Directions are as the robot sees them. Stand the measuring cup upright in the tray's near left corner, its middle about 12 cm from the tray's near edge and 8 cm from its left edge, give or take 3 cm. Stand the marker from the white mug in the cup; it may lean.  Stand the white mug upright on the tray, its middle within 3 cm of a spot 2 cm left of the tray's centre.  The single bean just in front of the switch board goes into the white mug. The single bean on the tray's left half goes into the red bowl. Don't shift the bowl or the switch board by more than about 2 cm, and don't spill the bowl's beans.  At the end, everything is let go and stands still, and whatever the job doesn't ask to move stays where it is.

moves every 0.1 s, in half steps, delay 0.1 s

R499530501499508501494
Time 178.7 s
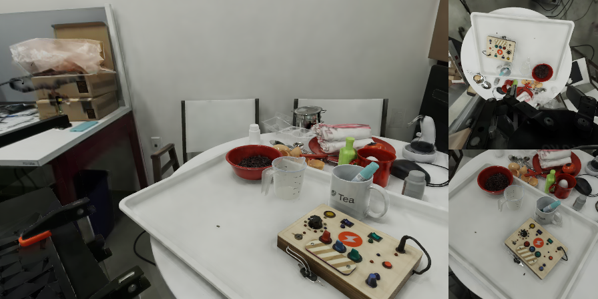C523 R498460368515598513424503565087e398396279

R497560503500518503494
R499586504499526504500
R499572504500522503500
R500574503500522503493
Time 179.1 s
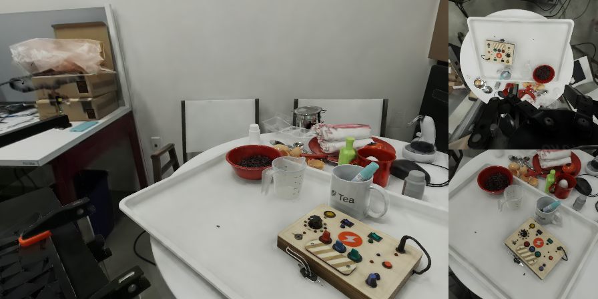C523 R497467368514598512429502570081e399396279

R502576504500526503493
R500588503499530504500
R500568503500522503500
R500572506500524503494
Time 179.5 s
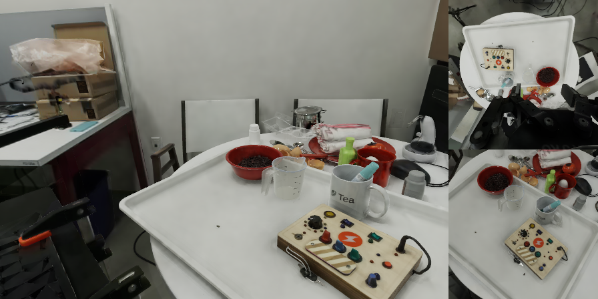C523 R497480368513599509438501579074e400395282

R500576506500526503494
R500588506500530506500
R500568506499522504500
R500572506499524504494
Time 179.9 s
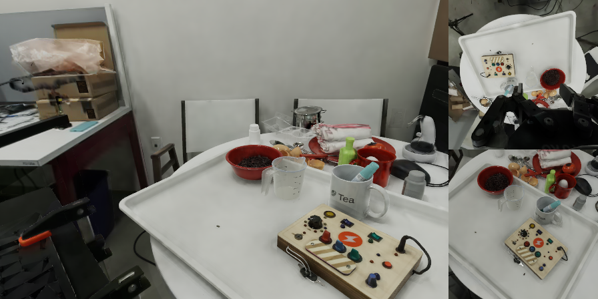C523 R497490368513599508446500584068e402394285

R502576507502526504494
R499590507502530504500
R500570506502524504500
R500574506500524506493
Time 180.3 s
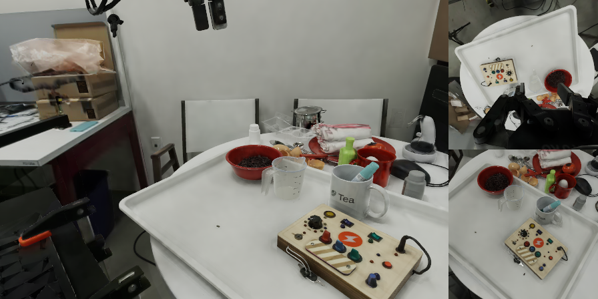C523 R496503369511599506458499591062e407393290

R500578506500526506493
R499590507500530506500
R499570507499524504500
R499576507499524504494
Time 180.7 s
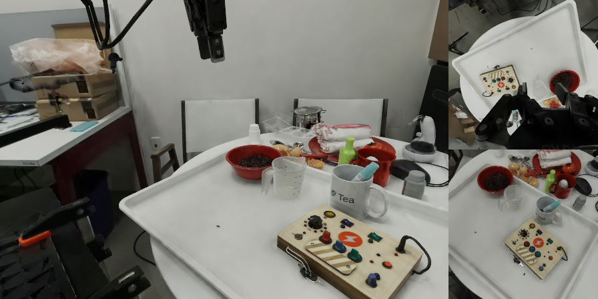C523 R496512369510599505467499594055e411393294

R502578507499526504494
R502590507499530504500
R503572506500522503500
R504578504497522503494
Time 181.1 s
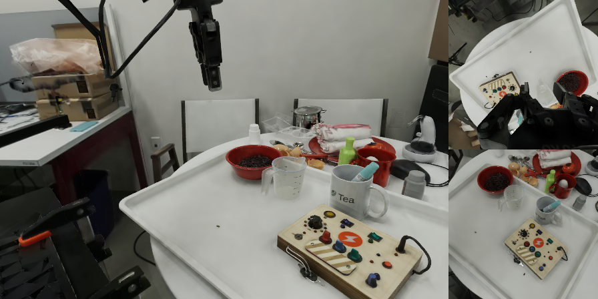C523 R495523370508600504479498598049e418393300

R504582504497524503494
R504592504497528503500
R503572503499520501500
R503578503497522503494
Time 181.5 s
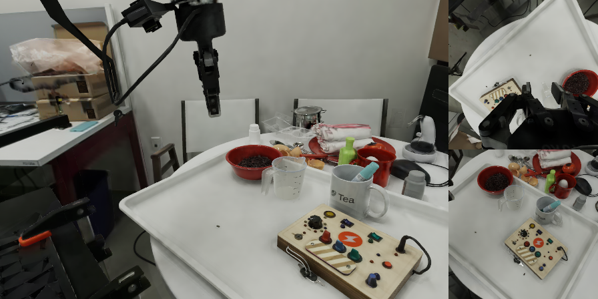C523 R495535370506600503491498600042e426395306

R504582504497524503494
R503592506497528503500
R506572505497520503500
R509578508497522503494
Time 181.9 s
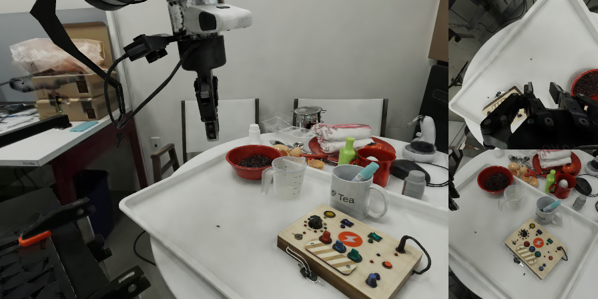C523 R493546370504600502502498600036e435397312

R513582509499524504494
R513594509499528504495
R512576511497520503500
R511582512497520503494
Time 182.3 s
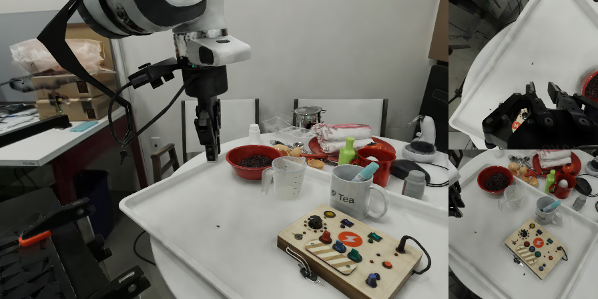C523 R493557370502600501514498599030e443402317

R509586514499522501494
R509590514499524501500
R509576511499518501500
R510570509497512500500
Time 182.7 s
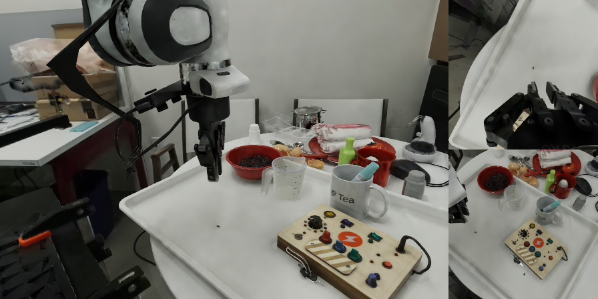C523 R492568371500600501524499597024e451408324

R512560511497506500500
R512554511
R512548511
R512542508
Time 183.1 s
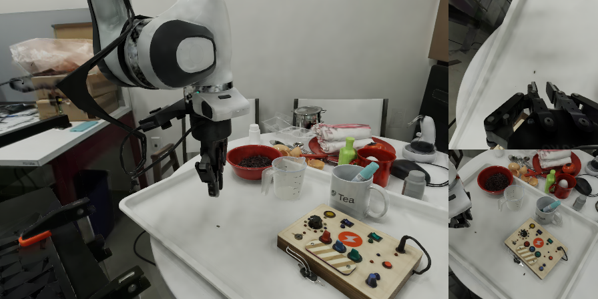C523 R492576371499600500527500596024e456414329

R512534508
R510530507
R510526507
R510526507
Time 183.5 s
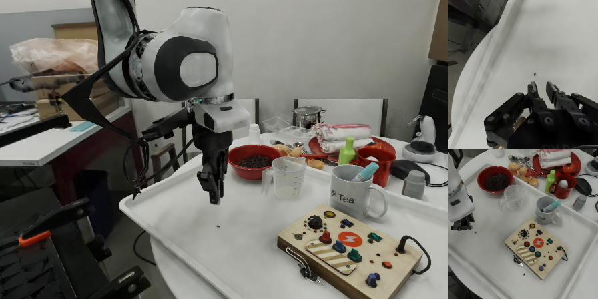C523 R493581371499600500528500596024e459417332

R509526505
R509520505
R509514505
R509510505
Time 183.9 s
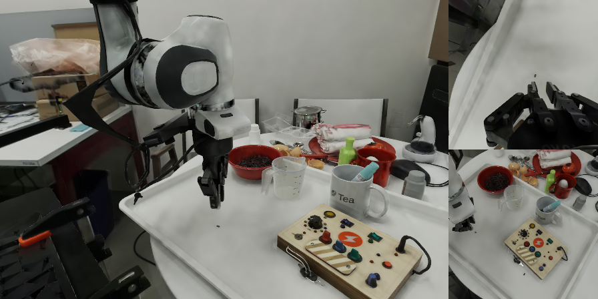C523 R492583371499600500528500596024e460419334

R509506505
R507504504
R506504503
hold
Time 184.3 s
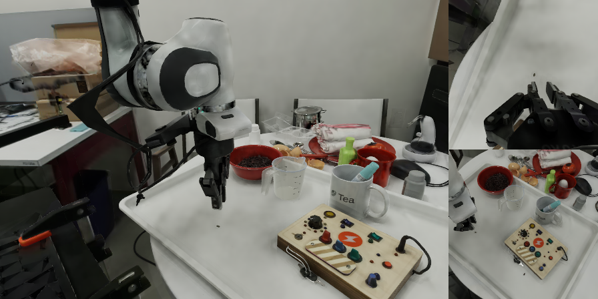C523 R493584372500600500528500596024e460420334

hold
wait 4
R496522499
R493540496
R491554495
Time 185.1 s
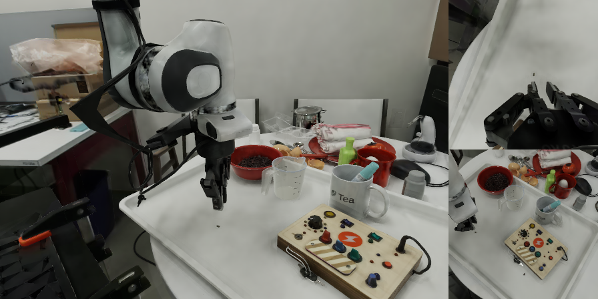C523 R494585372500600500528500596024e461421335

R494558495
R497552497
R500544500
R501534501
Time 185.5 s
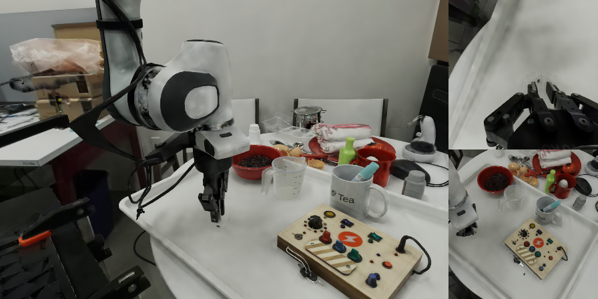C523 R492592371500600500528500596024e463426339

R503522503
R503516503
R503514503
R501512501
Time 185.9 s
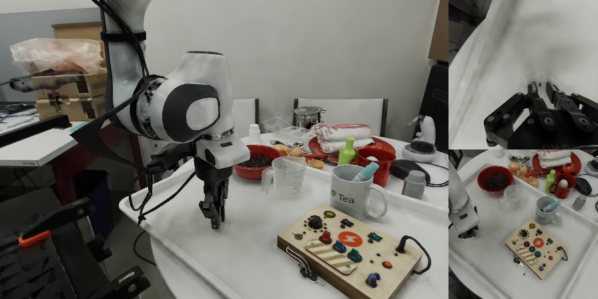C523 R492596371500600500527500596024e465430341

R501512501
R501510501
R501510501
R501510501
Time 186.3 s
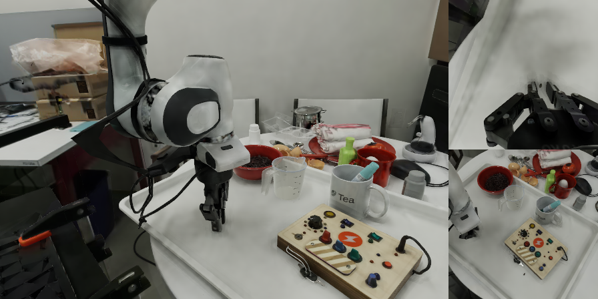C523 R492597371500600500527500596024e465431341

R501512501
R501512501
R501512501
R501512501
R501512501
R501512501
R501512501
R501512501
R501512501
R501512501
R501512501
R501512501
R501512501
R501512501
R501506501
R501500501
R501500501501500499477
R501500501501500499477
R500502503500500500480
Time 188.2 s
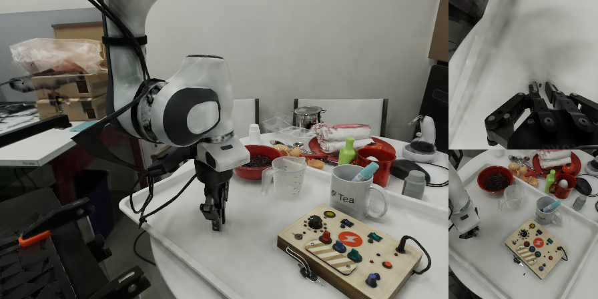C523 R492597371500600500527500596016e465431341

R499502501500500500489
hold
hold
R508460524
R519420544
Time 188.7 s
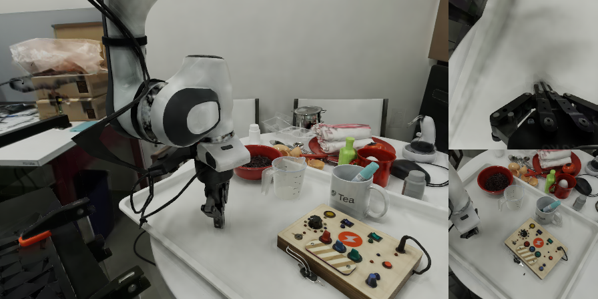C523 R493597371500600500527500596003e465430341

R529396567499488501497
R532382578499476501497
R532390578497464503497
R532410572497456503497
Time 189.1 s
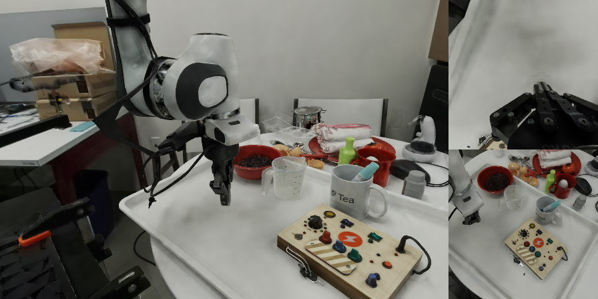C523 R497588382502600501522499598003e462426340

R528436552497460503497
R531452552497458503497
R535462556497456503497
R534468552497460503497
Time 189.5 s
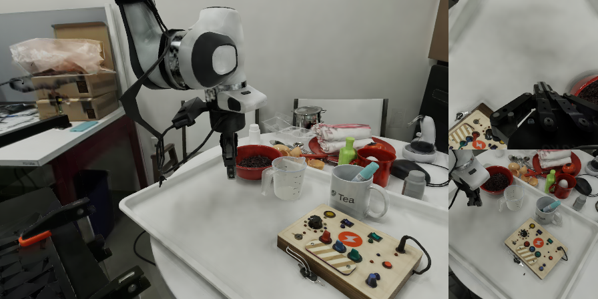C523 R502579393502600501503499600003e460422338

R537476563497460503497
R540486569497458503497
R540492572496460504497
R543498577496458504497
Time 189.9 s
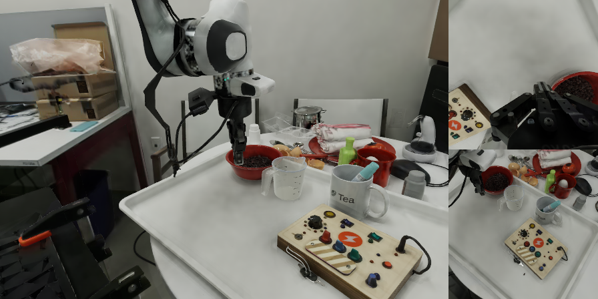C523 R506575403502600501484499599003e461424339

R548500581497458503497
R546502580497458503497
R548510581497456503497
R549516580497454503497
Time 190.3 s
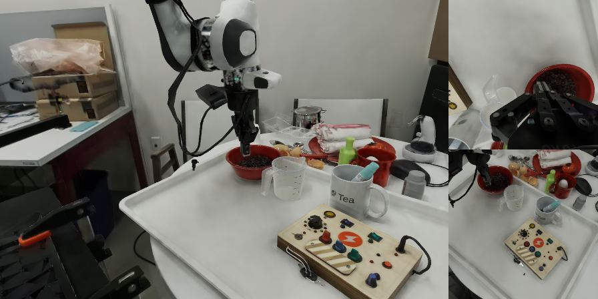C523 R511575415502600501466500594003e464431342

R543516569497458503497
R534530549499466504497
R526538531499474504497
R519540517499480504497
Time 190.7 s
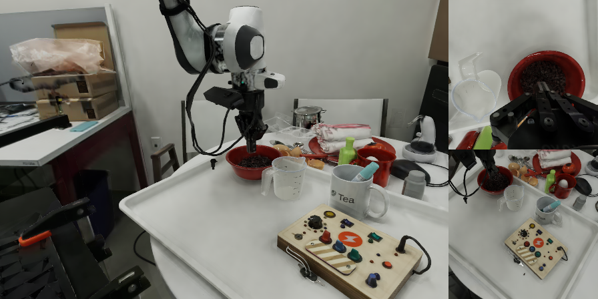C523 R516579424501600501450500587003e467439346

R516534512499484501497
R513524509499486501497
R513514509499488501497
R512508511500488503497
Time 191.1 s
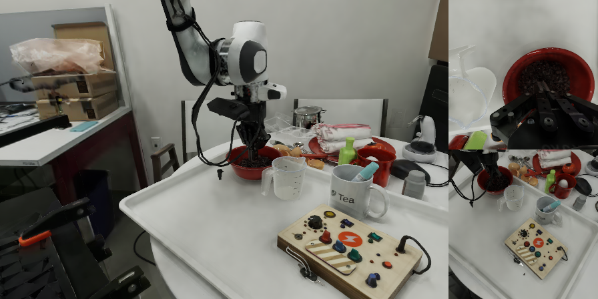C523 R517586425501600500445501584003e469446348

R512506511501488501497
R510506509501488501497
R509508508499488501497
R509502508500490500497
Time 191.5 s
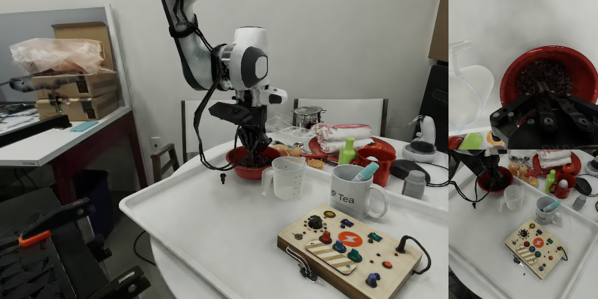C523 R517589426501600500443500582003e470448348

R509498508500492500497
R507492507501494501497
R509488505501494501497
R509486505501494501497
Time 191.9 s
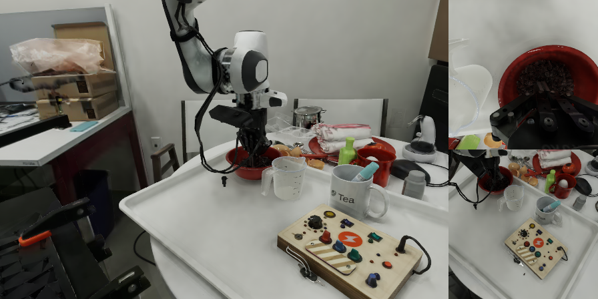C523 R517590426501600500442501582003e470450349

R509486505501494501497
R506488503
R503492500
R501494496
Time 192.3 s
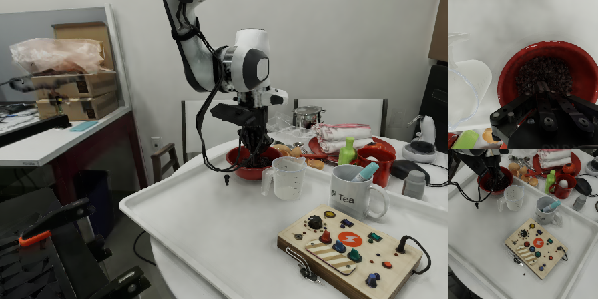C523 R518589427501600501440500580003e470450349

R498496496
R498498496
R497498497
hold
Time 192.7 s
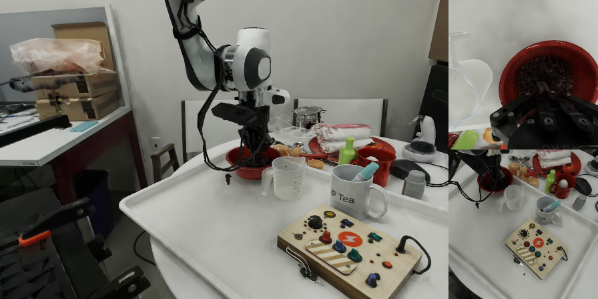C523 R518589427500600501440499580003e471450348

hold
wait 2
R499498499499500499523
R499496499499500499523
R499496499499500499520
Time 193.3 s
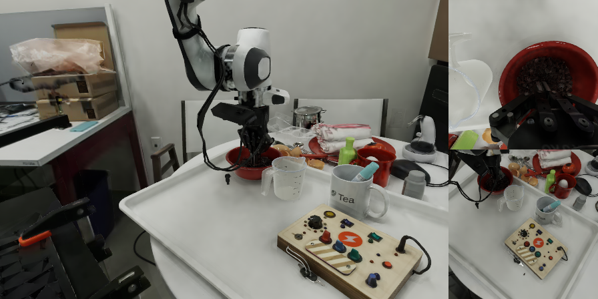C523 R518589427500600500440500580015e471450348

R500496500499500499512
R500496500
hold
hold
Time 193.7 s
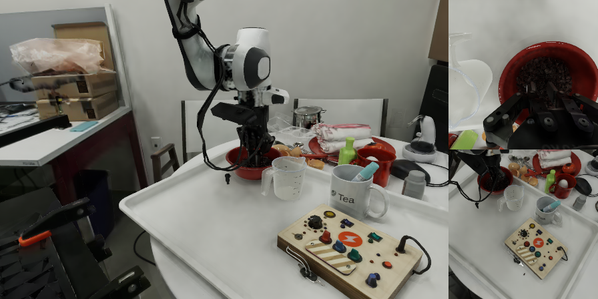C523 R518589427500600500439500580026e471450348

hold
hold
R503500497
hold
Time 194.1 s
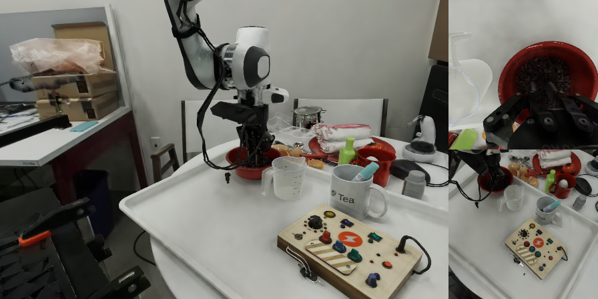C523 R518588427500600500439500579026e471449348

hold
hold
hold
hold
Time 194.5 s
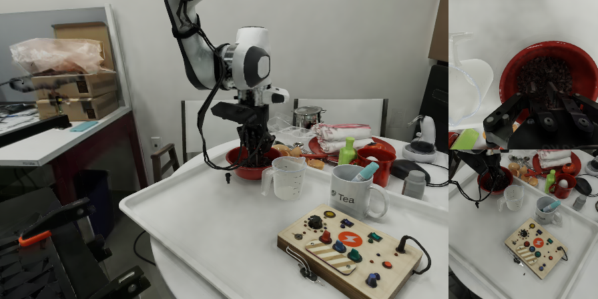C523 R518588427500600500439500580026e470449348

hold
hold
R503464494
R504428490499500499500
R510398477494500497509
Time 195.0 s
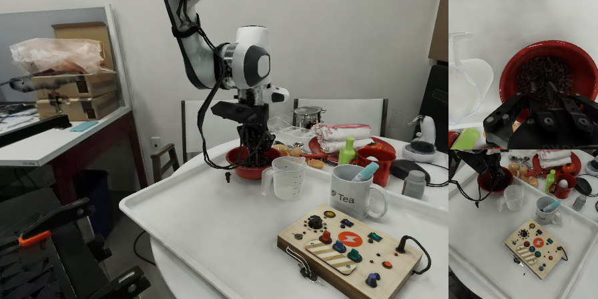C523 R519587427501600500440501580026e470448348

R512380463494500497509
R521400441493502496506
R523430427494502497500
R525462422494500500500
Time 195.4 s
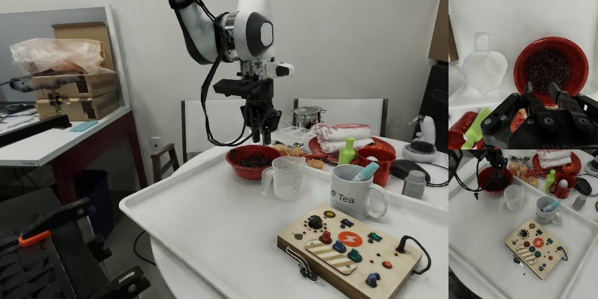C523 R523571424504600497440505580035e468439345

R513486441
R509500451497496503500
R507504460
R508504464499494501500
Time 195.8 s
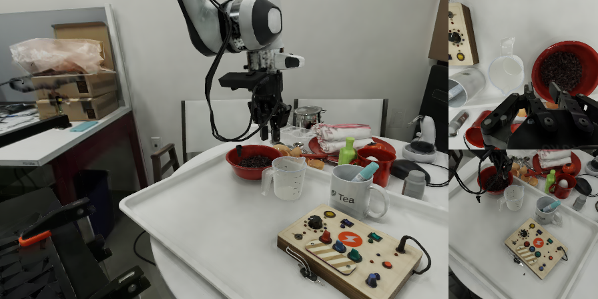C523 R527568415505600494443508581035e467433341

R510502468500494500500
R509500473500494500500
R507500477500492500500
R506500478501492501500
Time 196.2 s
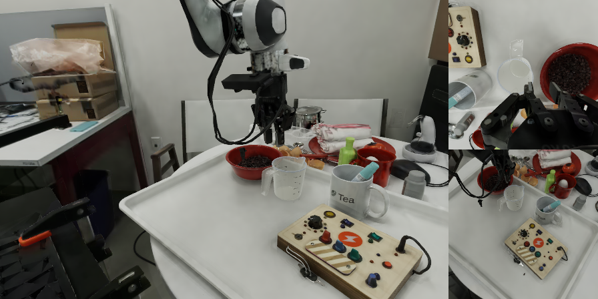C523 R529568411506600492443510582035e468433340

R506500481501492501500
R508502480501492501500
R505502486503492500500
R501502490503492500500
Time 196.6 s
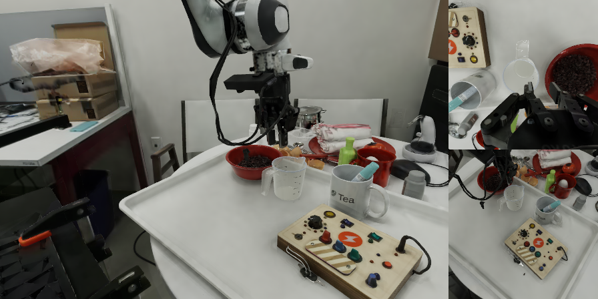C523 R531568408506599491443511581035e468432340

R497502494504494501500
R496502499504494501500
R497502500504494501500
R497502500504494501500
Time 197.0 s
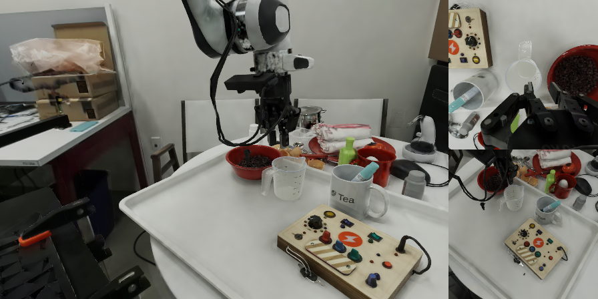C523 R531568408506599490442511581035e468432339

R497502500504494501500
hold
hold
R497498503
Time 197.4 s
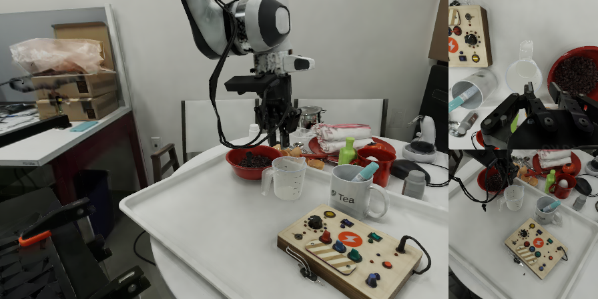C523 R531568407506599492441510580035e468432339

R496498504
R499498504
hold
hold
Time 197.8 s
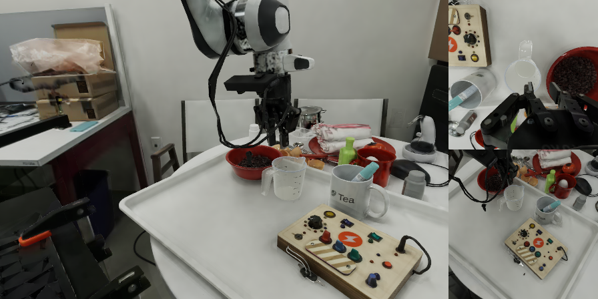C523 R531568408506600493440510579035e468431338

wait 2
R497522500
R497538500
R497552500
R500558503
R503556506
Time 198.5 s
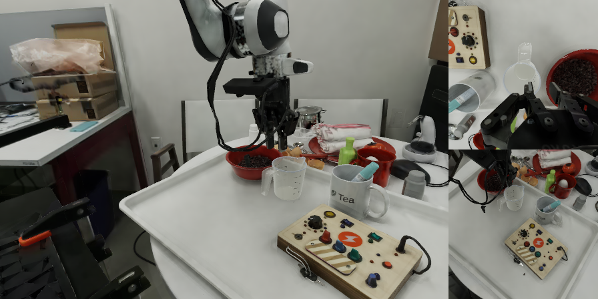C523 R529571407505600492440509579035e468432339

R507550504
R510542507
R513536506
R515534508
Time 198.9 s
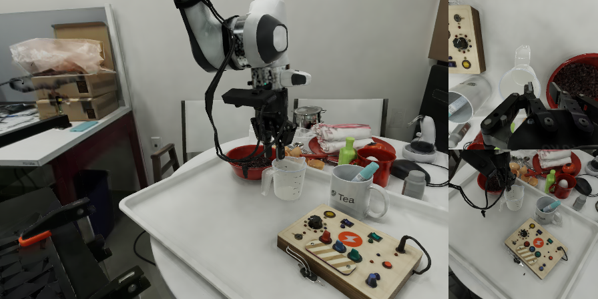C523 R528576406504600493440508579035e470435340

R516534509
R519534509
R517528510
R519524512
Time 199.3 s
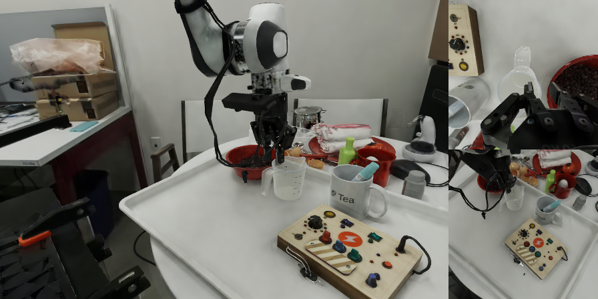C523 R528579406504600493440508579035e470436340

R519520512
R517518510
R517516510
R517516510
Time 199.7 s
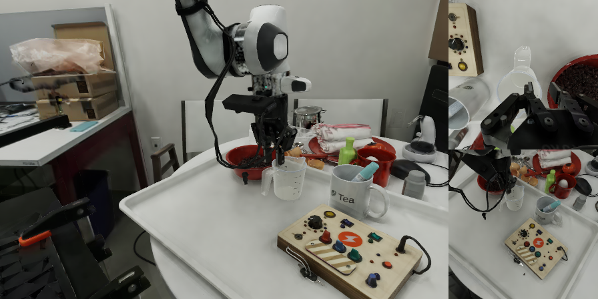C523 R528579406504600493440508580035e471437340

R515516511
R510514507
R506508505
R504502501
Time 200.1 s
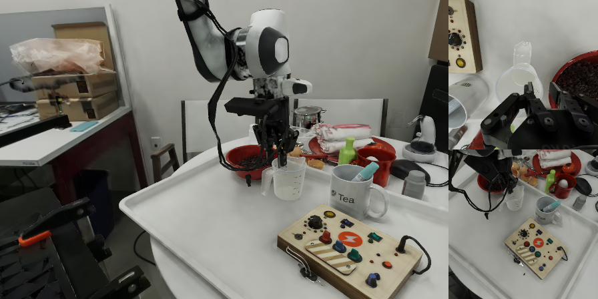C523 R530581407505600493440509579035e471439342

hold
R500494497
R497496497
R496496496
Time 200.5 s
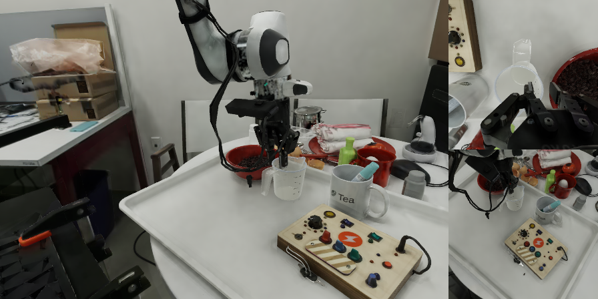C523 R531582408506600493440510580035e471440342

R496496496
R496496496
R496496496
R496496496
R496496496
R496496496499500501465
R496496496499500501465
R496496496499500501469
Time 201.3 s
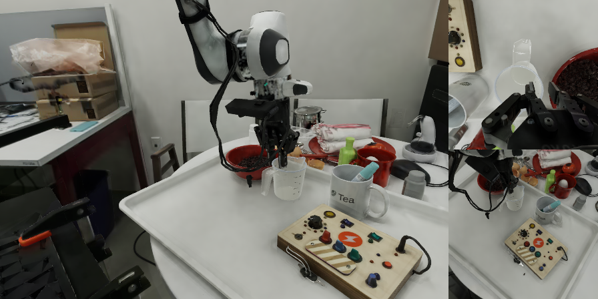C523 R531582408506600493440510580027e471440342

R496496496499500501478
R496496496499500501487
R497496497
R497498497
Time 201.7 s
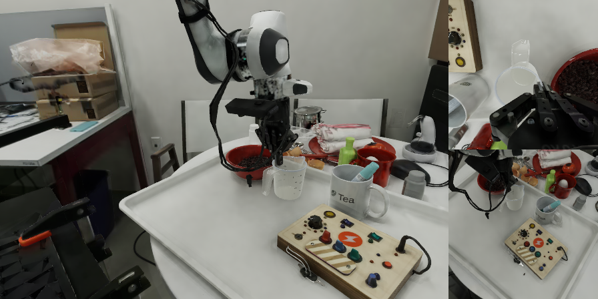C523 R530581407506600492440510580004e471440342

hold
hold
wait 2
R478460488
R459422476
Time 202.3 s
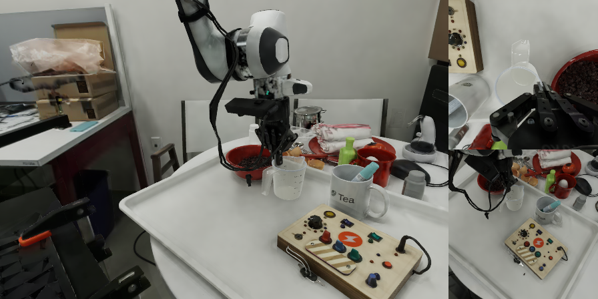C523 R530581407506599492440510580004e470438342

R432422468
R412432463
R399456460
R421476468
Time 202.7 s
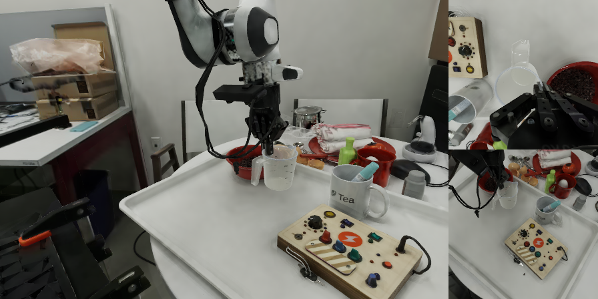C523 R520571403505599491440510579004e465429339

R420490481
R419496494
R411498500506500497497
R429496503504500496497
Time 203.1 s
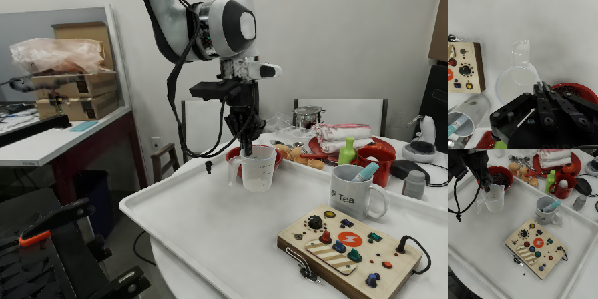C523 R509570401504599490440510579004e461422337

R428496508504500496497
R428494511504502496497
R420496514504502496497
R437496513504500496497
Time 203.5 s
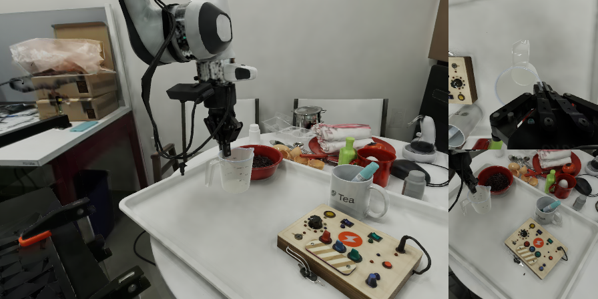C523 R496570401504599490440510579004e456419338

R434498513504500496497
R433498515504500496497
R423498516505500494497
R437498516506500497497
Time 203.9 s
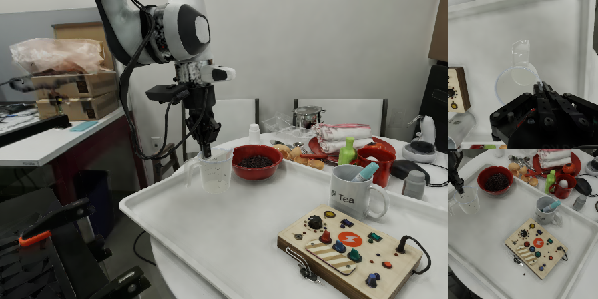C523 R484570402504599490440510579004e451417339

R434498516506502497497
R431498516506502497497
R424498518506502497497
R436498517506500497497
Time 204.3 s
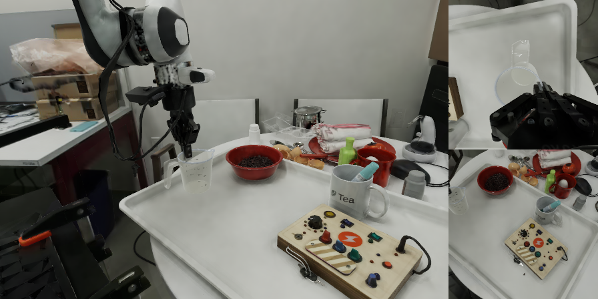C523 R471571404504599490440510579004e446415341

R450512517506500497497
R468524514506500497497
R479534514506502497497
R487540515506502497497
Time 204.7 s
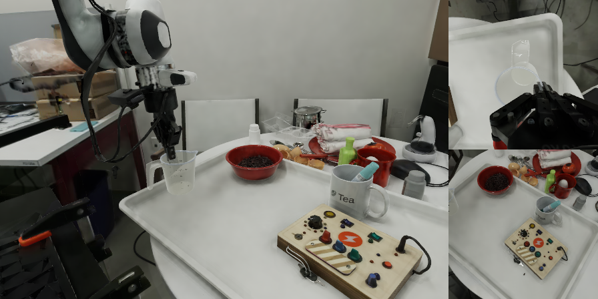C523 R463572404505599490440510579004e443415342

R490542517
R492542517
R494538519
R498534520
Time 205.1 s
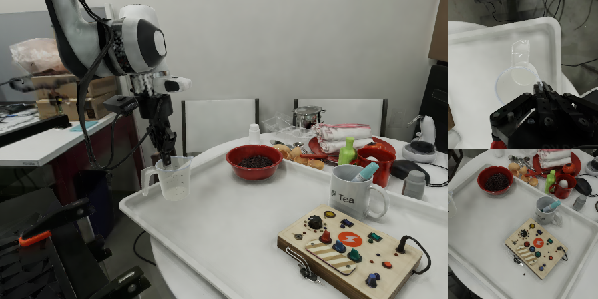C523 R460575404505599491440510579004e443416345

R502532521
R507532522
R510532522
R511528524
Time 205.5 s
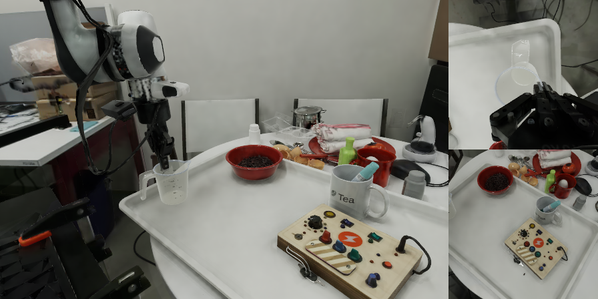C523 R459578403505599491440510579004e443418346

R511524524
R511520526
R511518526
R511518526
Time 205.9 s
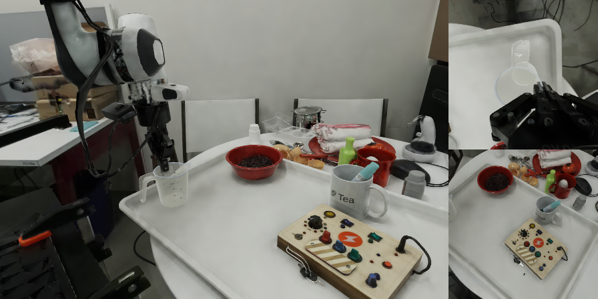C523 R459579403505599491440510580004e443419347

R511518526
R510516522
R508514515
R503508508
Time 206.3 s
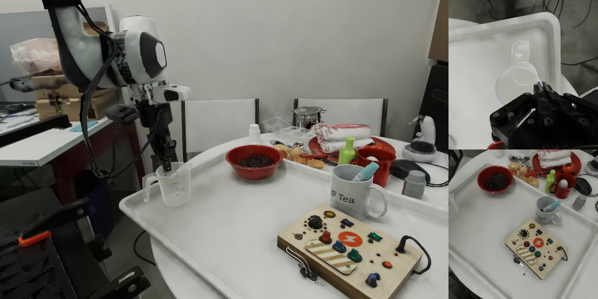C523 R460580405506600492440509580004e443420348

R503502503
hold
R500496497
R500496497
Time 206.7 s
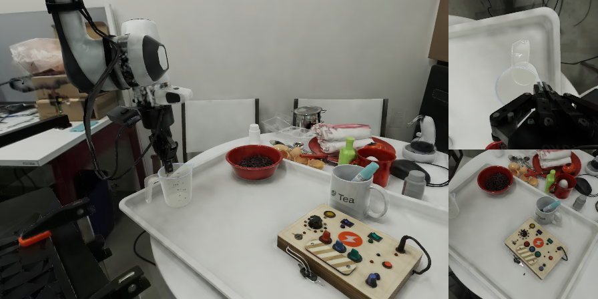C523 R461581407506600493441509580004e443421350

R498496496
R498496496
R498496496
R498496496
R498496496
R498496496
R498496496500500500527
R498494496500500500527
R498494496500500500523
R498494496500500500515
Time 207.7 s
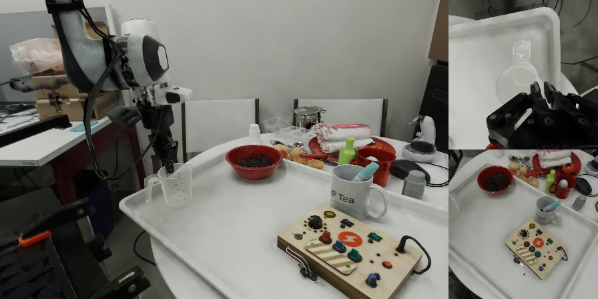C523 R461581406506600493441509580019e443421349

R500494497500500500507
R499496499
hold
hold
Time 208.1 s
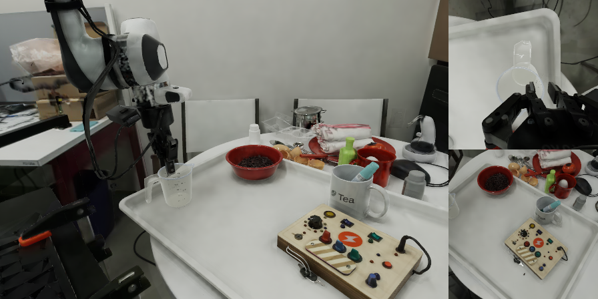C523 R460581406506600493440509580030e443421349

hold
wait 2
R497452500
R496404499
R521398489500506500500
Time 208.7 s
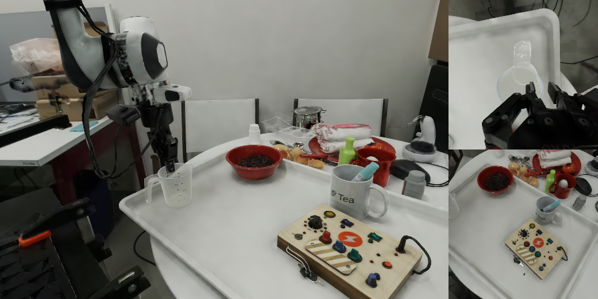C523 R460579407506600493440509580030e443419348

R548406476499514501500
R572430465499518504500
R583462462499522504500
R586482465500522506500
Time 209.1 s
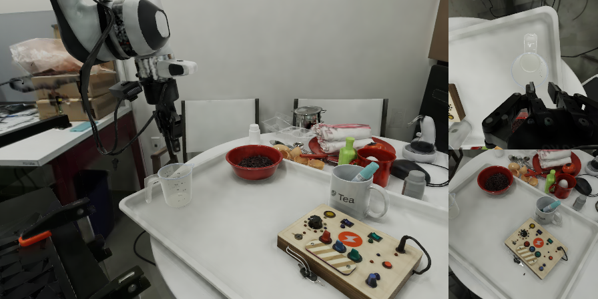C523 R468566405508600494447509584030e441412339

R586494467500522506500
R564500477499516507500
R569500484500516506506
R576498488500518506506
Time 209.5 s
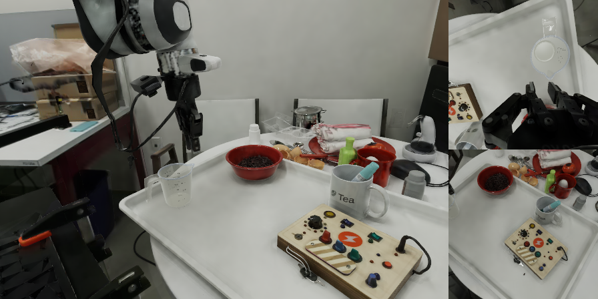C523 R480564399506600494457508590031e445411335

R587498487500520506500
R573502491499516504500
R576504491500516506500
R579508491500516506500
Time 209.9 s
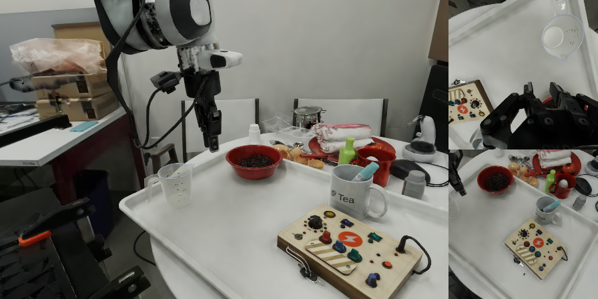C523 R492562396506600495466507594037e448411333

R589510489500520506500
R576512493500516506500
R579514493500516506505
R582516493502516507505
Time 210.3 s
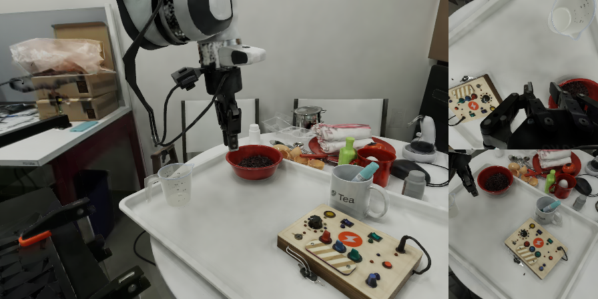C523 R503560393506600495475506597037e451412331

R592516491502520507500
R578516495502516507500
R580516495500516508500
R583516495500516508500
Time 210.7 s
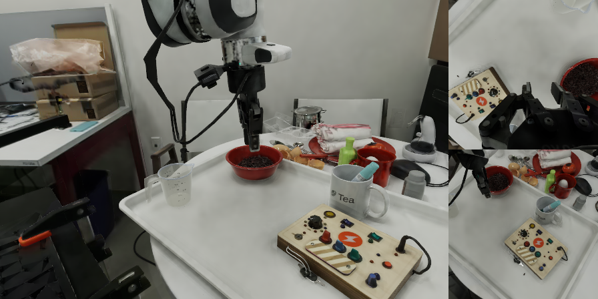C523 R514560390505600496485505599042e455413330

R593516493502518507500
R578516498502514507500
R580518495502516507500
R583518495502518507500
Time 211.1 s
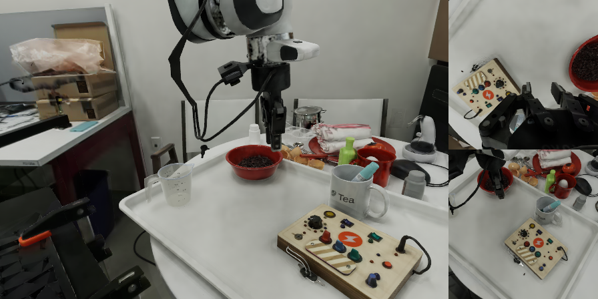C523 R526559386504600496494504600042e459416330

R595516494502520507500
R579518496502516507500
R582518496503516506507
R585520496505518507507
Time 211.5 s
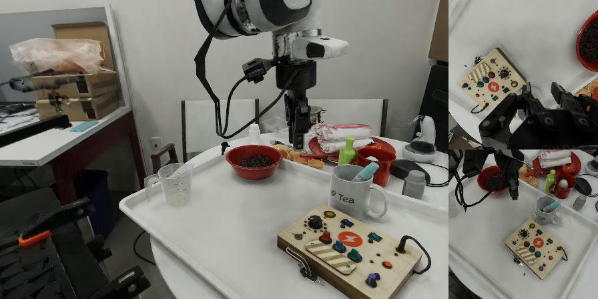C523 R537558383504600496504504600043e463419329

R595518494505520507500
R581518498503516508500
R583520497505518507500
R586520497505518507500
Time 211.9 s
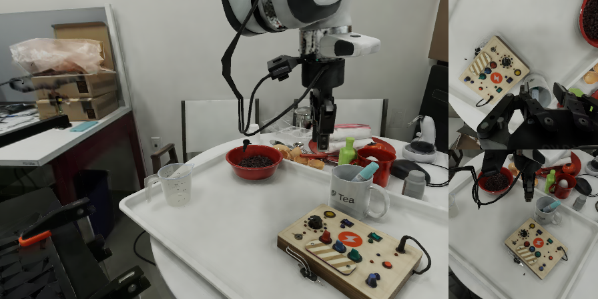C523 R549558380504600497514502599049e467423329

R593520495505520507500
R581520498505518507500
R575522501505516507500
R564522504505516507500
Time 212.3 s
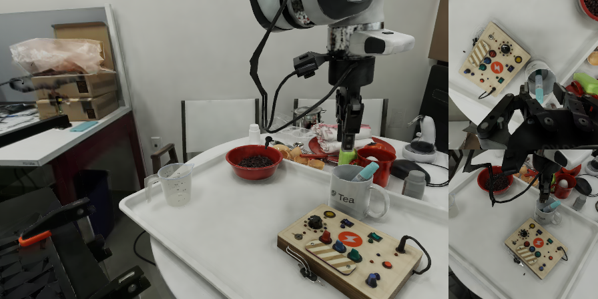C523 R560557377503600498522501597049e472427328

R557522506503514506500
R550522507503512506500
R544522508503512506500
R537522510503510506500
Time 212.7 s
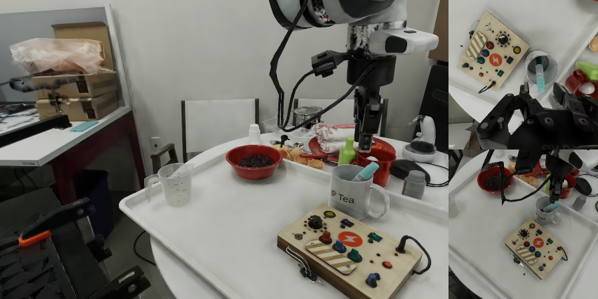C523 R567557376503600498528501596049e475431328

R533522508503510506500
R530522508505508507500
R527520509505508507500
R529520507505508507500
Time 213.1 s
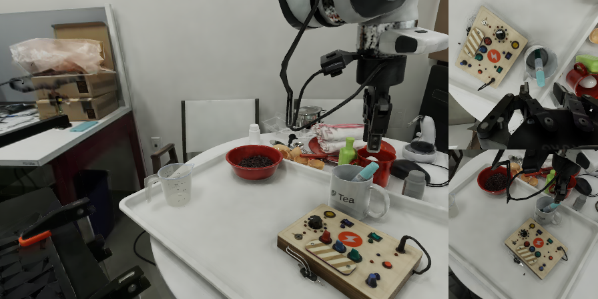C523 R571557375503600498531501595049e476434328

R523520507503506506500
R516520509503506506500
R511522512503504506500
R508522512503504506500
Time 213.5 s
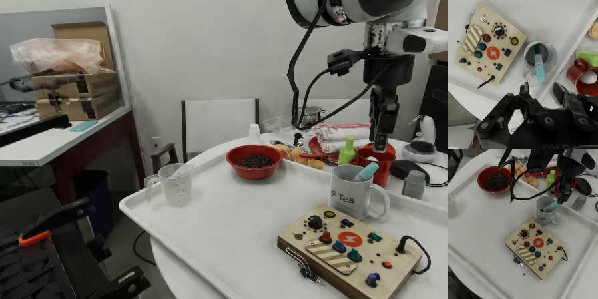C523 R573557375503600498533501595049e477435328

R506520511503504506500
R505520513503502506500
R506518511
R509512508
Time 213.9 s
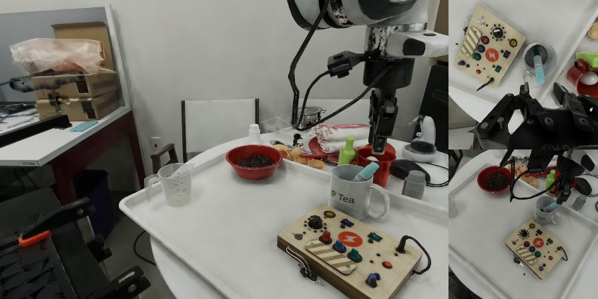C523 R573559375501600499534501594049e478437329

R507504504
R504498501
R503494500
R499494499
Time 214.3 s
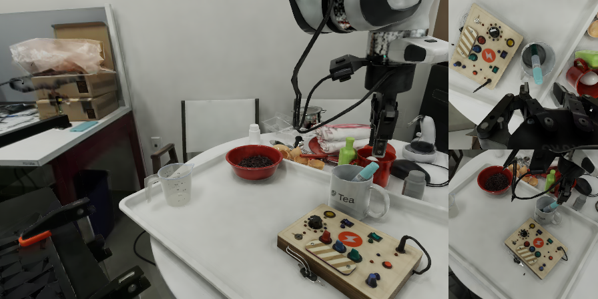C523 R574560376500600500535500594049e479439329

R497496497
R497498497
R496498496
R496498499
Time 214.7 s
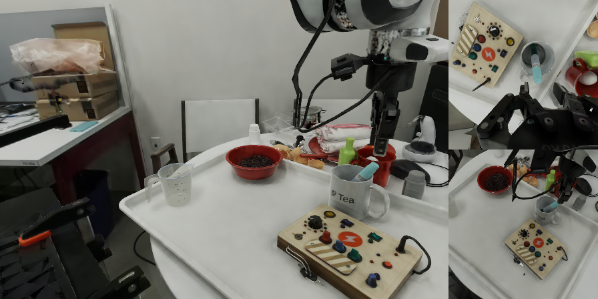C523 R575560376501600500534500594049e479439329

R496498499
R496498499
R496498499
R494520500500498500500
R493536502500494500500
R492548503500492500500
R496552507500492500500
R501548511501494499500
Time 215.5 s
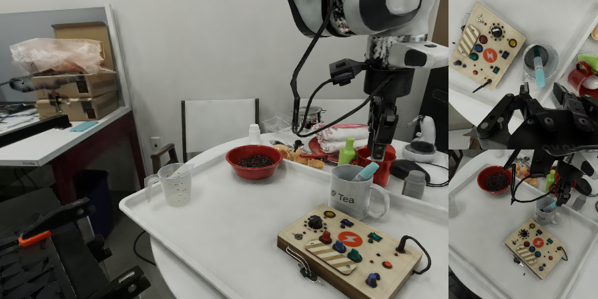C523 R573564375499600499531502595049e480441329

R505542513503494497500
R509532514504496496500
R512528514503496494500
R513526515
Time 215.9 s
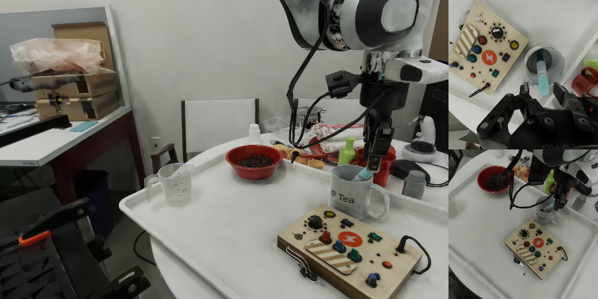C523 R572568375498600499529502596049e480443330

R512528514
R513528515
R513522515
R513518515
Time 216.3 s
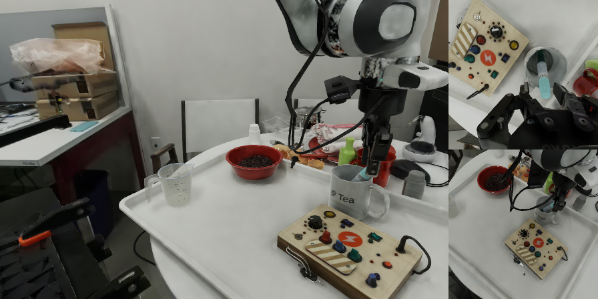C523 R572571375498600499528502596049e481444330

R516512515
R516510515
R516508515
R515510513
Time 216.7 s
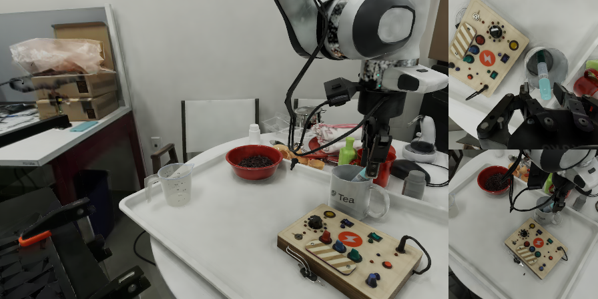C523 R572571376499600499528501596049e481445330

R513510512
R509508508
R506504503
hold
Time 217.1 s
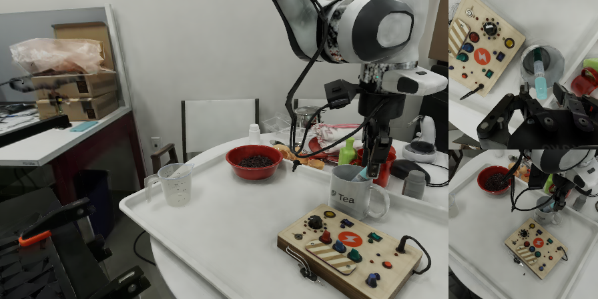C523 R573573377500600500528500596049e482446331

hold
R500496497
hold
R498498496
R498498496
R498498496
R497498497
hold
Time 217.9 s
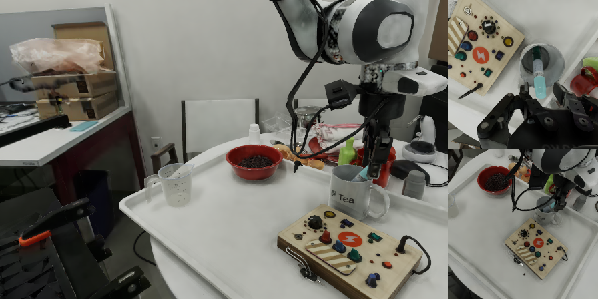C523 R574573377501600500528500596049e482447331

hold
R497498497501502501460
R497498497501502501460
R497498497501502501460
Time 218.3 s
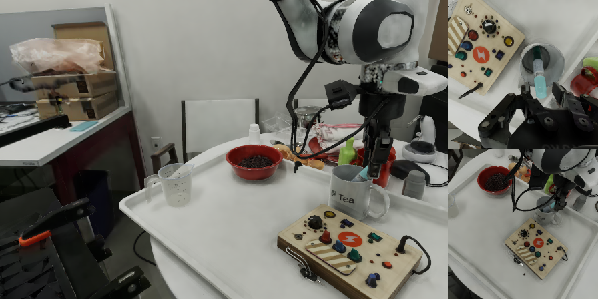C523 R574573377501600500527500596036e482447331

R497498500500502500464
R496498502500502500473
R496498502500500500479
R496498502499502501480
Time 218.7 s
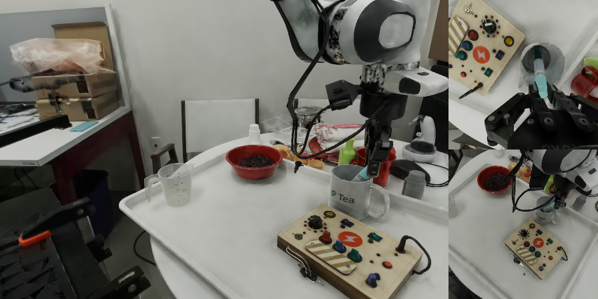C523 R574573377501600500528500596021e482447331

R497498500499502501480
R497498500
R497498500
R497498500
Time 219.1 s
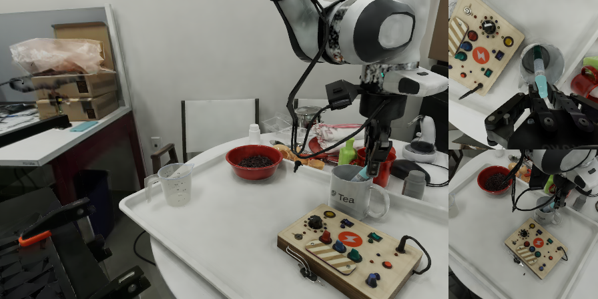C523 R574573377501600500528500596021e482447331

R497498500
R497498500
hold
hold
hold
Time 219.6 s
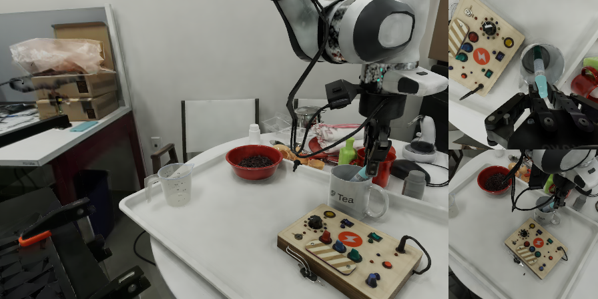C523 R573572377500600500529500596021e482446331

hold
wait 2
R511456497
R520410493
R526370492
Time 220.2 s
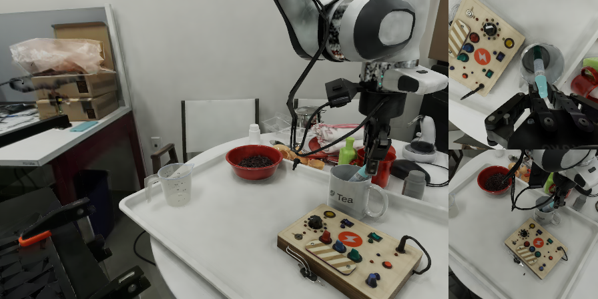C523 R573571377499600499529501596021e481445330

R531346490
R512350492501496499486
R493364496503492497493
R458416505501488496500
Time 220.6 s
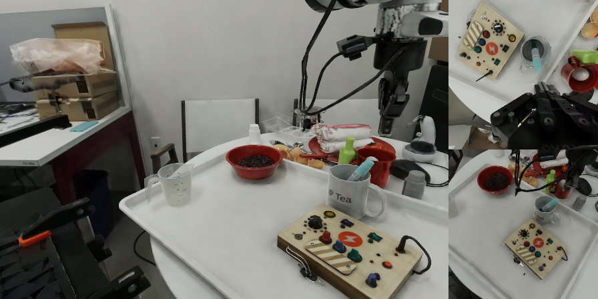C523 R577548377500600499530501596001e478437328

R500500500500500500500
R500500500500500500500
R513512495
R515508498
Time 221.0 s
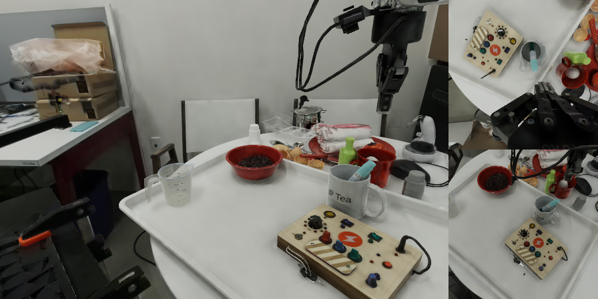C523 R575540377501600499529500596001e475431327

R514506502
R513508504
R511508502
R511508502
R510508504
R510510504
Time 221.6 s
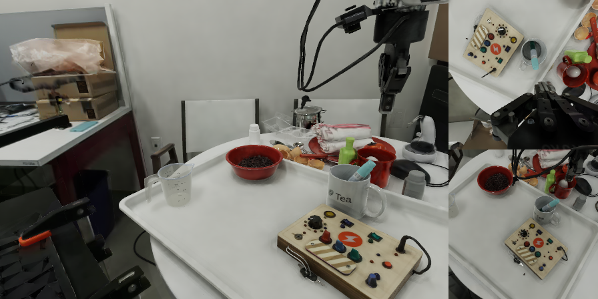C523 R576540377501600499529501596001e475431327

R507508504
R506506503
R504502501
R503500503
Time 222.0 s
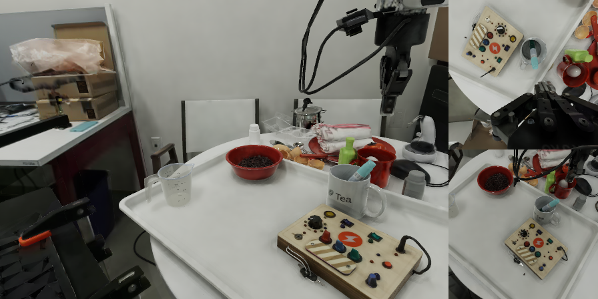C523 R577541377501600499529501596001e476432328

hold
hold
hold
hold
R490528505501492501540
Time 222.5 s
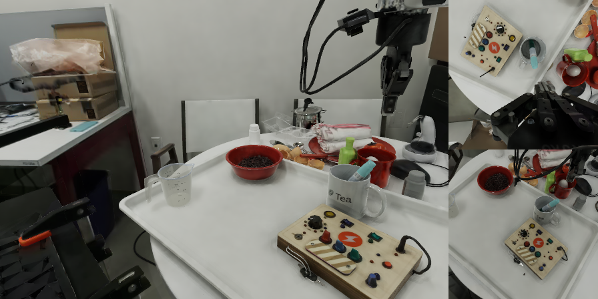C523 R577541377501600499529500596001e476433328

R481556509501486501540
R475576510501482501540
R472592510501486501540
R475596507501492501532
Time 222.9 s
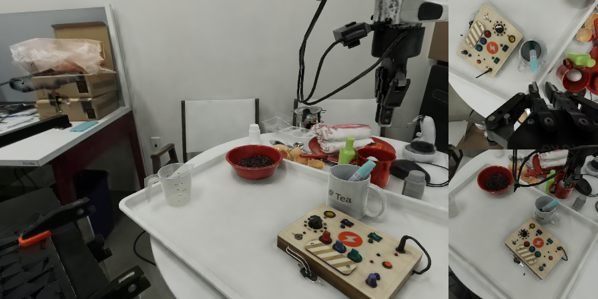C523 R575550379500600500523500597029e477436329

R479590505501496501523
R483560504501496501515
R487550505501496499507
R490540505
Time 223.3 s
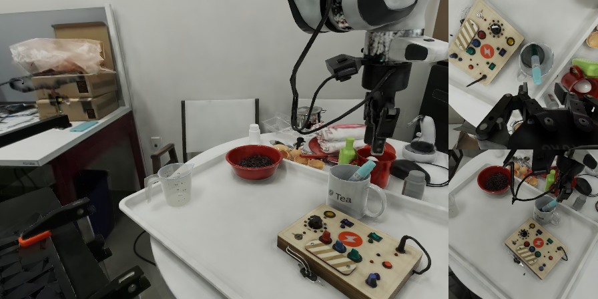C523 R574561379500600500522500597053e479440330

R492538503
R492536503
R492534503
R492528503
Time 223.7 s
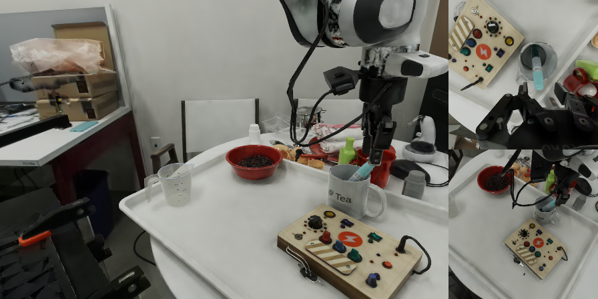C523 R573567379501600500522500598053e480443331

R493520505
R495518506
R496516507
R496518507
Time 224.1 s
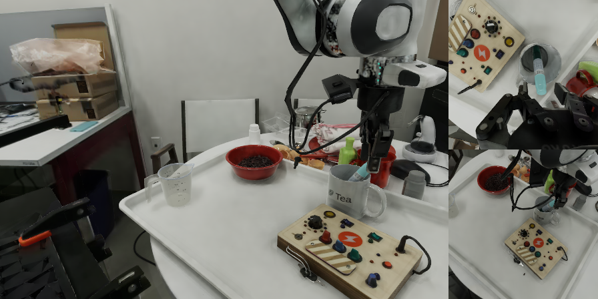C523 R573570379500600500522500598053e481445331

R496516507
R499512507
R499506507
R500502508
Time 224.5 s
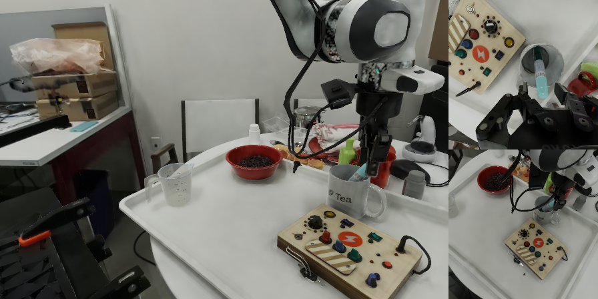C523 R573572378500600500522500598053e481446331

R499500507
R499500507
R499500507
R499500504
hold
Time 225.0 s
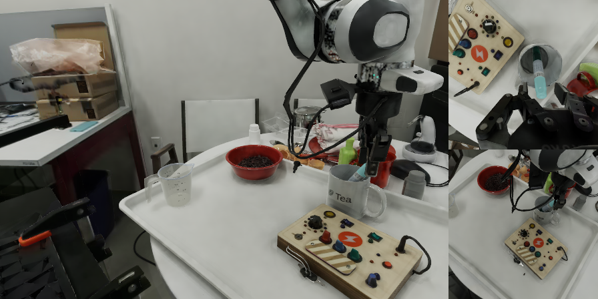C523 R573572379501600501521499598053e481446331

hold
hold
R500500500500502500460
R500500500500502500460
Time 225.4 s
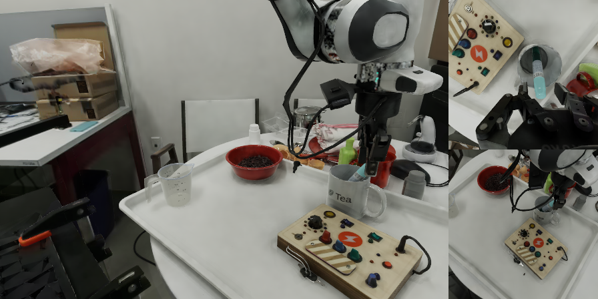C523 R573572379501600501521499598051e481446331

R500500500500500500460
R500500500499500501461
R500500500499500501470
R500500500499500501478
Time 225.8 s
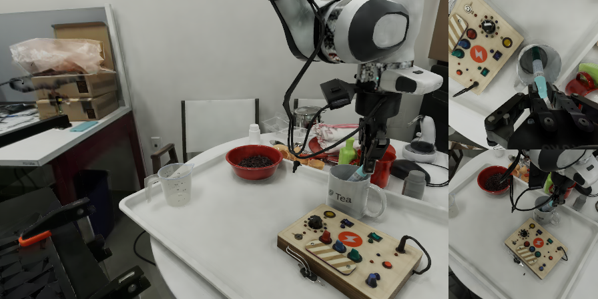C523 R573572380501600501521499598022e481446331

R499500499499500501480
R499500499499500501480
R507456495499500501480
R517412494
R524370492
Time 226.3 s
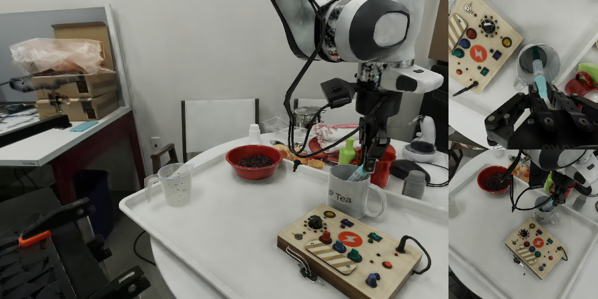C523 R573571380501600501521499598021e481446331

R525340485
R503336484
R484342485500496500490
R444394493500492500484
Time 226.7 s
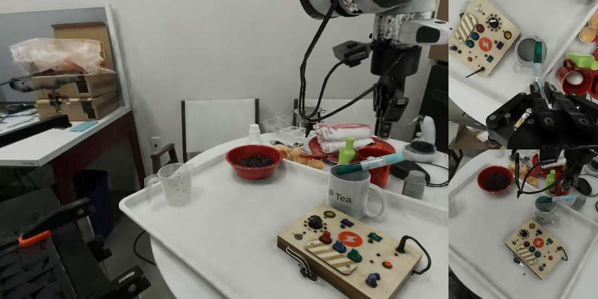C523 R579551381501600501521499598013e479439330

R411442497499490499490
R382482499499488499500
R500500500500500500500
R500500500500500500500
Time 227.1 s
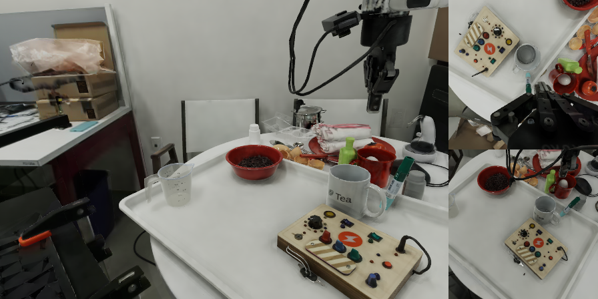C523 R572542383502600502517498598001e474431329

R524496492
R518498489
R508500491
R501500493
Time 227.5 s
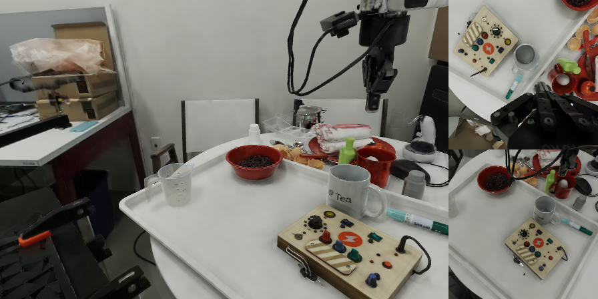C523 R573541384503600502517497598001e474430329

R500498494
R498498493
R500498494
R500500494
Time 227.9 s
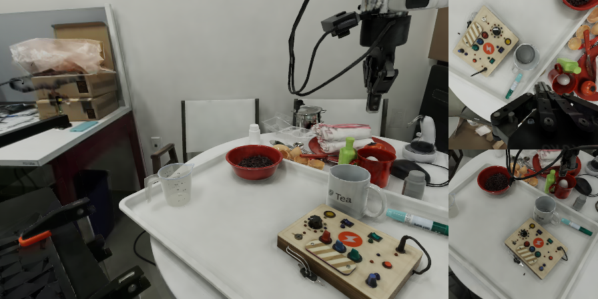C523 R573541384502600502518498598001e474431329

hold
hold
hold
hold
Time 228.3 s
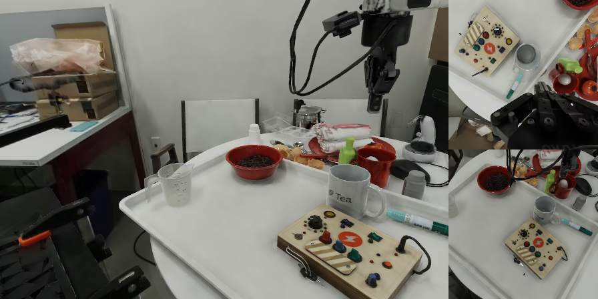C523 R573541383502600502518498598001e474431329

hold
R490510502500484500514
R483520504500468500500
R476532503500454500505
R473538500499448499500
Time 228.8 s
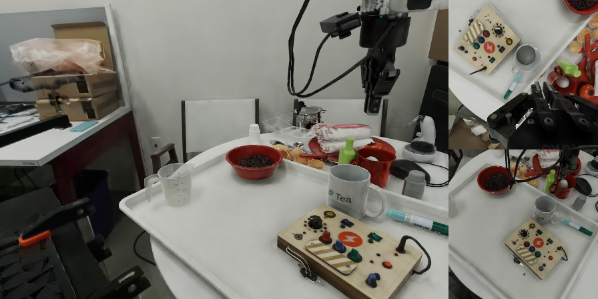C523 R572542384501600502510498599014e474431329

R474540496497444497500
R476540494498444496500
R476540497498442496508
R476538497500442494508
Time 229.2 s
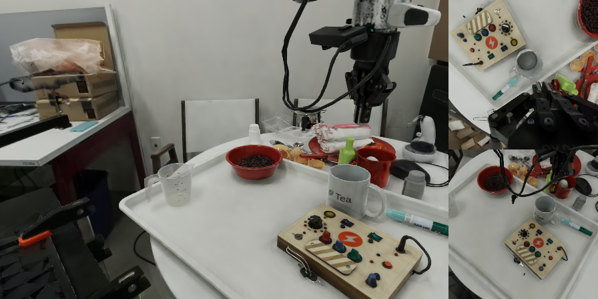C523 R568548384499600502484498599010e475432328

R476538497498442493509
R476538497498442493500
R473538497500442494507
R474538498500442494500
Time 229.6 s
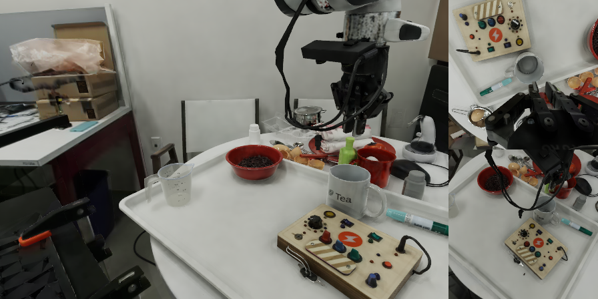C523 R564554385498600501457498590021e476432328

R474538498500442494507
R474538498500442494500
R474536498500446494506
R479530500500450494500
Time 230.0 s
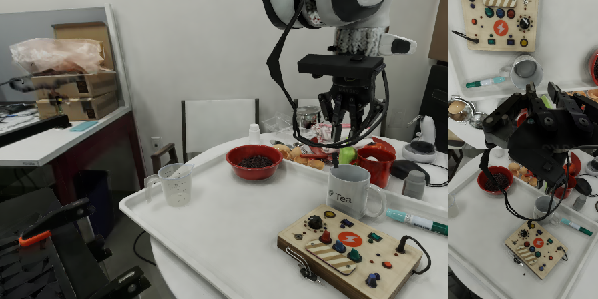C523 R561559385498600501434498575030e477433327

R482526499500458494500
R487516499500470494500
R490514499500474494500
R490514499500474494505
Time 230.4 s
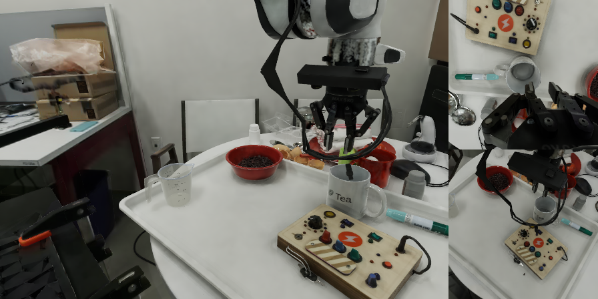C523 R558563385498600500422498562033e477434326

R489516501500472494500
R487518499501472496500
R489516501501474496500
R493512499503482494500
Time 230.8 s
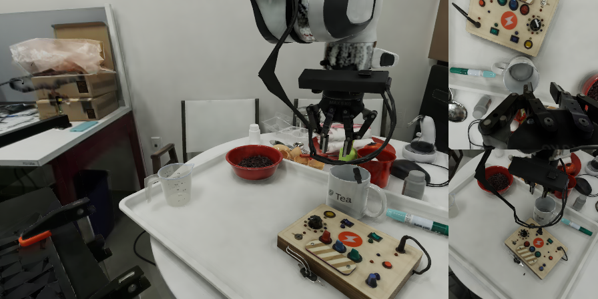C523 R557564385497600500415498553038e478434326

R496508499501488493500
R497504500501492493500
R497502500500494494500
R497502500501494496500
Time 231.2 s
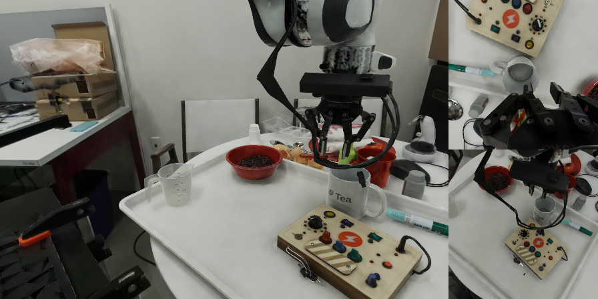C523 R556566385498600500413498549038e478435326

R497502500501494496500
R496500499501496496500
R496500499
R497496497
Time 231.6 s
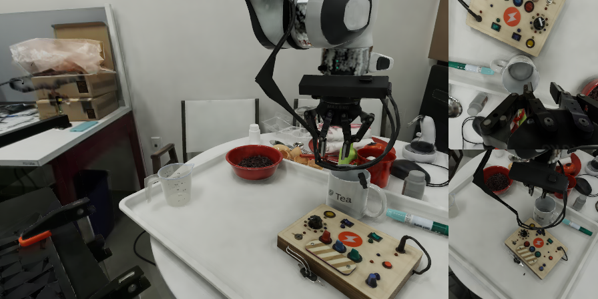C523 R556566385499600500412499547038e478434326

R497494497
R498492496
R498492496
R499492499
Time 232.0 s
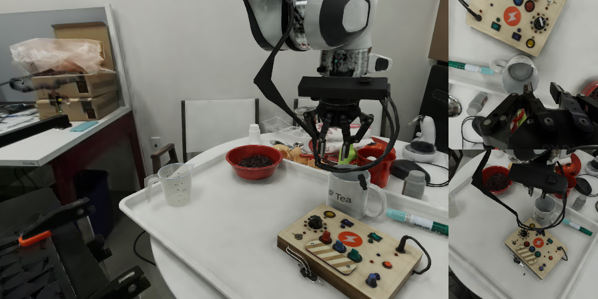C523 R556566385500600500412500547038e478434326

R499496499
hold
hold
hold
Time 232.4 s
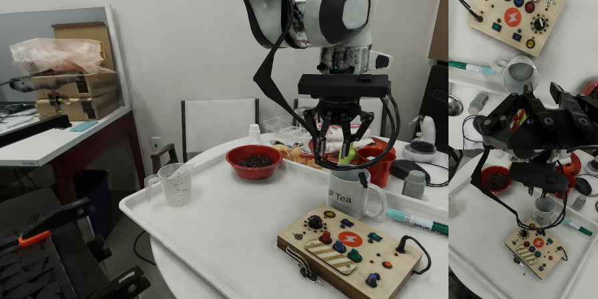C523 R556565385500600500412500547038e478434325

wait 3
R501522501
R500540503
R500554503
R504560504
R509558505
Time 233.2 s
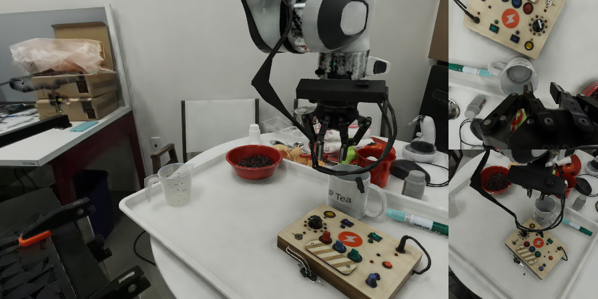C523 R554569385499600500412499547038e478435326

R512550505
R516542506
R519530506
R520528508
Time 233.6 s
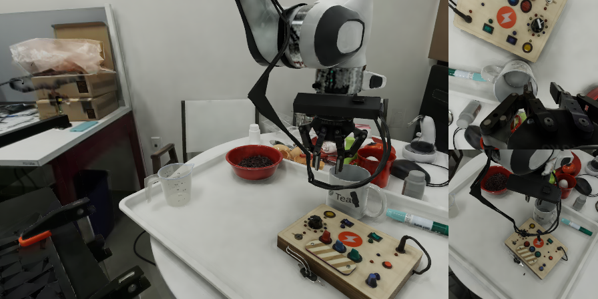C523 R553574384498600501412498547038e480437326

R522528509
R522532509
R522534509
R522530509
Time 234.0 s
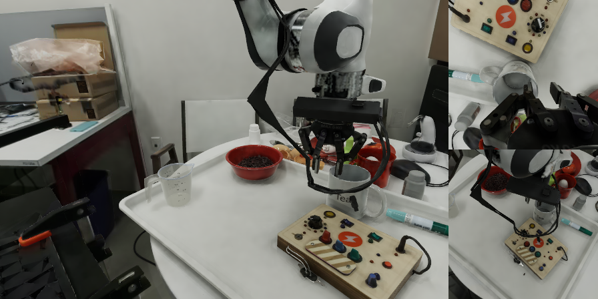C523 R553576384498600501412498547038e480439326

R522524509
R522518509
R520516510
R517514508
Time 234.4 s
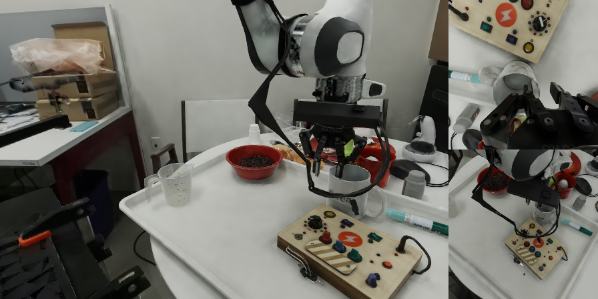C523 R554578384499600501412499547038e481441327

R512512508
R506508505
hold
hold
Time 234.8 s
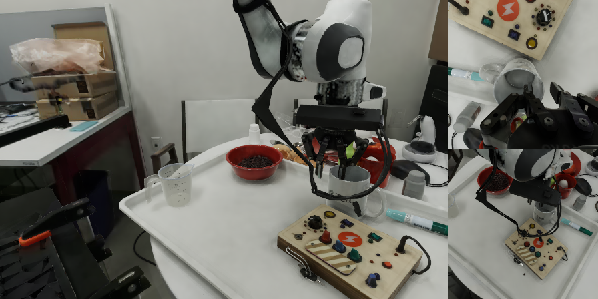C523 R556580385500600500412500547038e481443328

R500496497
R498496496
R497496497
R496496496
R497496497
R496496496
R496496496
R497496497
R496496496500500500463
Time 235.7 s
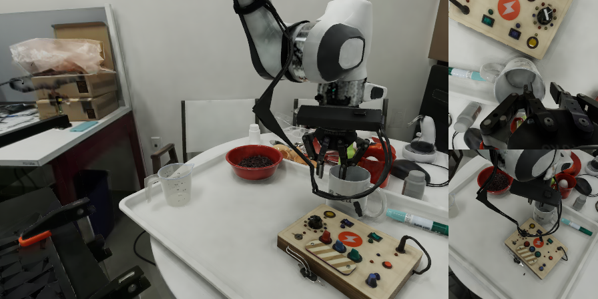C523 R556580386500600500412500547038e481443328

R496496496500500500463
R497496497500500500467
R496496496500500500476
R494496497500500500485
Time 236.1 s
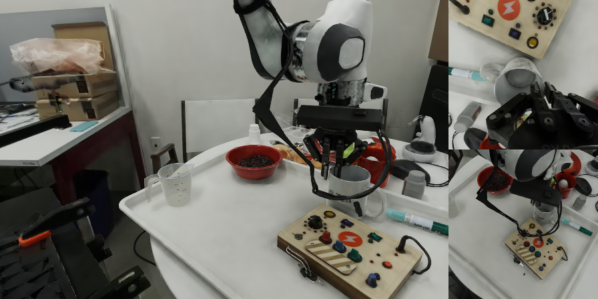C523 R556580386500600500412500547012e481443328

R496496499500500500493
R497496500500500500495
R499496499500500500495
R500496500500500500495
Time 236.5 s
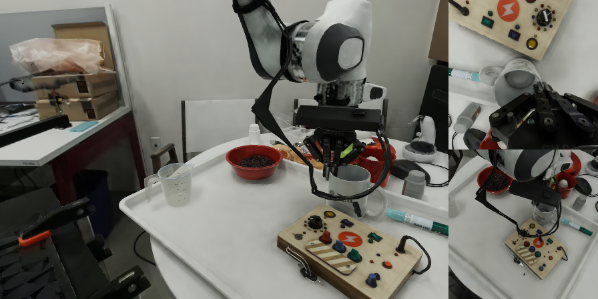C523 R556580385500600500412500547005e481442328

hold
R501496501
R501496501
R503496503
R503496503
hold
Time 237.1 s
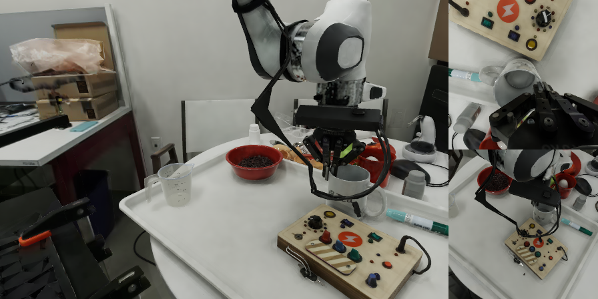C523 R555580385500600500412500547005e481442328

hold
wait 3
R495476506
R492450512
R487426515
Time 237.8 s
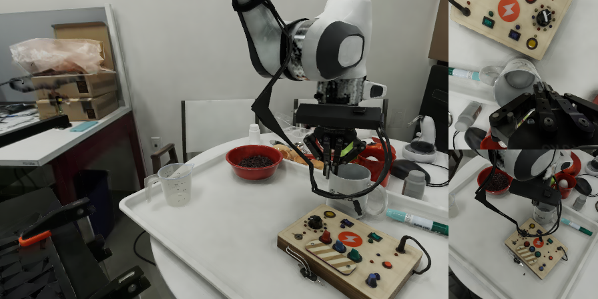C523 R556578385500600500412500547005e481441328

R480410517
R464416513497508503495
R450428511497518503495
R434456507499532504495
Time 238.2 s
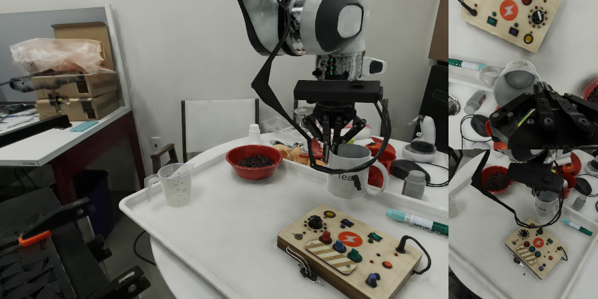C523 R555567388502600501413501549005e477435327

R424476507499542504495
R418492504502550504495
R419498502500554503495
R421500501501556501495
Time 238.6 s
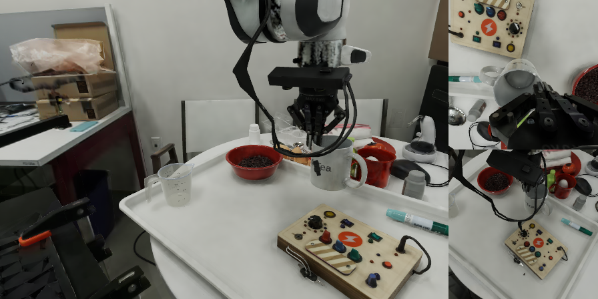C523 R546563390500600499424501565005e472428328

R421500498503556500495
R413502494503556500495
R406506490501556499495
R407514486501556499495
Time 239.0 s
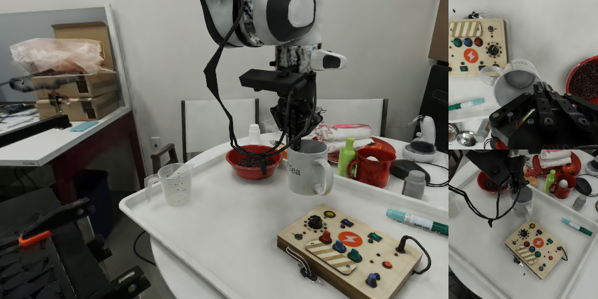C523 R534564391500600499445500583005e467424331

R411520484501556499495
R439514487503542500495
R461524489503526500495
R481532491503514500495
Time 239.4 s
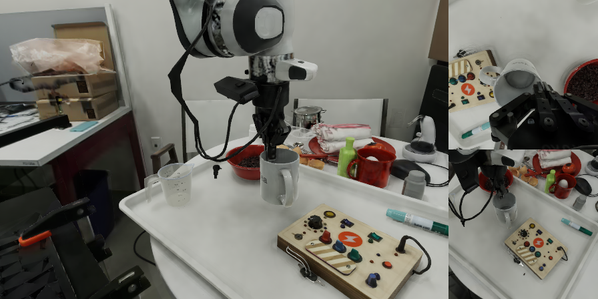C523 R522568389500600499466501594005e462421333

R491538495503508500495
R494542497
R497542503
R499540507
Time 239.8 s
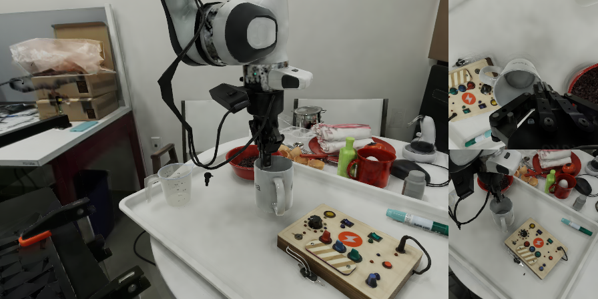C523 R520571388500600500469501595005e462421333

R500538508
R500534508
R503532508
R506532508
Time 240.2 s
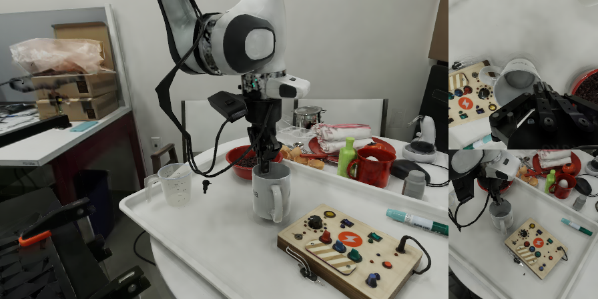C523 R519575387500600500469500595005e463423335

R506530508
R508526510
R509520511
R509516511
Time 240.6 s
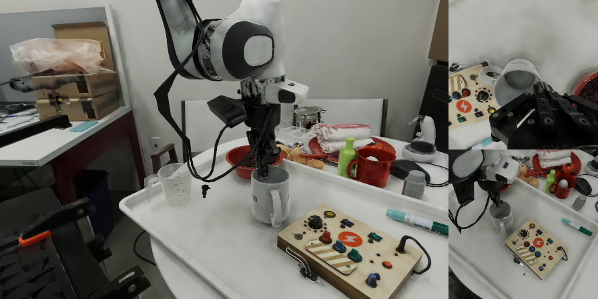C523 R518577387500600500469500595005e464424335

R511514512
R511514512
R509514511
R509512508
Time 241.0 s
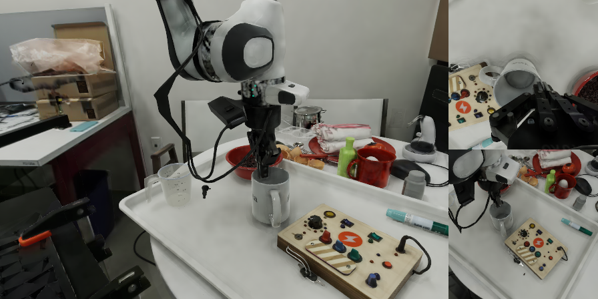C523 R519578388500600500471500596005e464425336

R507508504
R504504501
hold
R500496497
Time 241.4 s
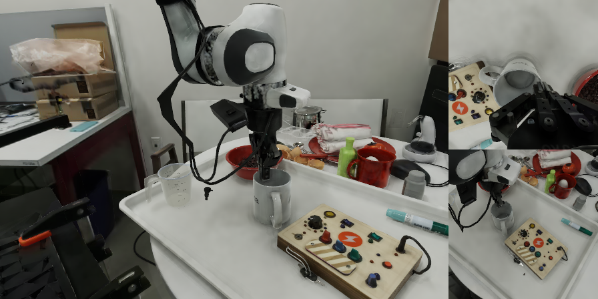C523 R520579389500600500472500596005e465427337

R499496499
R497496497
R497496497
R497496497
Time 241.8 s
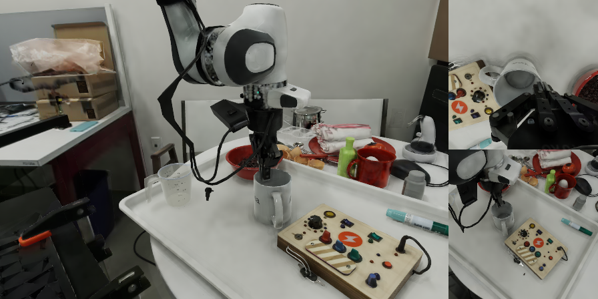C523 R520579389500600500471500596005e465427337

R497496497
R497496497
R497496497
R497494497499502501525
R497494497499502501525
R497494497499502501522
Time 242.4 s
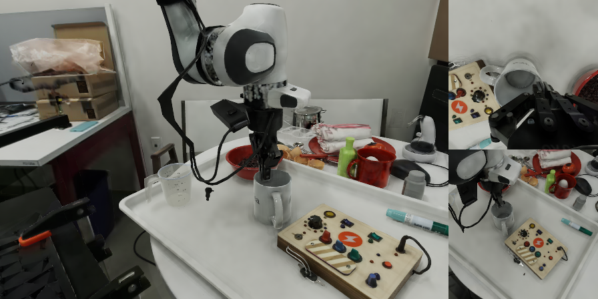C523 R520579389500600501471500596012e465427337

R496498496499500501514
R493504493499500501505
R493506493
R493504493
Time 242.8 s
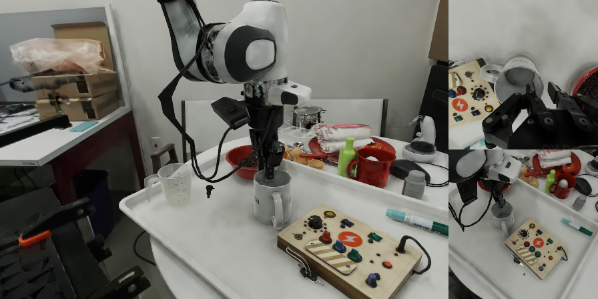C523 R520578389501600501471499596030e464426337

R496502496
hold
hold
hold
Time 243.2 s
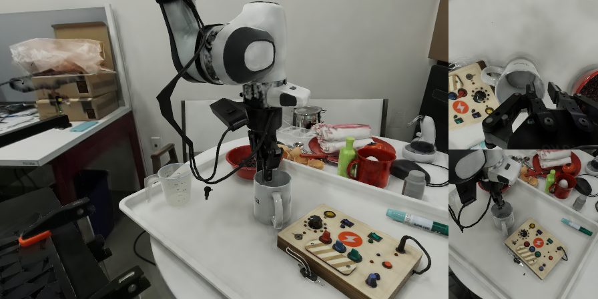C523 R519579388500600500471500596030e464425336

hold
R501452501
R503406500
R515396495496488502500
R526400489493476502500
R539434481487464502500
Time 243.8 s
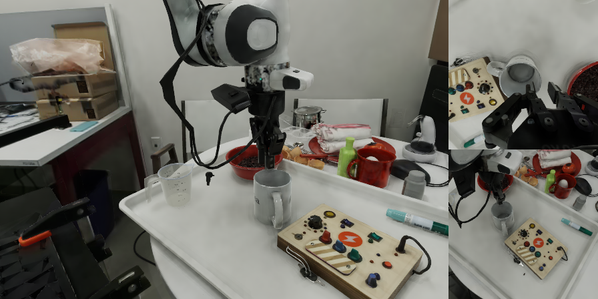C523 R521569389500600499469501595030e462421334

R553468478485454502500
R565492478483448501506
R574504481482446502506
R581510485482446502506
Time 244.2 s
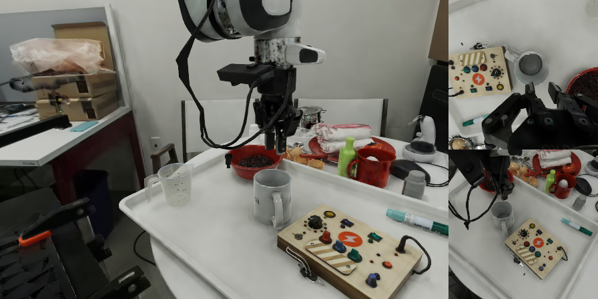C523 R527560384499600491447507584036e460418331

R584516490482446502500
R586520492483444501500
R587522493482444499500
R587524493480444501505
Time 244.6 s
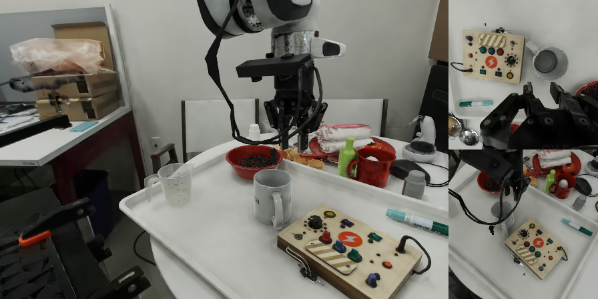C523 R535559381500599484429511569038e463421331

R587524493480444501505
R589526494480444501500
R589526494482444499500
R589530494482446499500
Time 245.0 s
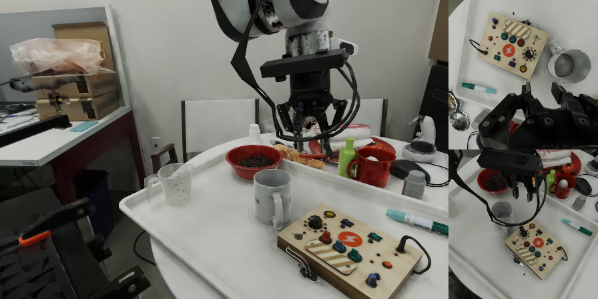C523 R544560378503597476413515547043e467425333

R587532493480446501500
R587534493480446501500
R589536494480444501500
R588538496483444501500
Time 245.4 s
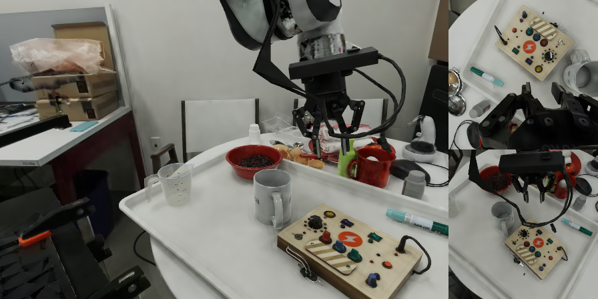C523 R554561375510594469403516518043e471431334

R588540496483444501500
R588542496482444499500
R588542496482444499500
R588542499482444499500
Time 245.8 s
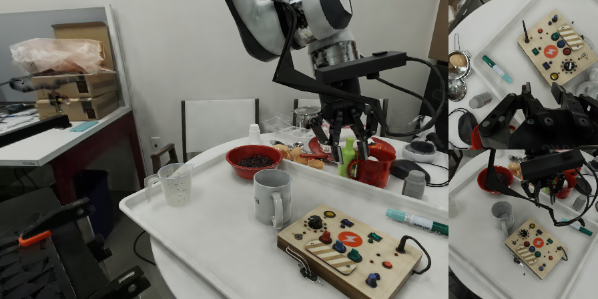C523 R562564372516592465401515494043e473436335

R586544500483444501500
R588544501483444501500
R588544504484442499500
R588548504486442498500
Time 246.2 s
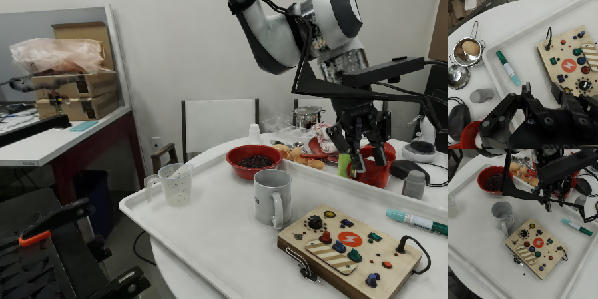C523 R571567369523589461406510468043e476441336

R585550504486442498500
R582556504484442499500
R580560505486442501500
R573566506490450499500
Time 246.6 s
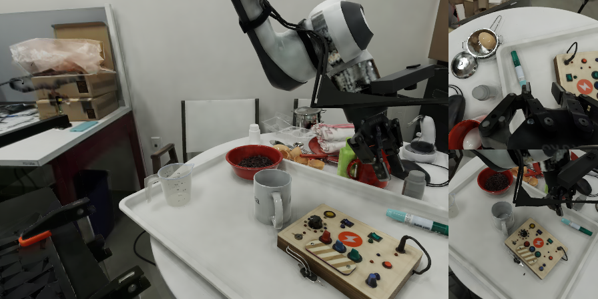C523 R580571367532586461418504443043e479447335

R564568507493460499500
R554564509496470496500
R547558513497476497500
R542550516498480496500
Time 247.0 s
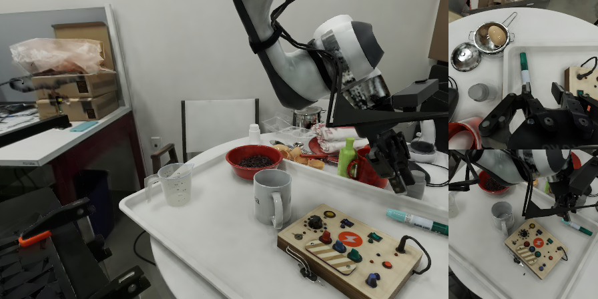C523 R586578364537585462429499430043e482453335

R538544518498482496500
R536542517500482494500
R535540515501484496500
R533542514501484496500
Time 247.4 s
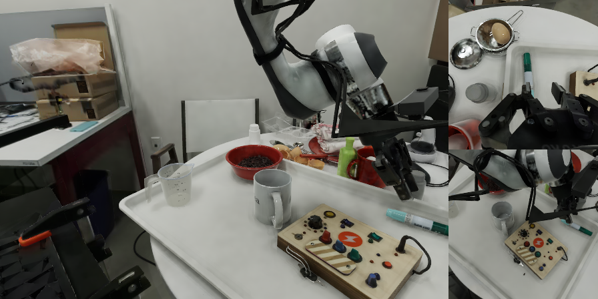C523 R588580364538584462432498427043e483457335

R532540513501486496500
R528536514501488496500
R523530516503490494500
R521526519504490496500
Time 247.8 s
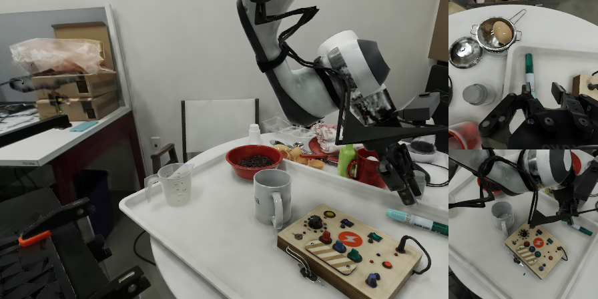C523 R590582363539584463434497425043e484459335

R521524519504490496500
R519522517504492496500
R519524517504492496500
R515522513503494497500
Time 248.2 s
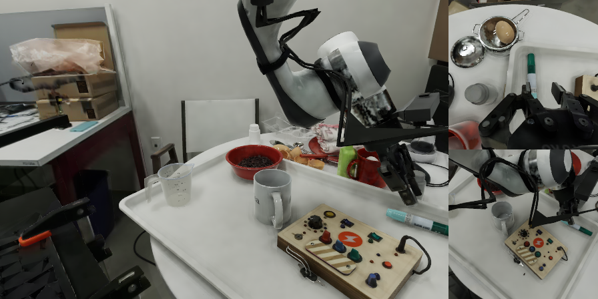C523 R591583364540584464435498424043e484460335

R510518509
R507510507
R503502506
R500496503
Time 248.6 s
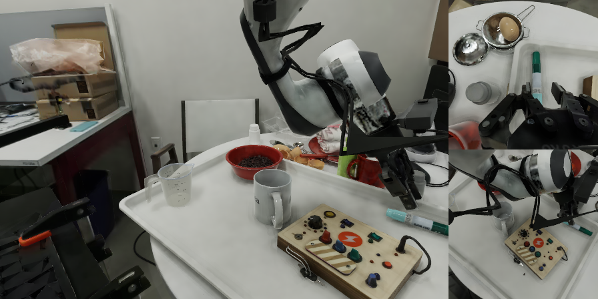C523 R592586365542584465437499422043e484464335

R499494501
R497496500
R496496499
R494498497
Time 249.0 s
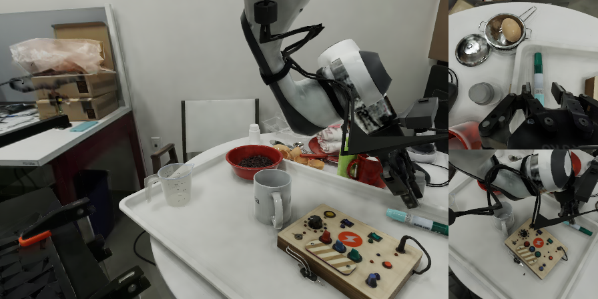C523 R593586366542584466437500422043e485465334

R494498497
R494498497
R494498497
R494498497
R498514493
R501528490
R504538490
R505544491
R510538498
R513532501
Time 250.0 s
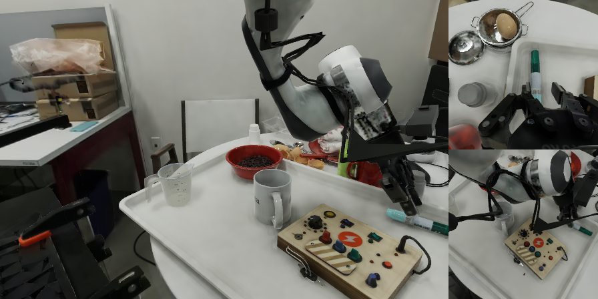C523 R592589364541584465437498422043e485466334

R516528503
R516526503
R516526503
R516526503
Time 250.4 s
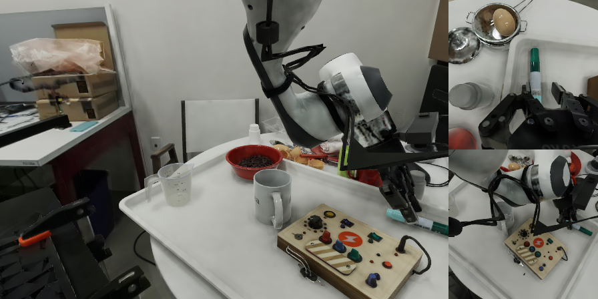C523 R592592363541584465437498423043e485469334

R513526504
R513522506
R513516506
R513512506
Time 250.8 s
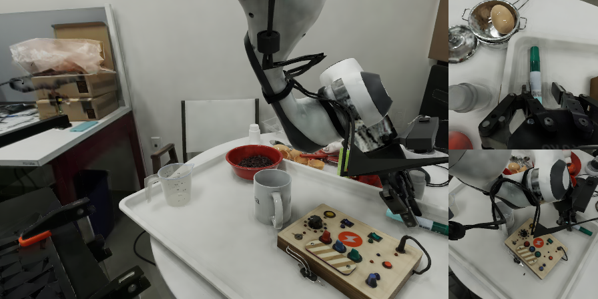C523 R592595363541584464437498423043e486471334

R513508506
R513508506
R512508508
R510510507
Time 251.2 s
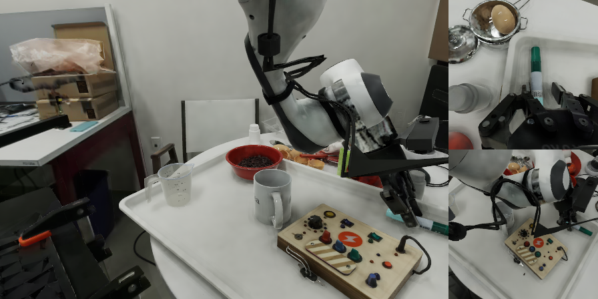C523 R593595363541584465437498423043e486472334

R507508504
R504506501
hold
hold
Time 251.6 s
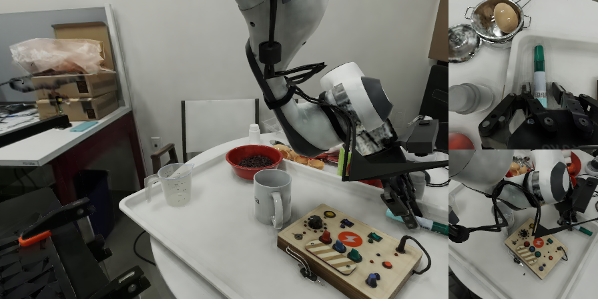C523 R594596364542584466437499422043e486474334

hold
R497496500
R497498500
R497498500
R497498500
R497498500
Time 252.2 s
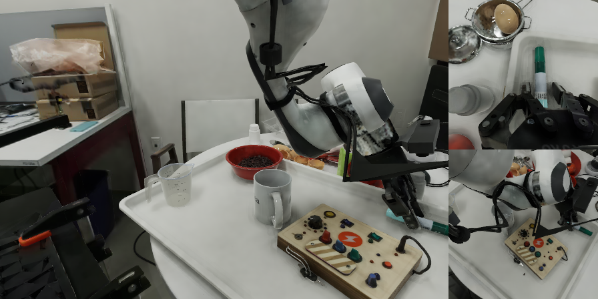C523 R594596363542584466437500422043e486474334

R497498500
R497498500
R497498500500500500460
R497496500500500500460
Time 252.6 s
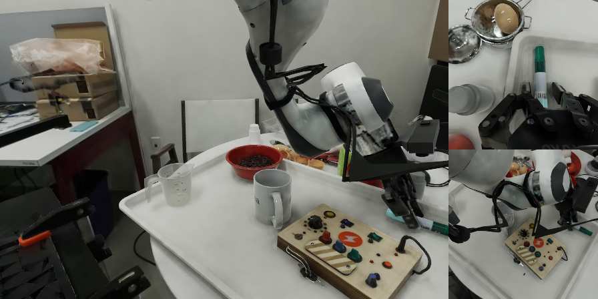C523 R594596364542584466437500422041e486474334

R497498497500500500461
R497498497500500500470
R497498497500500500479
R496498499500500500481
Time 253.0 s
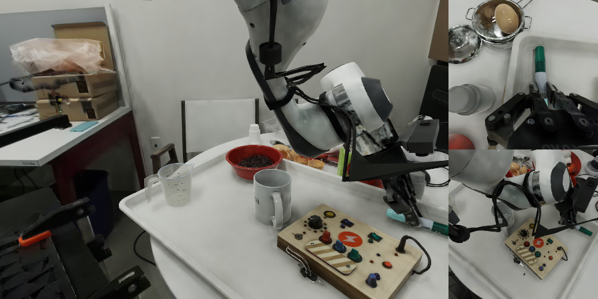C523 R594596364542584466437500422020e486474334

R496498499500500500481
R496498499500500500481
R496498499
R496498499
R497498497
hold
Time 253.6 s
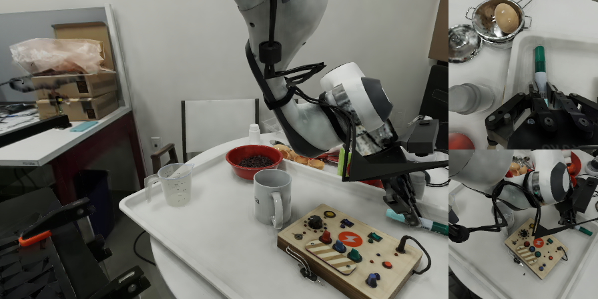C523 R594596364542584466438500422020e486474334

hold
hold
hold
hold
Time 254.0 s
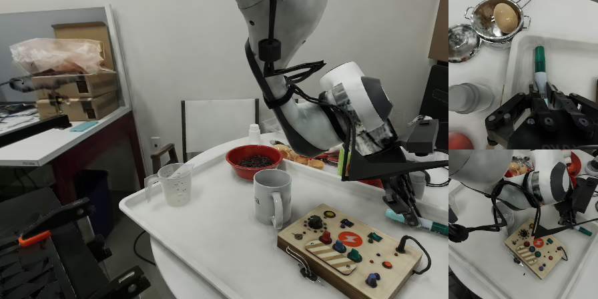C523 R594596363542584466437499422020e486473334

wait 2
R499488501
R496476502
R492464503
R490458502
R490466502
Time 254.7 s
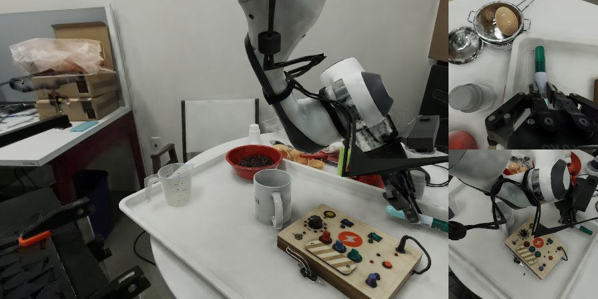C523 R594593364542584466437500422020e485470334

R493478499
R494490497
R496498496
R497502497
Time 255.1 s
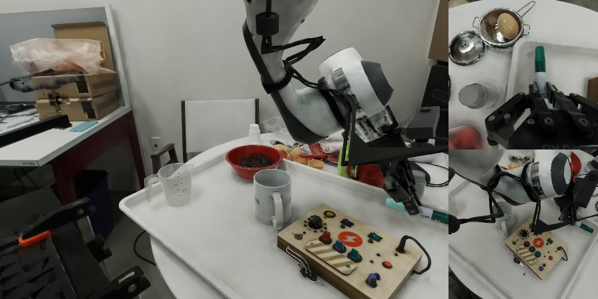C523 R593590364542584466437500422020e485467334

hold
hold
hold
hold
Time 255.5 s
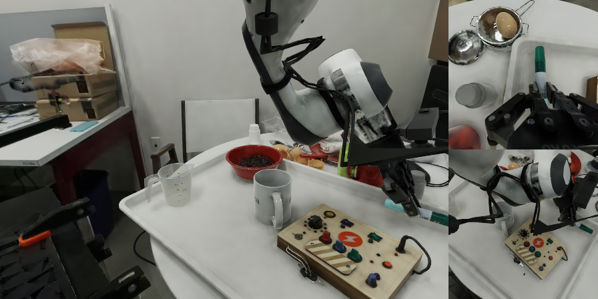C523 R592590364542584466437500422020e485467334

hold
hold
R493474502
R487450505
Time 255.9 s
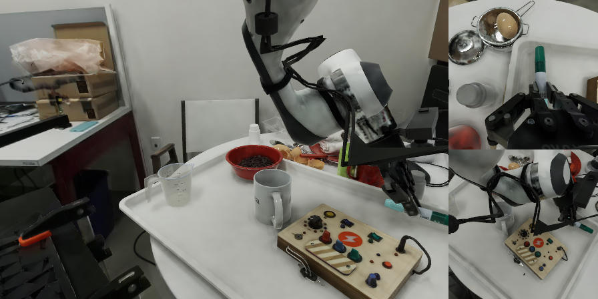C523 R593590364542584466437500422020e485465334

R471424509506502505490
R457404512512504514490
R437394513521506524490
R419392515530508533490
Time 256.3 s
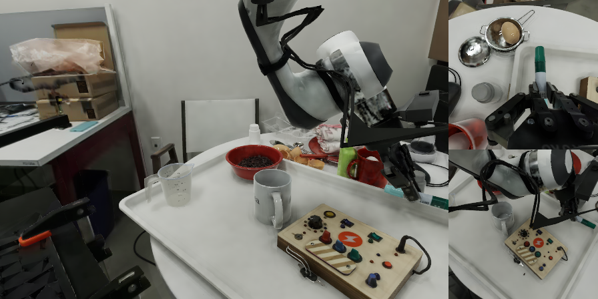C523 R591580366542585468437502422020e484457333

R400396515533508541490
R387400514535506542490
R382418517532504540490
R381434519527502535490
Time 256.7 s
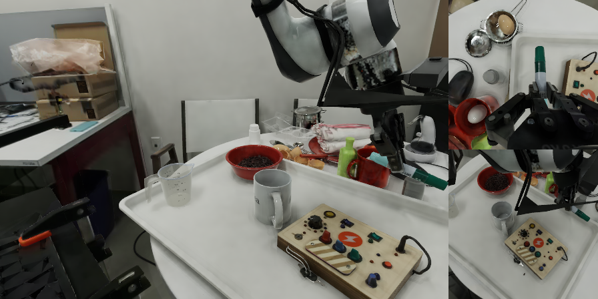C523 R581565370528594481432505427020e482441325

R385450520524500533490
R386460521523500529490
R391464522523500529490
R396464522522500526490
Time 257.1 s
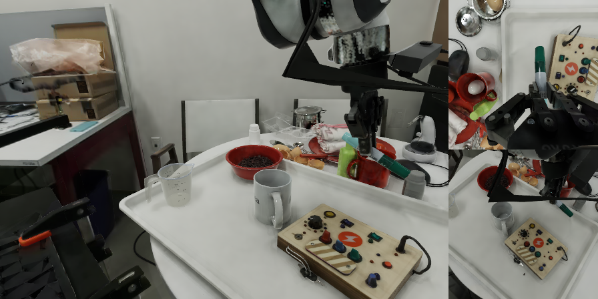C523 R566558373514599492430505429020e478430318

R399462525524500524490
R401462526524500524490
R405462527525500523490
R407464529527500521490
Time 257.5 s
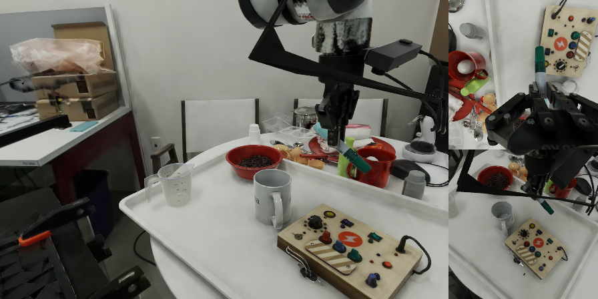C523 R551554377503600501427503431020e474423313

R407464529527500521490
R409466528527500521490
R408470530524500519490
R409472531523500516490
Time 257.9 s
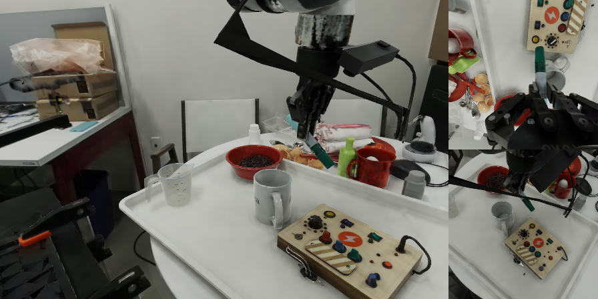C523 R537551381492599511425502433020e471418309

R411476533522500515490
R411478533522500512490
R412482531520500510490
R415482531520500510490
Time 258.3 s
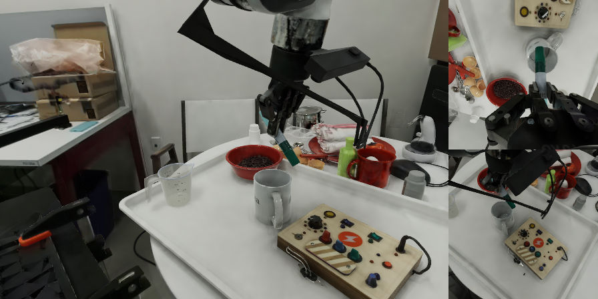C523 R522550385484597519424501435020e468414306

R415484531520500510490
R417484532520500510490
R419486532520500510490
R419486532520500510490
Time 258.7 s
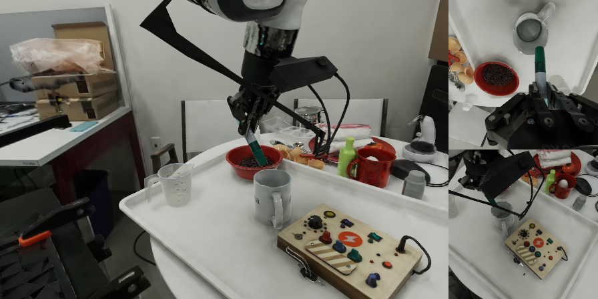C523 R508550389478594526423500436020e465412304

R421486534520500510490
R424486533519500509490
R425486535519502509490
R423486538520502508490
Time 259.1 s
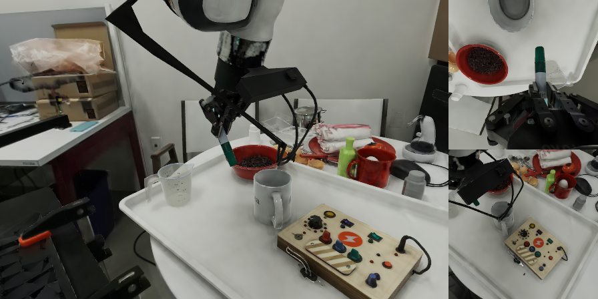C523 R492551393472590533422499438020e464411302

R427486539522502509490
R426488540522502509490
R427488545523502510490
R431490546523502510490
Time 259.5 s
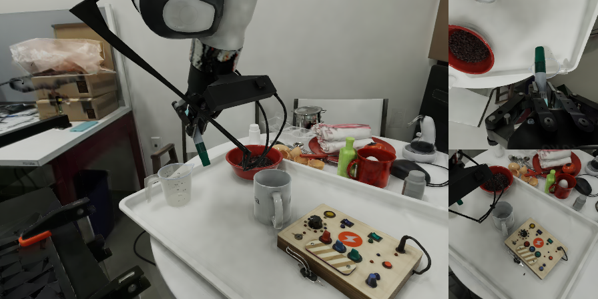C523 R479551395469588537421498439020e464410301

R455488543522500509490
R465488541522500509490
R475486542520502508490
R478484542520502508490
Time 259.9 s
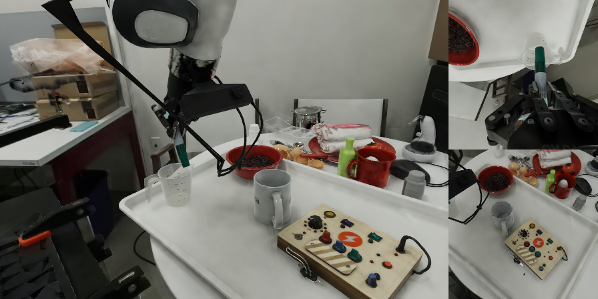C523 R469552397466584541421498439020e466412299

R479484541519502506490
R486484539517502505490
R492482536516502503490
R497482536516502503490
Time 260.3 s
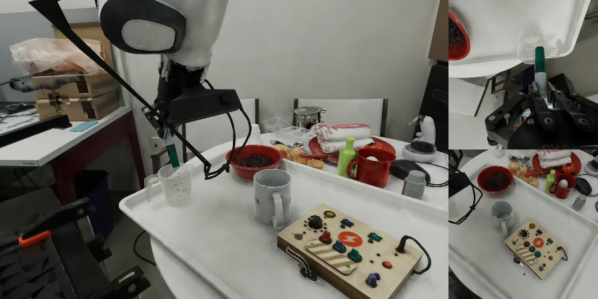C523 R463552399464582544420497440020e469414298

R499482534516502503490
R499482534516500503490
R499482534516500503490
R506482532514500502490
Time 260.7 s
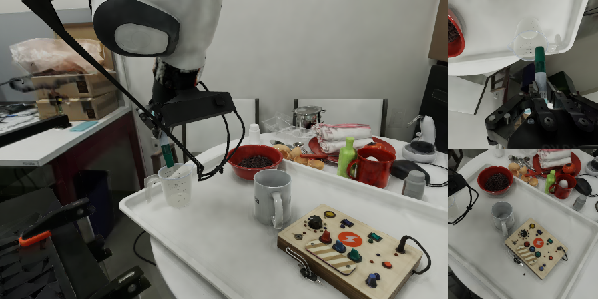C523 R460553400463581545420497440020e470416298

R511482532513502501490
R517480529513502501490
R517480529513502501490
R518480527513500501490
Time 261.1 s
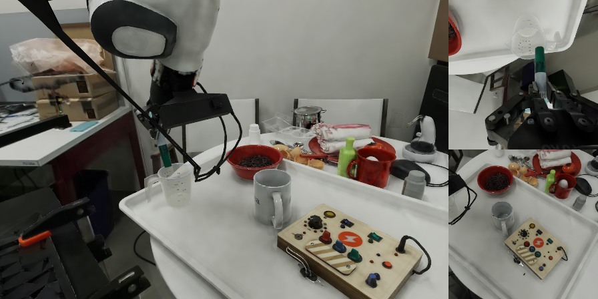C523 R459553400462580546420497440020e471417297

R518480527511500499490
R517484526511500499490
R515488522508500500490
R509492517
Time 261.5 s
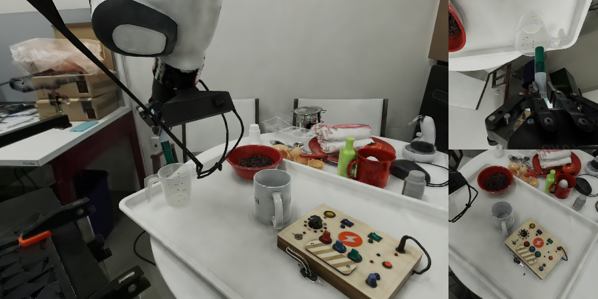C523 R461551402462579549420499440020e472417296

R503496508
hold
hold
hold
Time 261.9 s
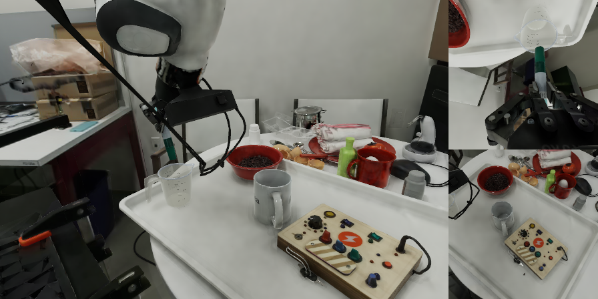C523 R462550404462577551420500440020e474419296

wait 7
R503532494
R505562491
R507576493
R506586500
R506584508
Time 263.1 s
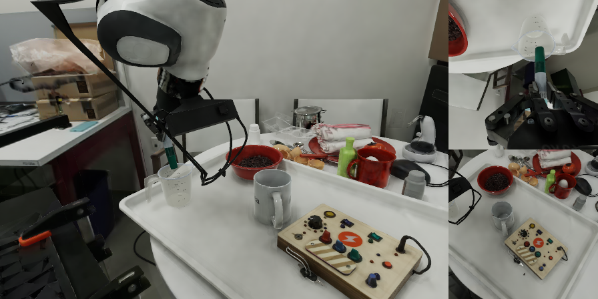C523 R462556402463579549420499440020e476421297

R508580512
R506572514
R505562513
R503554511
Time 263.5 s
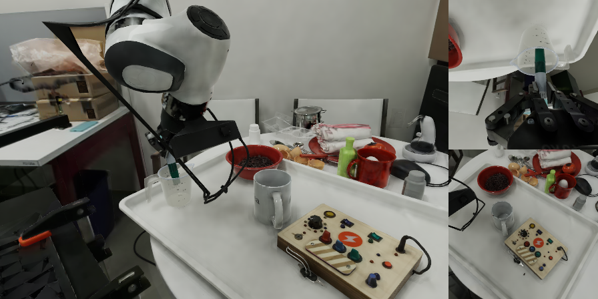C523 R463566401463578549420499441020e481429300

R505546510
R505540510
R503534508
R502532507
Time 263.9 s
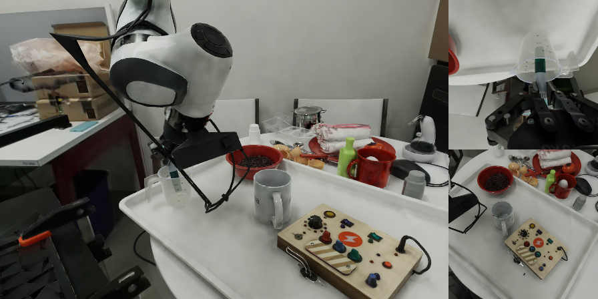C523 R463571401462578550419499441020e484434300

R502532507
R500534506
R500530506
R500526506
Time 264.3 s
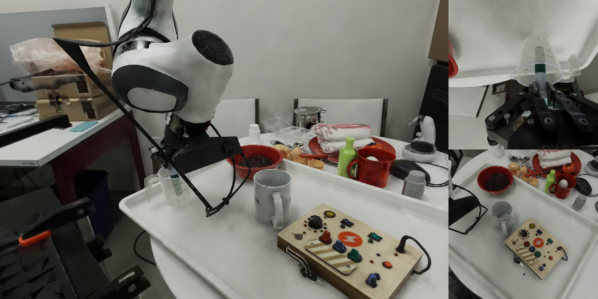C523 R463573401462578550419499441020e486436301

R502522507
R502518507
R500514506
R499510507
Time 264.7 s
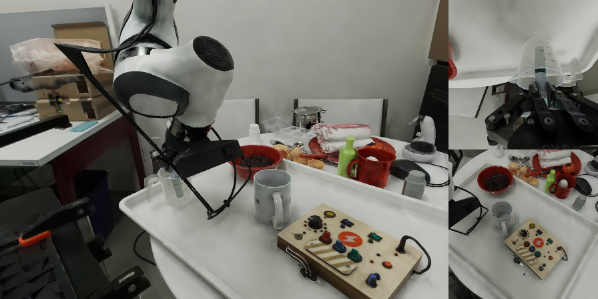C523 R463575401462578550420500440020e487438301

R499504504
hold
hold
hold
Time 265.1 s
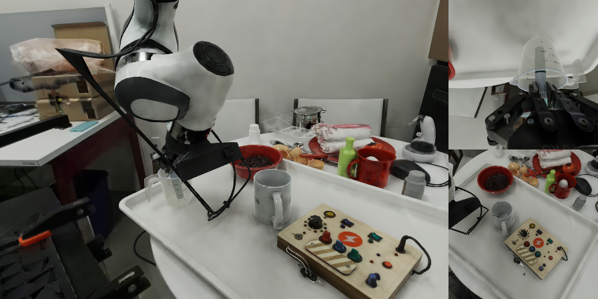C523 R463576402462578550420500440020e487440302

R501498499
R500498497
R500498497
R500498497
R500498497
R500498497
R500498497
R500498497500500500514
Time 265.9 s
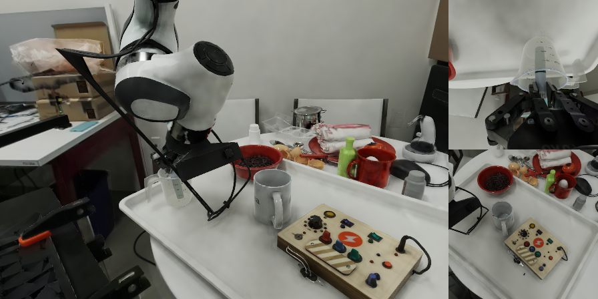C523 R463576402462578550420500440020e487440302

R500500497500500500513
R500500497500500500513
R500500497500500500506
hold
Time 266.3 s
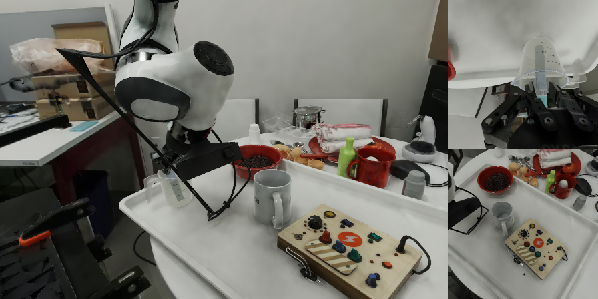C523 R463576402462578550420500440033e487440302

hold
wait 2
R508468485
R516436474
R526412459
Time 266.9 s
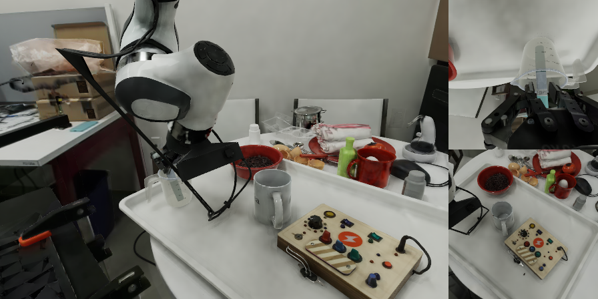C523 R464575402463578551420500441033e487438300

R530400446497500500500
R534418436486514501500
R534442433476526500500
R534466433470536500500
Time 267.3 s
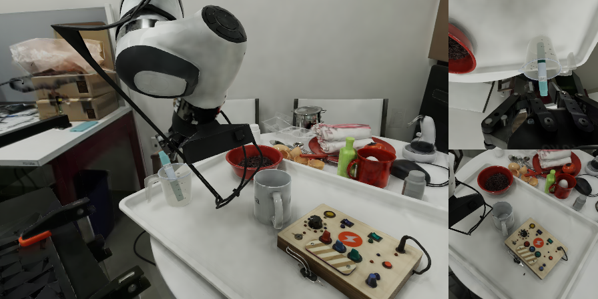C523 R472563395467579552416500446033e480427292

R534478436469540502500
R541484440467544500500
R548486441469546499500
R551488441467546497500
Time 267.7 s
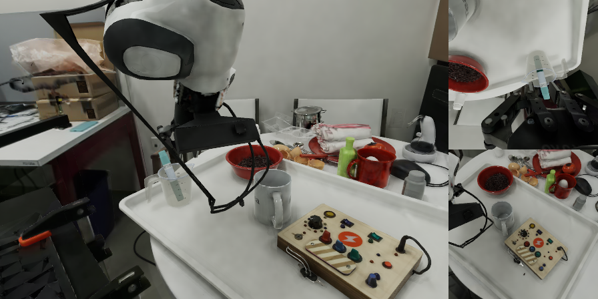C523 R477561387474584547407492463033e473418293

R552490439467546497500
R554490441467548497500
R554488441467548497500
R552490442467548497500
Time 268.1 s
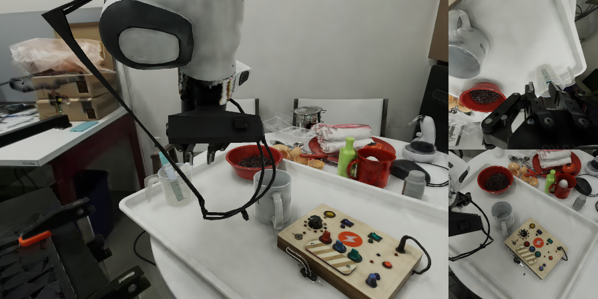C523 R485561378484591538402489487033e465411300

R550490442469548499500
R551494441473542500500
R555498439477536501500
R551502444482528502500
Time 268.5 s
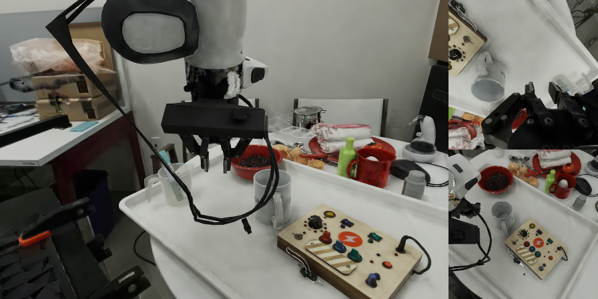C523 R494562369494596527401491512033e457406308

R552510442486524504500
R555518442487522505500
R557524441487522505500
R542522460490516505500
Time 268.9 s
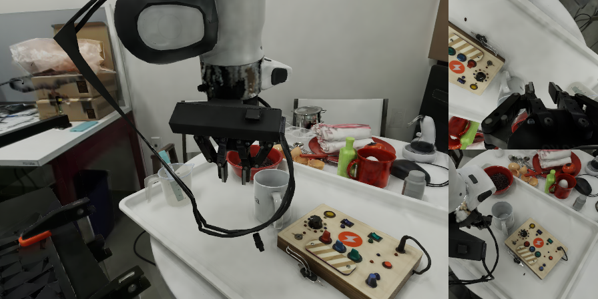C523 R503562358499598519404493526033e455405310

R542528463490516505494
R545534460490518505494
R553540451489520506500
R542538463492514506500
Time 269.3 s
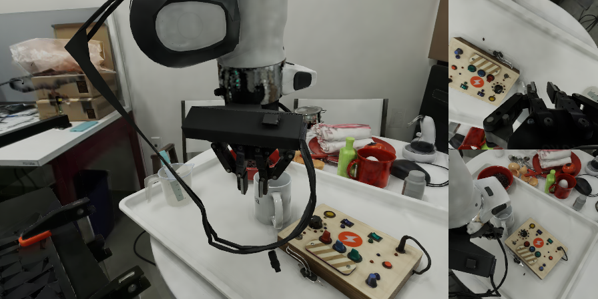C523 R510564350501599514407496535026e456406310

R546542461490516508500
R550544456489516506500
R557546449488520508500
R546542461490514508500
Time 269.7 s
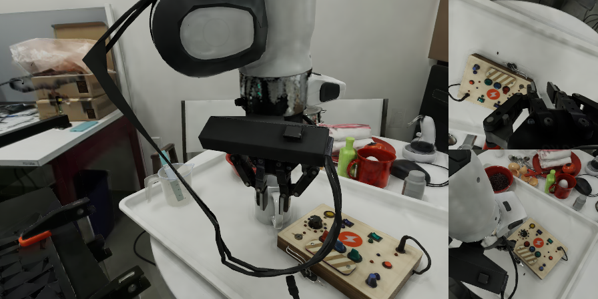C523 R518567341502600509410498544027e459409311

R548546459489516506496
R550552456489516506500
R554556452487518505500
R546552461490514505500
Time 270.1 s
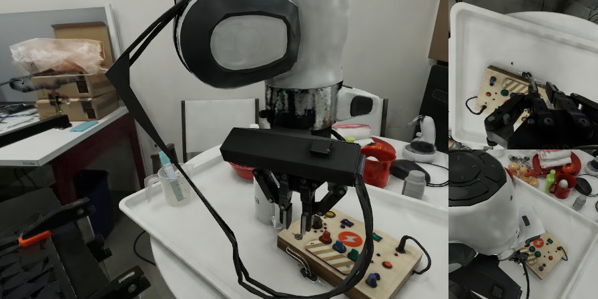C523 R525570334502600504415500552022e463412313

R540554468493508505500
R531556477495504506500
R526554480497502506500
R525552482497500506500
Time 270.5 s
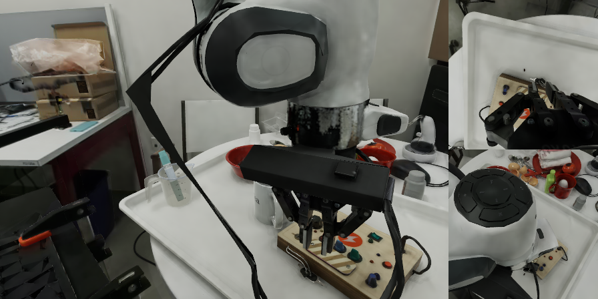C523 R531575328502600501417502556022e468416314

R522548482
R519542485
R516540488
R515536489
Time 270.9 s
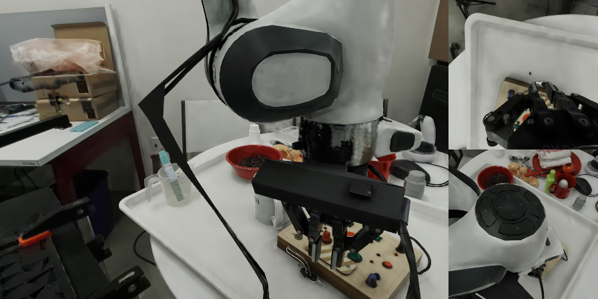C523 R533579325502600500418502558022e471419314

R514536491502496504500
R514536491502494504500
R511532494502494504500
R508530500502494504500
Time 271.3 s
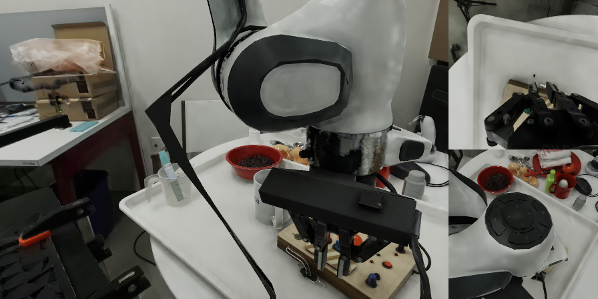C523 R535581323502600500419502558022e473421313

R504526504502494504500
R503524506502494504500
R502522507502494504500
R500522506502494504500
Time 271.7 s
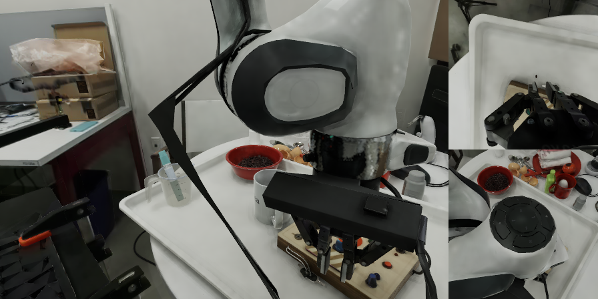C523 R535581323502600500418502558022e474422313

R502520504
R500516503
R500508500
hold
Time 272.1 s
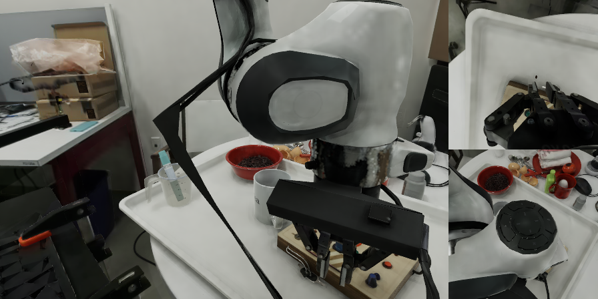C523 R536584323500600500417500556022e475424313

hold
R499494501
R497494503
R496496502
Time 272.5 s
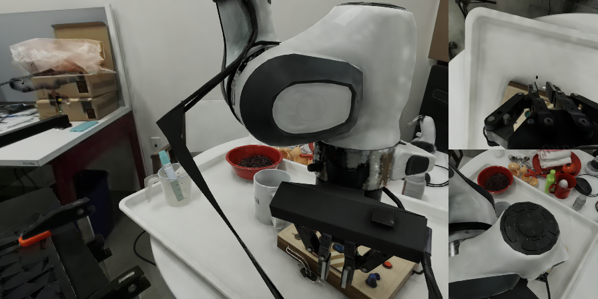C523 R536585323500600500417500555022e476425313

R497496500
R497496500
R497496500
R497496500
R497496500
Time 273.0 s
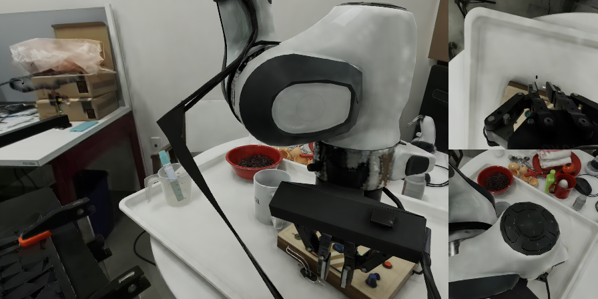C523 R536585323500600500417500556022e476425313

R497516500
R497534500
R497548500
R499556499
R507558498
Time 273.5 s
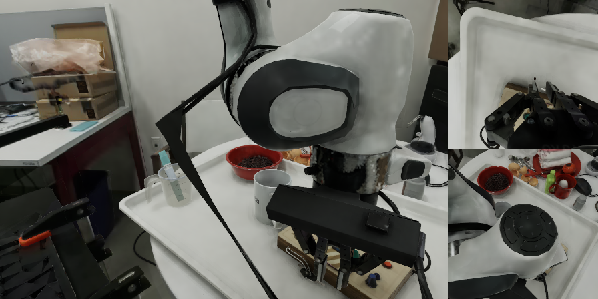C523 R534587323498600500417499556022e477426313

R513554498
R517548499
R517538499
R516534501
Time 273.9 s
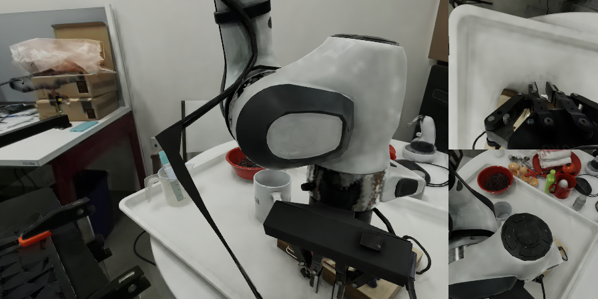C523 R534592323498600500417498556022e479429314

R516532501
R516530501
R516530501
R514528499
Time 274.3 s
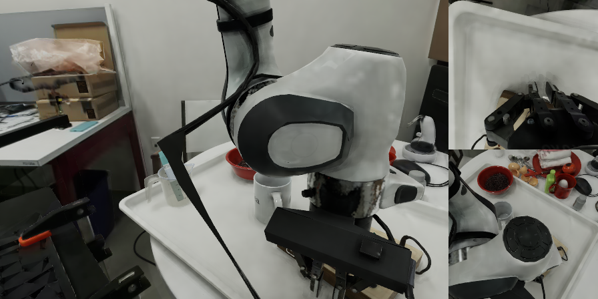C523 R534594323498600500417498556022e481431314

R513528501
R513524501
R513522501
R513518501
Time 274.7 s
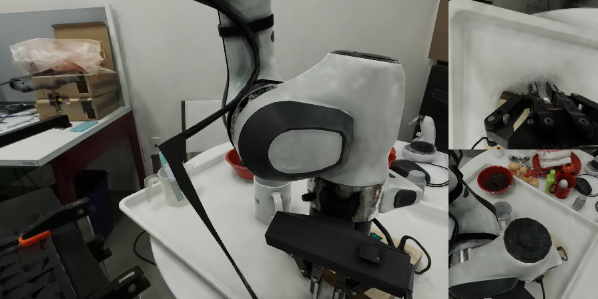C523 R534595323498600500417498556022e481433314

R513518501
R510516498
R507512498
R504506498
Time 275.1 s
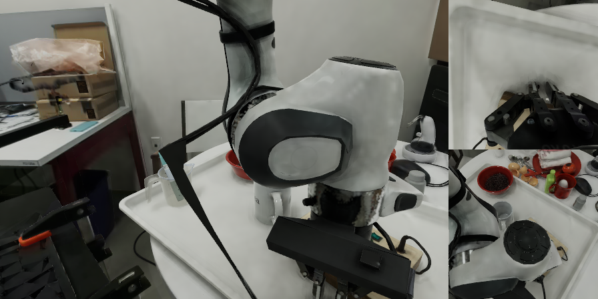C523 R535597323499600500417499556022e482434314

hold
hold
hold
hold
R499502501500500500478
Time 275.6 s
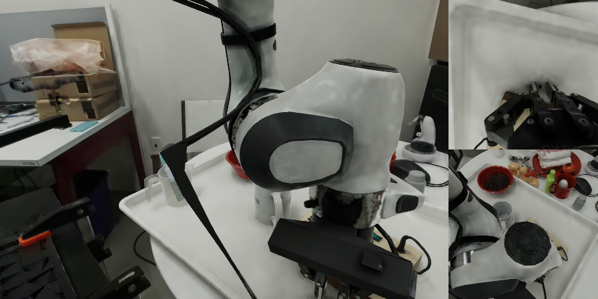C523 R536597323500600500417500556022e483435314

R499502501500500500478
R497502500500500500482
R496502502500500500490
R494502500
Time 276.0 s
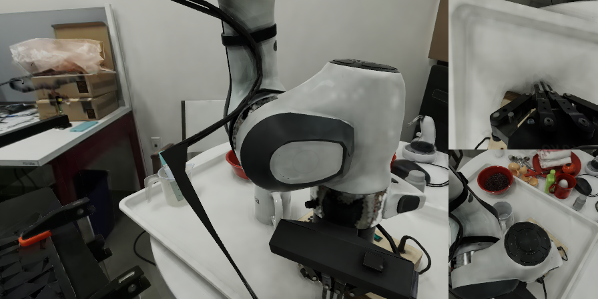C523 R536597323500600500417500556003e482434314

R494502500
R494502500
R494502500
R494502500
R494502500
R494502500
R494502500
R494502500
R494502500
R494502500
R484458497
R473414491
R468374511
R469336531
R473356530
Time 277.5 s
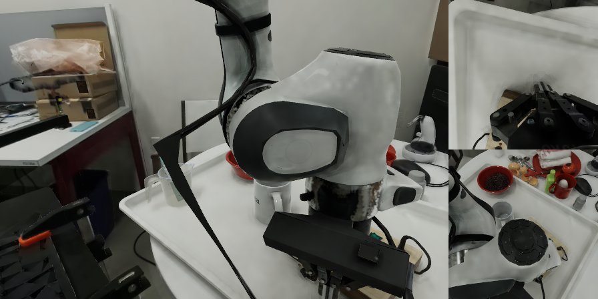C523 R534592324501600501417500555003e480430314

R470362551
R464372567
R463396577497506503498
R464416584496506502498
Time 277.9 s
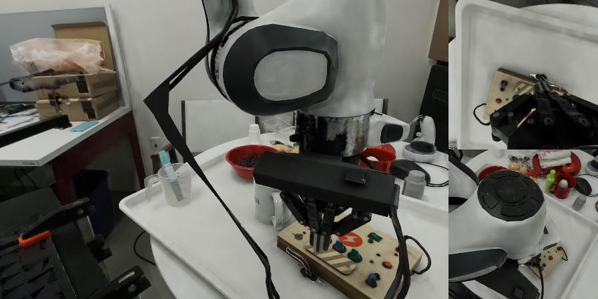C523 R532575336501600502416500554003e469418316

R467432581496504502498
R477450549496504502498
R481460548496504502498
R486466552494506500498
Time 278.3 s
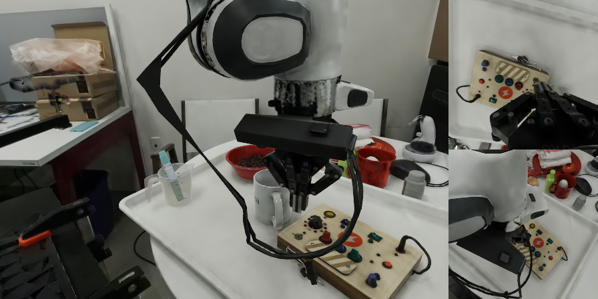C523 R528571348500600503416499554003e463415321

R485468567494506500498
R491468554494504500498
R493470561494504500498
R497474562494504500498
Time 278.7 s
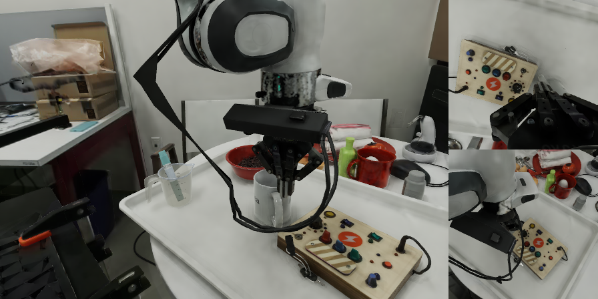C523 R524570359500600502416499554003e461415325

R499476569494504500498
R503480557494504500498
R502484551494504500498
R506486541494504500498
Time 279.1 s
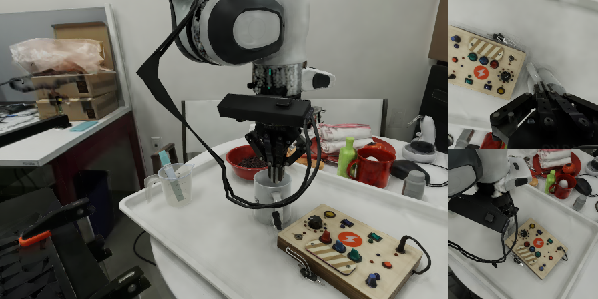C523 R522568369500600503416499554003e459415328

R507486536494504500498
R509484532494504500498
R507484528494504500498
R507482522494504500498
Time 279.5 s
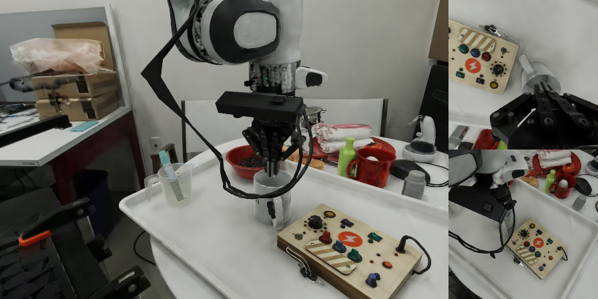C523 R521569375500600503416498554003e459417331

R507482520496504499498
R508482518496504499498
R506482517496504499498
R506482517494504500498
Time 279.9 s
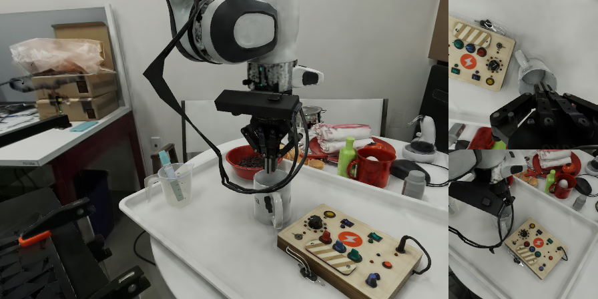C523 R521569378500600503416498554003e459417332

R508482512494504500498
R509482508494504500498
R510482501496504499498
R510482498496504499498
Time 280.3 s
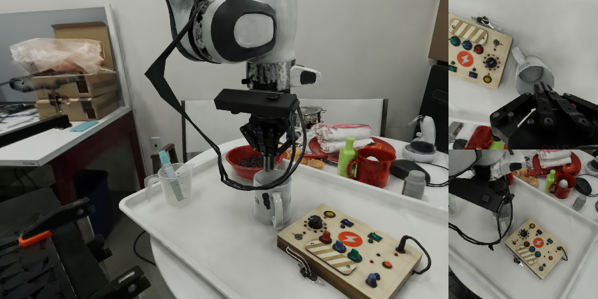C523 R521569380499600503416498554003e458418333

R510482498496504499498
R508482497496504499498
R507484495
R504486496
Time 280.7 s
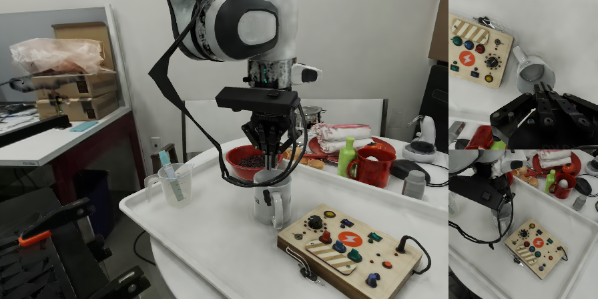C523 R522568380500600501417499556003e458418333

R498490496
R496492499
R494494497
R494498497
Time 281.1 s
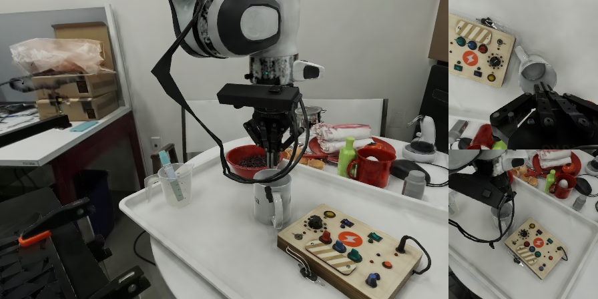C523 R522567380500600500417500556003e458417333

R496500496
R496500496
R496500496
R497500497
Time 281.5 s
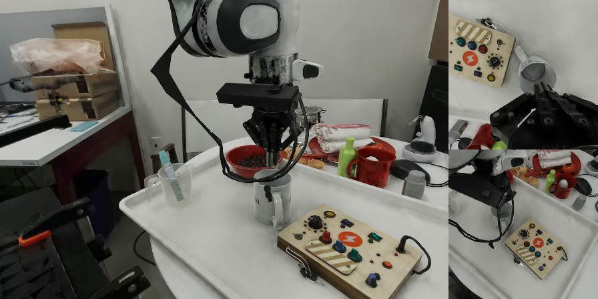C523 R522567380500600500417500556003e458417333

hold
hold
hold
hold
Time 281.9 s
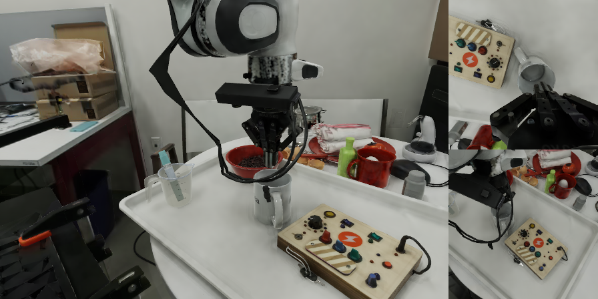C523 R522567380500600500417500556003e458417333

hold
R501530501
R501552501
R503570503
R504564504
R507564507
R509558511
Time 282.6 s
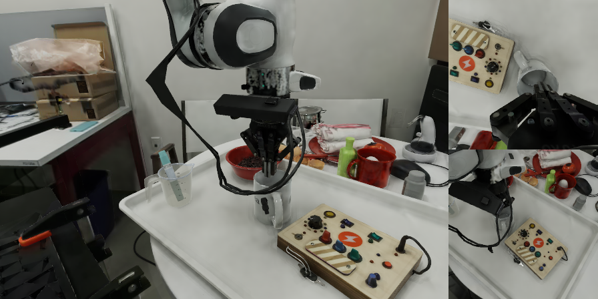C523 R520573378500600499417500556003e460420335

R512554516
R514550518
R515546516
R515540516
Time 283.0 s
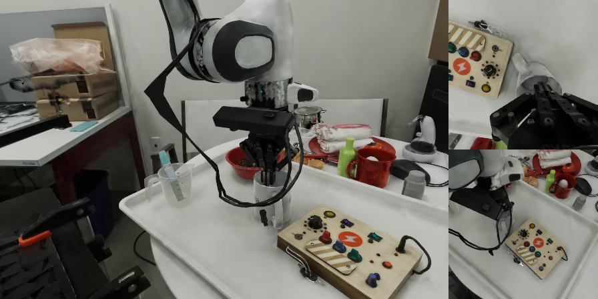C523 R520577378500600499417501556003e461422337

R515538516
R515538516
R515540516
R513538515
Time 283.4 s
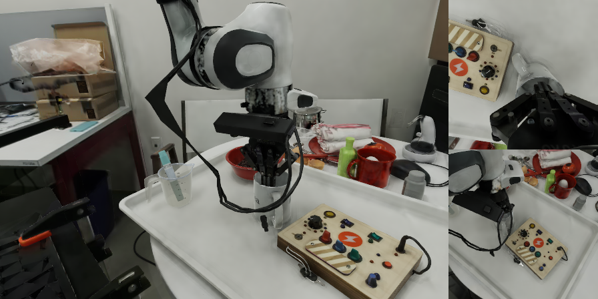C523 R520580378500600499417501556003e462424338

R513532515
R512528516
R512522516
R512520516
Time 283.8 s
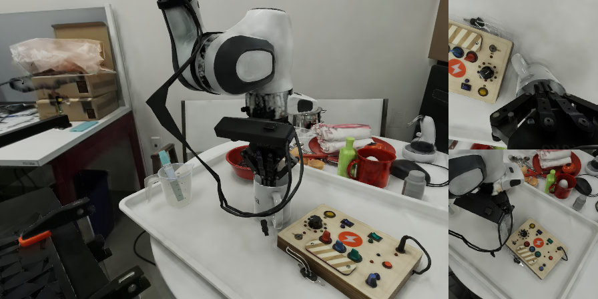C523 R520582378500600499417501556003e463426338

R513520515
R512520514
R509516508
R503510506
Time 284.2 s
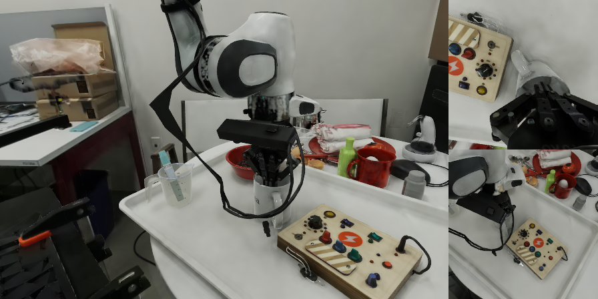C523 R522584379500600500417500556003e465428339

R500504503
hold
R499494501
R499494499
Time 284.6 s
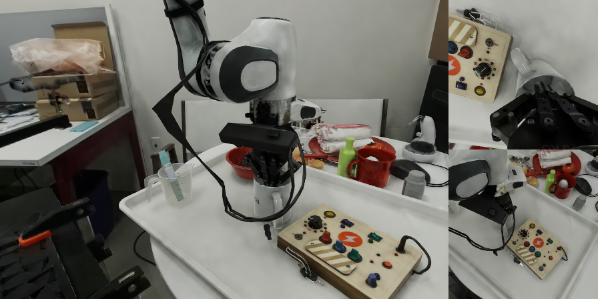C523 R522585380500600500417500556003e466429339

R497494497
R497494497
R497494497
R497494497
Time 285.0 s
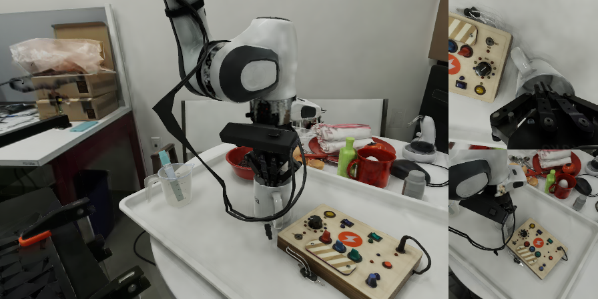C523 R522585380500600501417500556003e466429339

R497494497
R497494497
R497494497499500501514
R497492497499500501509
R496494496499500501507
R496496496
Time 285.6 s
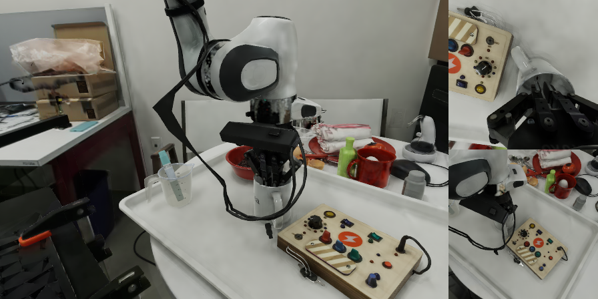C523 R523585380500600501417500556012e466429339

R494498495
R494500495
R496500496
hold
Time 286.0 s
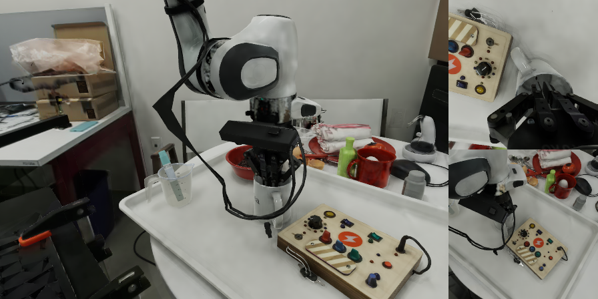C523 R522584380500600501417499556012e465428339

hold
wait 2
R497452497
R494404495
R493358499
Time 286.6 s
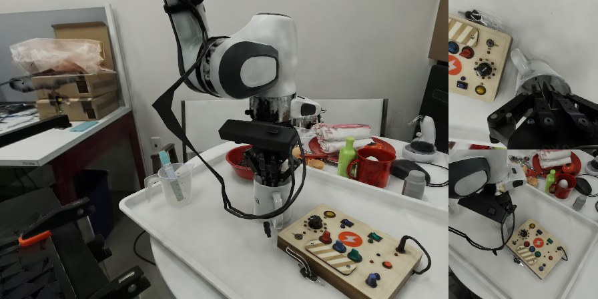C523 R522581380499600500417499556012e463425337

R489330503
R485320505499500499540
R482324505499500499540
R486380498497502497540
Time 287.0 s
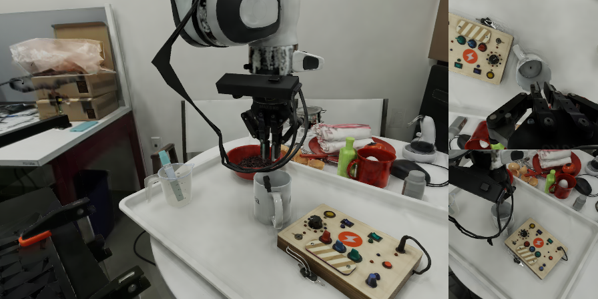C523 R521559382499600501417498555019e455414331

R491434492497502497540
R498482487496502496540
R504508487496502496540
R508514491496502496539
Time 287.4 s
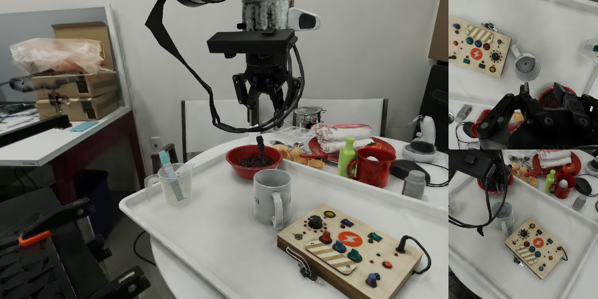C523 R519546382498600502417497555053e448407325

R511510497496502496531
R513508501497502494522
R513508504498502496514
R512506505500502497505
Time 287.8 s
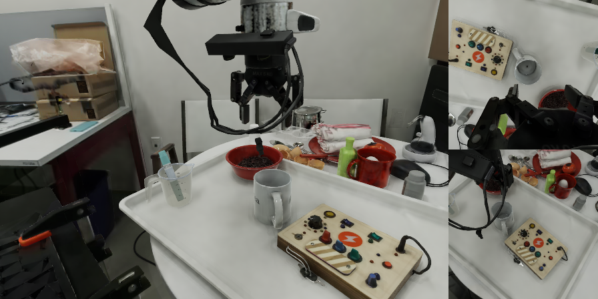C523 R519547381499600500417499555085e448407325

R509506505
R507504504
R506500505
R506500505
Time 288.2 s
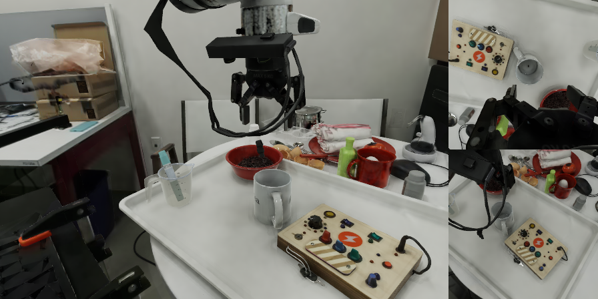C523 R519548381500600500417500556088e448407325

R504498504
hold
hold
hold
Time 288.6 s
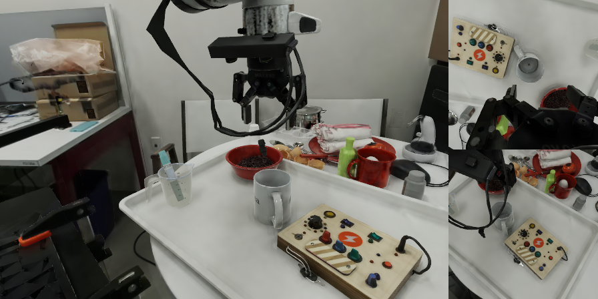C523 R520548382500600500417500556088e449407326

hold
hold
hold
hold
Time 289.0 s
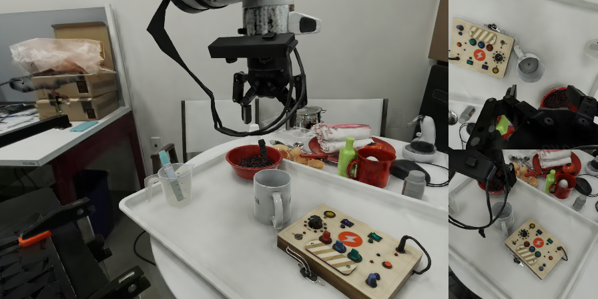C523 R520548382500600500417500556088e449407326

hold
hold
hold
hold
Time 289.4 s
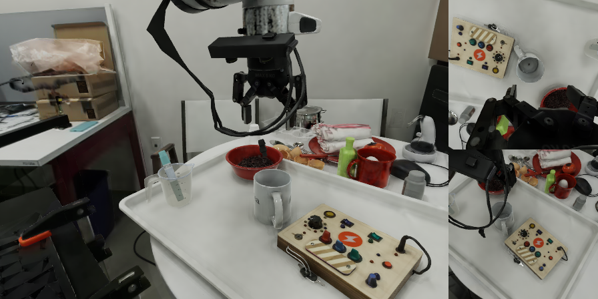C523 R520548382500600500417500556088e449407326

hold
hold
hold
hold
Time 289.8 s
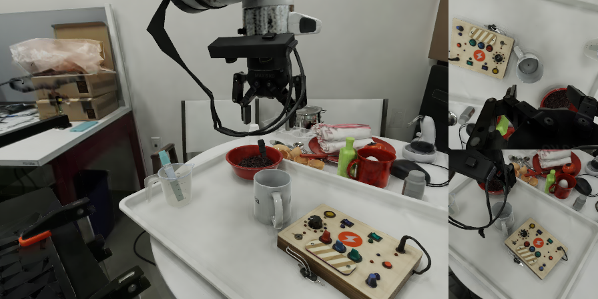C523 R520548381500600500417500556088e449407326

done
